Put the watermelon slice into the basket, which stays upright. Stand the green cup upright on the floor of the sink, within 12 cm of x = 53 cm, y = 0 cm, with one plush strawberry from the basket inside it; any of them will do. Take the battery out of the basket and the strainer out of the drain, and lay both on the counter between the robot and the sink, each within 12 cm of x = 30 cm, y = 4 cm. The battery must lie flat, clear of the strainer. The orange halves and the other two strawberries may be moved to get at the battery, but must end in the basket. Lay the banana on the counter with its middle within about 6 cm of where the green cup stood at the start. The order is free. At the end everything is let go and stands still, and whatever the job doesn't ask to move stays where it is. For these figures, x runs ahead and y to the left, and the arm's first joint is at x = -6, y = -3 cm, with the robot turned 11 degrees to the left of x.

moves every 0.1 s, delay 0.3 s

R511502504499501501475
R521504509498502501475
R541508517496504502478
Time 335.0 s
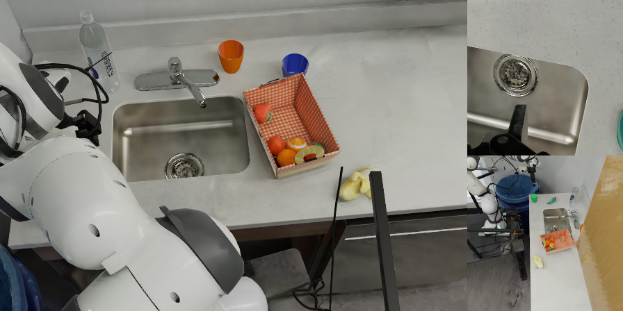C560 R423732390520598509405521477087e483642292

R557511524495505503489
R570513530494506505500
R575514532494506506500
R575515532493506506500
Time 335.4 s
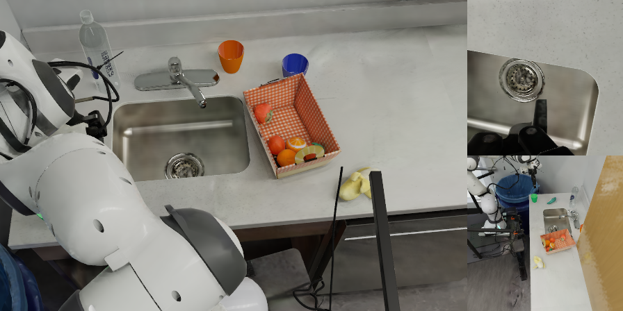C560 R432734394520598504404520480062e483642293

R573516532493506506500
R571517533493506506500
R570517535493507506500
R570515537493507506500
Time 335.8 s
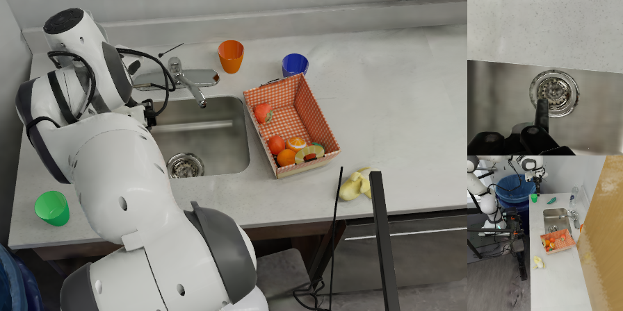C560 R456738403516599496402515486062e485641297

R570514540493507506500
R571515540493507506500
R572516540492507506500
R571521537490508507500
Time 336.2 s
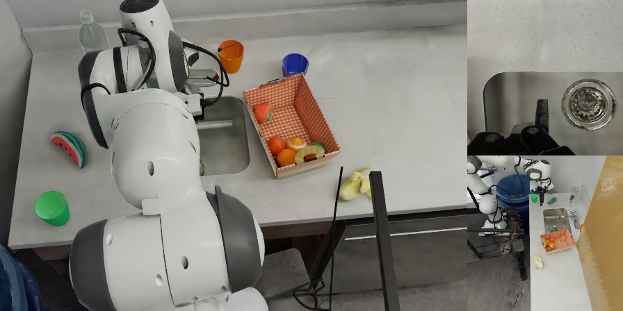C560 R479743411510599488401509494062e487641306

R570524535488509508500
R568531532489509507500
R568535530490507506500
R565542526491506506500
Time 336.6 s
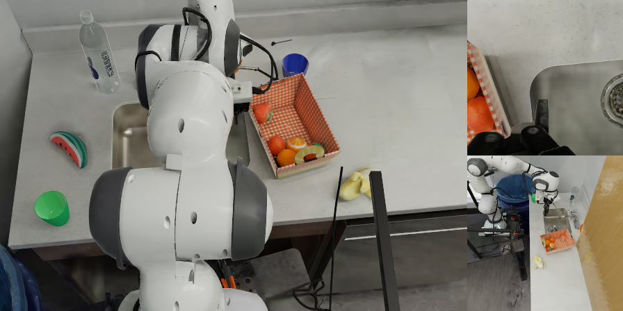C560 R499748420505598482400505501062e489643319

R563546523491506506500
R558549519491506506500
R555551516492506506500
R545545513493505506500
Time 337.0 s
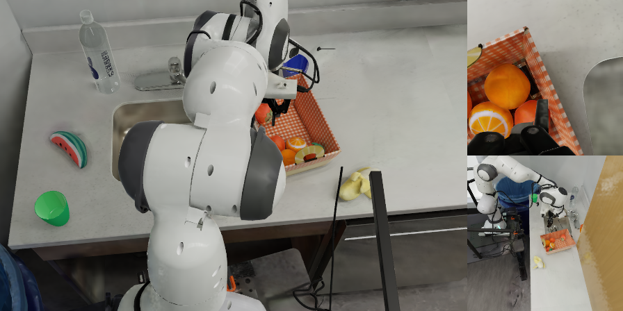C560 R521760427499596473400502509062e495649337

R536538511494505506500
R521521510496503505500
R510507509497502503500
R502497508
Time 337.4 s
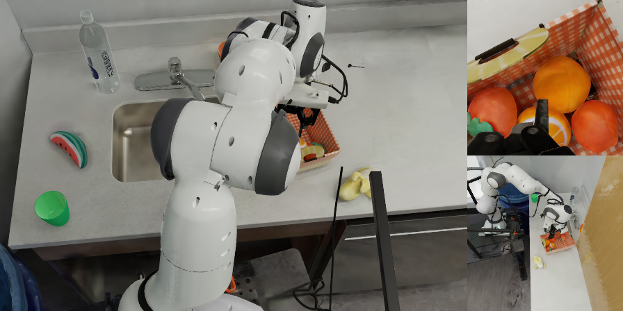C560 R539777429493594466401498516062e502659352

R498493506
R498493505
R497494503
R498496503
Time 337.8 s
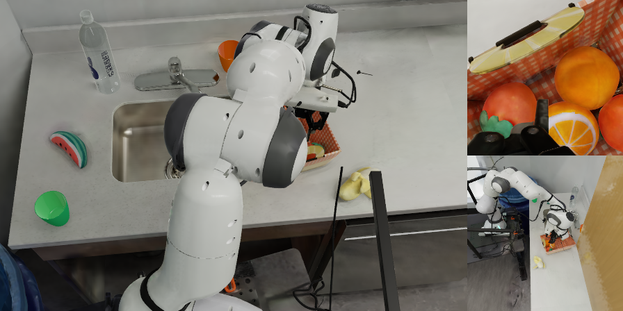C560 R542781430492593464401498517062e504664357

R499499502
hold
R501502500
hold
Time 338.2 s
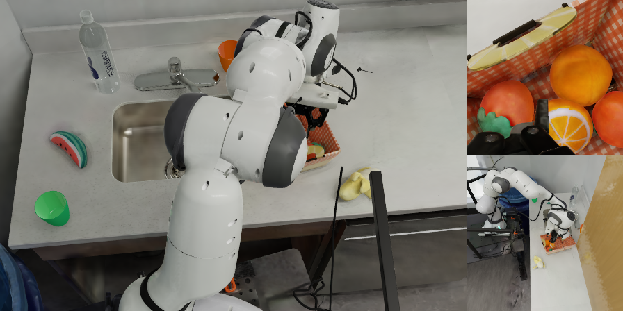C560 R541779431490593464402496518062e504664357

hold
hold
hold
hold
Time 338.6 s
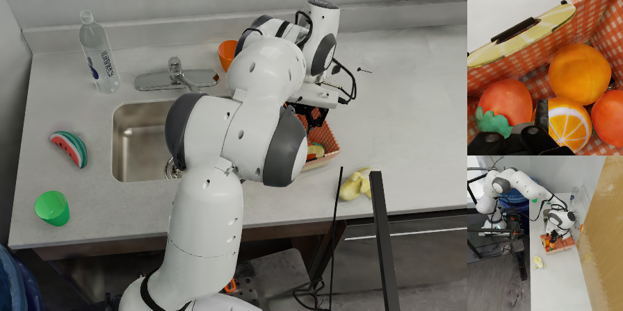C560 R541780432490593463402496517062e505664357

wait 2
R498510496
R497522492
R496537486
R495549483
R495551483
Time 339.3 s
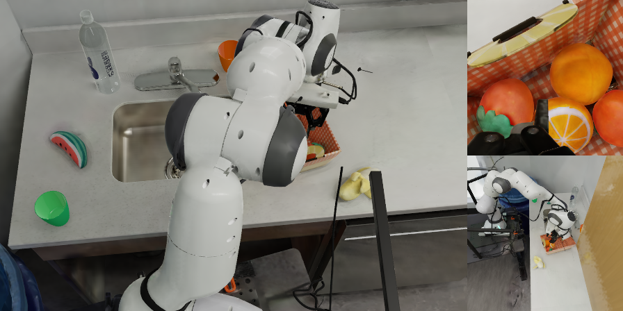C560 R541780431490592463402496517062e505665358

R495548484
R496536488503499500500
R496526492503499500500
R497515496504500500500
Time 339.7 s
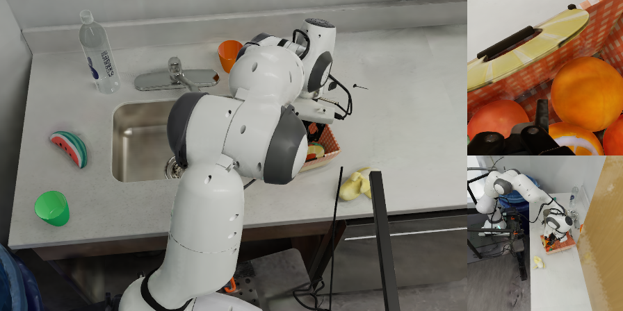C560 R540792427489592461402496518062e505667360

R498508499504500499500
R498504500503500499500
R498503500503500499500
R498503500503500500500
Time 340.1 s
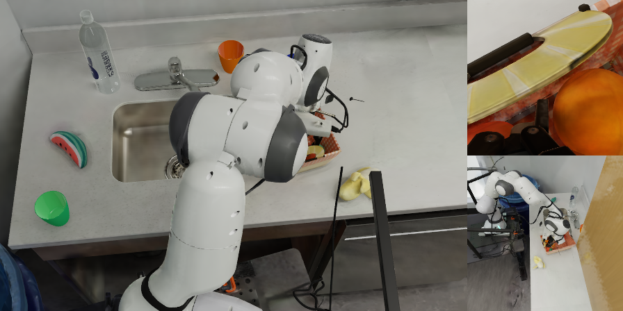C560 R539799424489592461402496517062e505668361

R498503500503500500500
R498502499
R497500498
R498498498
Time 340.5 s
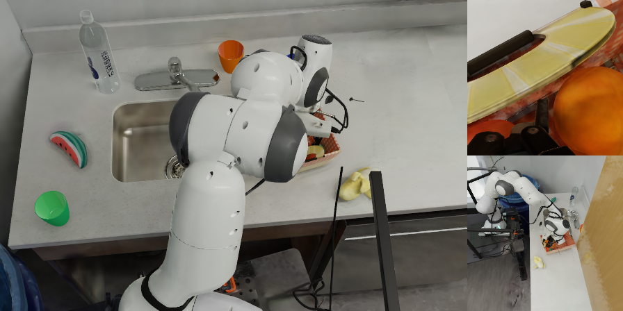C560 R540800424490592462402496517062e505668361

R499497498
R499497499
R500498499
hold
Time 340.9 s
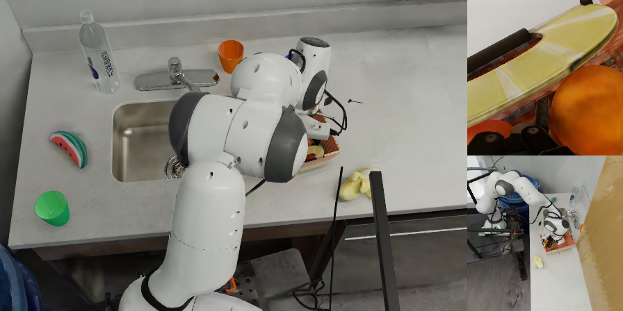C560 R539801424490593464402496517062e505668361

hold
hold
hold
R500501501500500499460
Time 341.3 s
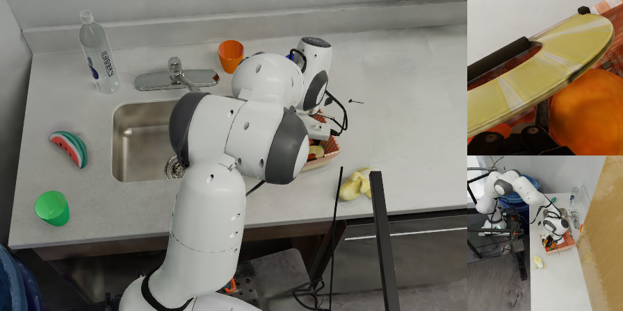C560 R539800424489593464402495517062e506667360

R500501501500500499460
R500501501500500499460
R501501500500500499460
R501501500500500499460
R501501500500500499460
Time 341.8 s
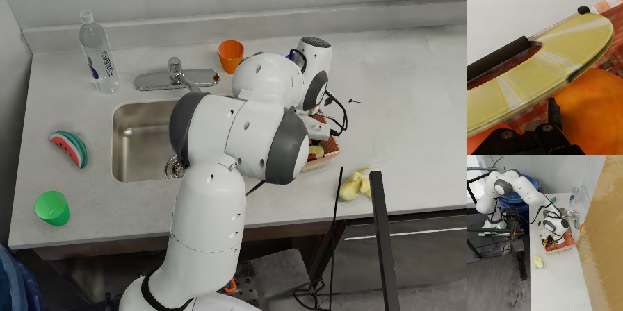C560 R539800424489593464402495517048e506667360

R501500500499500500460
hold
hold
hold
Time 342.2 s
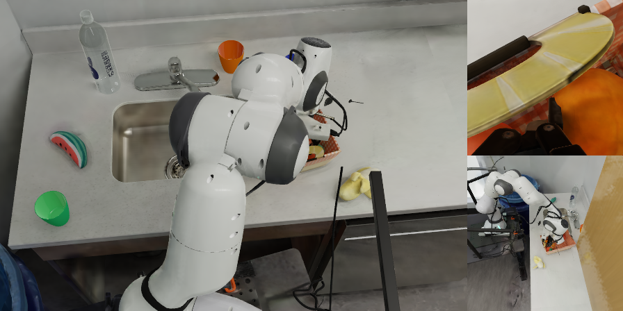C560 R539800424489593464402495517048e506667360

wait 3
R502489504
R503478509
R505460518
R507445525
R508444536505503496490
R508449543511506493490
R505464550520510489490
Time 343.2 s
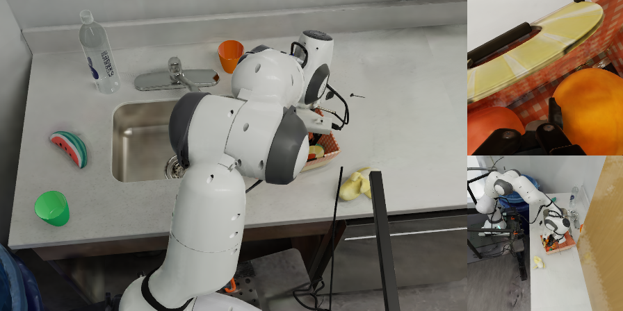C560 R539795427489593464402495517048e505667359

R503477556527513486490
R501493555532516484490
R498504548534517484490
R497523535525513488490
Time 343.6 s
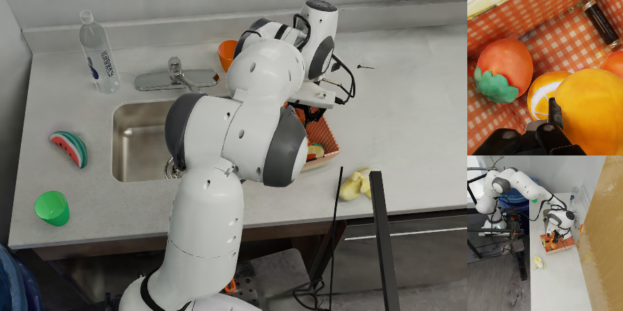C560 R543780445496598482403500524048e504664357

R497538525516509492490
R499546513508505496490
R503551509505503497490
R505543505503502498490
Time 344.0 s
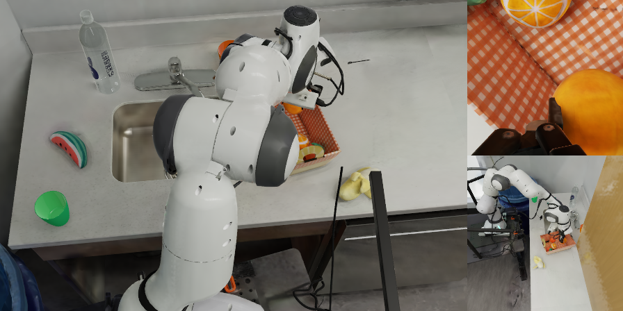C560 R541784459508599510407504537048e501663357

R503533504
R502518504
R501507505
R501501506
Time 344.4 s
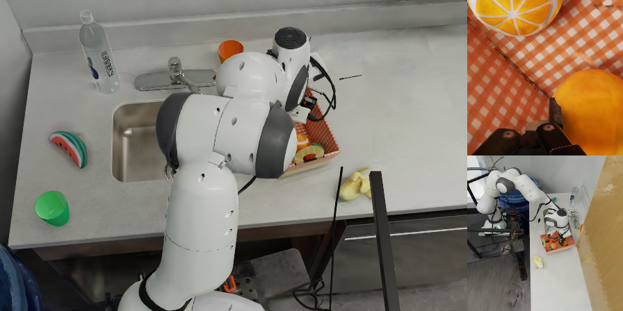C560 R542798460510599512408505539048e501667361

R501499506
R500500504
R500501503
R500502502
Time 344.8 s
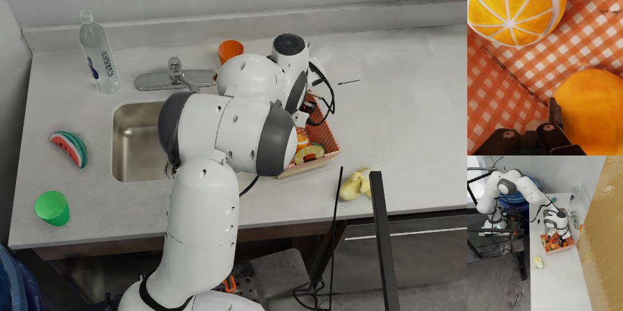C560 R542799460511599513408505539048e501669363

R500502501
R500502501
hold
hold
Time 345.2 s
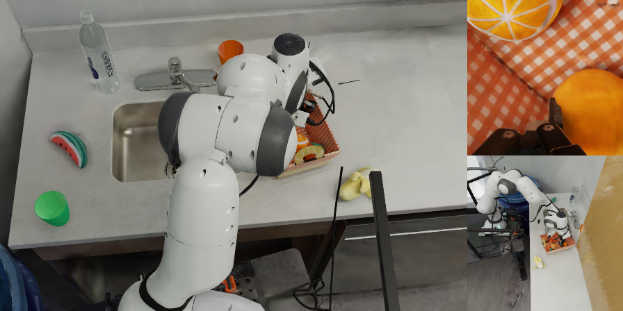C560 R542799461511598514409504540048e501669363

R500500500500500500516
R500500500500500500516
R500500500500500500516
R500500500500500500510
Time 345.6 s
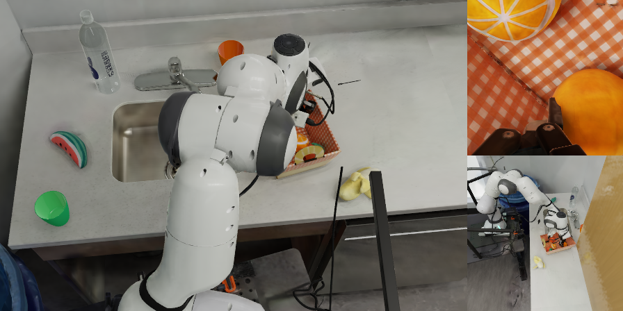C560 R542800461511598514409504540048e501669363

hold
hold
hold
hold
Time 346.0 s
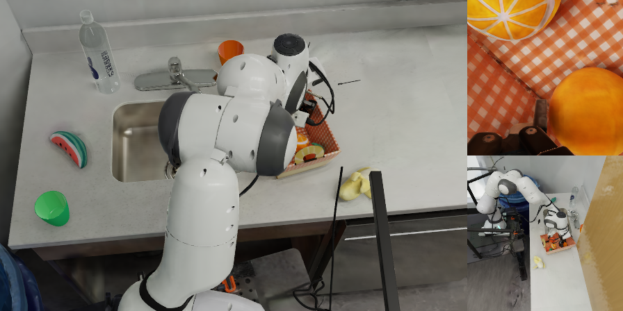C560 R542800461511598514409504540064e501669363

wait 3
R499490498498505502500
R498480497497510504500
R495464491494519507500
R493450484492526510500
R489445471490532512500
R485446459489535513500
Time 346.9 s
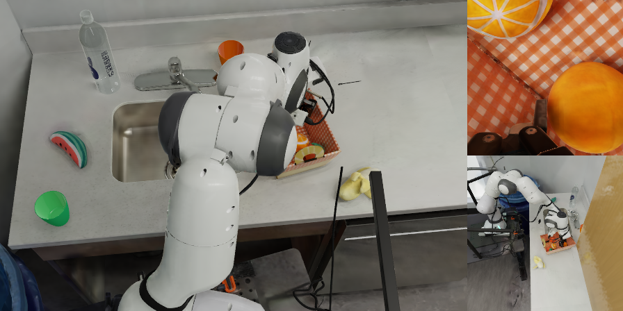C560 R542798462510599513411503546064e501669362

R480460446488536513500
R477473436488536513500
R478485436489530511500
R479491440491525509500
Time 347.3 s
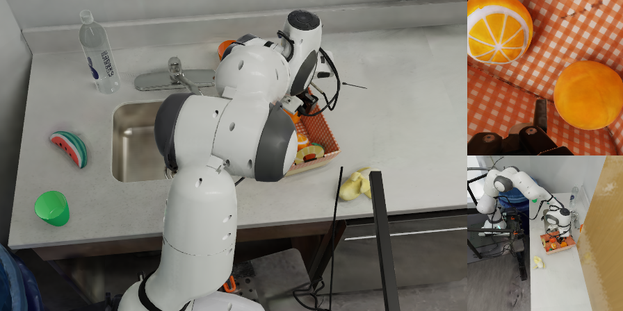C560 R540784456499600503433497575064e501663357

R483492455493516506500
R485492468495509504500
R488492478497505503500
R489493483497503502500
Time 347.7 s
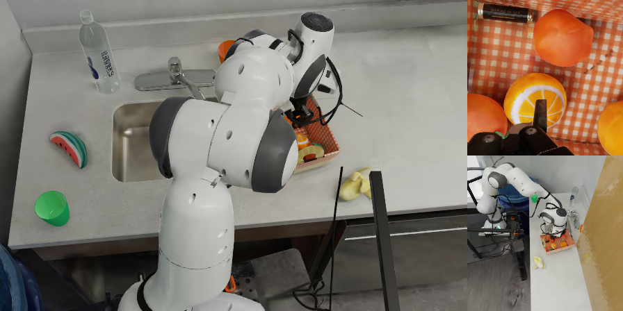C560 R537782444491600497454498589064e500658351

R491493484497502502500
R493493487
R495494492
R498496496
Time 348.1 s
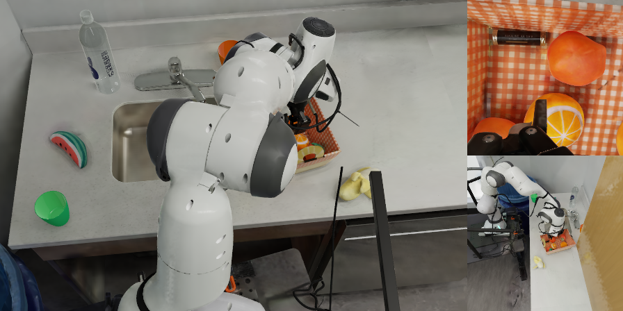C560 R535781440488599495459500591064e500656349

hold
hold
R501502501
R501502502
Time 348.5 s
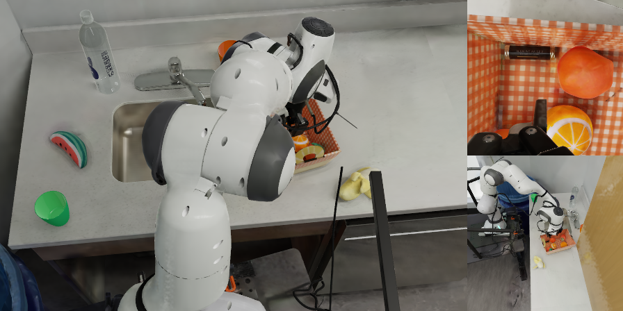C560 R534779437487599494460500592064e499655347

R501502502
R501502502
R501502502
R501502502
R501502502
R501502502
R499515502
R496528502
R494542502
R492552503
R494546503
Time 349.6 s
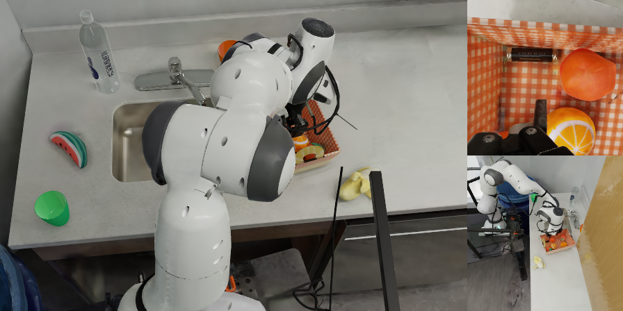C560 R533780436487599493460501592064e499655347

R496537503502498499500
R499521504503498499500
R500508504503498499500
R501501504503498499500
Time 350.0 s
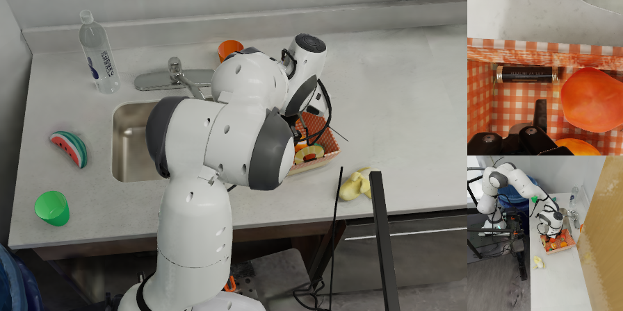C560 R531793436487599492461503592064e499659353

R501498504503498499500
R501498504503498499500
R501499504503498499500
R500499503
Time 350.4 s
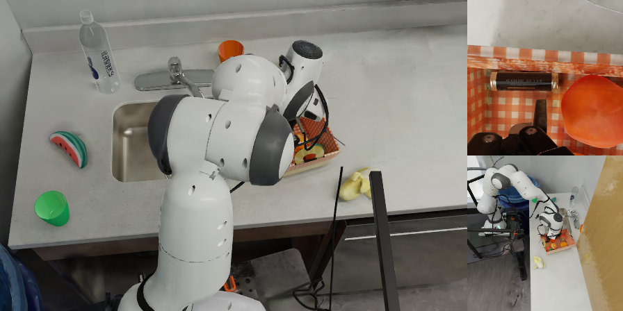C560 R530797436487599491461503592064e499661355

hold
hold
R500499498
R500499498
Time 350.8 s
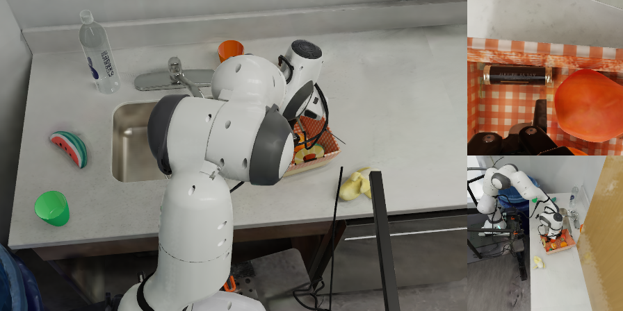C560 R531797437488599493460501592064e499661355

R500498498
R500498498
R500498499
hold
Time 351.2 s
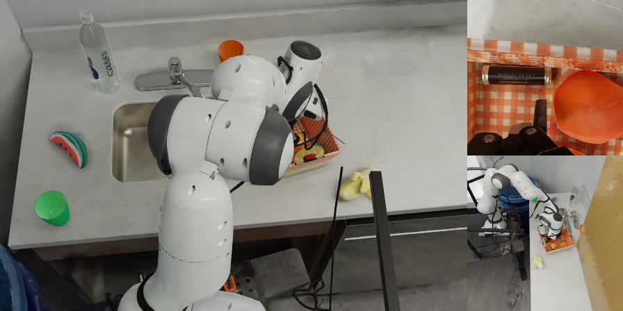C560 R531797437488599494459501591064e499661355

hold
hold
hold
hold
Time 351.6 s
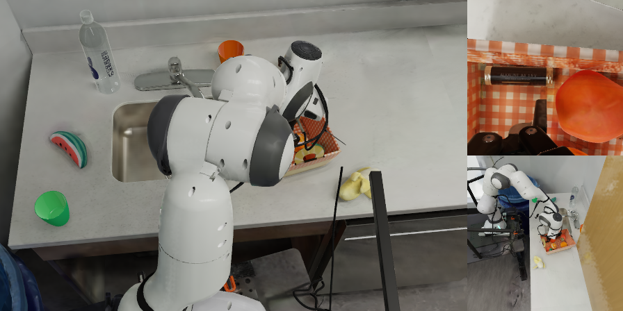C560 R531797437488599494460501591064e499661355

R500501500500500500460
R500500500500500500460
R500500500500500500460
R500500500500500500460
R500500500500500500460
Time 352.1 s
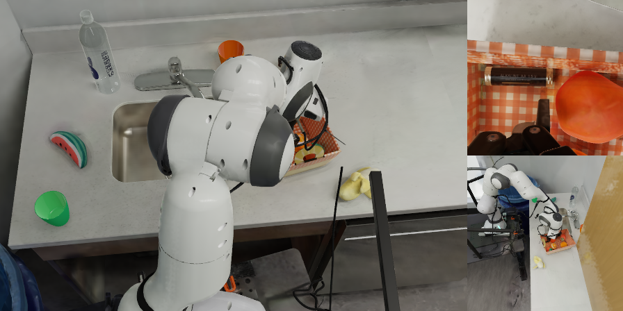C560 R531797437488599494460501591055e499660354

R500500500500500500463
R500500500500500500463
R500500500500500500463
hold
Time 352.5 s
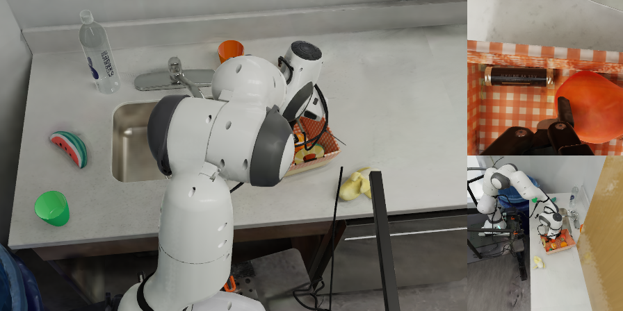C560 R531797437488599494460501591037e499660354

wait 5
R502489501500501500490
R503477501500502500490
R506455502500504499490
R507436501500506498490
R497423495499508497490
R487416490498508496490
R462433480497510495490
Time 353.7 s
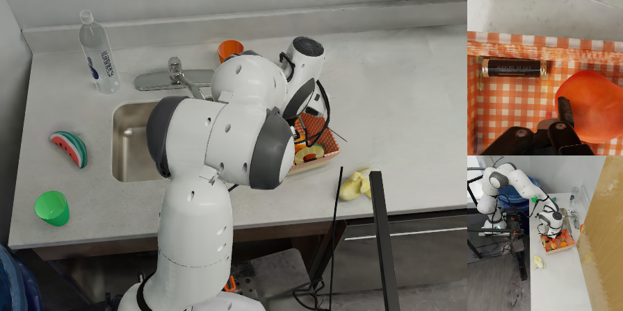C560 R531791438488599497461498592036e499658351

R442453470497511495490
R428477462497510495490
R422492458497509495490
R422498459498509494490
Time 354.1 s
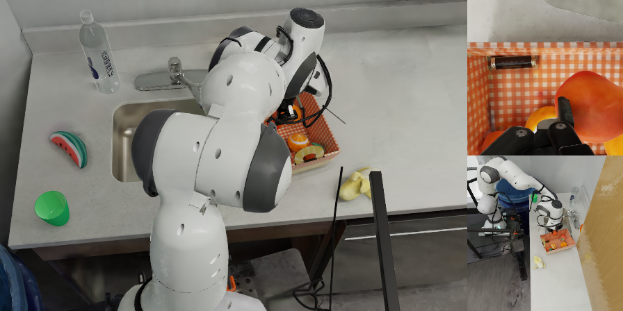C560 R524767438490600500470497595036e495649337

R424500462500509494490
R426500464501509494490
R427499465501509494490
R428500466502509494490
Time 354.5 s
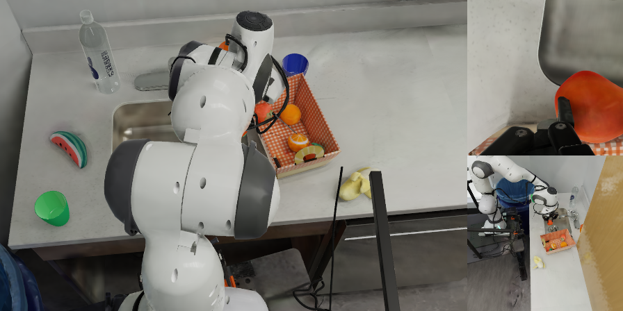C560 R499765427493600497477501597036e490644324

R429500467502510494490
R429501468502508495490
R429502470502507495490
R429502471502505496490
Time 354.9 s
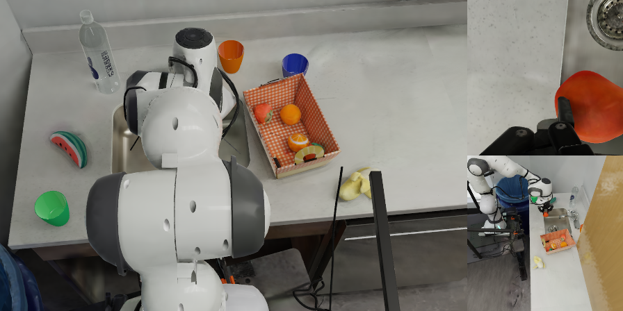C560 R474766416496600498484501599036e487642315

R428503473502504497490
R427504473501503498490
R426505474501503498490
R425506475501503499490
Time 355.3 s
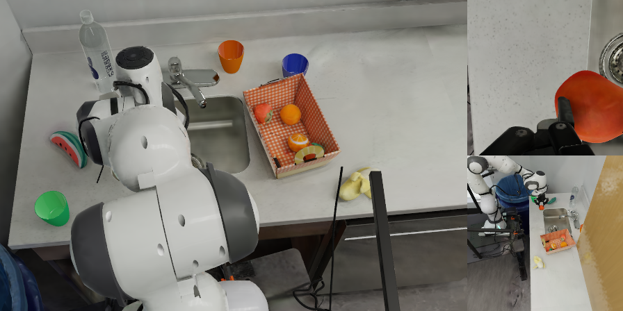C560 R454767407498600499488501599036e485641310

R422508475
R420511476
R418512478
R418512481
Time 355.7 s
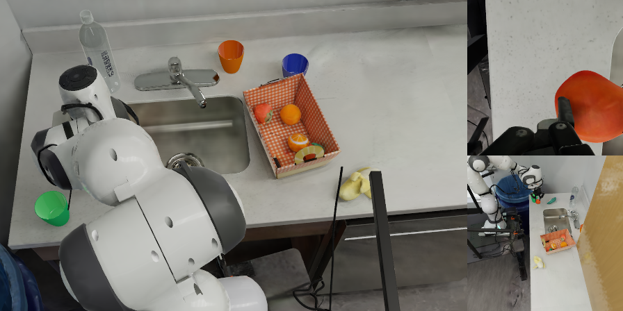C560 R431768397500600500488500599036e481641308

R418512483
R429511489
R440511493
R460508501
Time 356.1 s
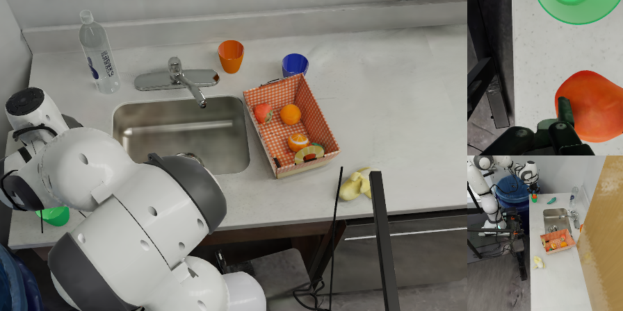C560 R406771385500600500488500599036e476642312

R476506506
R486504509
R490503509
R492502509
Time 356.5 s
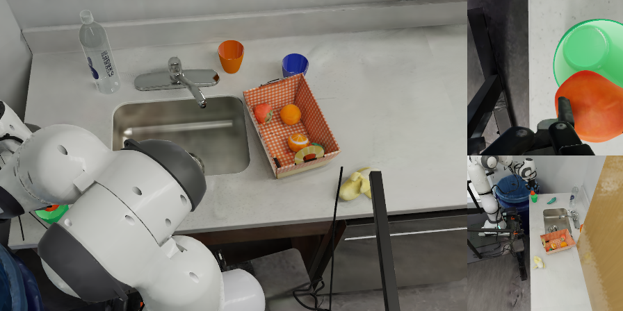C560 R394773381499600500489500599036e472644317

R493502508
R493502507
R495502504
R498501502
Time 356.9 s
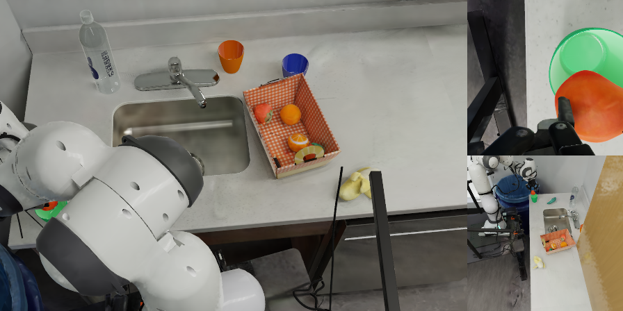C560 R393773382499600500489500599036e471644318

hold
R502499499
R503498498
R503498498
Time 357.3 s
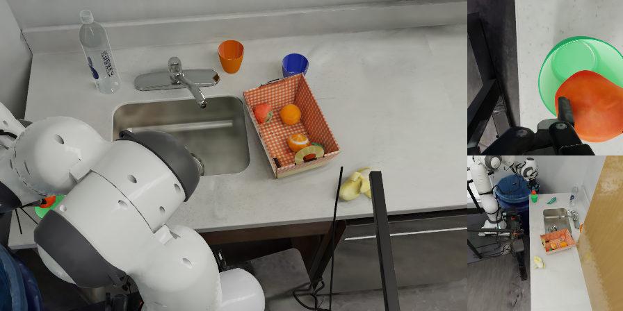C560 R391774384499600500490500600036e470645321

R502498498
R502498498
R502498499
R502498499
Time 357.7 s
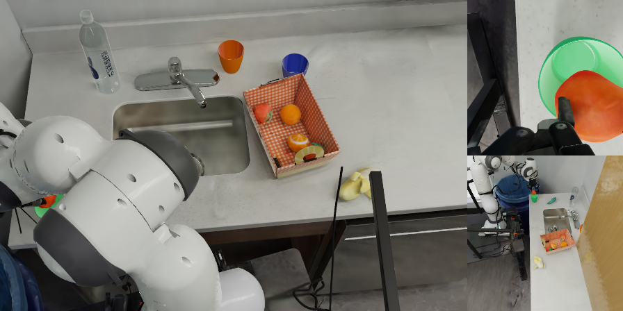C560 R391774384500600500490500600036e469645321

R502498499
R501507500
R500517500
R499529500
R497539500
R495539501
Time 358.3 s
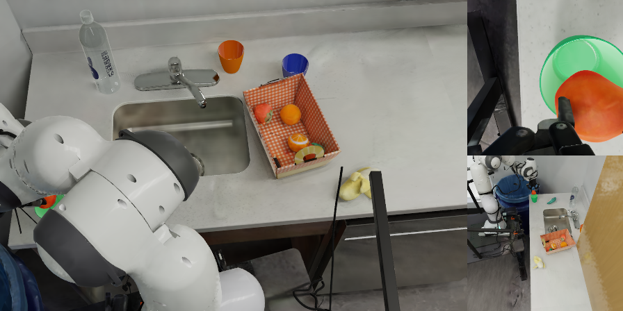C560 R391774384501600500490500600036e469645322

R494536501
R494525502
R494516502
R493509502
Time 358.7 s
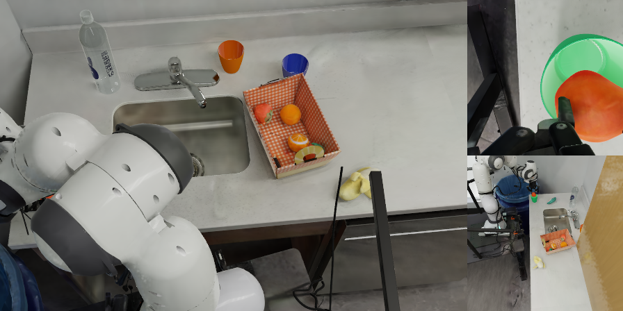C560 R392782383503600499490501600036e467647325

R493506502501500503490
R493506502501500503490
R495506501
R498506500
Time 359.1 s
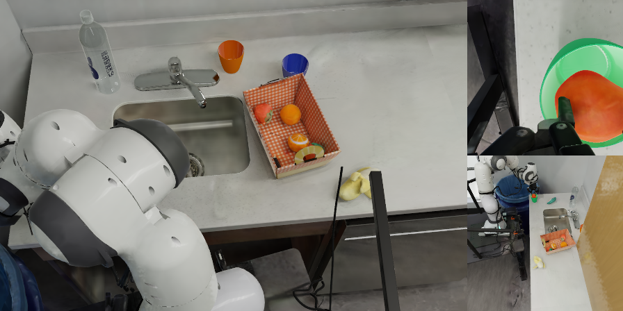C560 R392785384502600499490501600036e466648328

R500504499
R501502499
hold
hold
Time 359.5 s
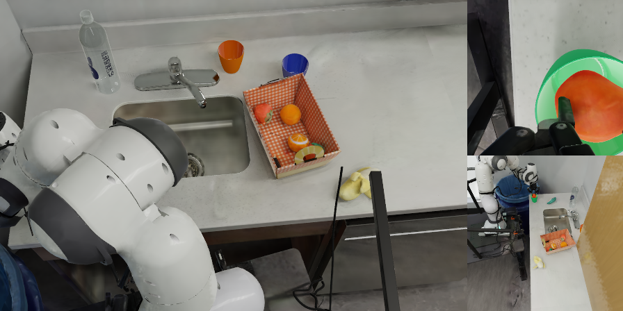C560 R390786384500600500490501600036e465649329

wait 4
R501498500
R501498500
R501498500
R501498500500500500540
R501498500500500500540
R501498500500500500540
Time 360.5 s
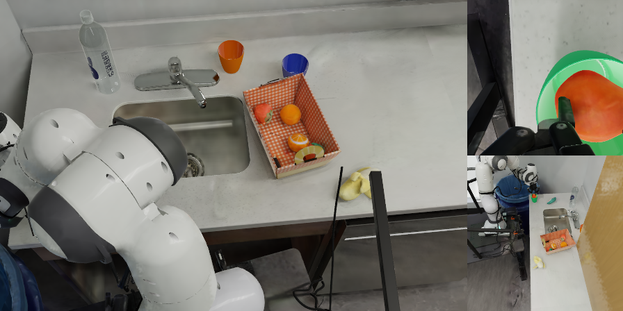C560 R390787384500600499490501600036e465649329

R501499500500500500540
R501500499500500500534
R501500499500500500524
R500500500500500500515
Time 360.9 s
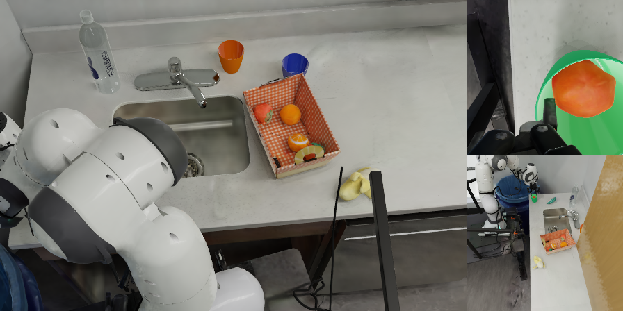C560 R390786384500600500490500600058e465649329

R500500500500500500505
hold
hold
hold
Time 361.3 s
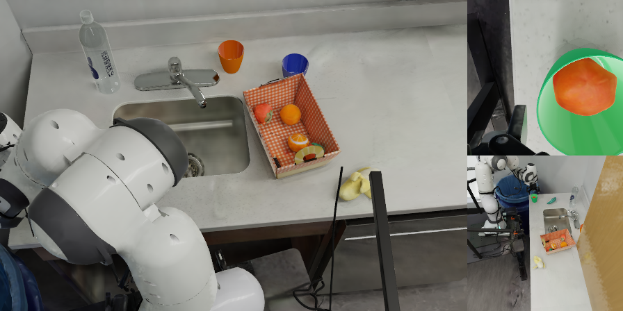C560 R391786384500600500490500600087e465648329

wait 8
R499508500
R499516500
R499521500
R499525501
R497521501
R496515501
R495510501
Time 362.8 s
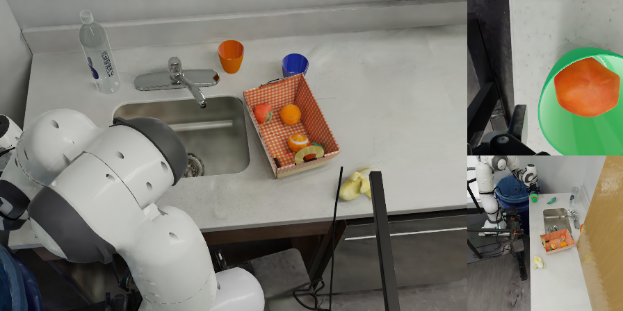C560 R391788384500600500490500600087e465649329

R495506502
R495505502
R496505502
R496505502
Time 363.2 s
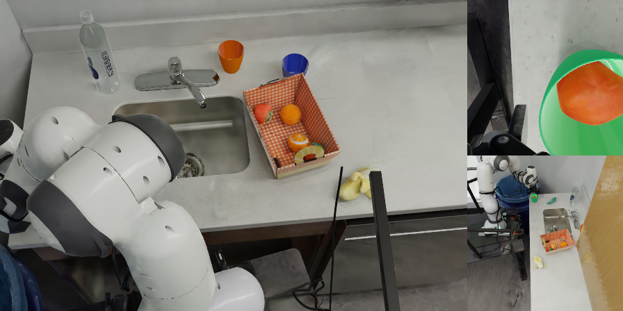C560 R391792383500600500490500600087e464650332

R496504502
R497502502
R497501502
R498500502
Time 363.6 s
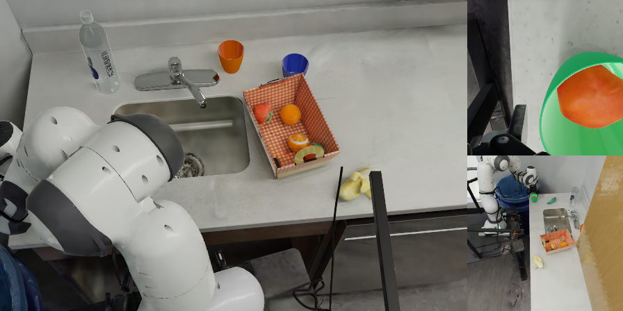C560 R391793383500600500490500600087e463650332

hold
hold
hold
R502499499
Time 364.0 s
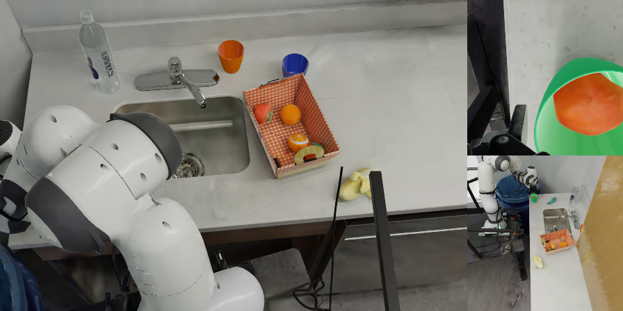C560 R390793384500600500490500600087e463651333

R502499499
R502499499
R502499499
R502499499
R502499499
R502499499500500499460
R502499499500500499460
R502499499500500499460
R502499499500500499460
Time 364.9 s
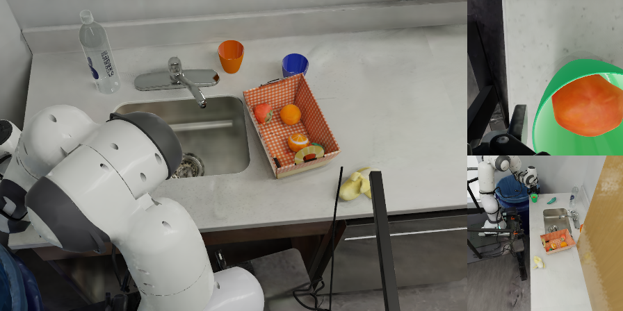C560 R390793384500600500490500600086e462651333

R502499499500500499460
R502499499500500499460
R502499499
R502499499
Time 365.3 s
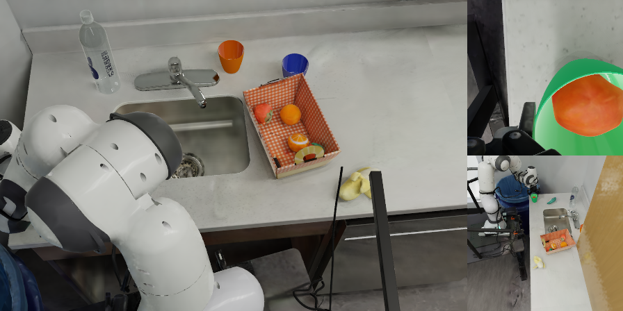C560 R390793384500600500490500600077e462651333

hold
hold
hold
hold
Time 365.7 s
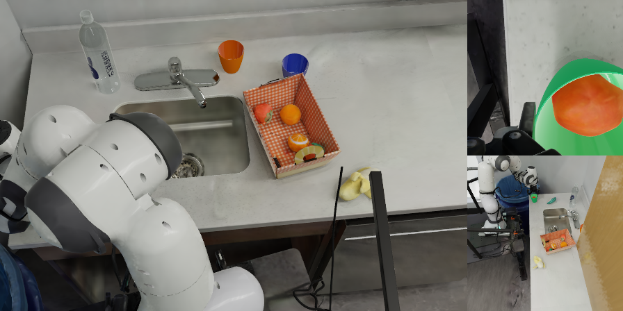C560 R390793384501600500490500600077e462651333

R500488501
R500477501
R508462513
R516451523
R529460540
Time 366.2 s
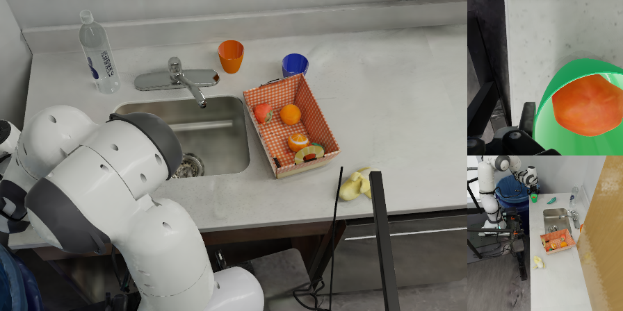C560 R391792384501600500490500600077e463650332

R539473552499499503490
R545489559498499503490
R546499562497499503490
R544503562497498503490
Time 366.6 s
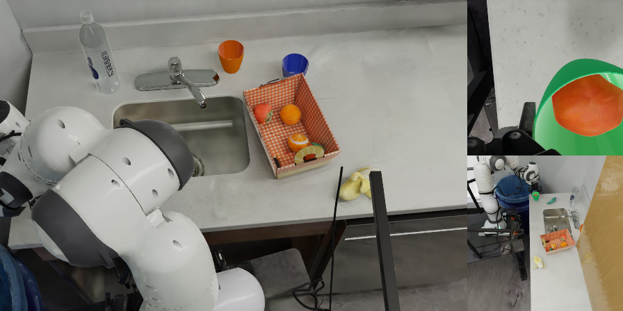C560 R397781392503600502491498600077e468647327

R540504563497498503490
R538506564497498503490
R537507565497498503490
R537508567497498503490
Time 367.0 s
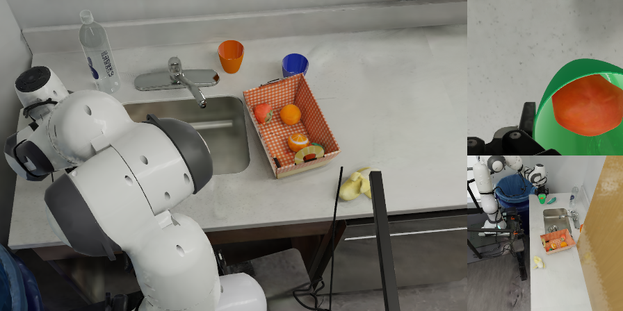C560 R416778412503600503491498600077e472648331

R538508568497498503490
R536518567497498503490
R535528566497498504490
R524551552497498504490
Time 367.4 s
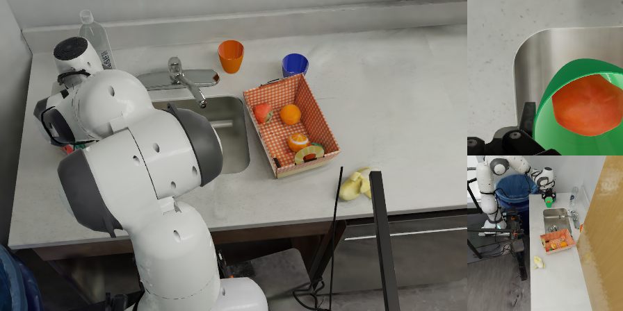C560 R428777428503600502492498600077e474650338

R513570539497498504490
R501585525498498504490
R493592518500498504490
R492592515501498503490
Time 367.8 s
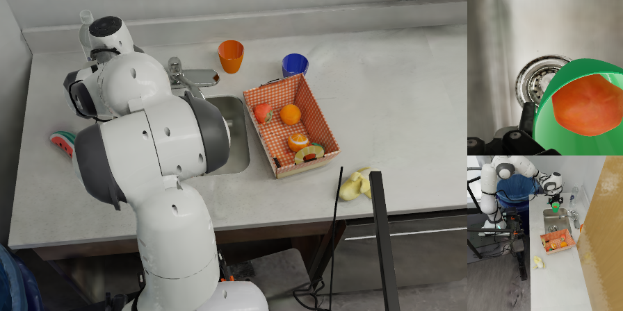C560 R442785445503600500492500600077e475658350

R493589514502498502490
R494576514502498502490
R494564514502498502490
R494545514502499502490
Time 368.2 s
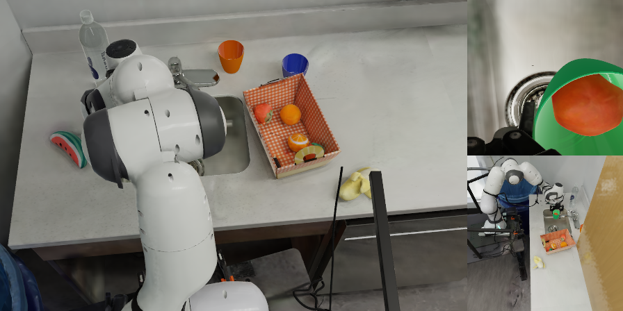C560 R442810446502600498491503600077e473669362

R495531514503499502490
R495522513503499502490
R496517511503499502490
R496517510503499502490
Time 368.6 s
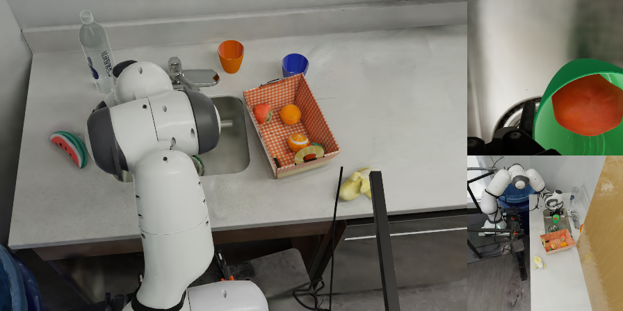C560 R441824446502600497491503600077e471678369

R497517509503499502490
R497516508503499502490
R497514508502499502490
R497512508502499502490
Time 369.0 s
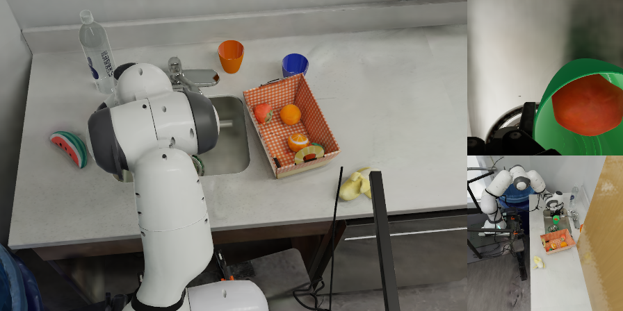C560 R441827448502600497491503600077e470681371

R497511508502499502490
R497510507502499502490
R497510507
R498509506
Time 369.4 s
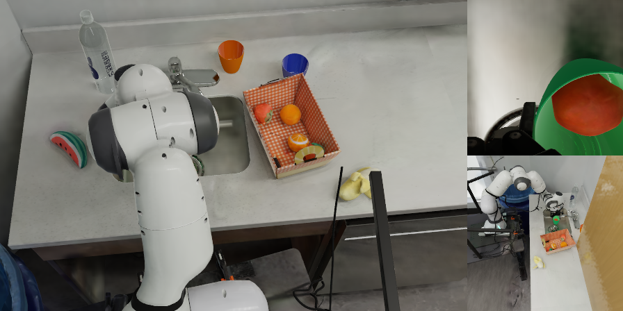C560 R441828448502600498491503600077e470682371

R498507504
R499504503
hold
hold
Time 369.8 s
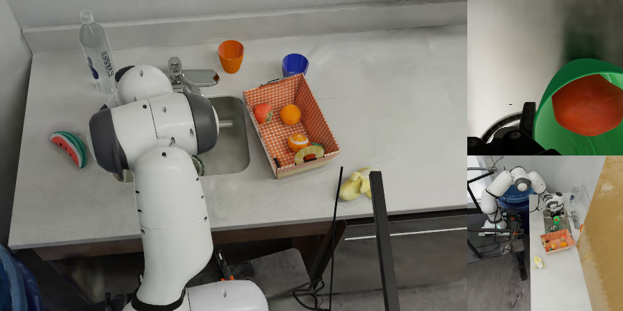C560 R440830449501600499490501600077e470683372

hold
R501501498
R500501498
R500501498
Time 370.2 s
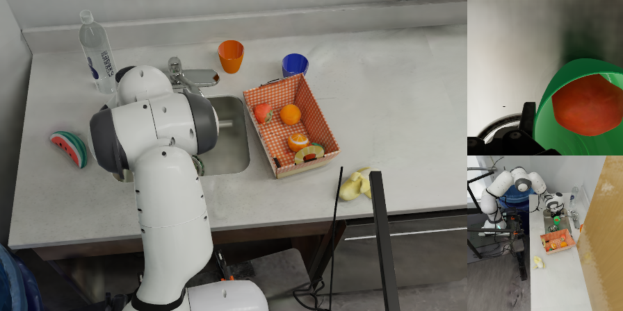C560 R440830450500600500490500599077e470684372

R499501497
R499501497
R499501497
R499501497
R499501497500500500514
R499501497500500500510
R499500497500500500510
R499500498500500500505
R499496501
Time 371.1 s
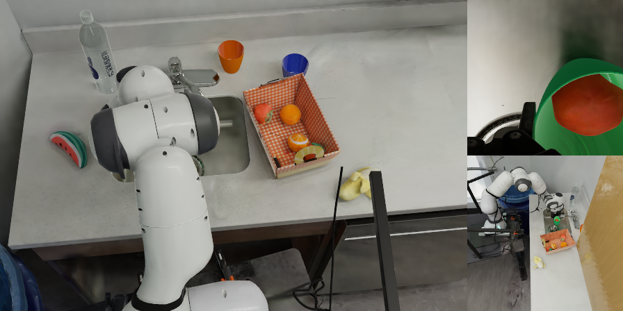C560 R441831450500600500490500599082e470684373

R500494502
R500494502
R500494501
R500494501
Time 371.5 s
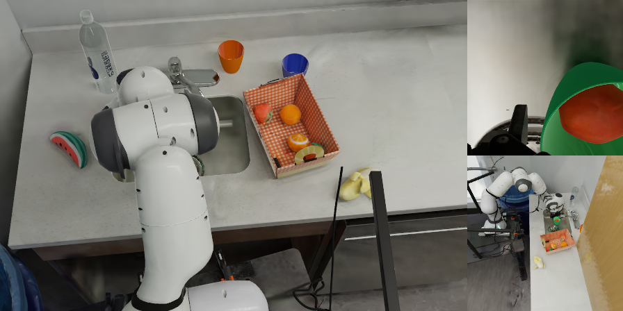C560 R440832449500600499490501599087e470685373

R500495501
R501496500
R501487497
R501478496
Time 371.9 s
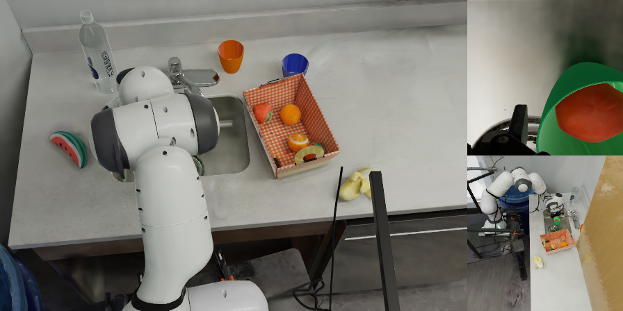C560 R440831450500600500490500599087e470684373

R510466489500500498500
R519457482
R537466472500500495500
R552477465501500493500
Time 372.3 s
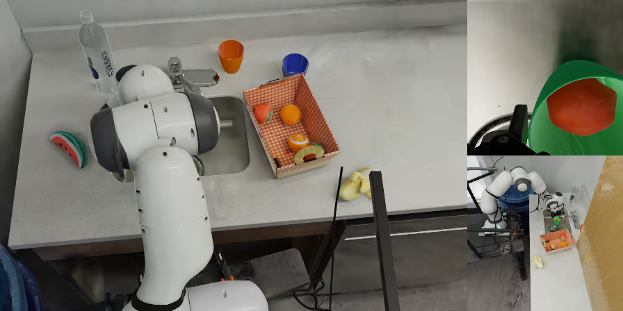C560 R440827451499600502490498599087e471681371

R560496462502500492500
R560510464504499492500
R543524474503499494500
R526532484502499496500
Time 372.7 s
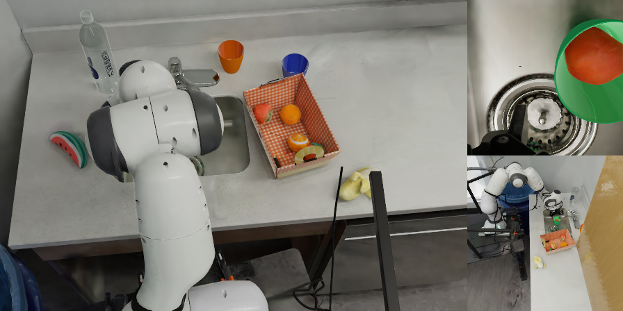C560 R449819446503600502491498600087e473673366

R511525494502499498500
R503518501502498498500
R501511503502498498500
R501507504502499498500
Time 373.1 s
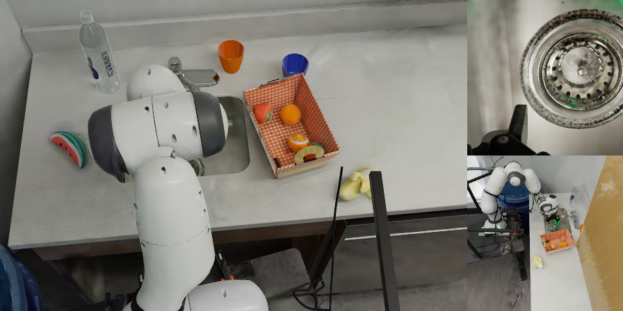C560 R462824438507600504491497600087e474671364

R501506505
R502506504
R502506503
R501505503
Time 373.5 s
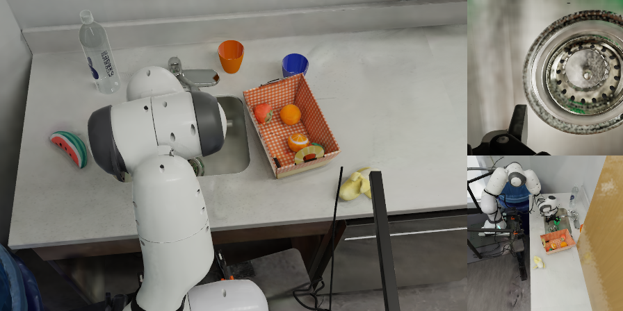C560 R462826438507600505490496599087e473672365

R500504503
R499502503
R499500503
R500499502
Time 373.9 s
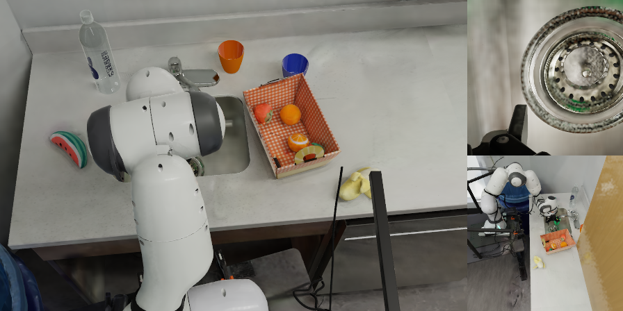C560 R463828438509599506490495599087e473673366

hold
hold
hold
hold
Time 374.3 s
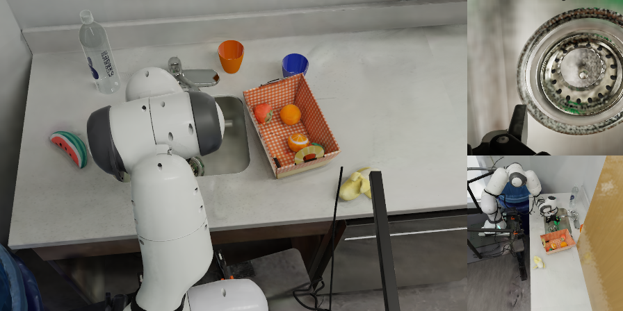C560 R463828439509599506490495599087e473674366

R500509500499500500460
R500519502499500500460
R500529503499500500460
R501537505500500500460
R501541506500500500462
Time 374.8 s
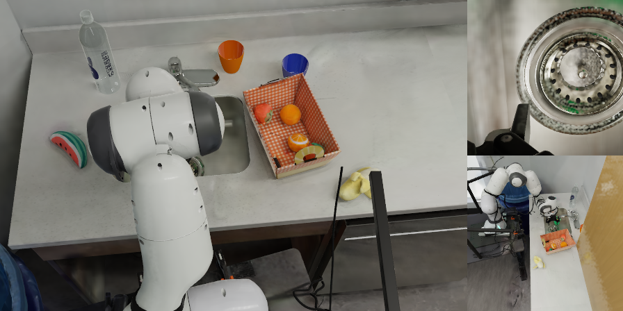C560 R463828439509599506490495599079e473674367

R501542507501500500472
R501538507501500500482
R501534507501500501493
R500526506
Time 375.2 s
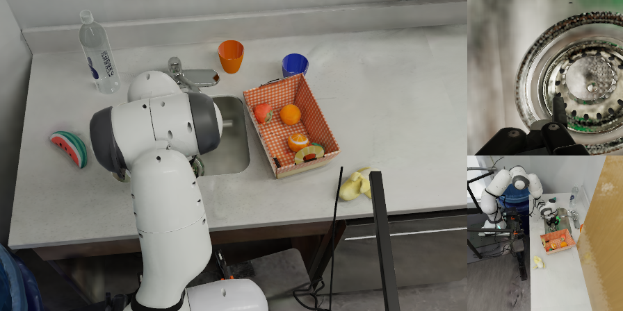C560 R463838439509599505490496599038e471681371

R500519506
R500510505
R500504505
R499501504
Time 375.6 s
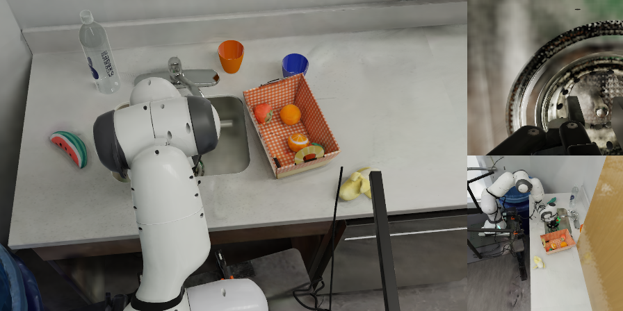C560 R464847439509599505489496599026e470689375

R499500503
hold
hold
hold
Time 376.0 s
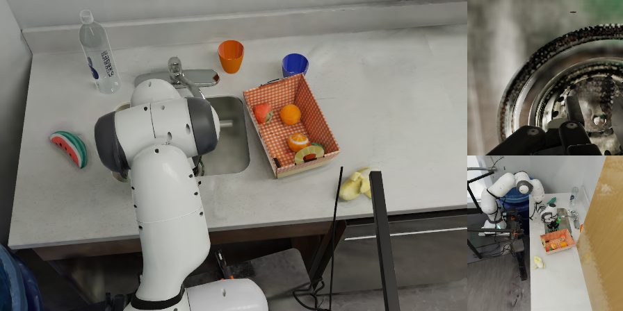C560 R464849440509599506489495599026e470691376

R500501500500501501474
R500501500500501501474
R500500500500501501477
R499500500500500500487
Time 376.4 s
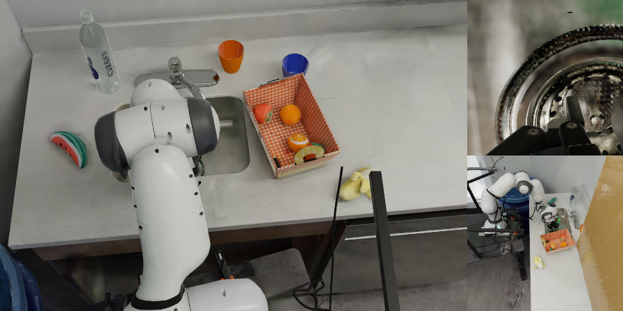C560 R464849440509599506489495599024e470691376

R499500499500500500489
R498500499500499500489
R498500499500499500489
hold
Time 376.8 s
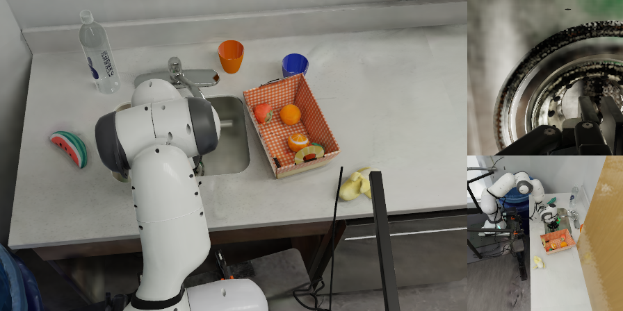C560 R464849441509599506490495599011e470691376

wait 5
R500489498
R501477498
R502455497
R502434494
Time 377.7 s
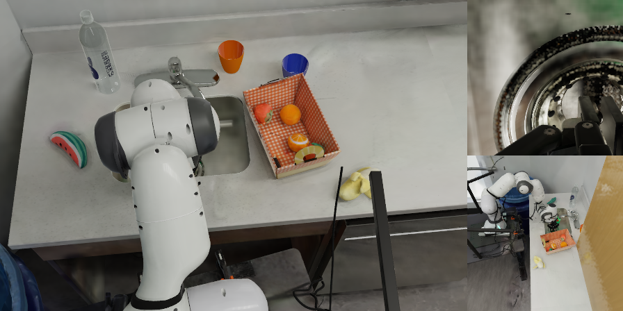C560 R464849441509599506489495599011e470690375

R503415490
R505404484497501499490
R505400480496501499490
R505400477496501499490
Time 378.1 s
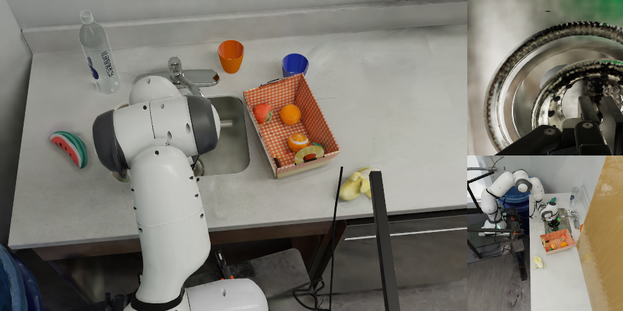C560 R463839443508599509489492599011e471683371

R505403474497500499490
R505406472497500499490
R501417457497501499490
R496427443497501500490
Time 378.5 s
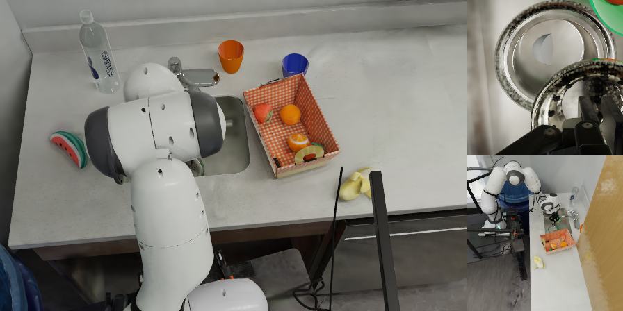C560 R462812443508599508489493599011e474666359

R490449425
R486467412
R484481405498502499490
R484488404499502498490
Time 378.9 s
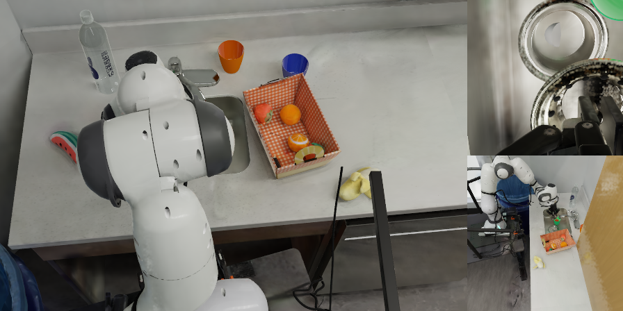C560 R460792434508599508488493599011e477653343

R486501414
R489512424502502498490
R496523447502502499490
R501530467
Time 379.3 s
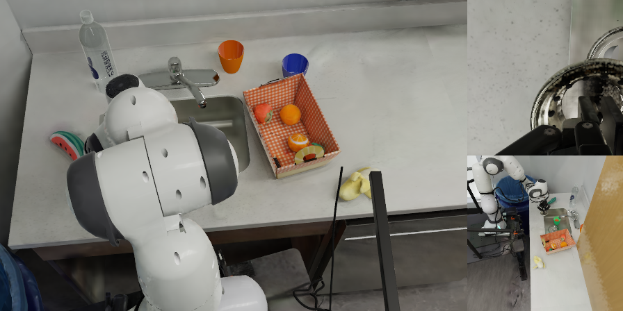C560 R452790409508600504488497599011e479646329

R505525485
R505519495
R505514501
R506510503
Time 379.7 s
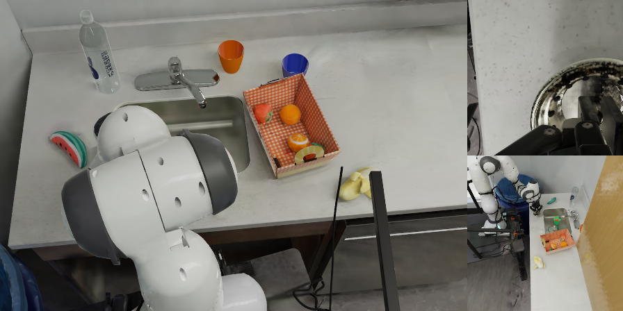C560 R450797395508600505488496599011e479645325

R506508504
R505508504
R505505504
R504503504
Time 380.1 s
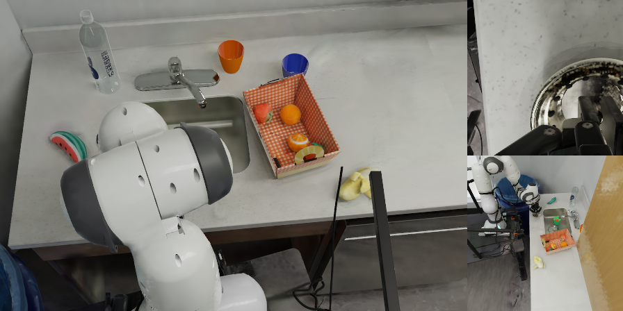C560 R450802394507600504489497599011e477646330

R504500505
R504500505
R504500505
R504500505
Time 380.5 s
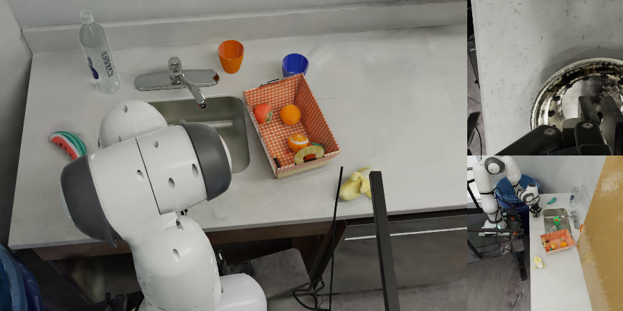C560 R450803394507600505489496599011e477647331

R503500504
R502500503
hold
hold
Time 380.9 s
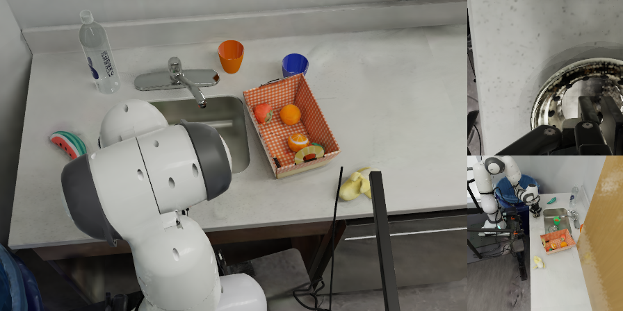C560 R451804395508600505490496599011e477647331

hold
hold
hold
R500500499500500500514
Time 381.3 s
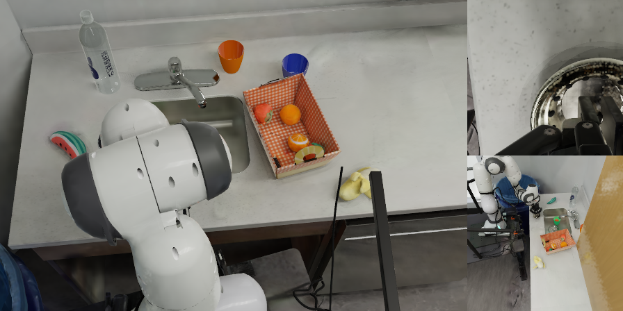C560 R451804395508599506490495599011e477647332

R500500499500500500514
R500500499500500500514
R500500499500500500505
hold
hold
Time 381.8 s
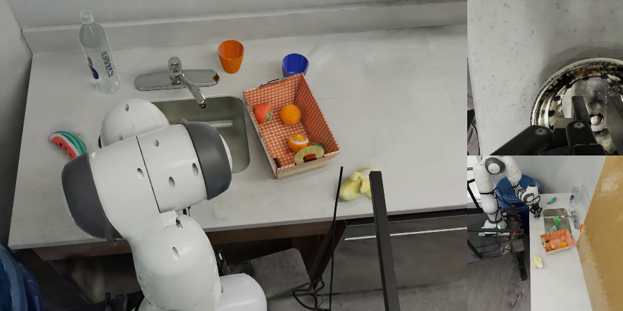C560 R451804395508599506490495599025e477647332

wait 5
R500488499498500500500
R500476499497500500500
R503452500494501500500
R507431501491501501500
R521418506490501501500
R533414508489501502500
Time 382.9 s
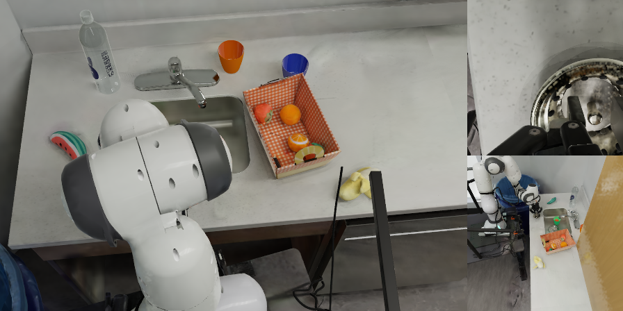C560 R451801395509600504491497600024e478646328

R551428512486501503500
R562445516483502504500
R570466521482502505500
R571482525483501506500
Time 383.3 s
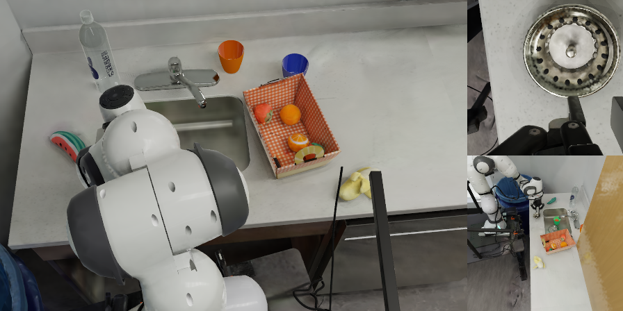C560 R458782399510599496494505600024e483642317

R570492528484501506500
R568497530484501506500
R567499532484501505500
R567498534484501506500
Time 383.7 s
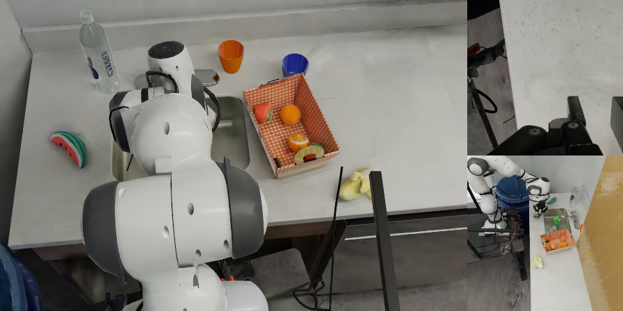C560 R482770406508598482497518598024e488642316

R567497536484500506500
R568497538485500507500
R566503538484501507500
R564510539483502507500
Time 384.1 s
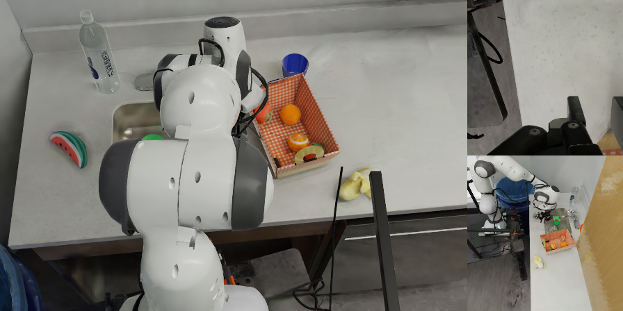C560 R509769415507595468500532595024e490647333

R547534533487501507500
R530555529491500507500
R509560520494499507500
R496555514497498506500
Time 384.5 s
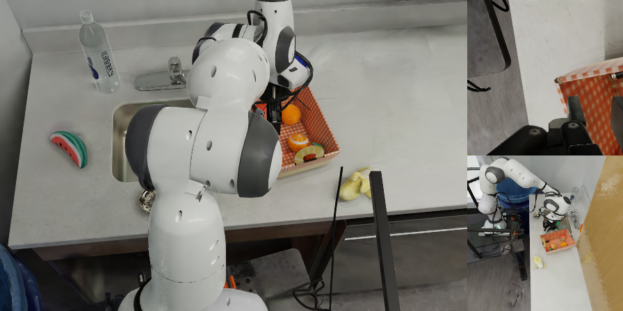C560 R530770423505590458503542591024e494655348

R491534513500498506500
R489515511501499506500
R489501510502499506500
R489495510502499507500
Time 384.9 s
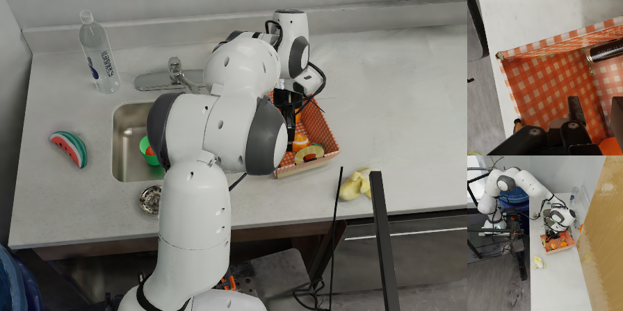C560 R537787426505587451503549587024e497667362

R488495508502499507500
R488497506502500507500
R490497503501500505500
R494498500500500504500
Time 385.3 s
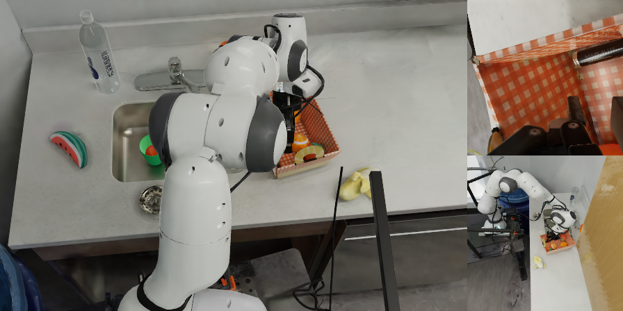C560 R537790428504587451502549587024e497669364

R496498499
R498498498
R499498498
R499498498
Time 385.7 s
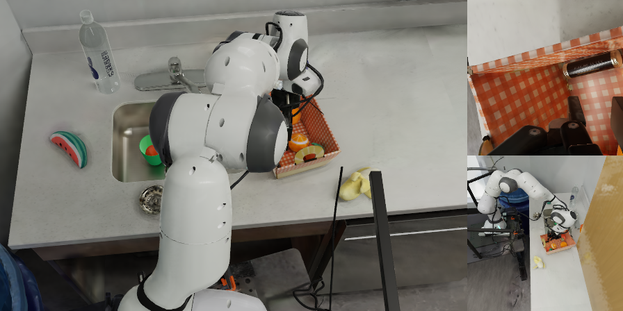C560 R535790429501588453499547588024e498669364

hold
hold
hold
hold
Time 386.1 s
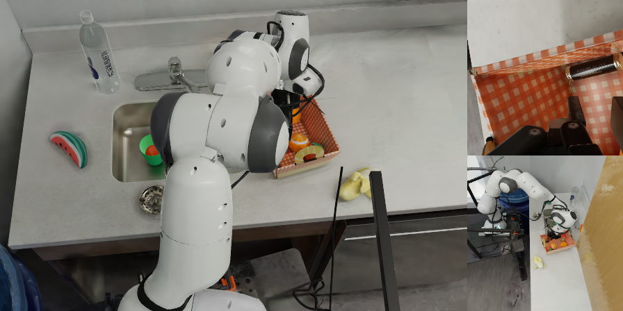C560 R534789429500588452499548588024e498669364

R498507500500500499492
R495516500500500499492
R493525500500500499494
R492533500
R494537500
R497537502
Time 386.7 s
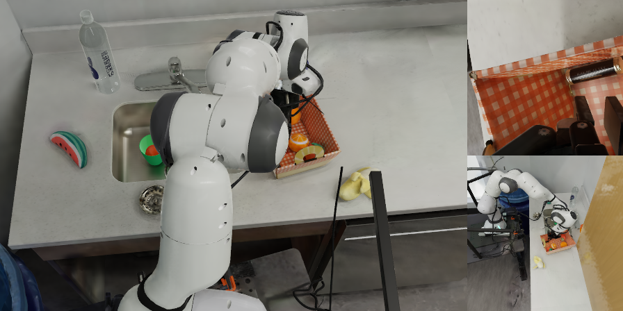C560 R533790429500588452498548588016e498670364

R499531502502501498500
R500524503502502498500
R501519503502502498500
R501517504502501497500
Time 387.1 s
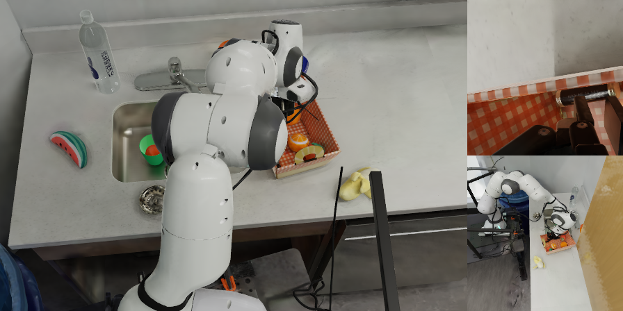C560 R531797428499587450497550587016e498672366

R502515504503501497500
R502513504503501497500
R502512503502501497500
R502511503502501498500
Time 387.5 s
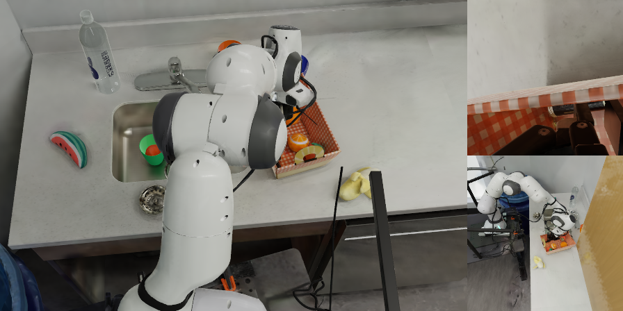C560 R531801428499587450497550587016e498674368

R502510503502501498500
R501509502
R501506500
R500503500
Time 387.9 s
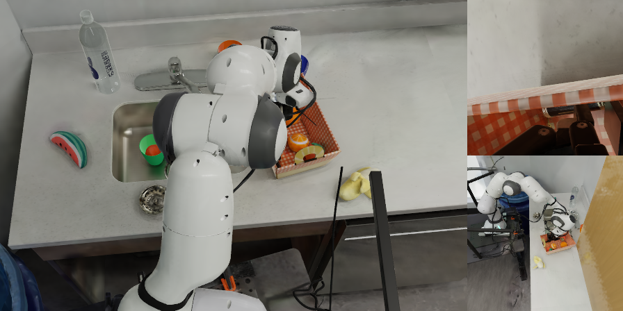C560 R531802428499587451498549587016e498675368

hold
hold
hold
hold
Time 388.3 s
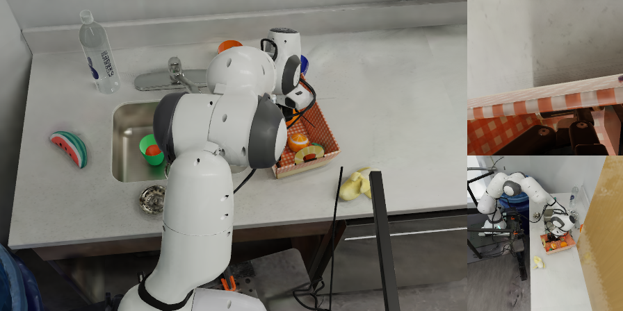C560 R531803429500588452499548588016e498675369

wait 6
R500503499
R500505499
R500505499
R500504499
R500504499
R500504499
R500504499
R500504499
R500504500
R500504499
R500504499
R500504499
R500504499
R500504499
R500504499
R498504505
R496504511
R494504518
R492504524
R491505529
R491505530
R495494524503497503500
R499483518508494505500
R505470506514489508500
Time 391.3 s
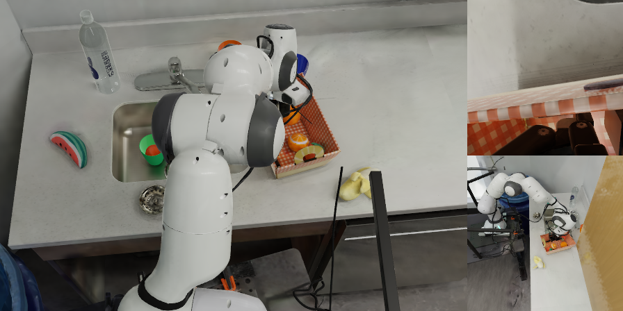C560 R530803433501588453499547588017e497676369

R510456495519485511500
R512446478522483513500
R511441467523482514500
R504460464517486511500
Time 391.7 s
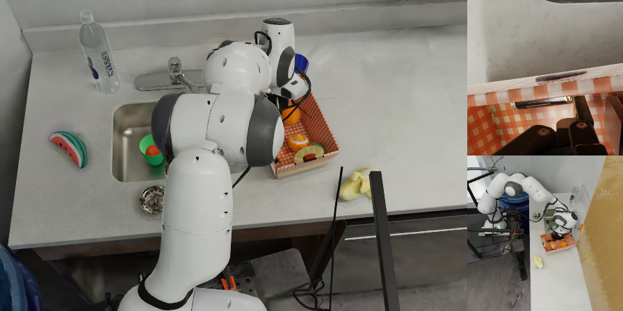C560 R531801440502593464490536593016e498673366

R497483466511490508500
R492496476506494505500
R491501486503495504500
R493498493501496503500
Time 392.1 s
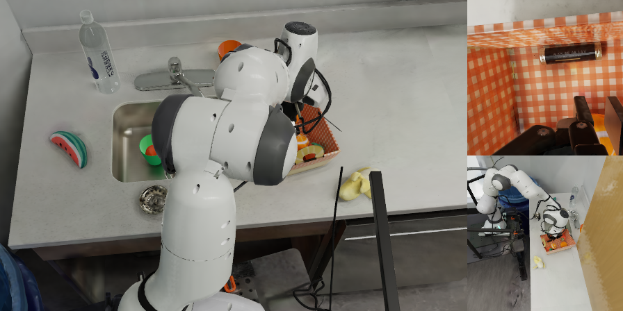C560 R536791435496598481476518596016e500661355

R496493497501497503500
R499490499501498502500
R500489499501498502500
R500490499
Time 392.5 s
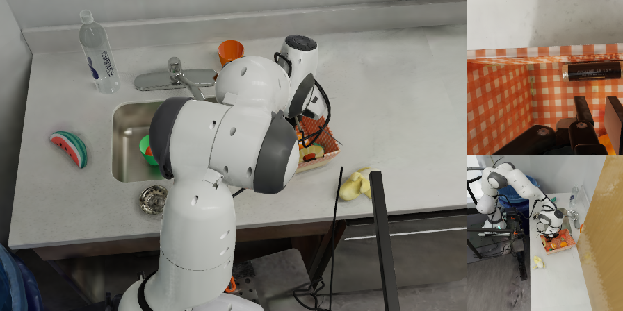C560 R534793430495599484473514595016e500658351

R499492498
R498496497
R498499496
R498500497
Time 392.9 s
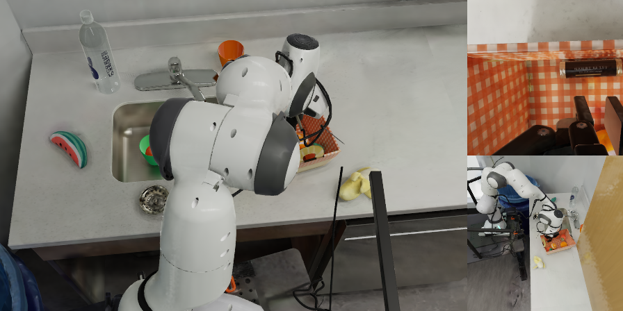C560 R534791431494599486471512595016e501657350

R499501498
hold
hold
hold
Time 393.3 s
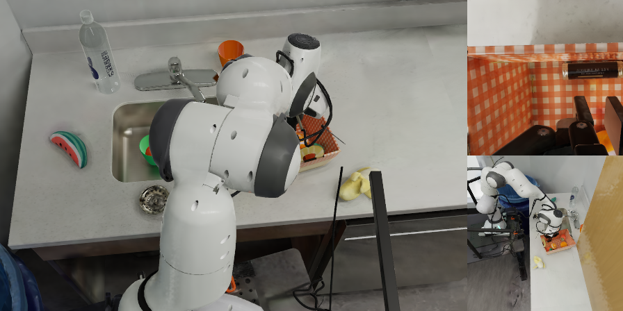C560 R534790430494599485471512595016e501657349

hold
hold
R499509502500500500540
R497518503500499500540
R495527504501499501540
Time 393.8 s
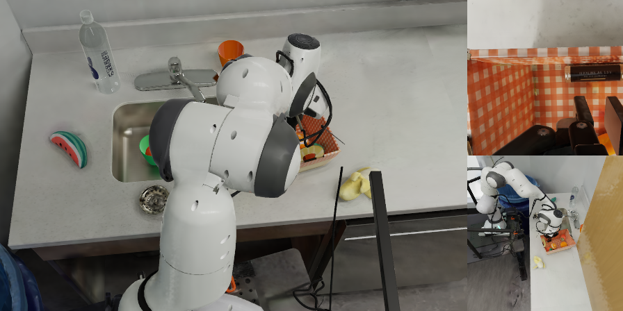C560 R533790430494599485471513595016e501657349

R495535505501499500530
R498537505502499500521
R500536504502499499511
R501529504
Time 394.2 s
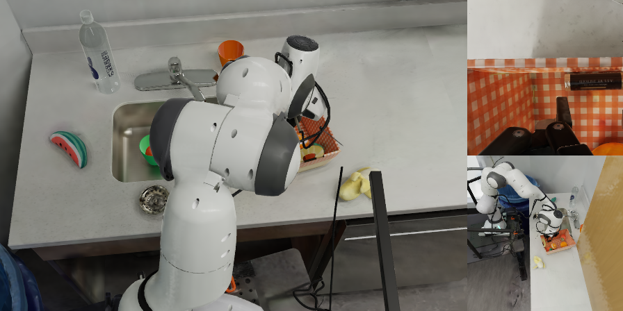C560 R531794429492598484470513595048e501658351

R502523504
R502518504503500499500
R502516504503500499500
R503513504503500499500
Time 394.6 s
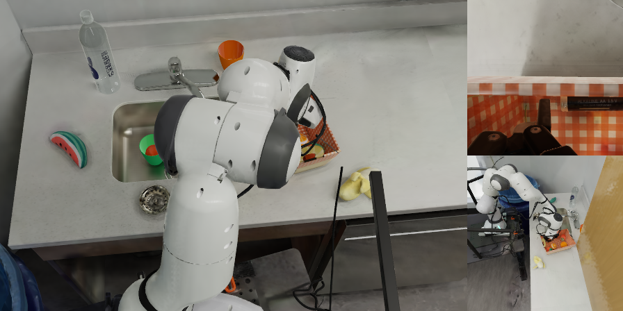C560 R531801429492598483470514594060e501661354

R503511504
R503509504
R502508504
R502508505
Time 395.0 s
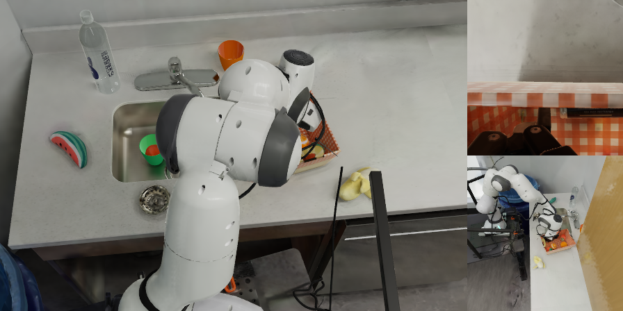C560 R531804429492598483470513594060e502662356

R501507503
R501506502
R501503501
hold
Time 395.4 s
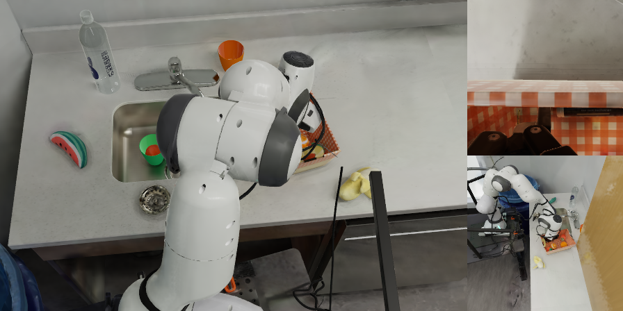C560 R531805430492599485470512595060e502662356

hold
R500501500500500500460
R500501500500500500460
R500501498499500500460
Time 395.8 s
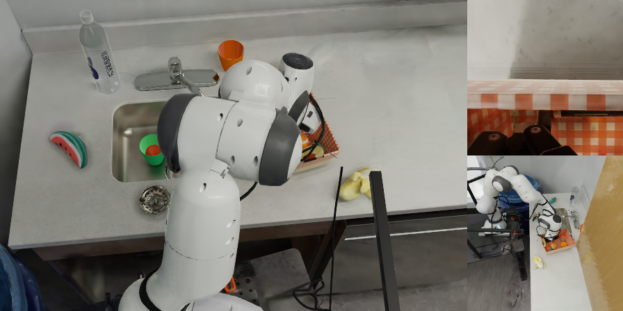C560 R531806430493599486470511595060e502663356

R501502496498500500460
R501502496498500500460
R501502496498500500460
R501502496
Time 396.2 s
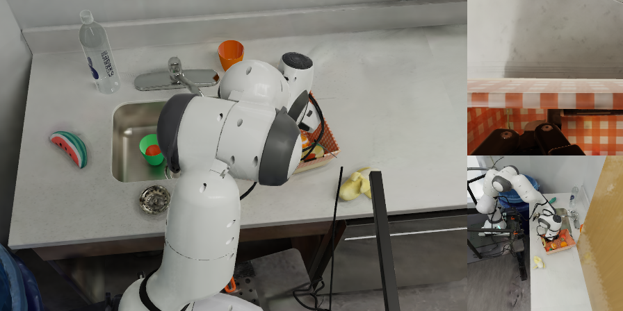C560 R531805431493599487470510595049e502663356

R501502496
R501502496
R501502496
R501502496
R501502496
R502489498
R502477501
R504453505
R505430512
R502410515
R497398513
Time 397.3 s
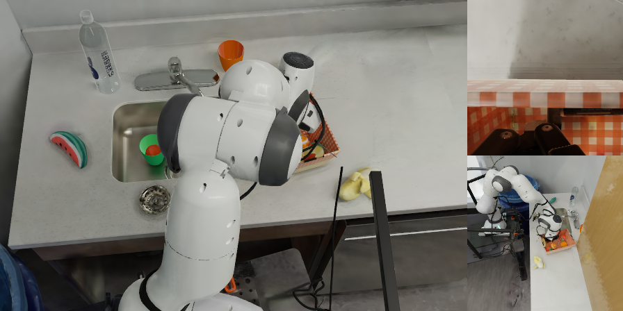C560 R531805430492599485470512595049e502662356

R474416495502503497490
R454438477503506496490
R436464460503507496490
R426481449503507496490
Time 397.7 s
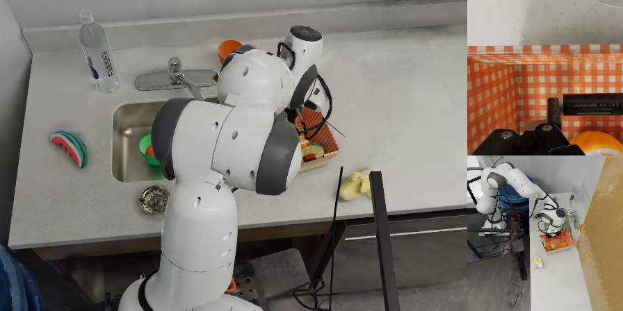C560 R531782434491598485470511595049e500656347

R424488446504507496490
R426490446506508496490
R428491447507509496490
R430491448508509496490
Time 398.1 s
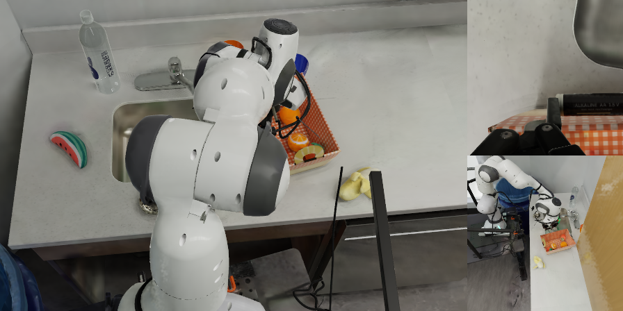C560 R514776424490598485475513596049e495648336

R434503451508509496490
R437516454508509496490
R451537465507507497490
R464554475506505499490
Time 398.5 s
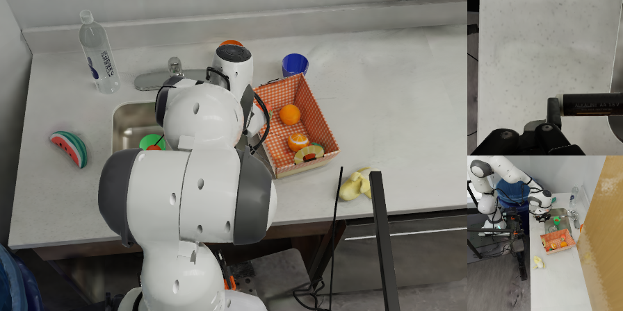C560 R493778409492599486483512598049e490643323

R479557488505504500490
R490556499504503500490
R494542507503503500490
R495528511503502500490
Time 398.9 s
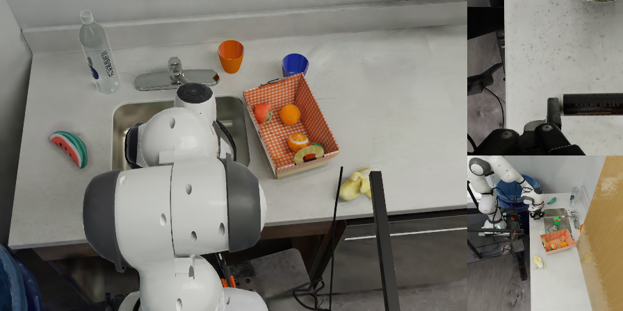C560 R478792396494599491487508599049e487643321

R494515513504502501490
R493507515504501501490
R493503515504500501490
R494502514504500501490
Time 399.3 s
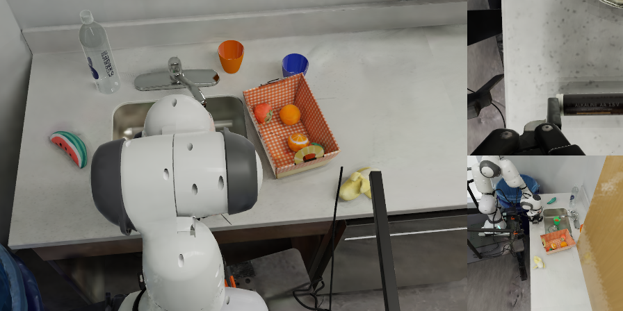C560 R478805394495599490489509599049e486646332

R494501514504500500490
R494501513504500500490
R494501512504500500490
R494501512503500500490
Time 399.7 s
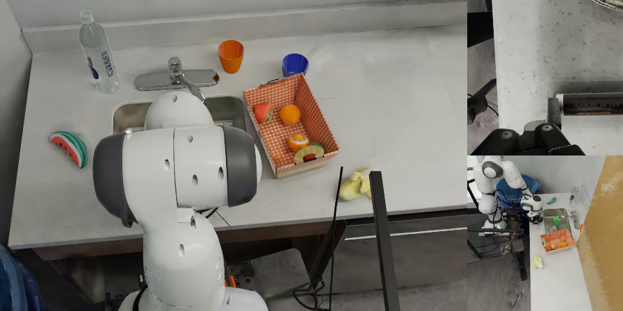C560 R478806394494599491490509599049e486647335

R495501512503500500490
R495501512503500500490
R495501510
R496501506
R497501503
hold
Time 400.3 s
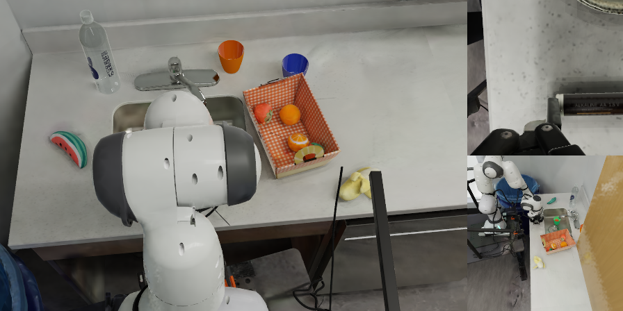C560 R477806396494600493489506599049e486648335

hold
hold
hold
hold
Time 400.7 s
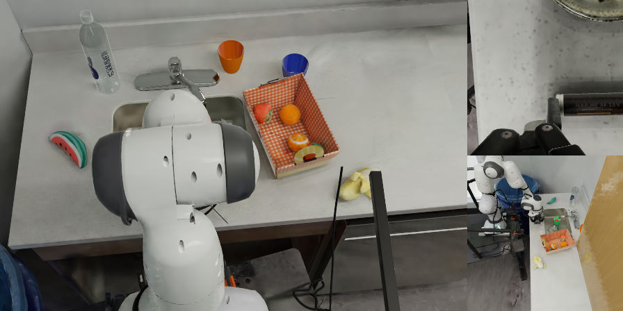C560 R476807398494600494490505599049e485648336

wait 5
R500501499500500500536
R500501499500500500536
R500501499500500500536
R501499499500500500528
R501496500500500500519
R501495501500500500509
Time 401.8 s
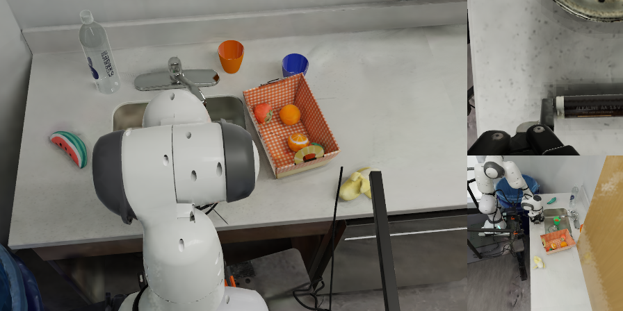C560 R476807397494600494489506599062e485648336

R501495501
R501495500
R501496499
R501496498
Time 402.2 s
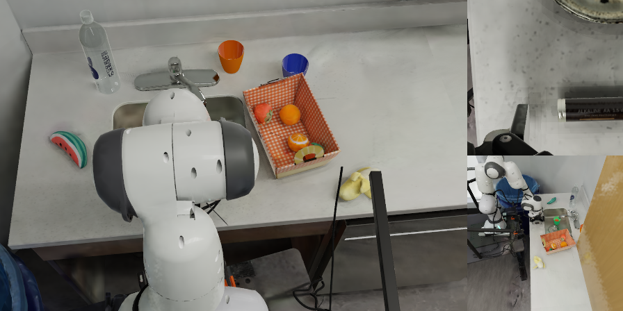C560 R476808398494600494489506599085e485649337

R501496498
R501496498
R501497497
R501487496500494500500
R501476496500488500500
R500457497501477500500
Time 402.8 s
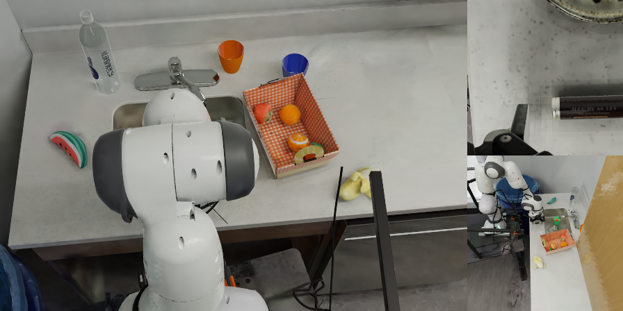C560 R476807398494600494489505599085e485648336

R500441498502468500500
R488432504502462500500
R477429509503459500500
R468445513503457500500
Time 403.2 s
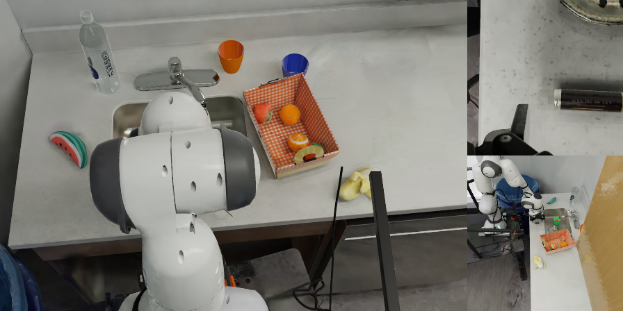C560 R476801398494600493477506597085e485646330

R464463515503455500500
R456481520502454499500
R448493526502454499500
R439499533501454499500
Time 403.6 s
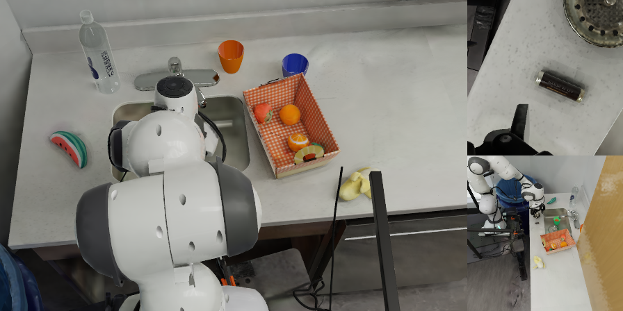C560 R469781400495600494441502581085e485642314

R433503538501454499500
R430505541500454499500
R428507543500454499500
R428508544500454499500
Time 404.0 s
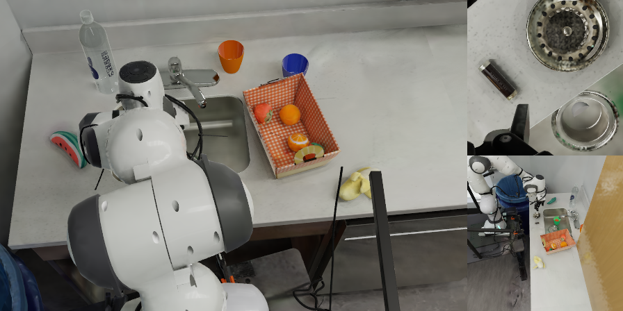C560 R450774407498600497409499542085e482642316

R427508545500454499500
R426508545500455499500
R425508545500455499500
R430510543500455500500
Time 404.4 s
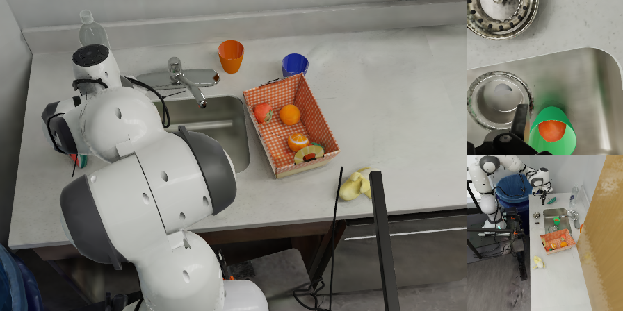C560 R432772415499600498400499503085e478645325

R435511541500454500500
R443515537500460500500
R449519534500465500500
R458529529500477500500
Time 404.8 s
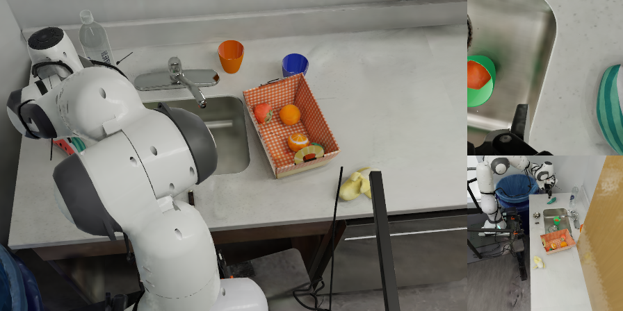C560 R411770424500600500409500459085e472650337

R465538524500486500500
R477535518499492499500
R484527514499495500500
R490518512500497500500
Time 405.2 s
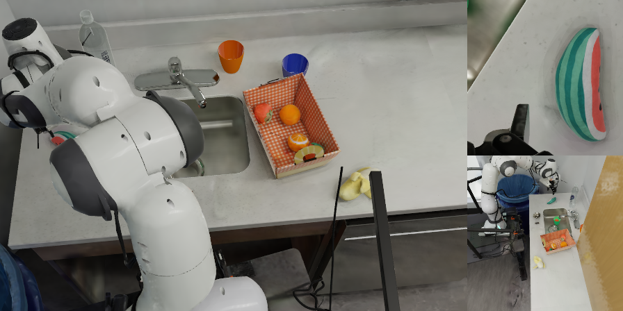C560 R398772431500600501425500434085e467657346

R493512510
R495510508
R496510507
R496510506
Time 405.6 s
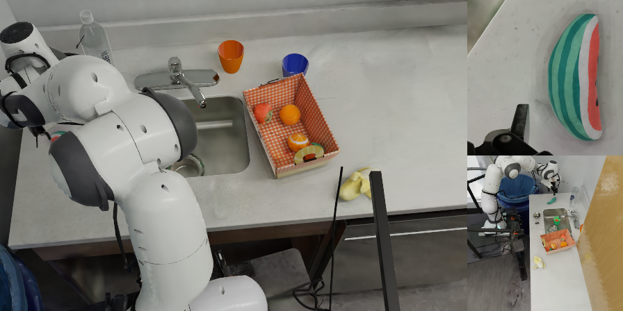C560 R394778433500600500427499432085e464661351

R496509504
R497506503
R498502502
hold
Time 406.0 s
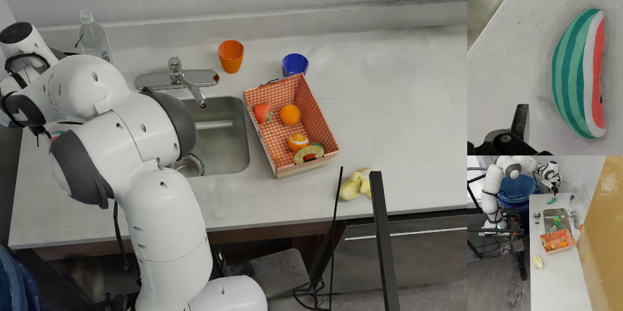C560 R394779435500600500428500430085e464662353

R499497500
R500498499
R500498498
R501499498
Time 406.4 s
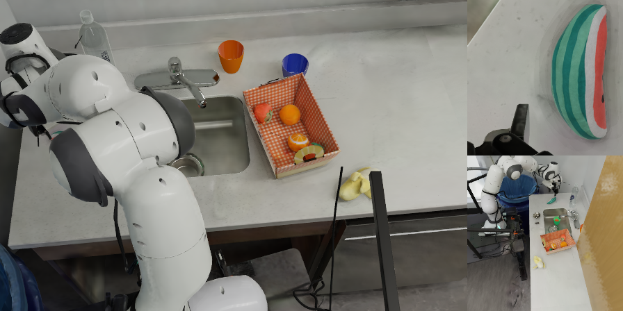C560 R393781435500600500429500430085e463664354

R501499498
R501499498
R501499498
R501499499
R502499499
R501510500500499500500
R500522501500497500500
R500539502500496500500
R499554504500496500500
R499560505
R498560506
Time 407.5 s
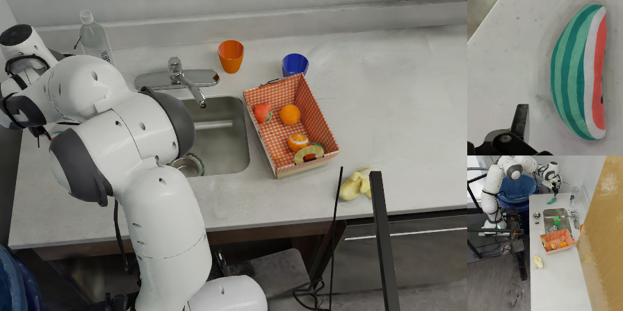C560 R393783435501600500430500429085e463665355

R498547506
R497534506
R497519507
R496509508
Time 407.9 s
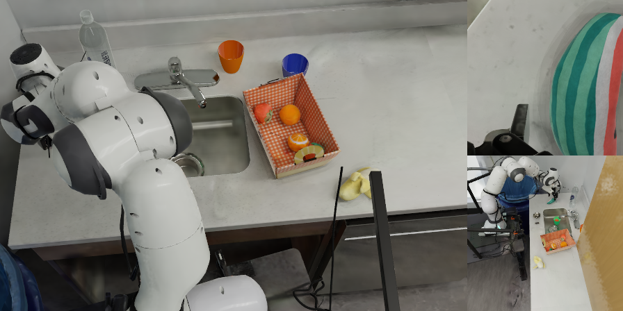C560 R394797434500600499432500427085e461670359

R496505509
R497504508
R498505507
R498506507
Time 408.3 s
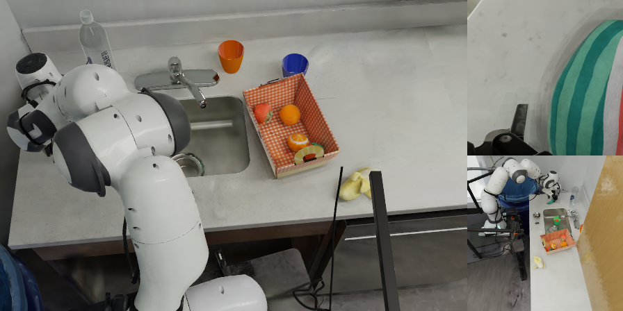C560 R393803434500600499432499427085e460673361

R498506506
R498505505
R498504503
R499501501
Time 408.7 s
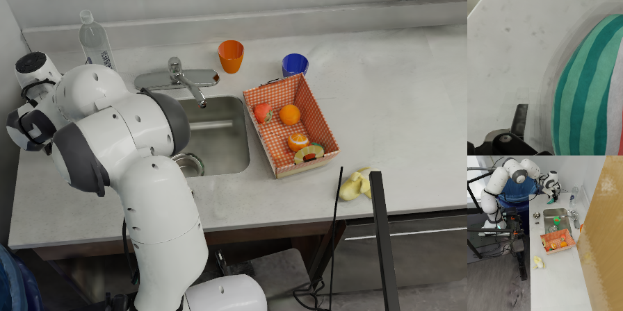C560 R393803435500600500432500427085e460673362

hold
hold
hold
hold
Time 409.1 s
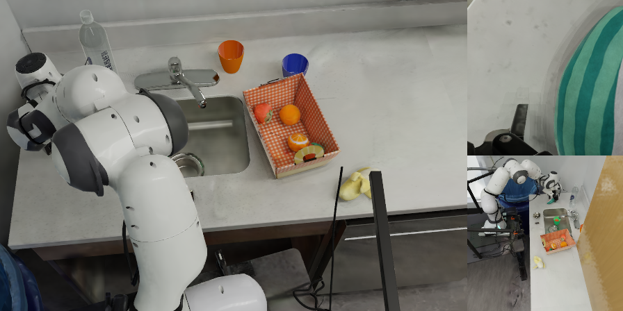C560 R393804436500600500432500427085e459675362

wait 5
R501499499500500500460
R501499499500500500460
R501499499500500500460
R501499499500500500460
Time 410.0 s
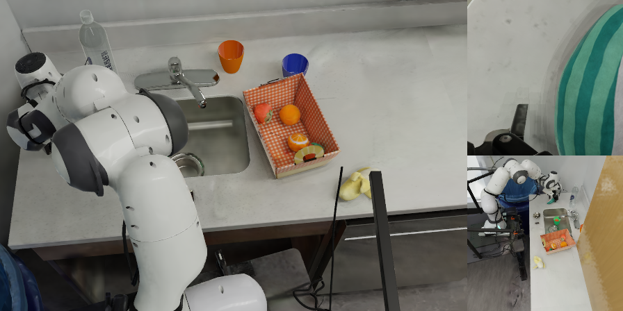C560 R392804436500600500432500427084e459675363

R501499499500500500460
R501499499500500500460
R501500499500500500460
R501500498500500500460
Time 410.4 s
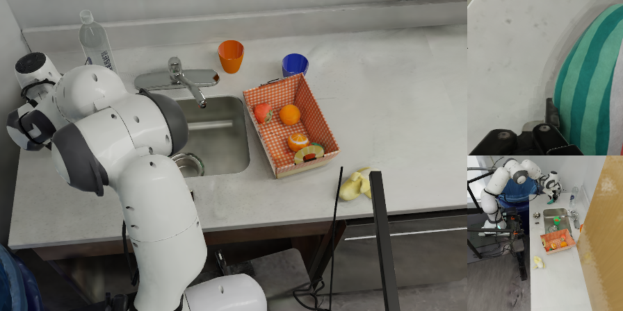C560 R392804436500600500432500427048e459675362

R501500498500500500460
R501500498
hold
hold
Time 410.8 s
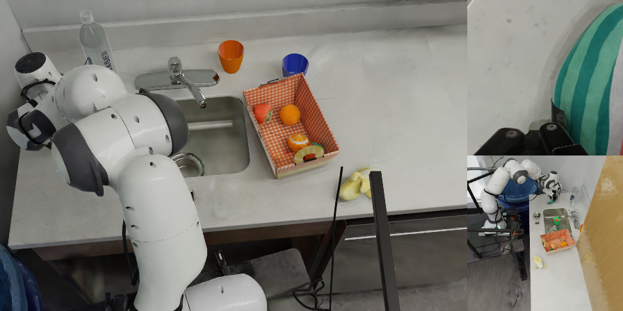C560 R393804436500600500432500427045e459675362

hold
hold
hold
hold
hold
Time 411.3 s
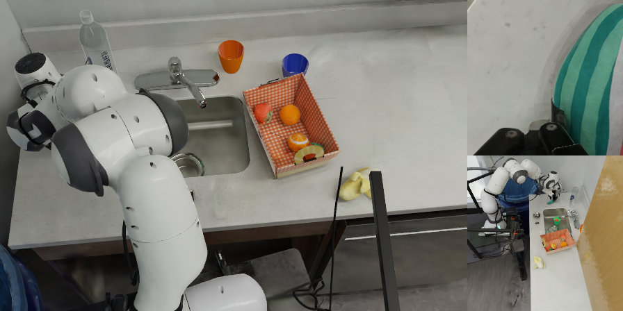C560 R393804436501600500432500427045e459674362

R500488501
R500476501
R502453500
R505435498
R522426491498501500490
R538425486497503500490
R560442480495506501490
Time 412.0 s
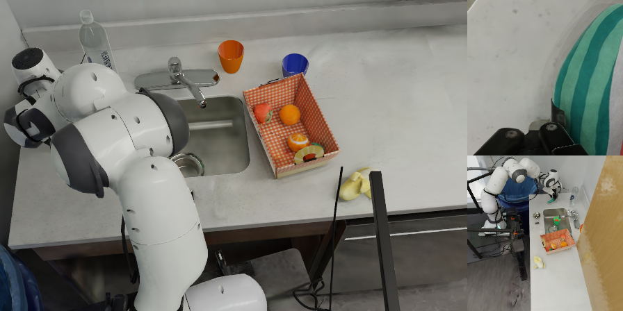C560 R392795438500600503432502427045e461670359

R575459476494510502490
R584475474494511503490
R586484472495510503490
R584487473496510504490
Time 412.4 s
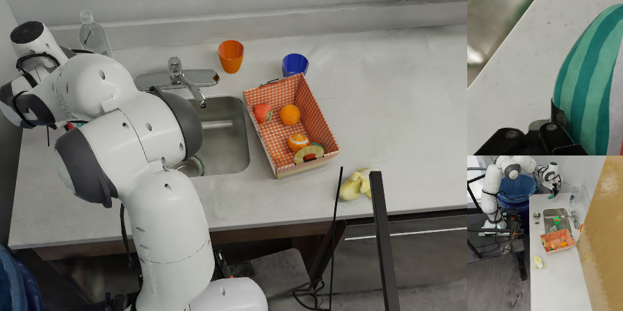C560 R402777438500600504428502431045e468660351

R581487475498510505490
R580487479499510505490
R579486482499510505490
R578487486499510505490
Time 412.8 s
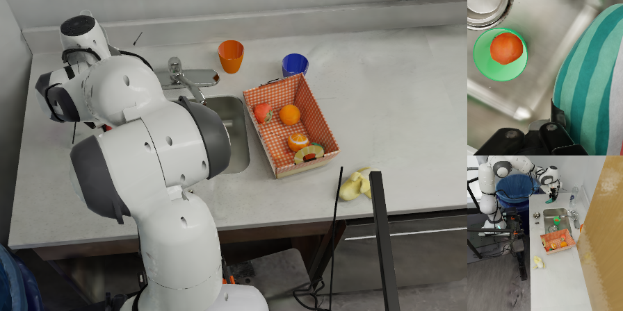C560 R430773433499600499419499441045e477651340

R577487490500510506490
R577489495500510506490
R576490499500510506490
R575491505500510506490
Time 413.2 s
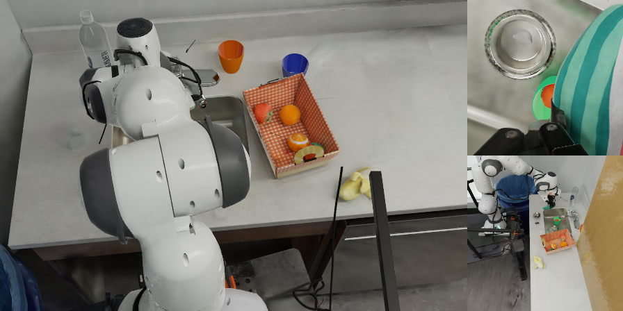C560 R460770428497600498411496454045e484646329

R574493509499510506490
R573495515499509506490
R573495520498509506490
R571497529498509506490
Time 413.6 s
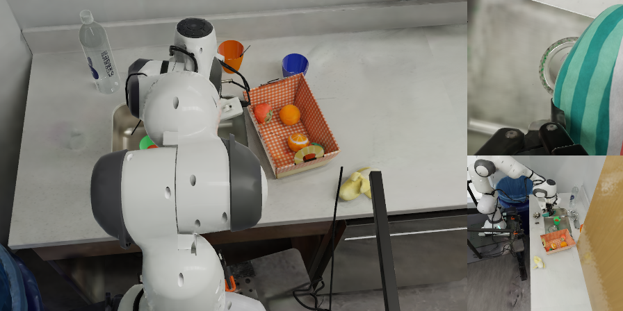C560 R486768428494600499406494466045e489644326

R571500535497509507490
R571504540497508507490
R571507543497508508490
R567520544497509508490
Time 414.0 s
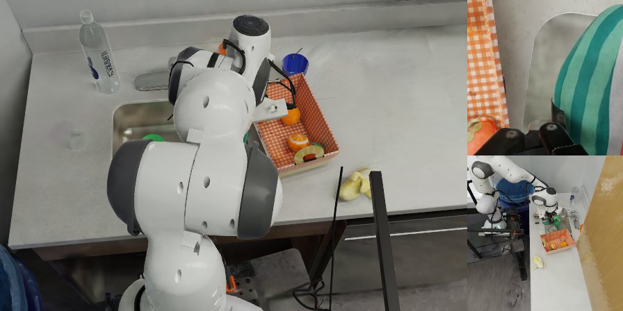C560 R508767431493600500403494476045e493645328

R563532544497509508490
R540555537497505507490
R519574530498501506490
R500578524499499505490
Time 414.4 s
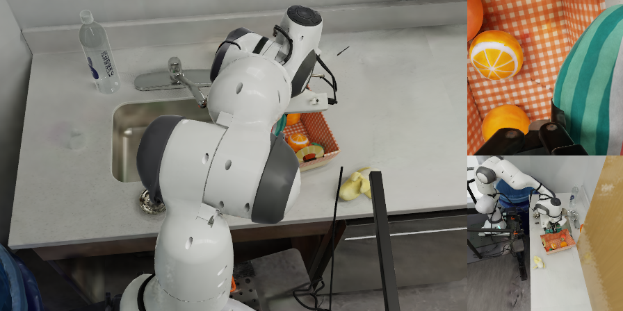C560 R531768439491600501401491489045e500650338

R492575521500498504490
R490556519501498504490
R492539518502498503490
R494526518502498503490
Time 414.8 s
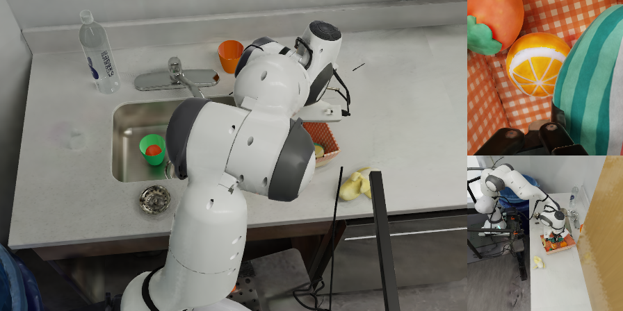C560 R539790442488599497401488494045e507660351

R496525513502498503490
R497524511501498503490
R498523510501498503490
R499521509501498503490
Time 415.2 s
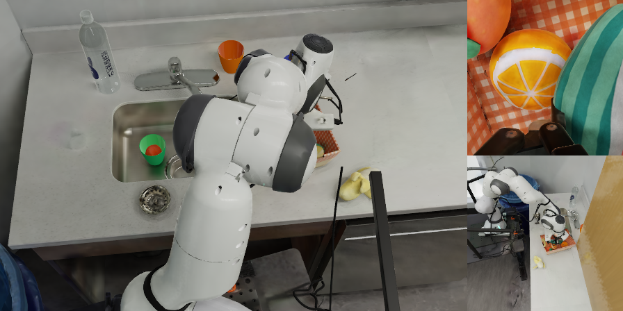C560 R537796444488599498401488493045e508664355

R499521508501498503490
R500520508500498503490
R500520508500498503490
R500517509501498503490
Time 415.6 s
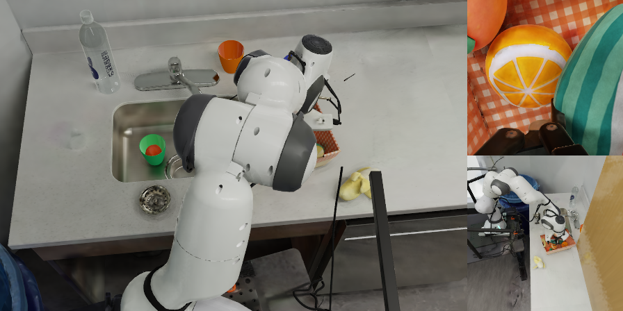C560 R536797445488599499401488493045e508664356

R501511510
R501504508
R501500506
R499500502
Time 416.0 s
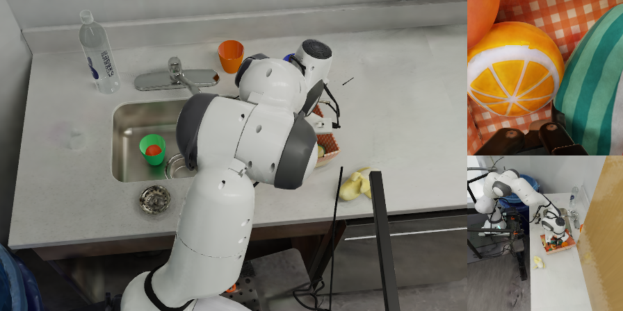C560 R536802445486599498401486492045e509667358

hold
R498499498
R498499498
R498499498
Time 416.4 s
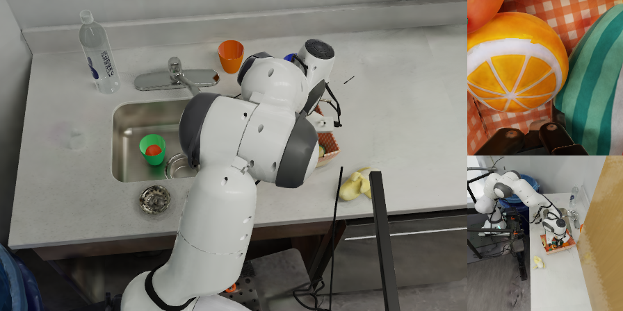C560 R537802447485599499401485491045e509668359

R498499498
R498499498
R498499498
R498499498
R498499498
R498499498499500500514
R498499498499500500513
R499498498499500500513
R500498499500500500507
R501498500
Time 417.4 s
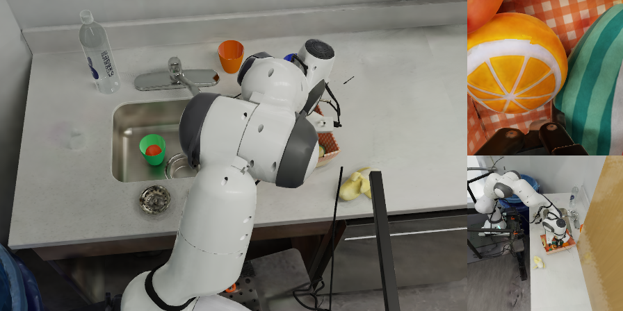C560 R536803447485599499402485491050e509668359

R501498500
R501498500
R501498500
R501498500
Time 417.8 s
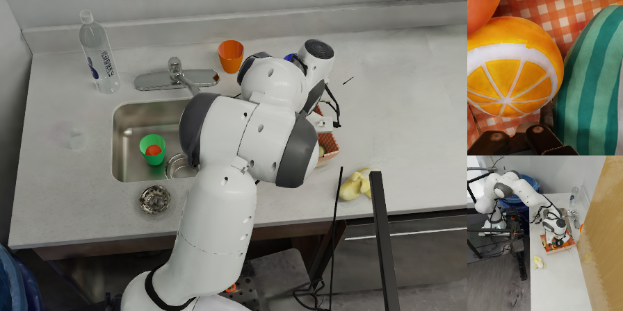C560 R536803447485599498402485491058e509668359

R501498500
R501498500
R503485500
R504473500
R507451500
R509433499
R517424493499503499500
R524423488498506498500
R527443483497518496500
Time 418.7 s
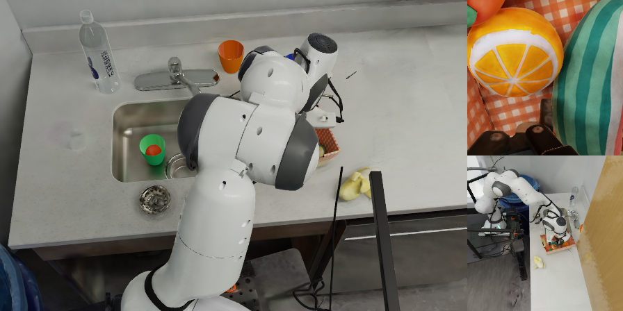C560 R537795448484599500402484491058e509665356

R526463481497529494500
R523482480496537493500
R520493478496541493500
R520498479496542492500
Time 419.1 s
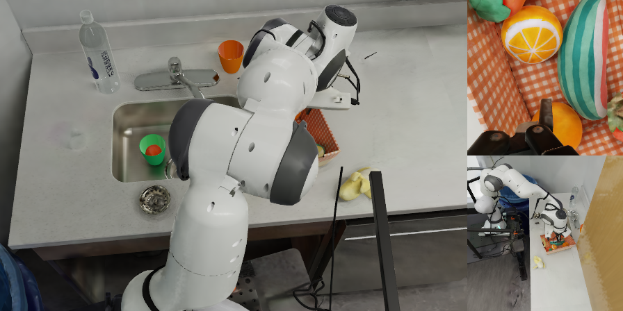C560 R544773447485599502401485502058e507657348

R522499480498543491500
R523500480498543490500
R523500480499542490500
R520500482499536492500
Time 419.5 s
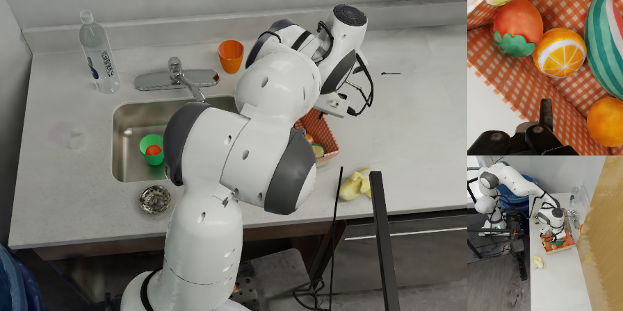C560 R552769441492600503412491547058e505654343

R516500485500529493500
R510500490500518494500
R505500494500510495500
R501501497500505496500
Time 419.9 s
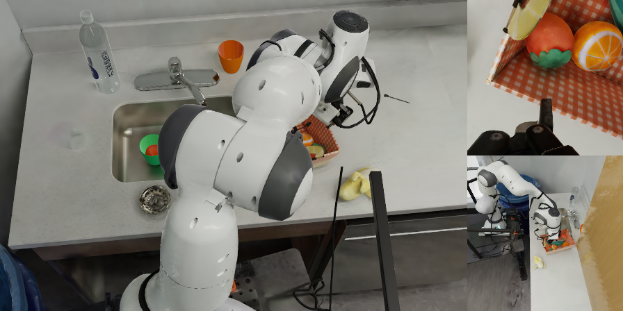C560 R558768436499600503437498578058e504652341

R500501498500502497500
R501501498500501497500
R502501498500500497500
R501501499
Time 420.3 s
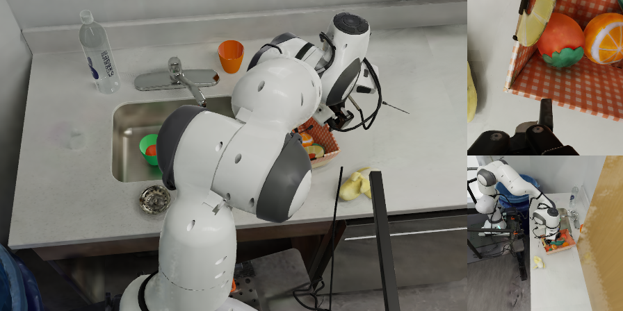C560 R559768435501600502444499583058e504652340

hold
R501502497e498499499
R506506490e498499500
R513511481499500501500e497500501
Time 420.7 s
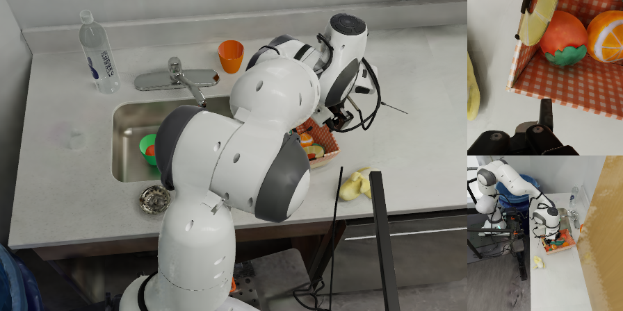C560 R559768435503600502444500583058e503652340

R519516471e496501503
R523519464499498503500e495501504
R526520459500498503500e493501505
R529518457501498503500e491501506
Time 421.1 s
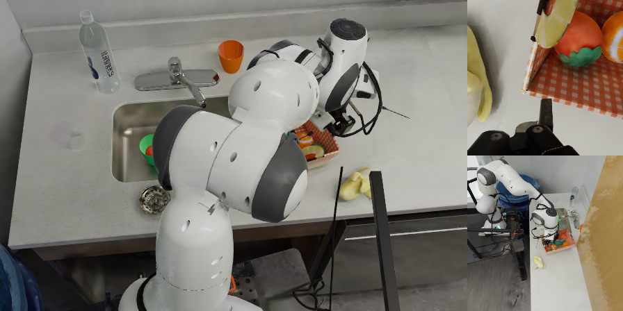C560 R562770431505600501445502583058e502651340

R530515458502498502500e490502507
R530511462503498500500e489502507
R527507468503498499500e489502508
R523503476503498498500e490502508
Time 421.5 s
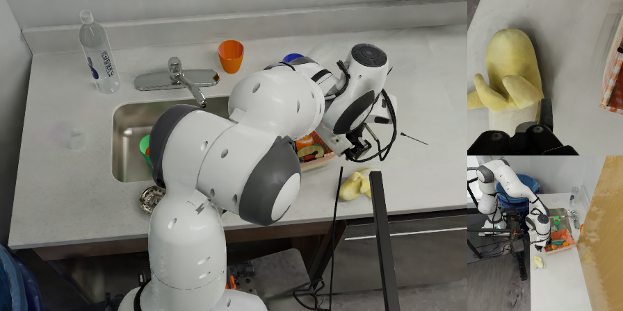C560 R571775416503600499445502584058e500651339

R517501487502498498500e492503508
R511501497502498498500e494504509
R507501505501497499500
R505501508501497499500
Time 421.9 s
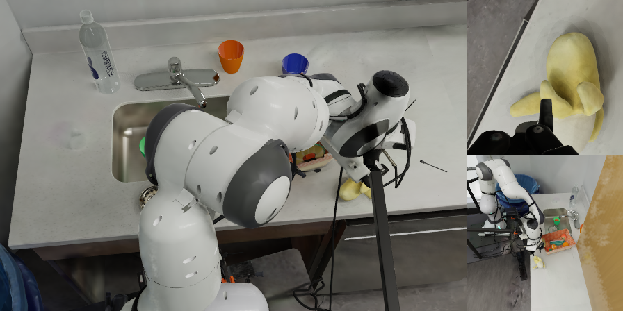C560 R578777404503600501446500584058e498650339

R506501508
R506500508
R506500508
R506500507
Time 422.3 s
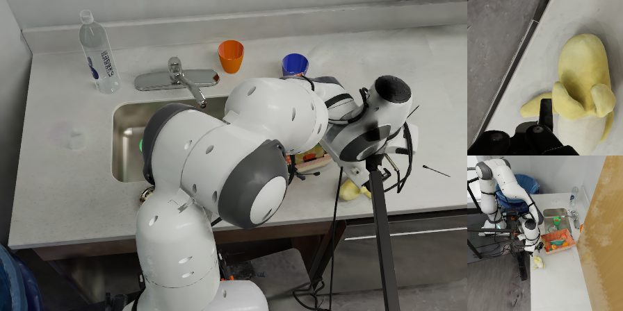C560 R579777402503600501445501584058e497650339

R506499506
R505499505
R503499503
hold
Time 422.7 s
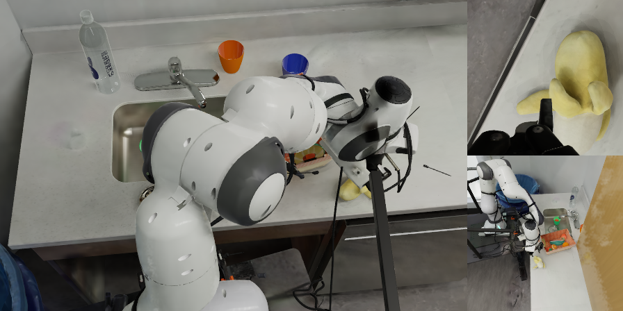C560 R579777403503600503444500583058e496651340

hold
R498499499
R498499499
R498499499
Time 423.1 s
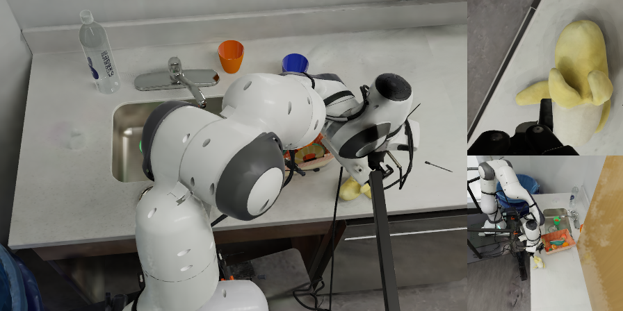C560 R581777404505600502443501582058e496651342

R498499499
R498499499
R498499499
R498499499
R498499499
R498499499
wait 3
R499509500501501501527
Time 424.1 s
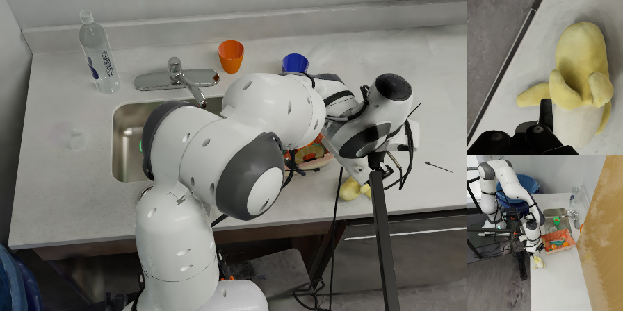C560 R580777404504600502443501582058e496651342

R500519500501501502527
R500532500500501502524
R501543499499501501514
R504551499498501500505
R507554500498500498500
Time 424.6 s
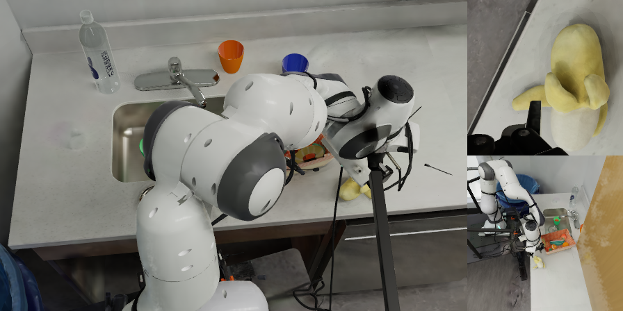C560 R580778404502600504445498583075e497652343

R510553501498499496500
R512550502498499495500
R512541502498499495500
R512533502498499496500
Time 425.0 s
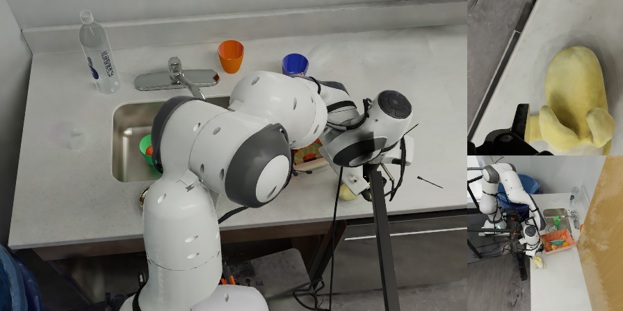C560 R577791404497600504446495584084e499657349

R511522502499499496500
R511515501499499496500
R510510501500499496500
R509509501500500496500
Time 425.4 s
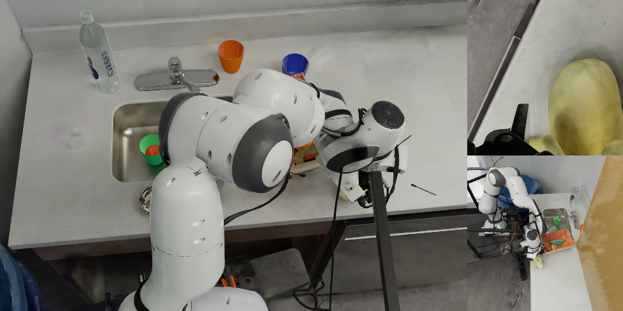C560 R578800404498600503446497584084e500661355

R508509500500500496500
R508509500500500496500
R506509499499499497500
R504507498
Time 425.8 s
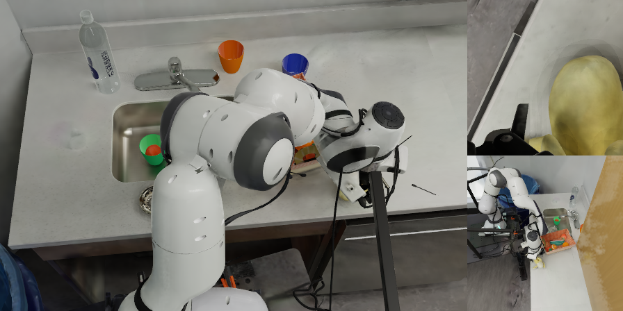C560 R579800405499600503446497584084e501662356

R503504499
R502501501
R501499501
R500498501
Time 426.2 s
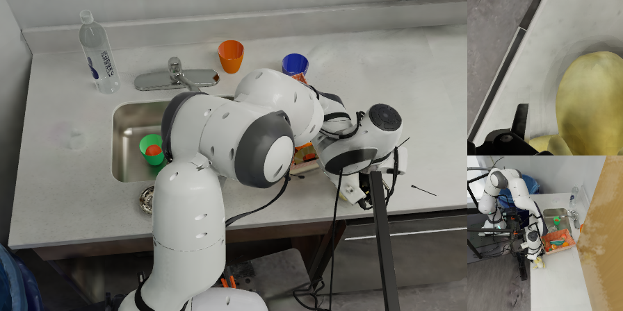C560 R580803404501600502445499584084e501664357

hold
hold
hold
R498499500
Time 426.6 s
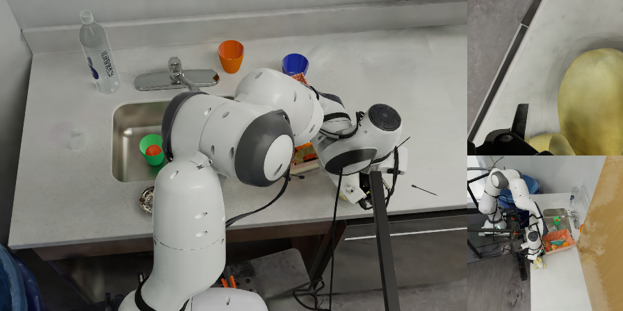C560 R581803405502600502445499583084e501664358

R498499500
R498499500
R498499500
R498499500500500500460
R498499500500500501460
R498499500500500501460
R498499500500500500460
R498499500500500500460
R498499500500500501460
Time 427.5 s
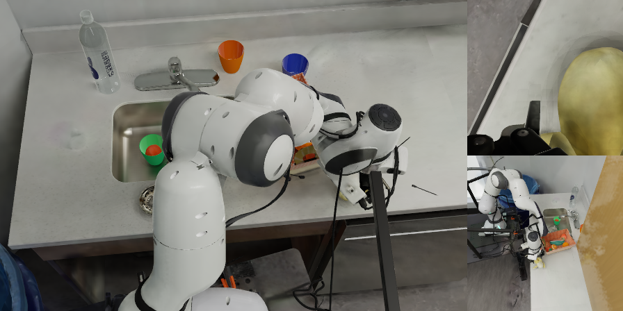C560 R581803405502600502445499583066e501664358

R498499500500500501460
R498499500500500501460
R498499500500500501460
hold
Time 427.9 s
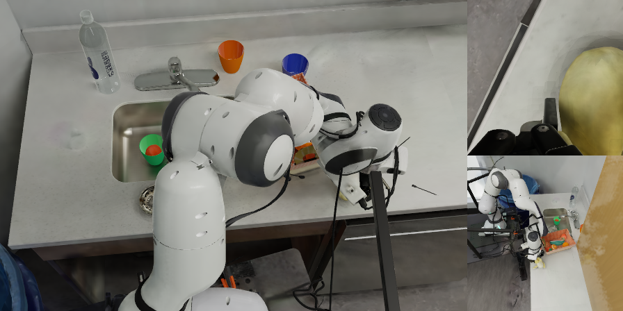C560 R581803405502600502445499583053e501664358

hold
hold
hold
hold
hold
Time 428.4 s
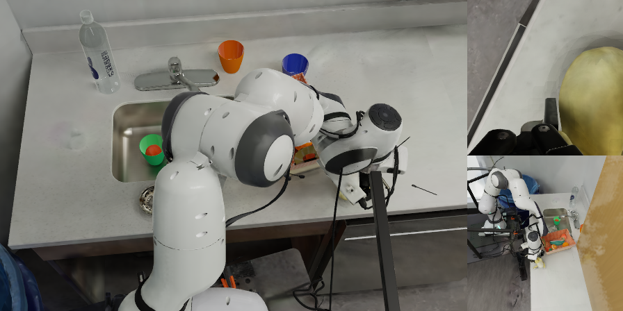C560 R580802405501600502445499583052e501664358

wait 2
R501488499
R501476498
R501453498
R499433498
R495420509500497499490
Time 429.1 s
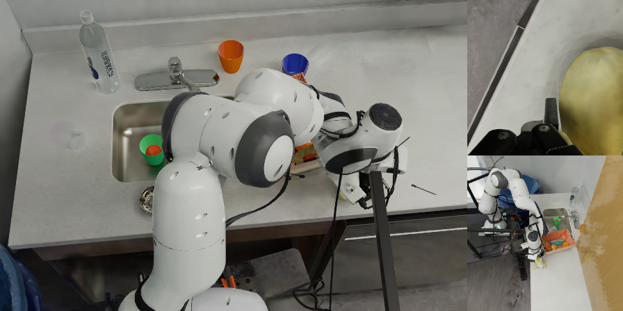C560 R580802405501600502445498583052e500663357

R491415519501492500490
R480422530501486500490
R472429536500482500490
R454449526499476499490
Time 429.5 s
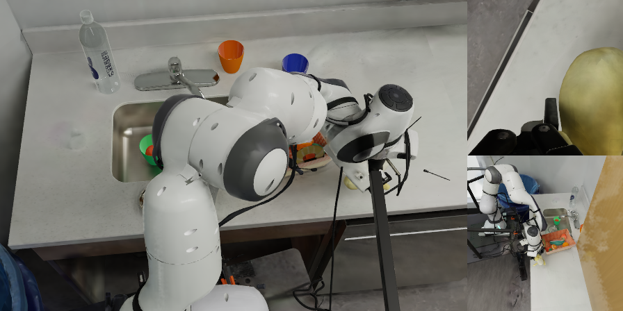C560 R581781407501600502441499581052e498655347

R438466514499472498490
R425483499499471498490
R415494488500472500490
R410499482502474501490
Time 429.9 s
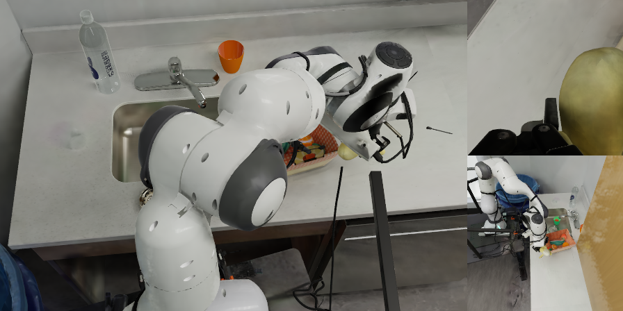C560 R572764415500600503426498567052e496649336

R408500481503475501490
R407499483505476501490
R406499485506476501490
R407500486506476501490
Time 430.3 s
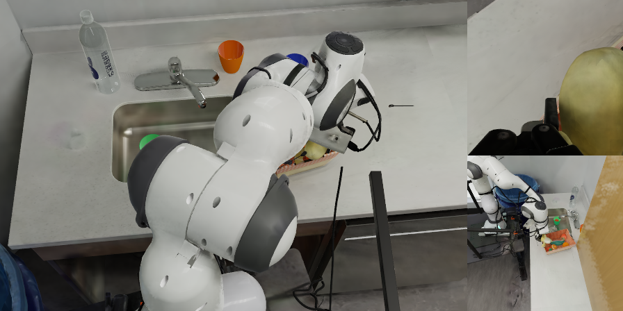C560 R547762411501600498408502540052e499643317

R409502486506476501490
R411504485505476501490
R412506485504476500490
R413507486504476500490
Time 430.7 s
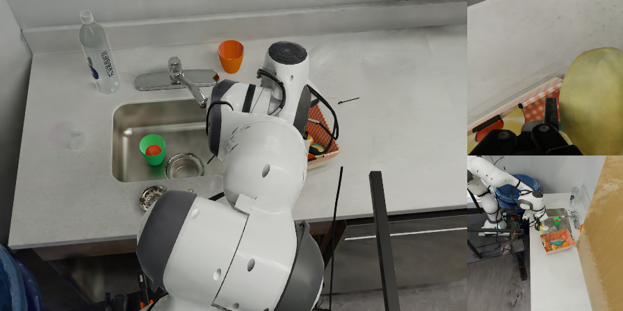C560 R519761406499600499401499514052e504643301

R414509486504476500490
R415510486504476500490
R415512486503476500490
R415513486503476500490
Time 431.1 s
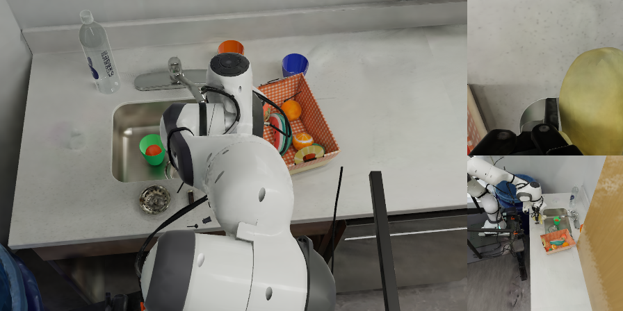C560 R496762401498600499400498491052e507644295

R414514487502476501490
R412516487502476502490
R413518487501475502490
R413521488501475501490
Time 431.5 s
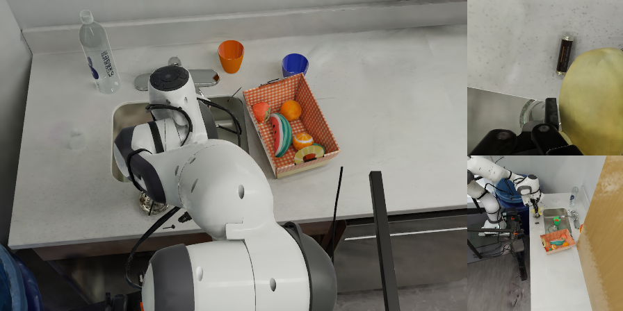C560 R471764395499600501406499466052e507643296

R414523489500475500490
R413524491500475500490
R413524494500475499490
R413526496501474499490
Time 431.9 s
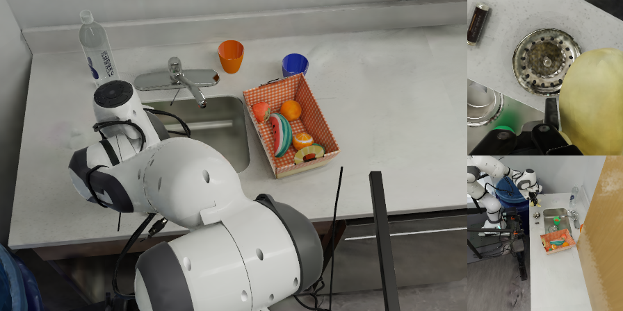C560 R442768387497600501420498440052e501642302

R412529497501472499490
R419541498501475499490
R426552499501478499490
R444565503501486498490
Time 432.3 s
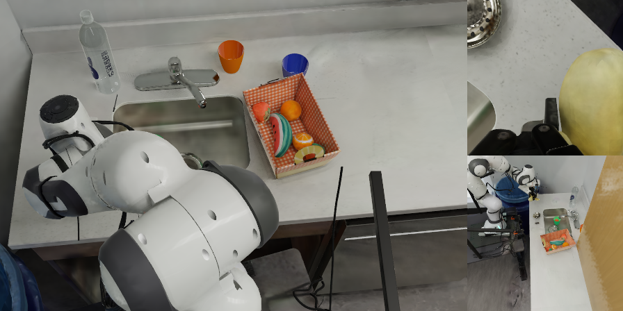C560 R418772381496600500439497421052e488642310

R459575506501493498490
R475569509502497498490
R485559511
R490543510
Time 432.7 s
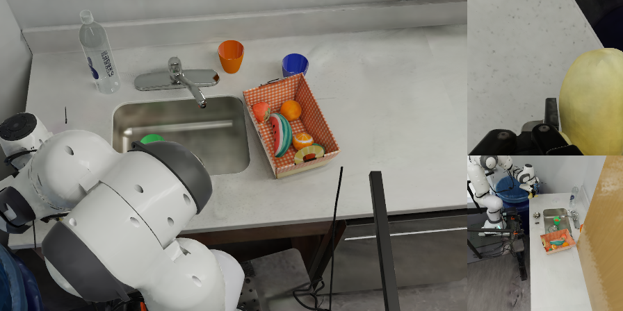C560 R400785378496600498454496411052e469645317

R491531509
R492519508
R493513508
R494509507
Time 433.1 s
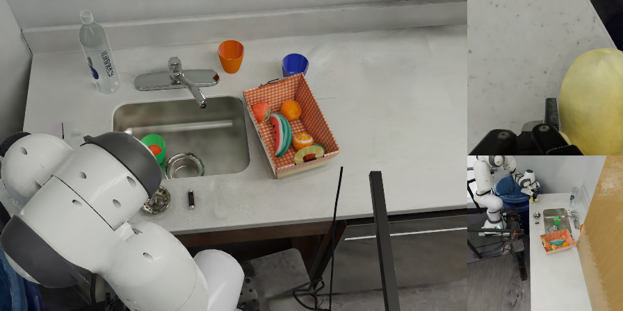C560 R398798378498600498455498411052e457649322

R495508507
R496508506
R496509506
R497509505
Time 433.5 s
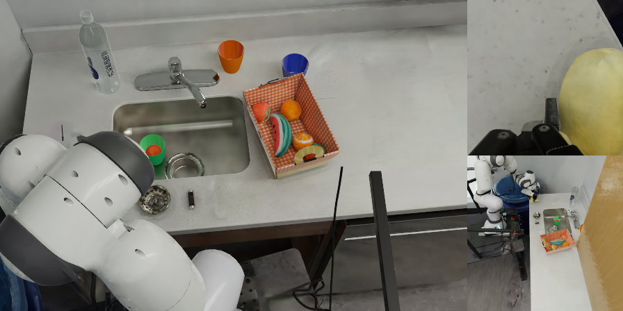C560 R398800379498600499455498411052e454651323

R497507504
R498504502
R499501501
hold
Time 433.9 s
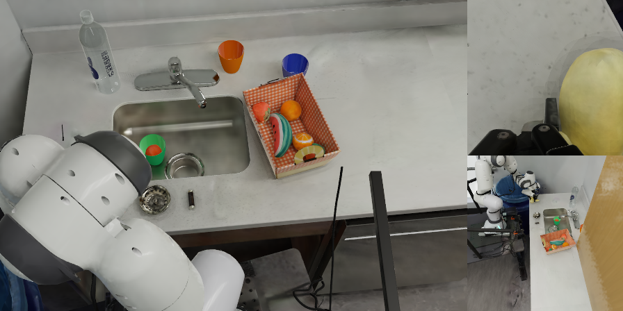C560 R397801380497600500455499411052e453652324

hold
hold
hold
hold
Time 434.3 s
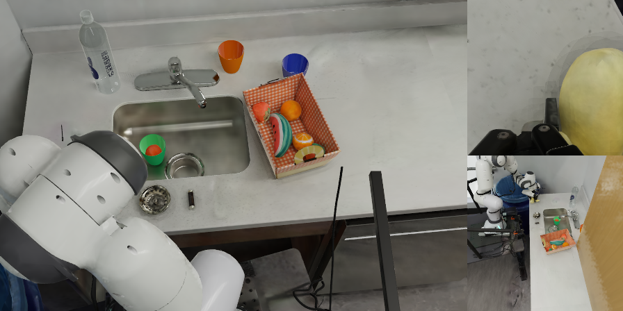C560 R396802381497600500455499411052e452652324

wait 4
R501499499500500500534
R501499499500500500534
R501499499500500500534
R501499499500500500526
R501499499500500500516
R501499499500500500507
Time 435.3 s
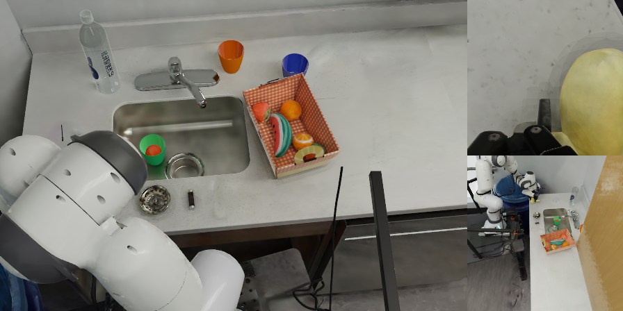C560 R396802381497600500455499411064e452652324

hold
hold
hold
hold
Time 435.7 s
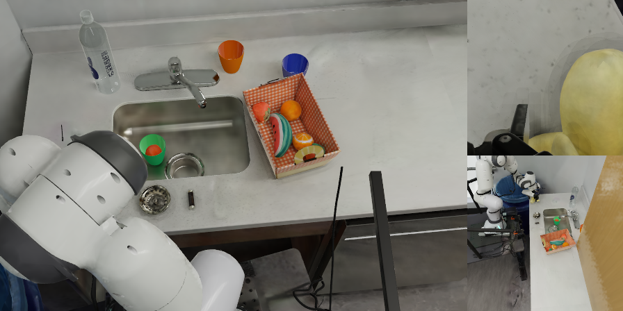C560 R397802380497600500455499411085e453652324

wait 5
R500490500
R500479500
R501461500
R503446498
R504434490
R505428484
R506430475
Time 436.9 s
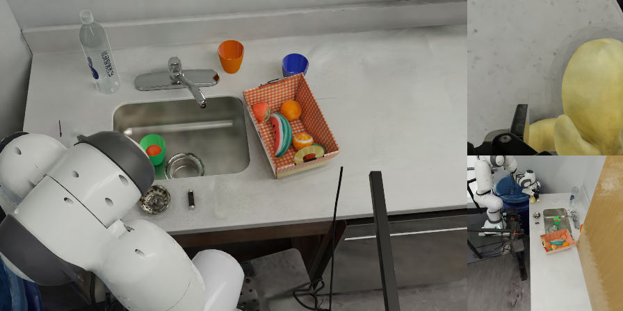C560 R396797382496600501456499410085e456650322

R508434469
R509446469
R509456472
R508473481
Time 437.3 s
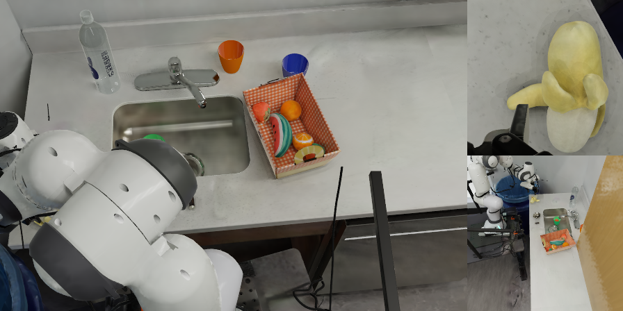C560 R395777379496600500456499410085e471644316

R506487489
R505496495500502497500
R504501498500502497500
R503501499500501496500
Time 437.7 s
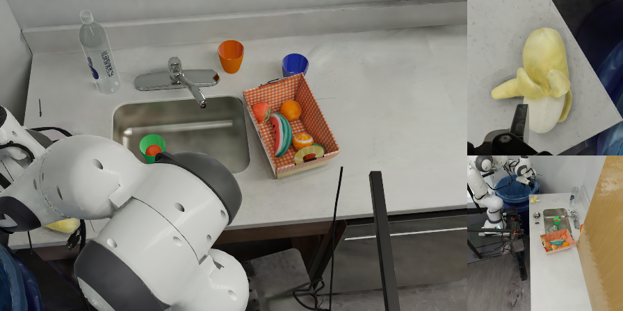C560 R397763371494600500456497410085e484641310

R502501500500501497500
R501500501501501497500
hold
R499499501
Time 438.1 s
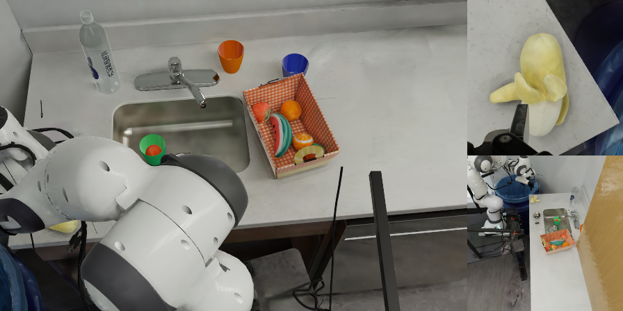C560 R398763370495600499456497410085e486641310

R498499502
R498499502
R498499502
R499500502
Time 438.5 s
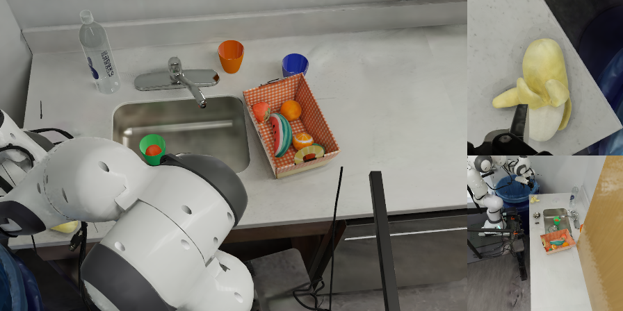C560 R398763370497600500455499411085e486641310

hold
R499502501
R500502501
hold
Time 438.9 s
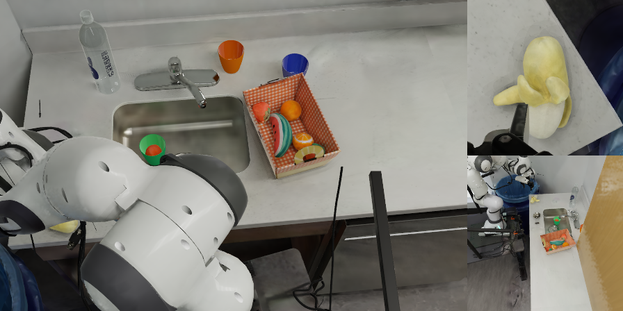C560 R398763370497600500455499411085e485641310

hold
hold
hold
hold
hold
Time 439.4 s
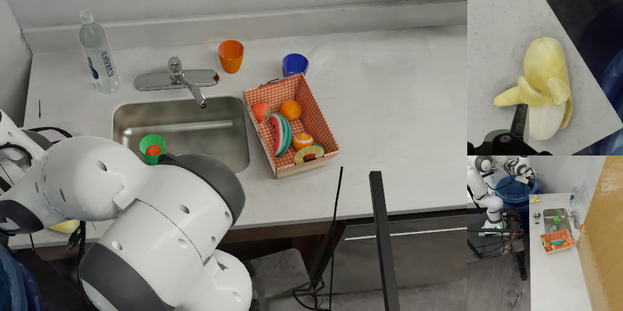C560 R398763371498600500455499411085e485641310

hold
hold
hold
hold
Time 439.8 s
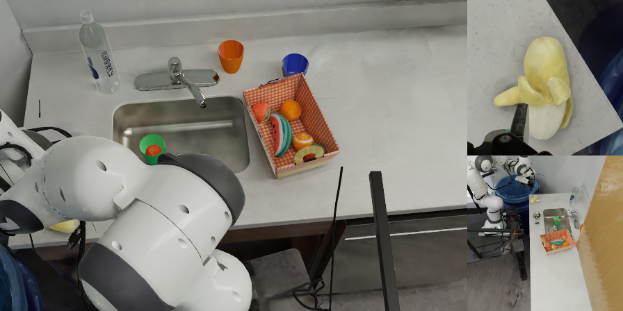C560 R398763371498600500455499411085e485641310

hold
hold
hold
hold
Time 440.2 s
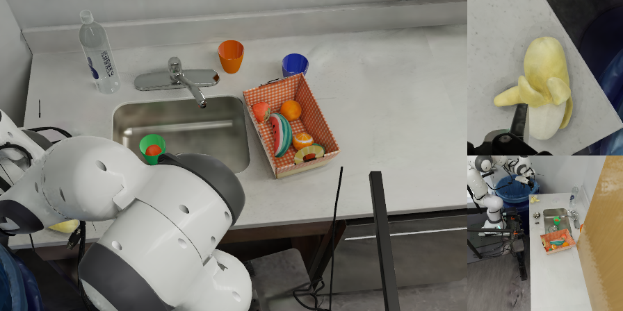C560 R398763371498600500455499411085e485641310

hold
hold
hold
hold
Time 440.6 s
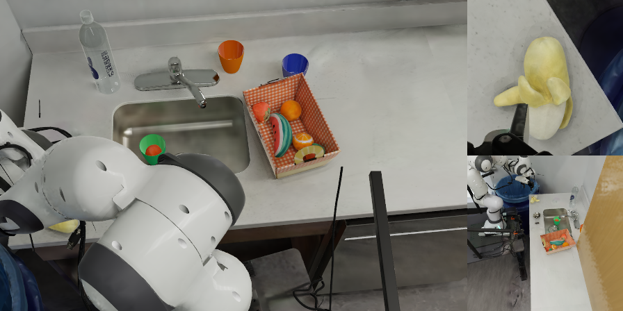C560 R398763371498600500455499411085e485641310

done
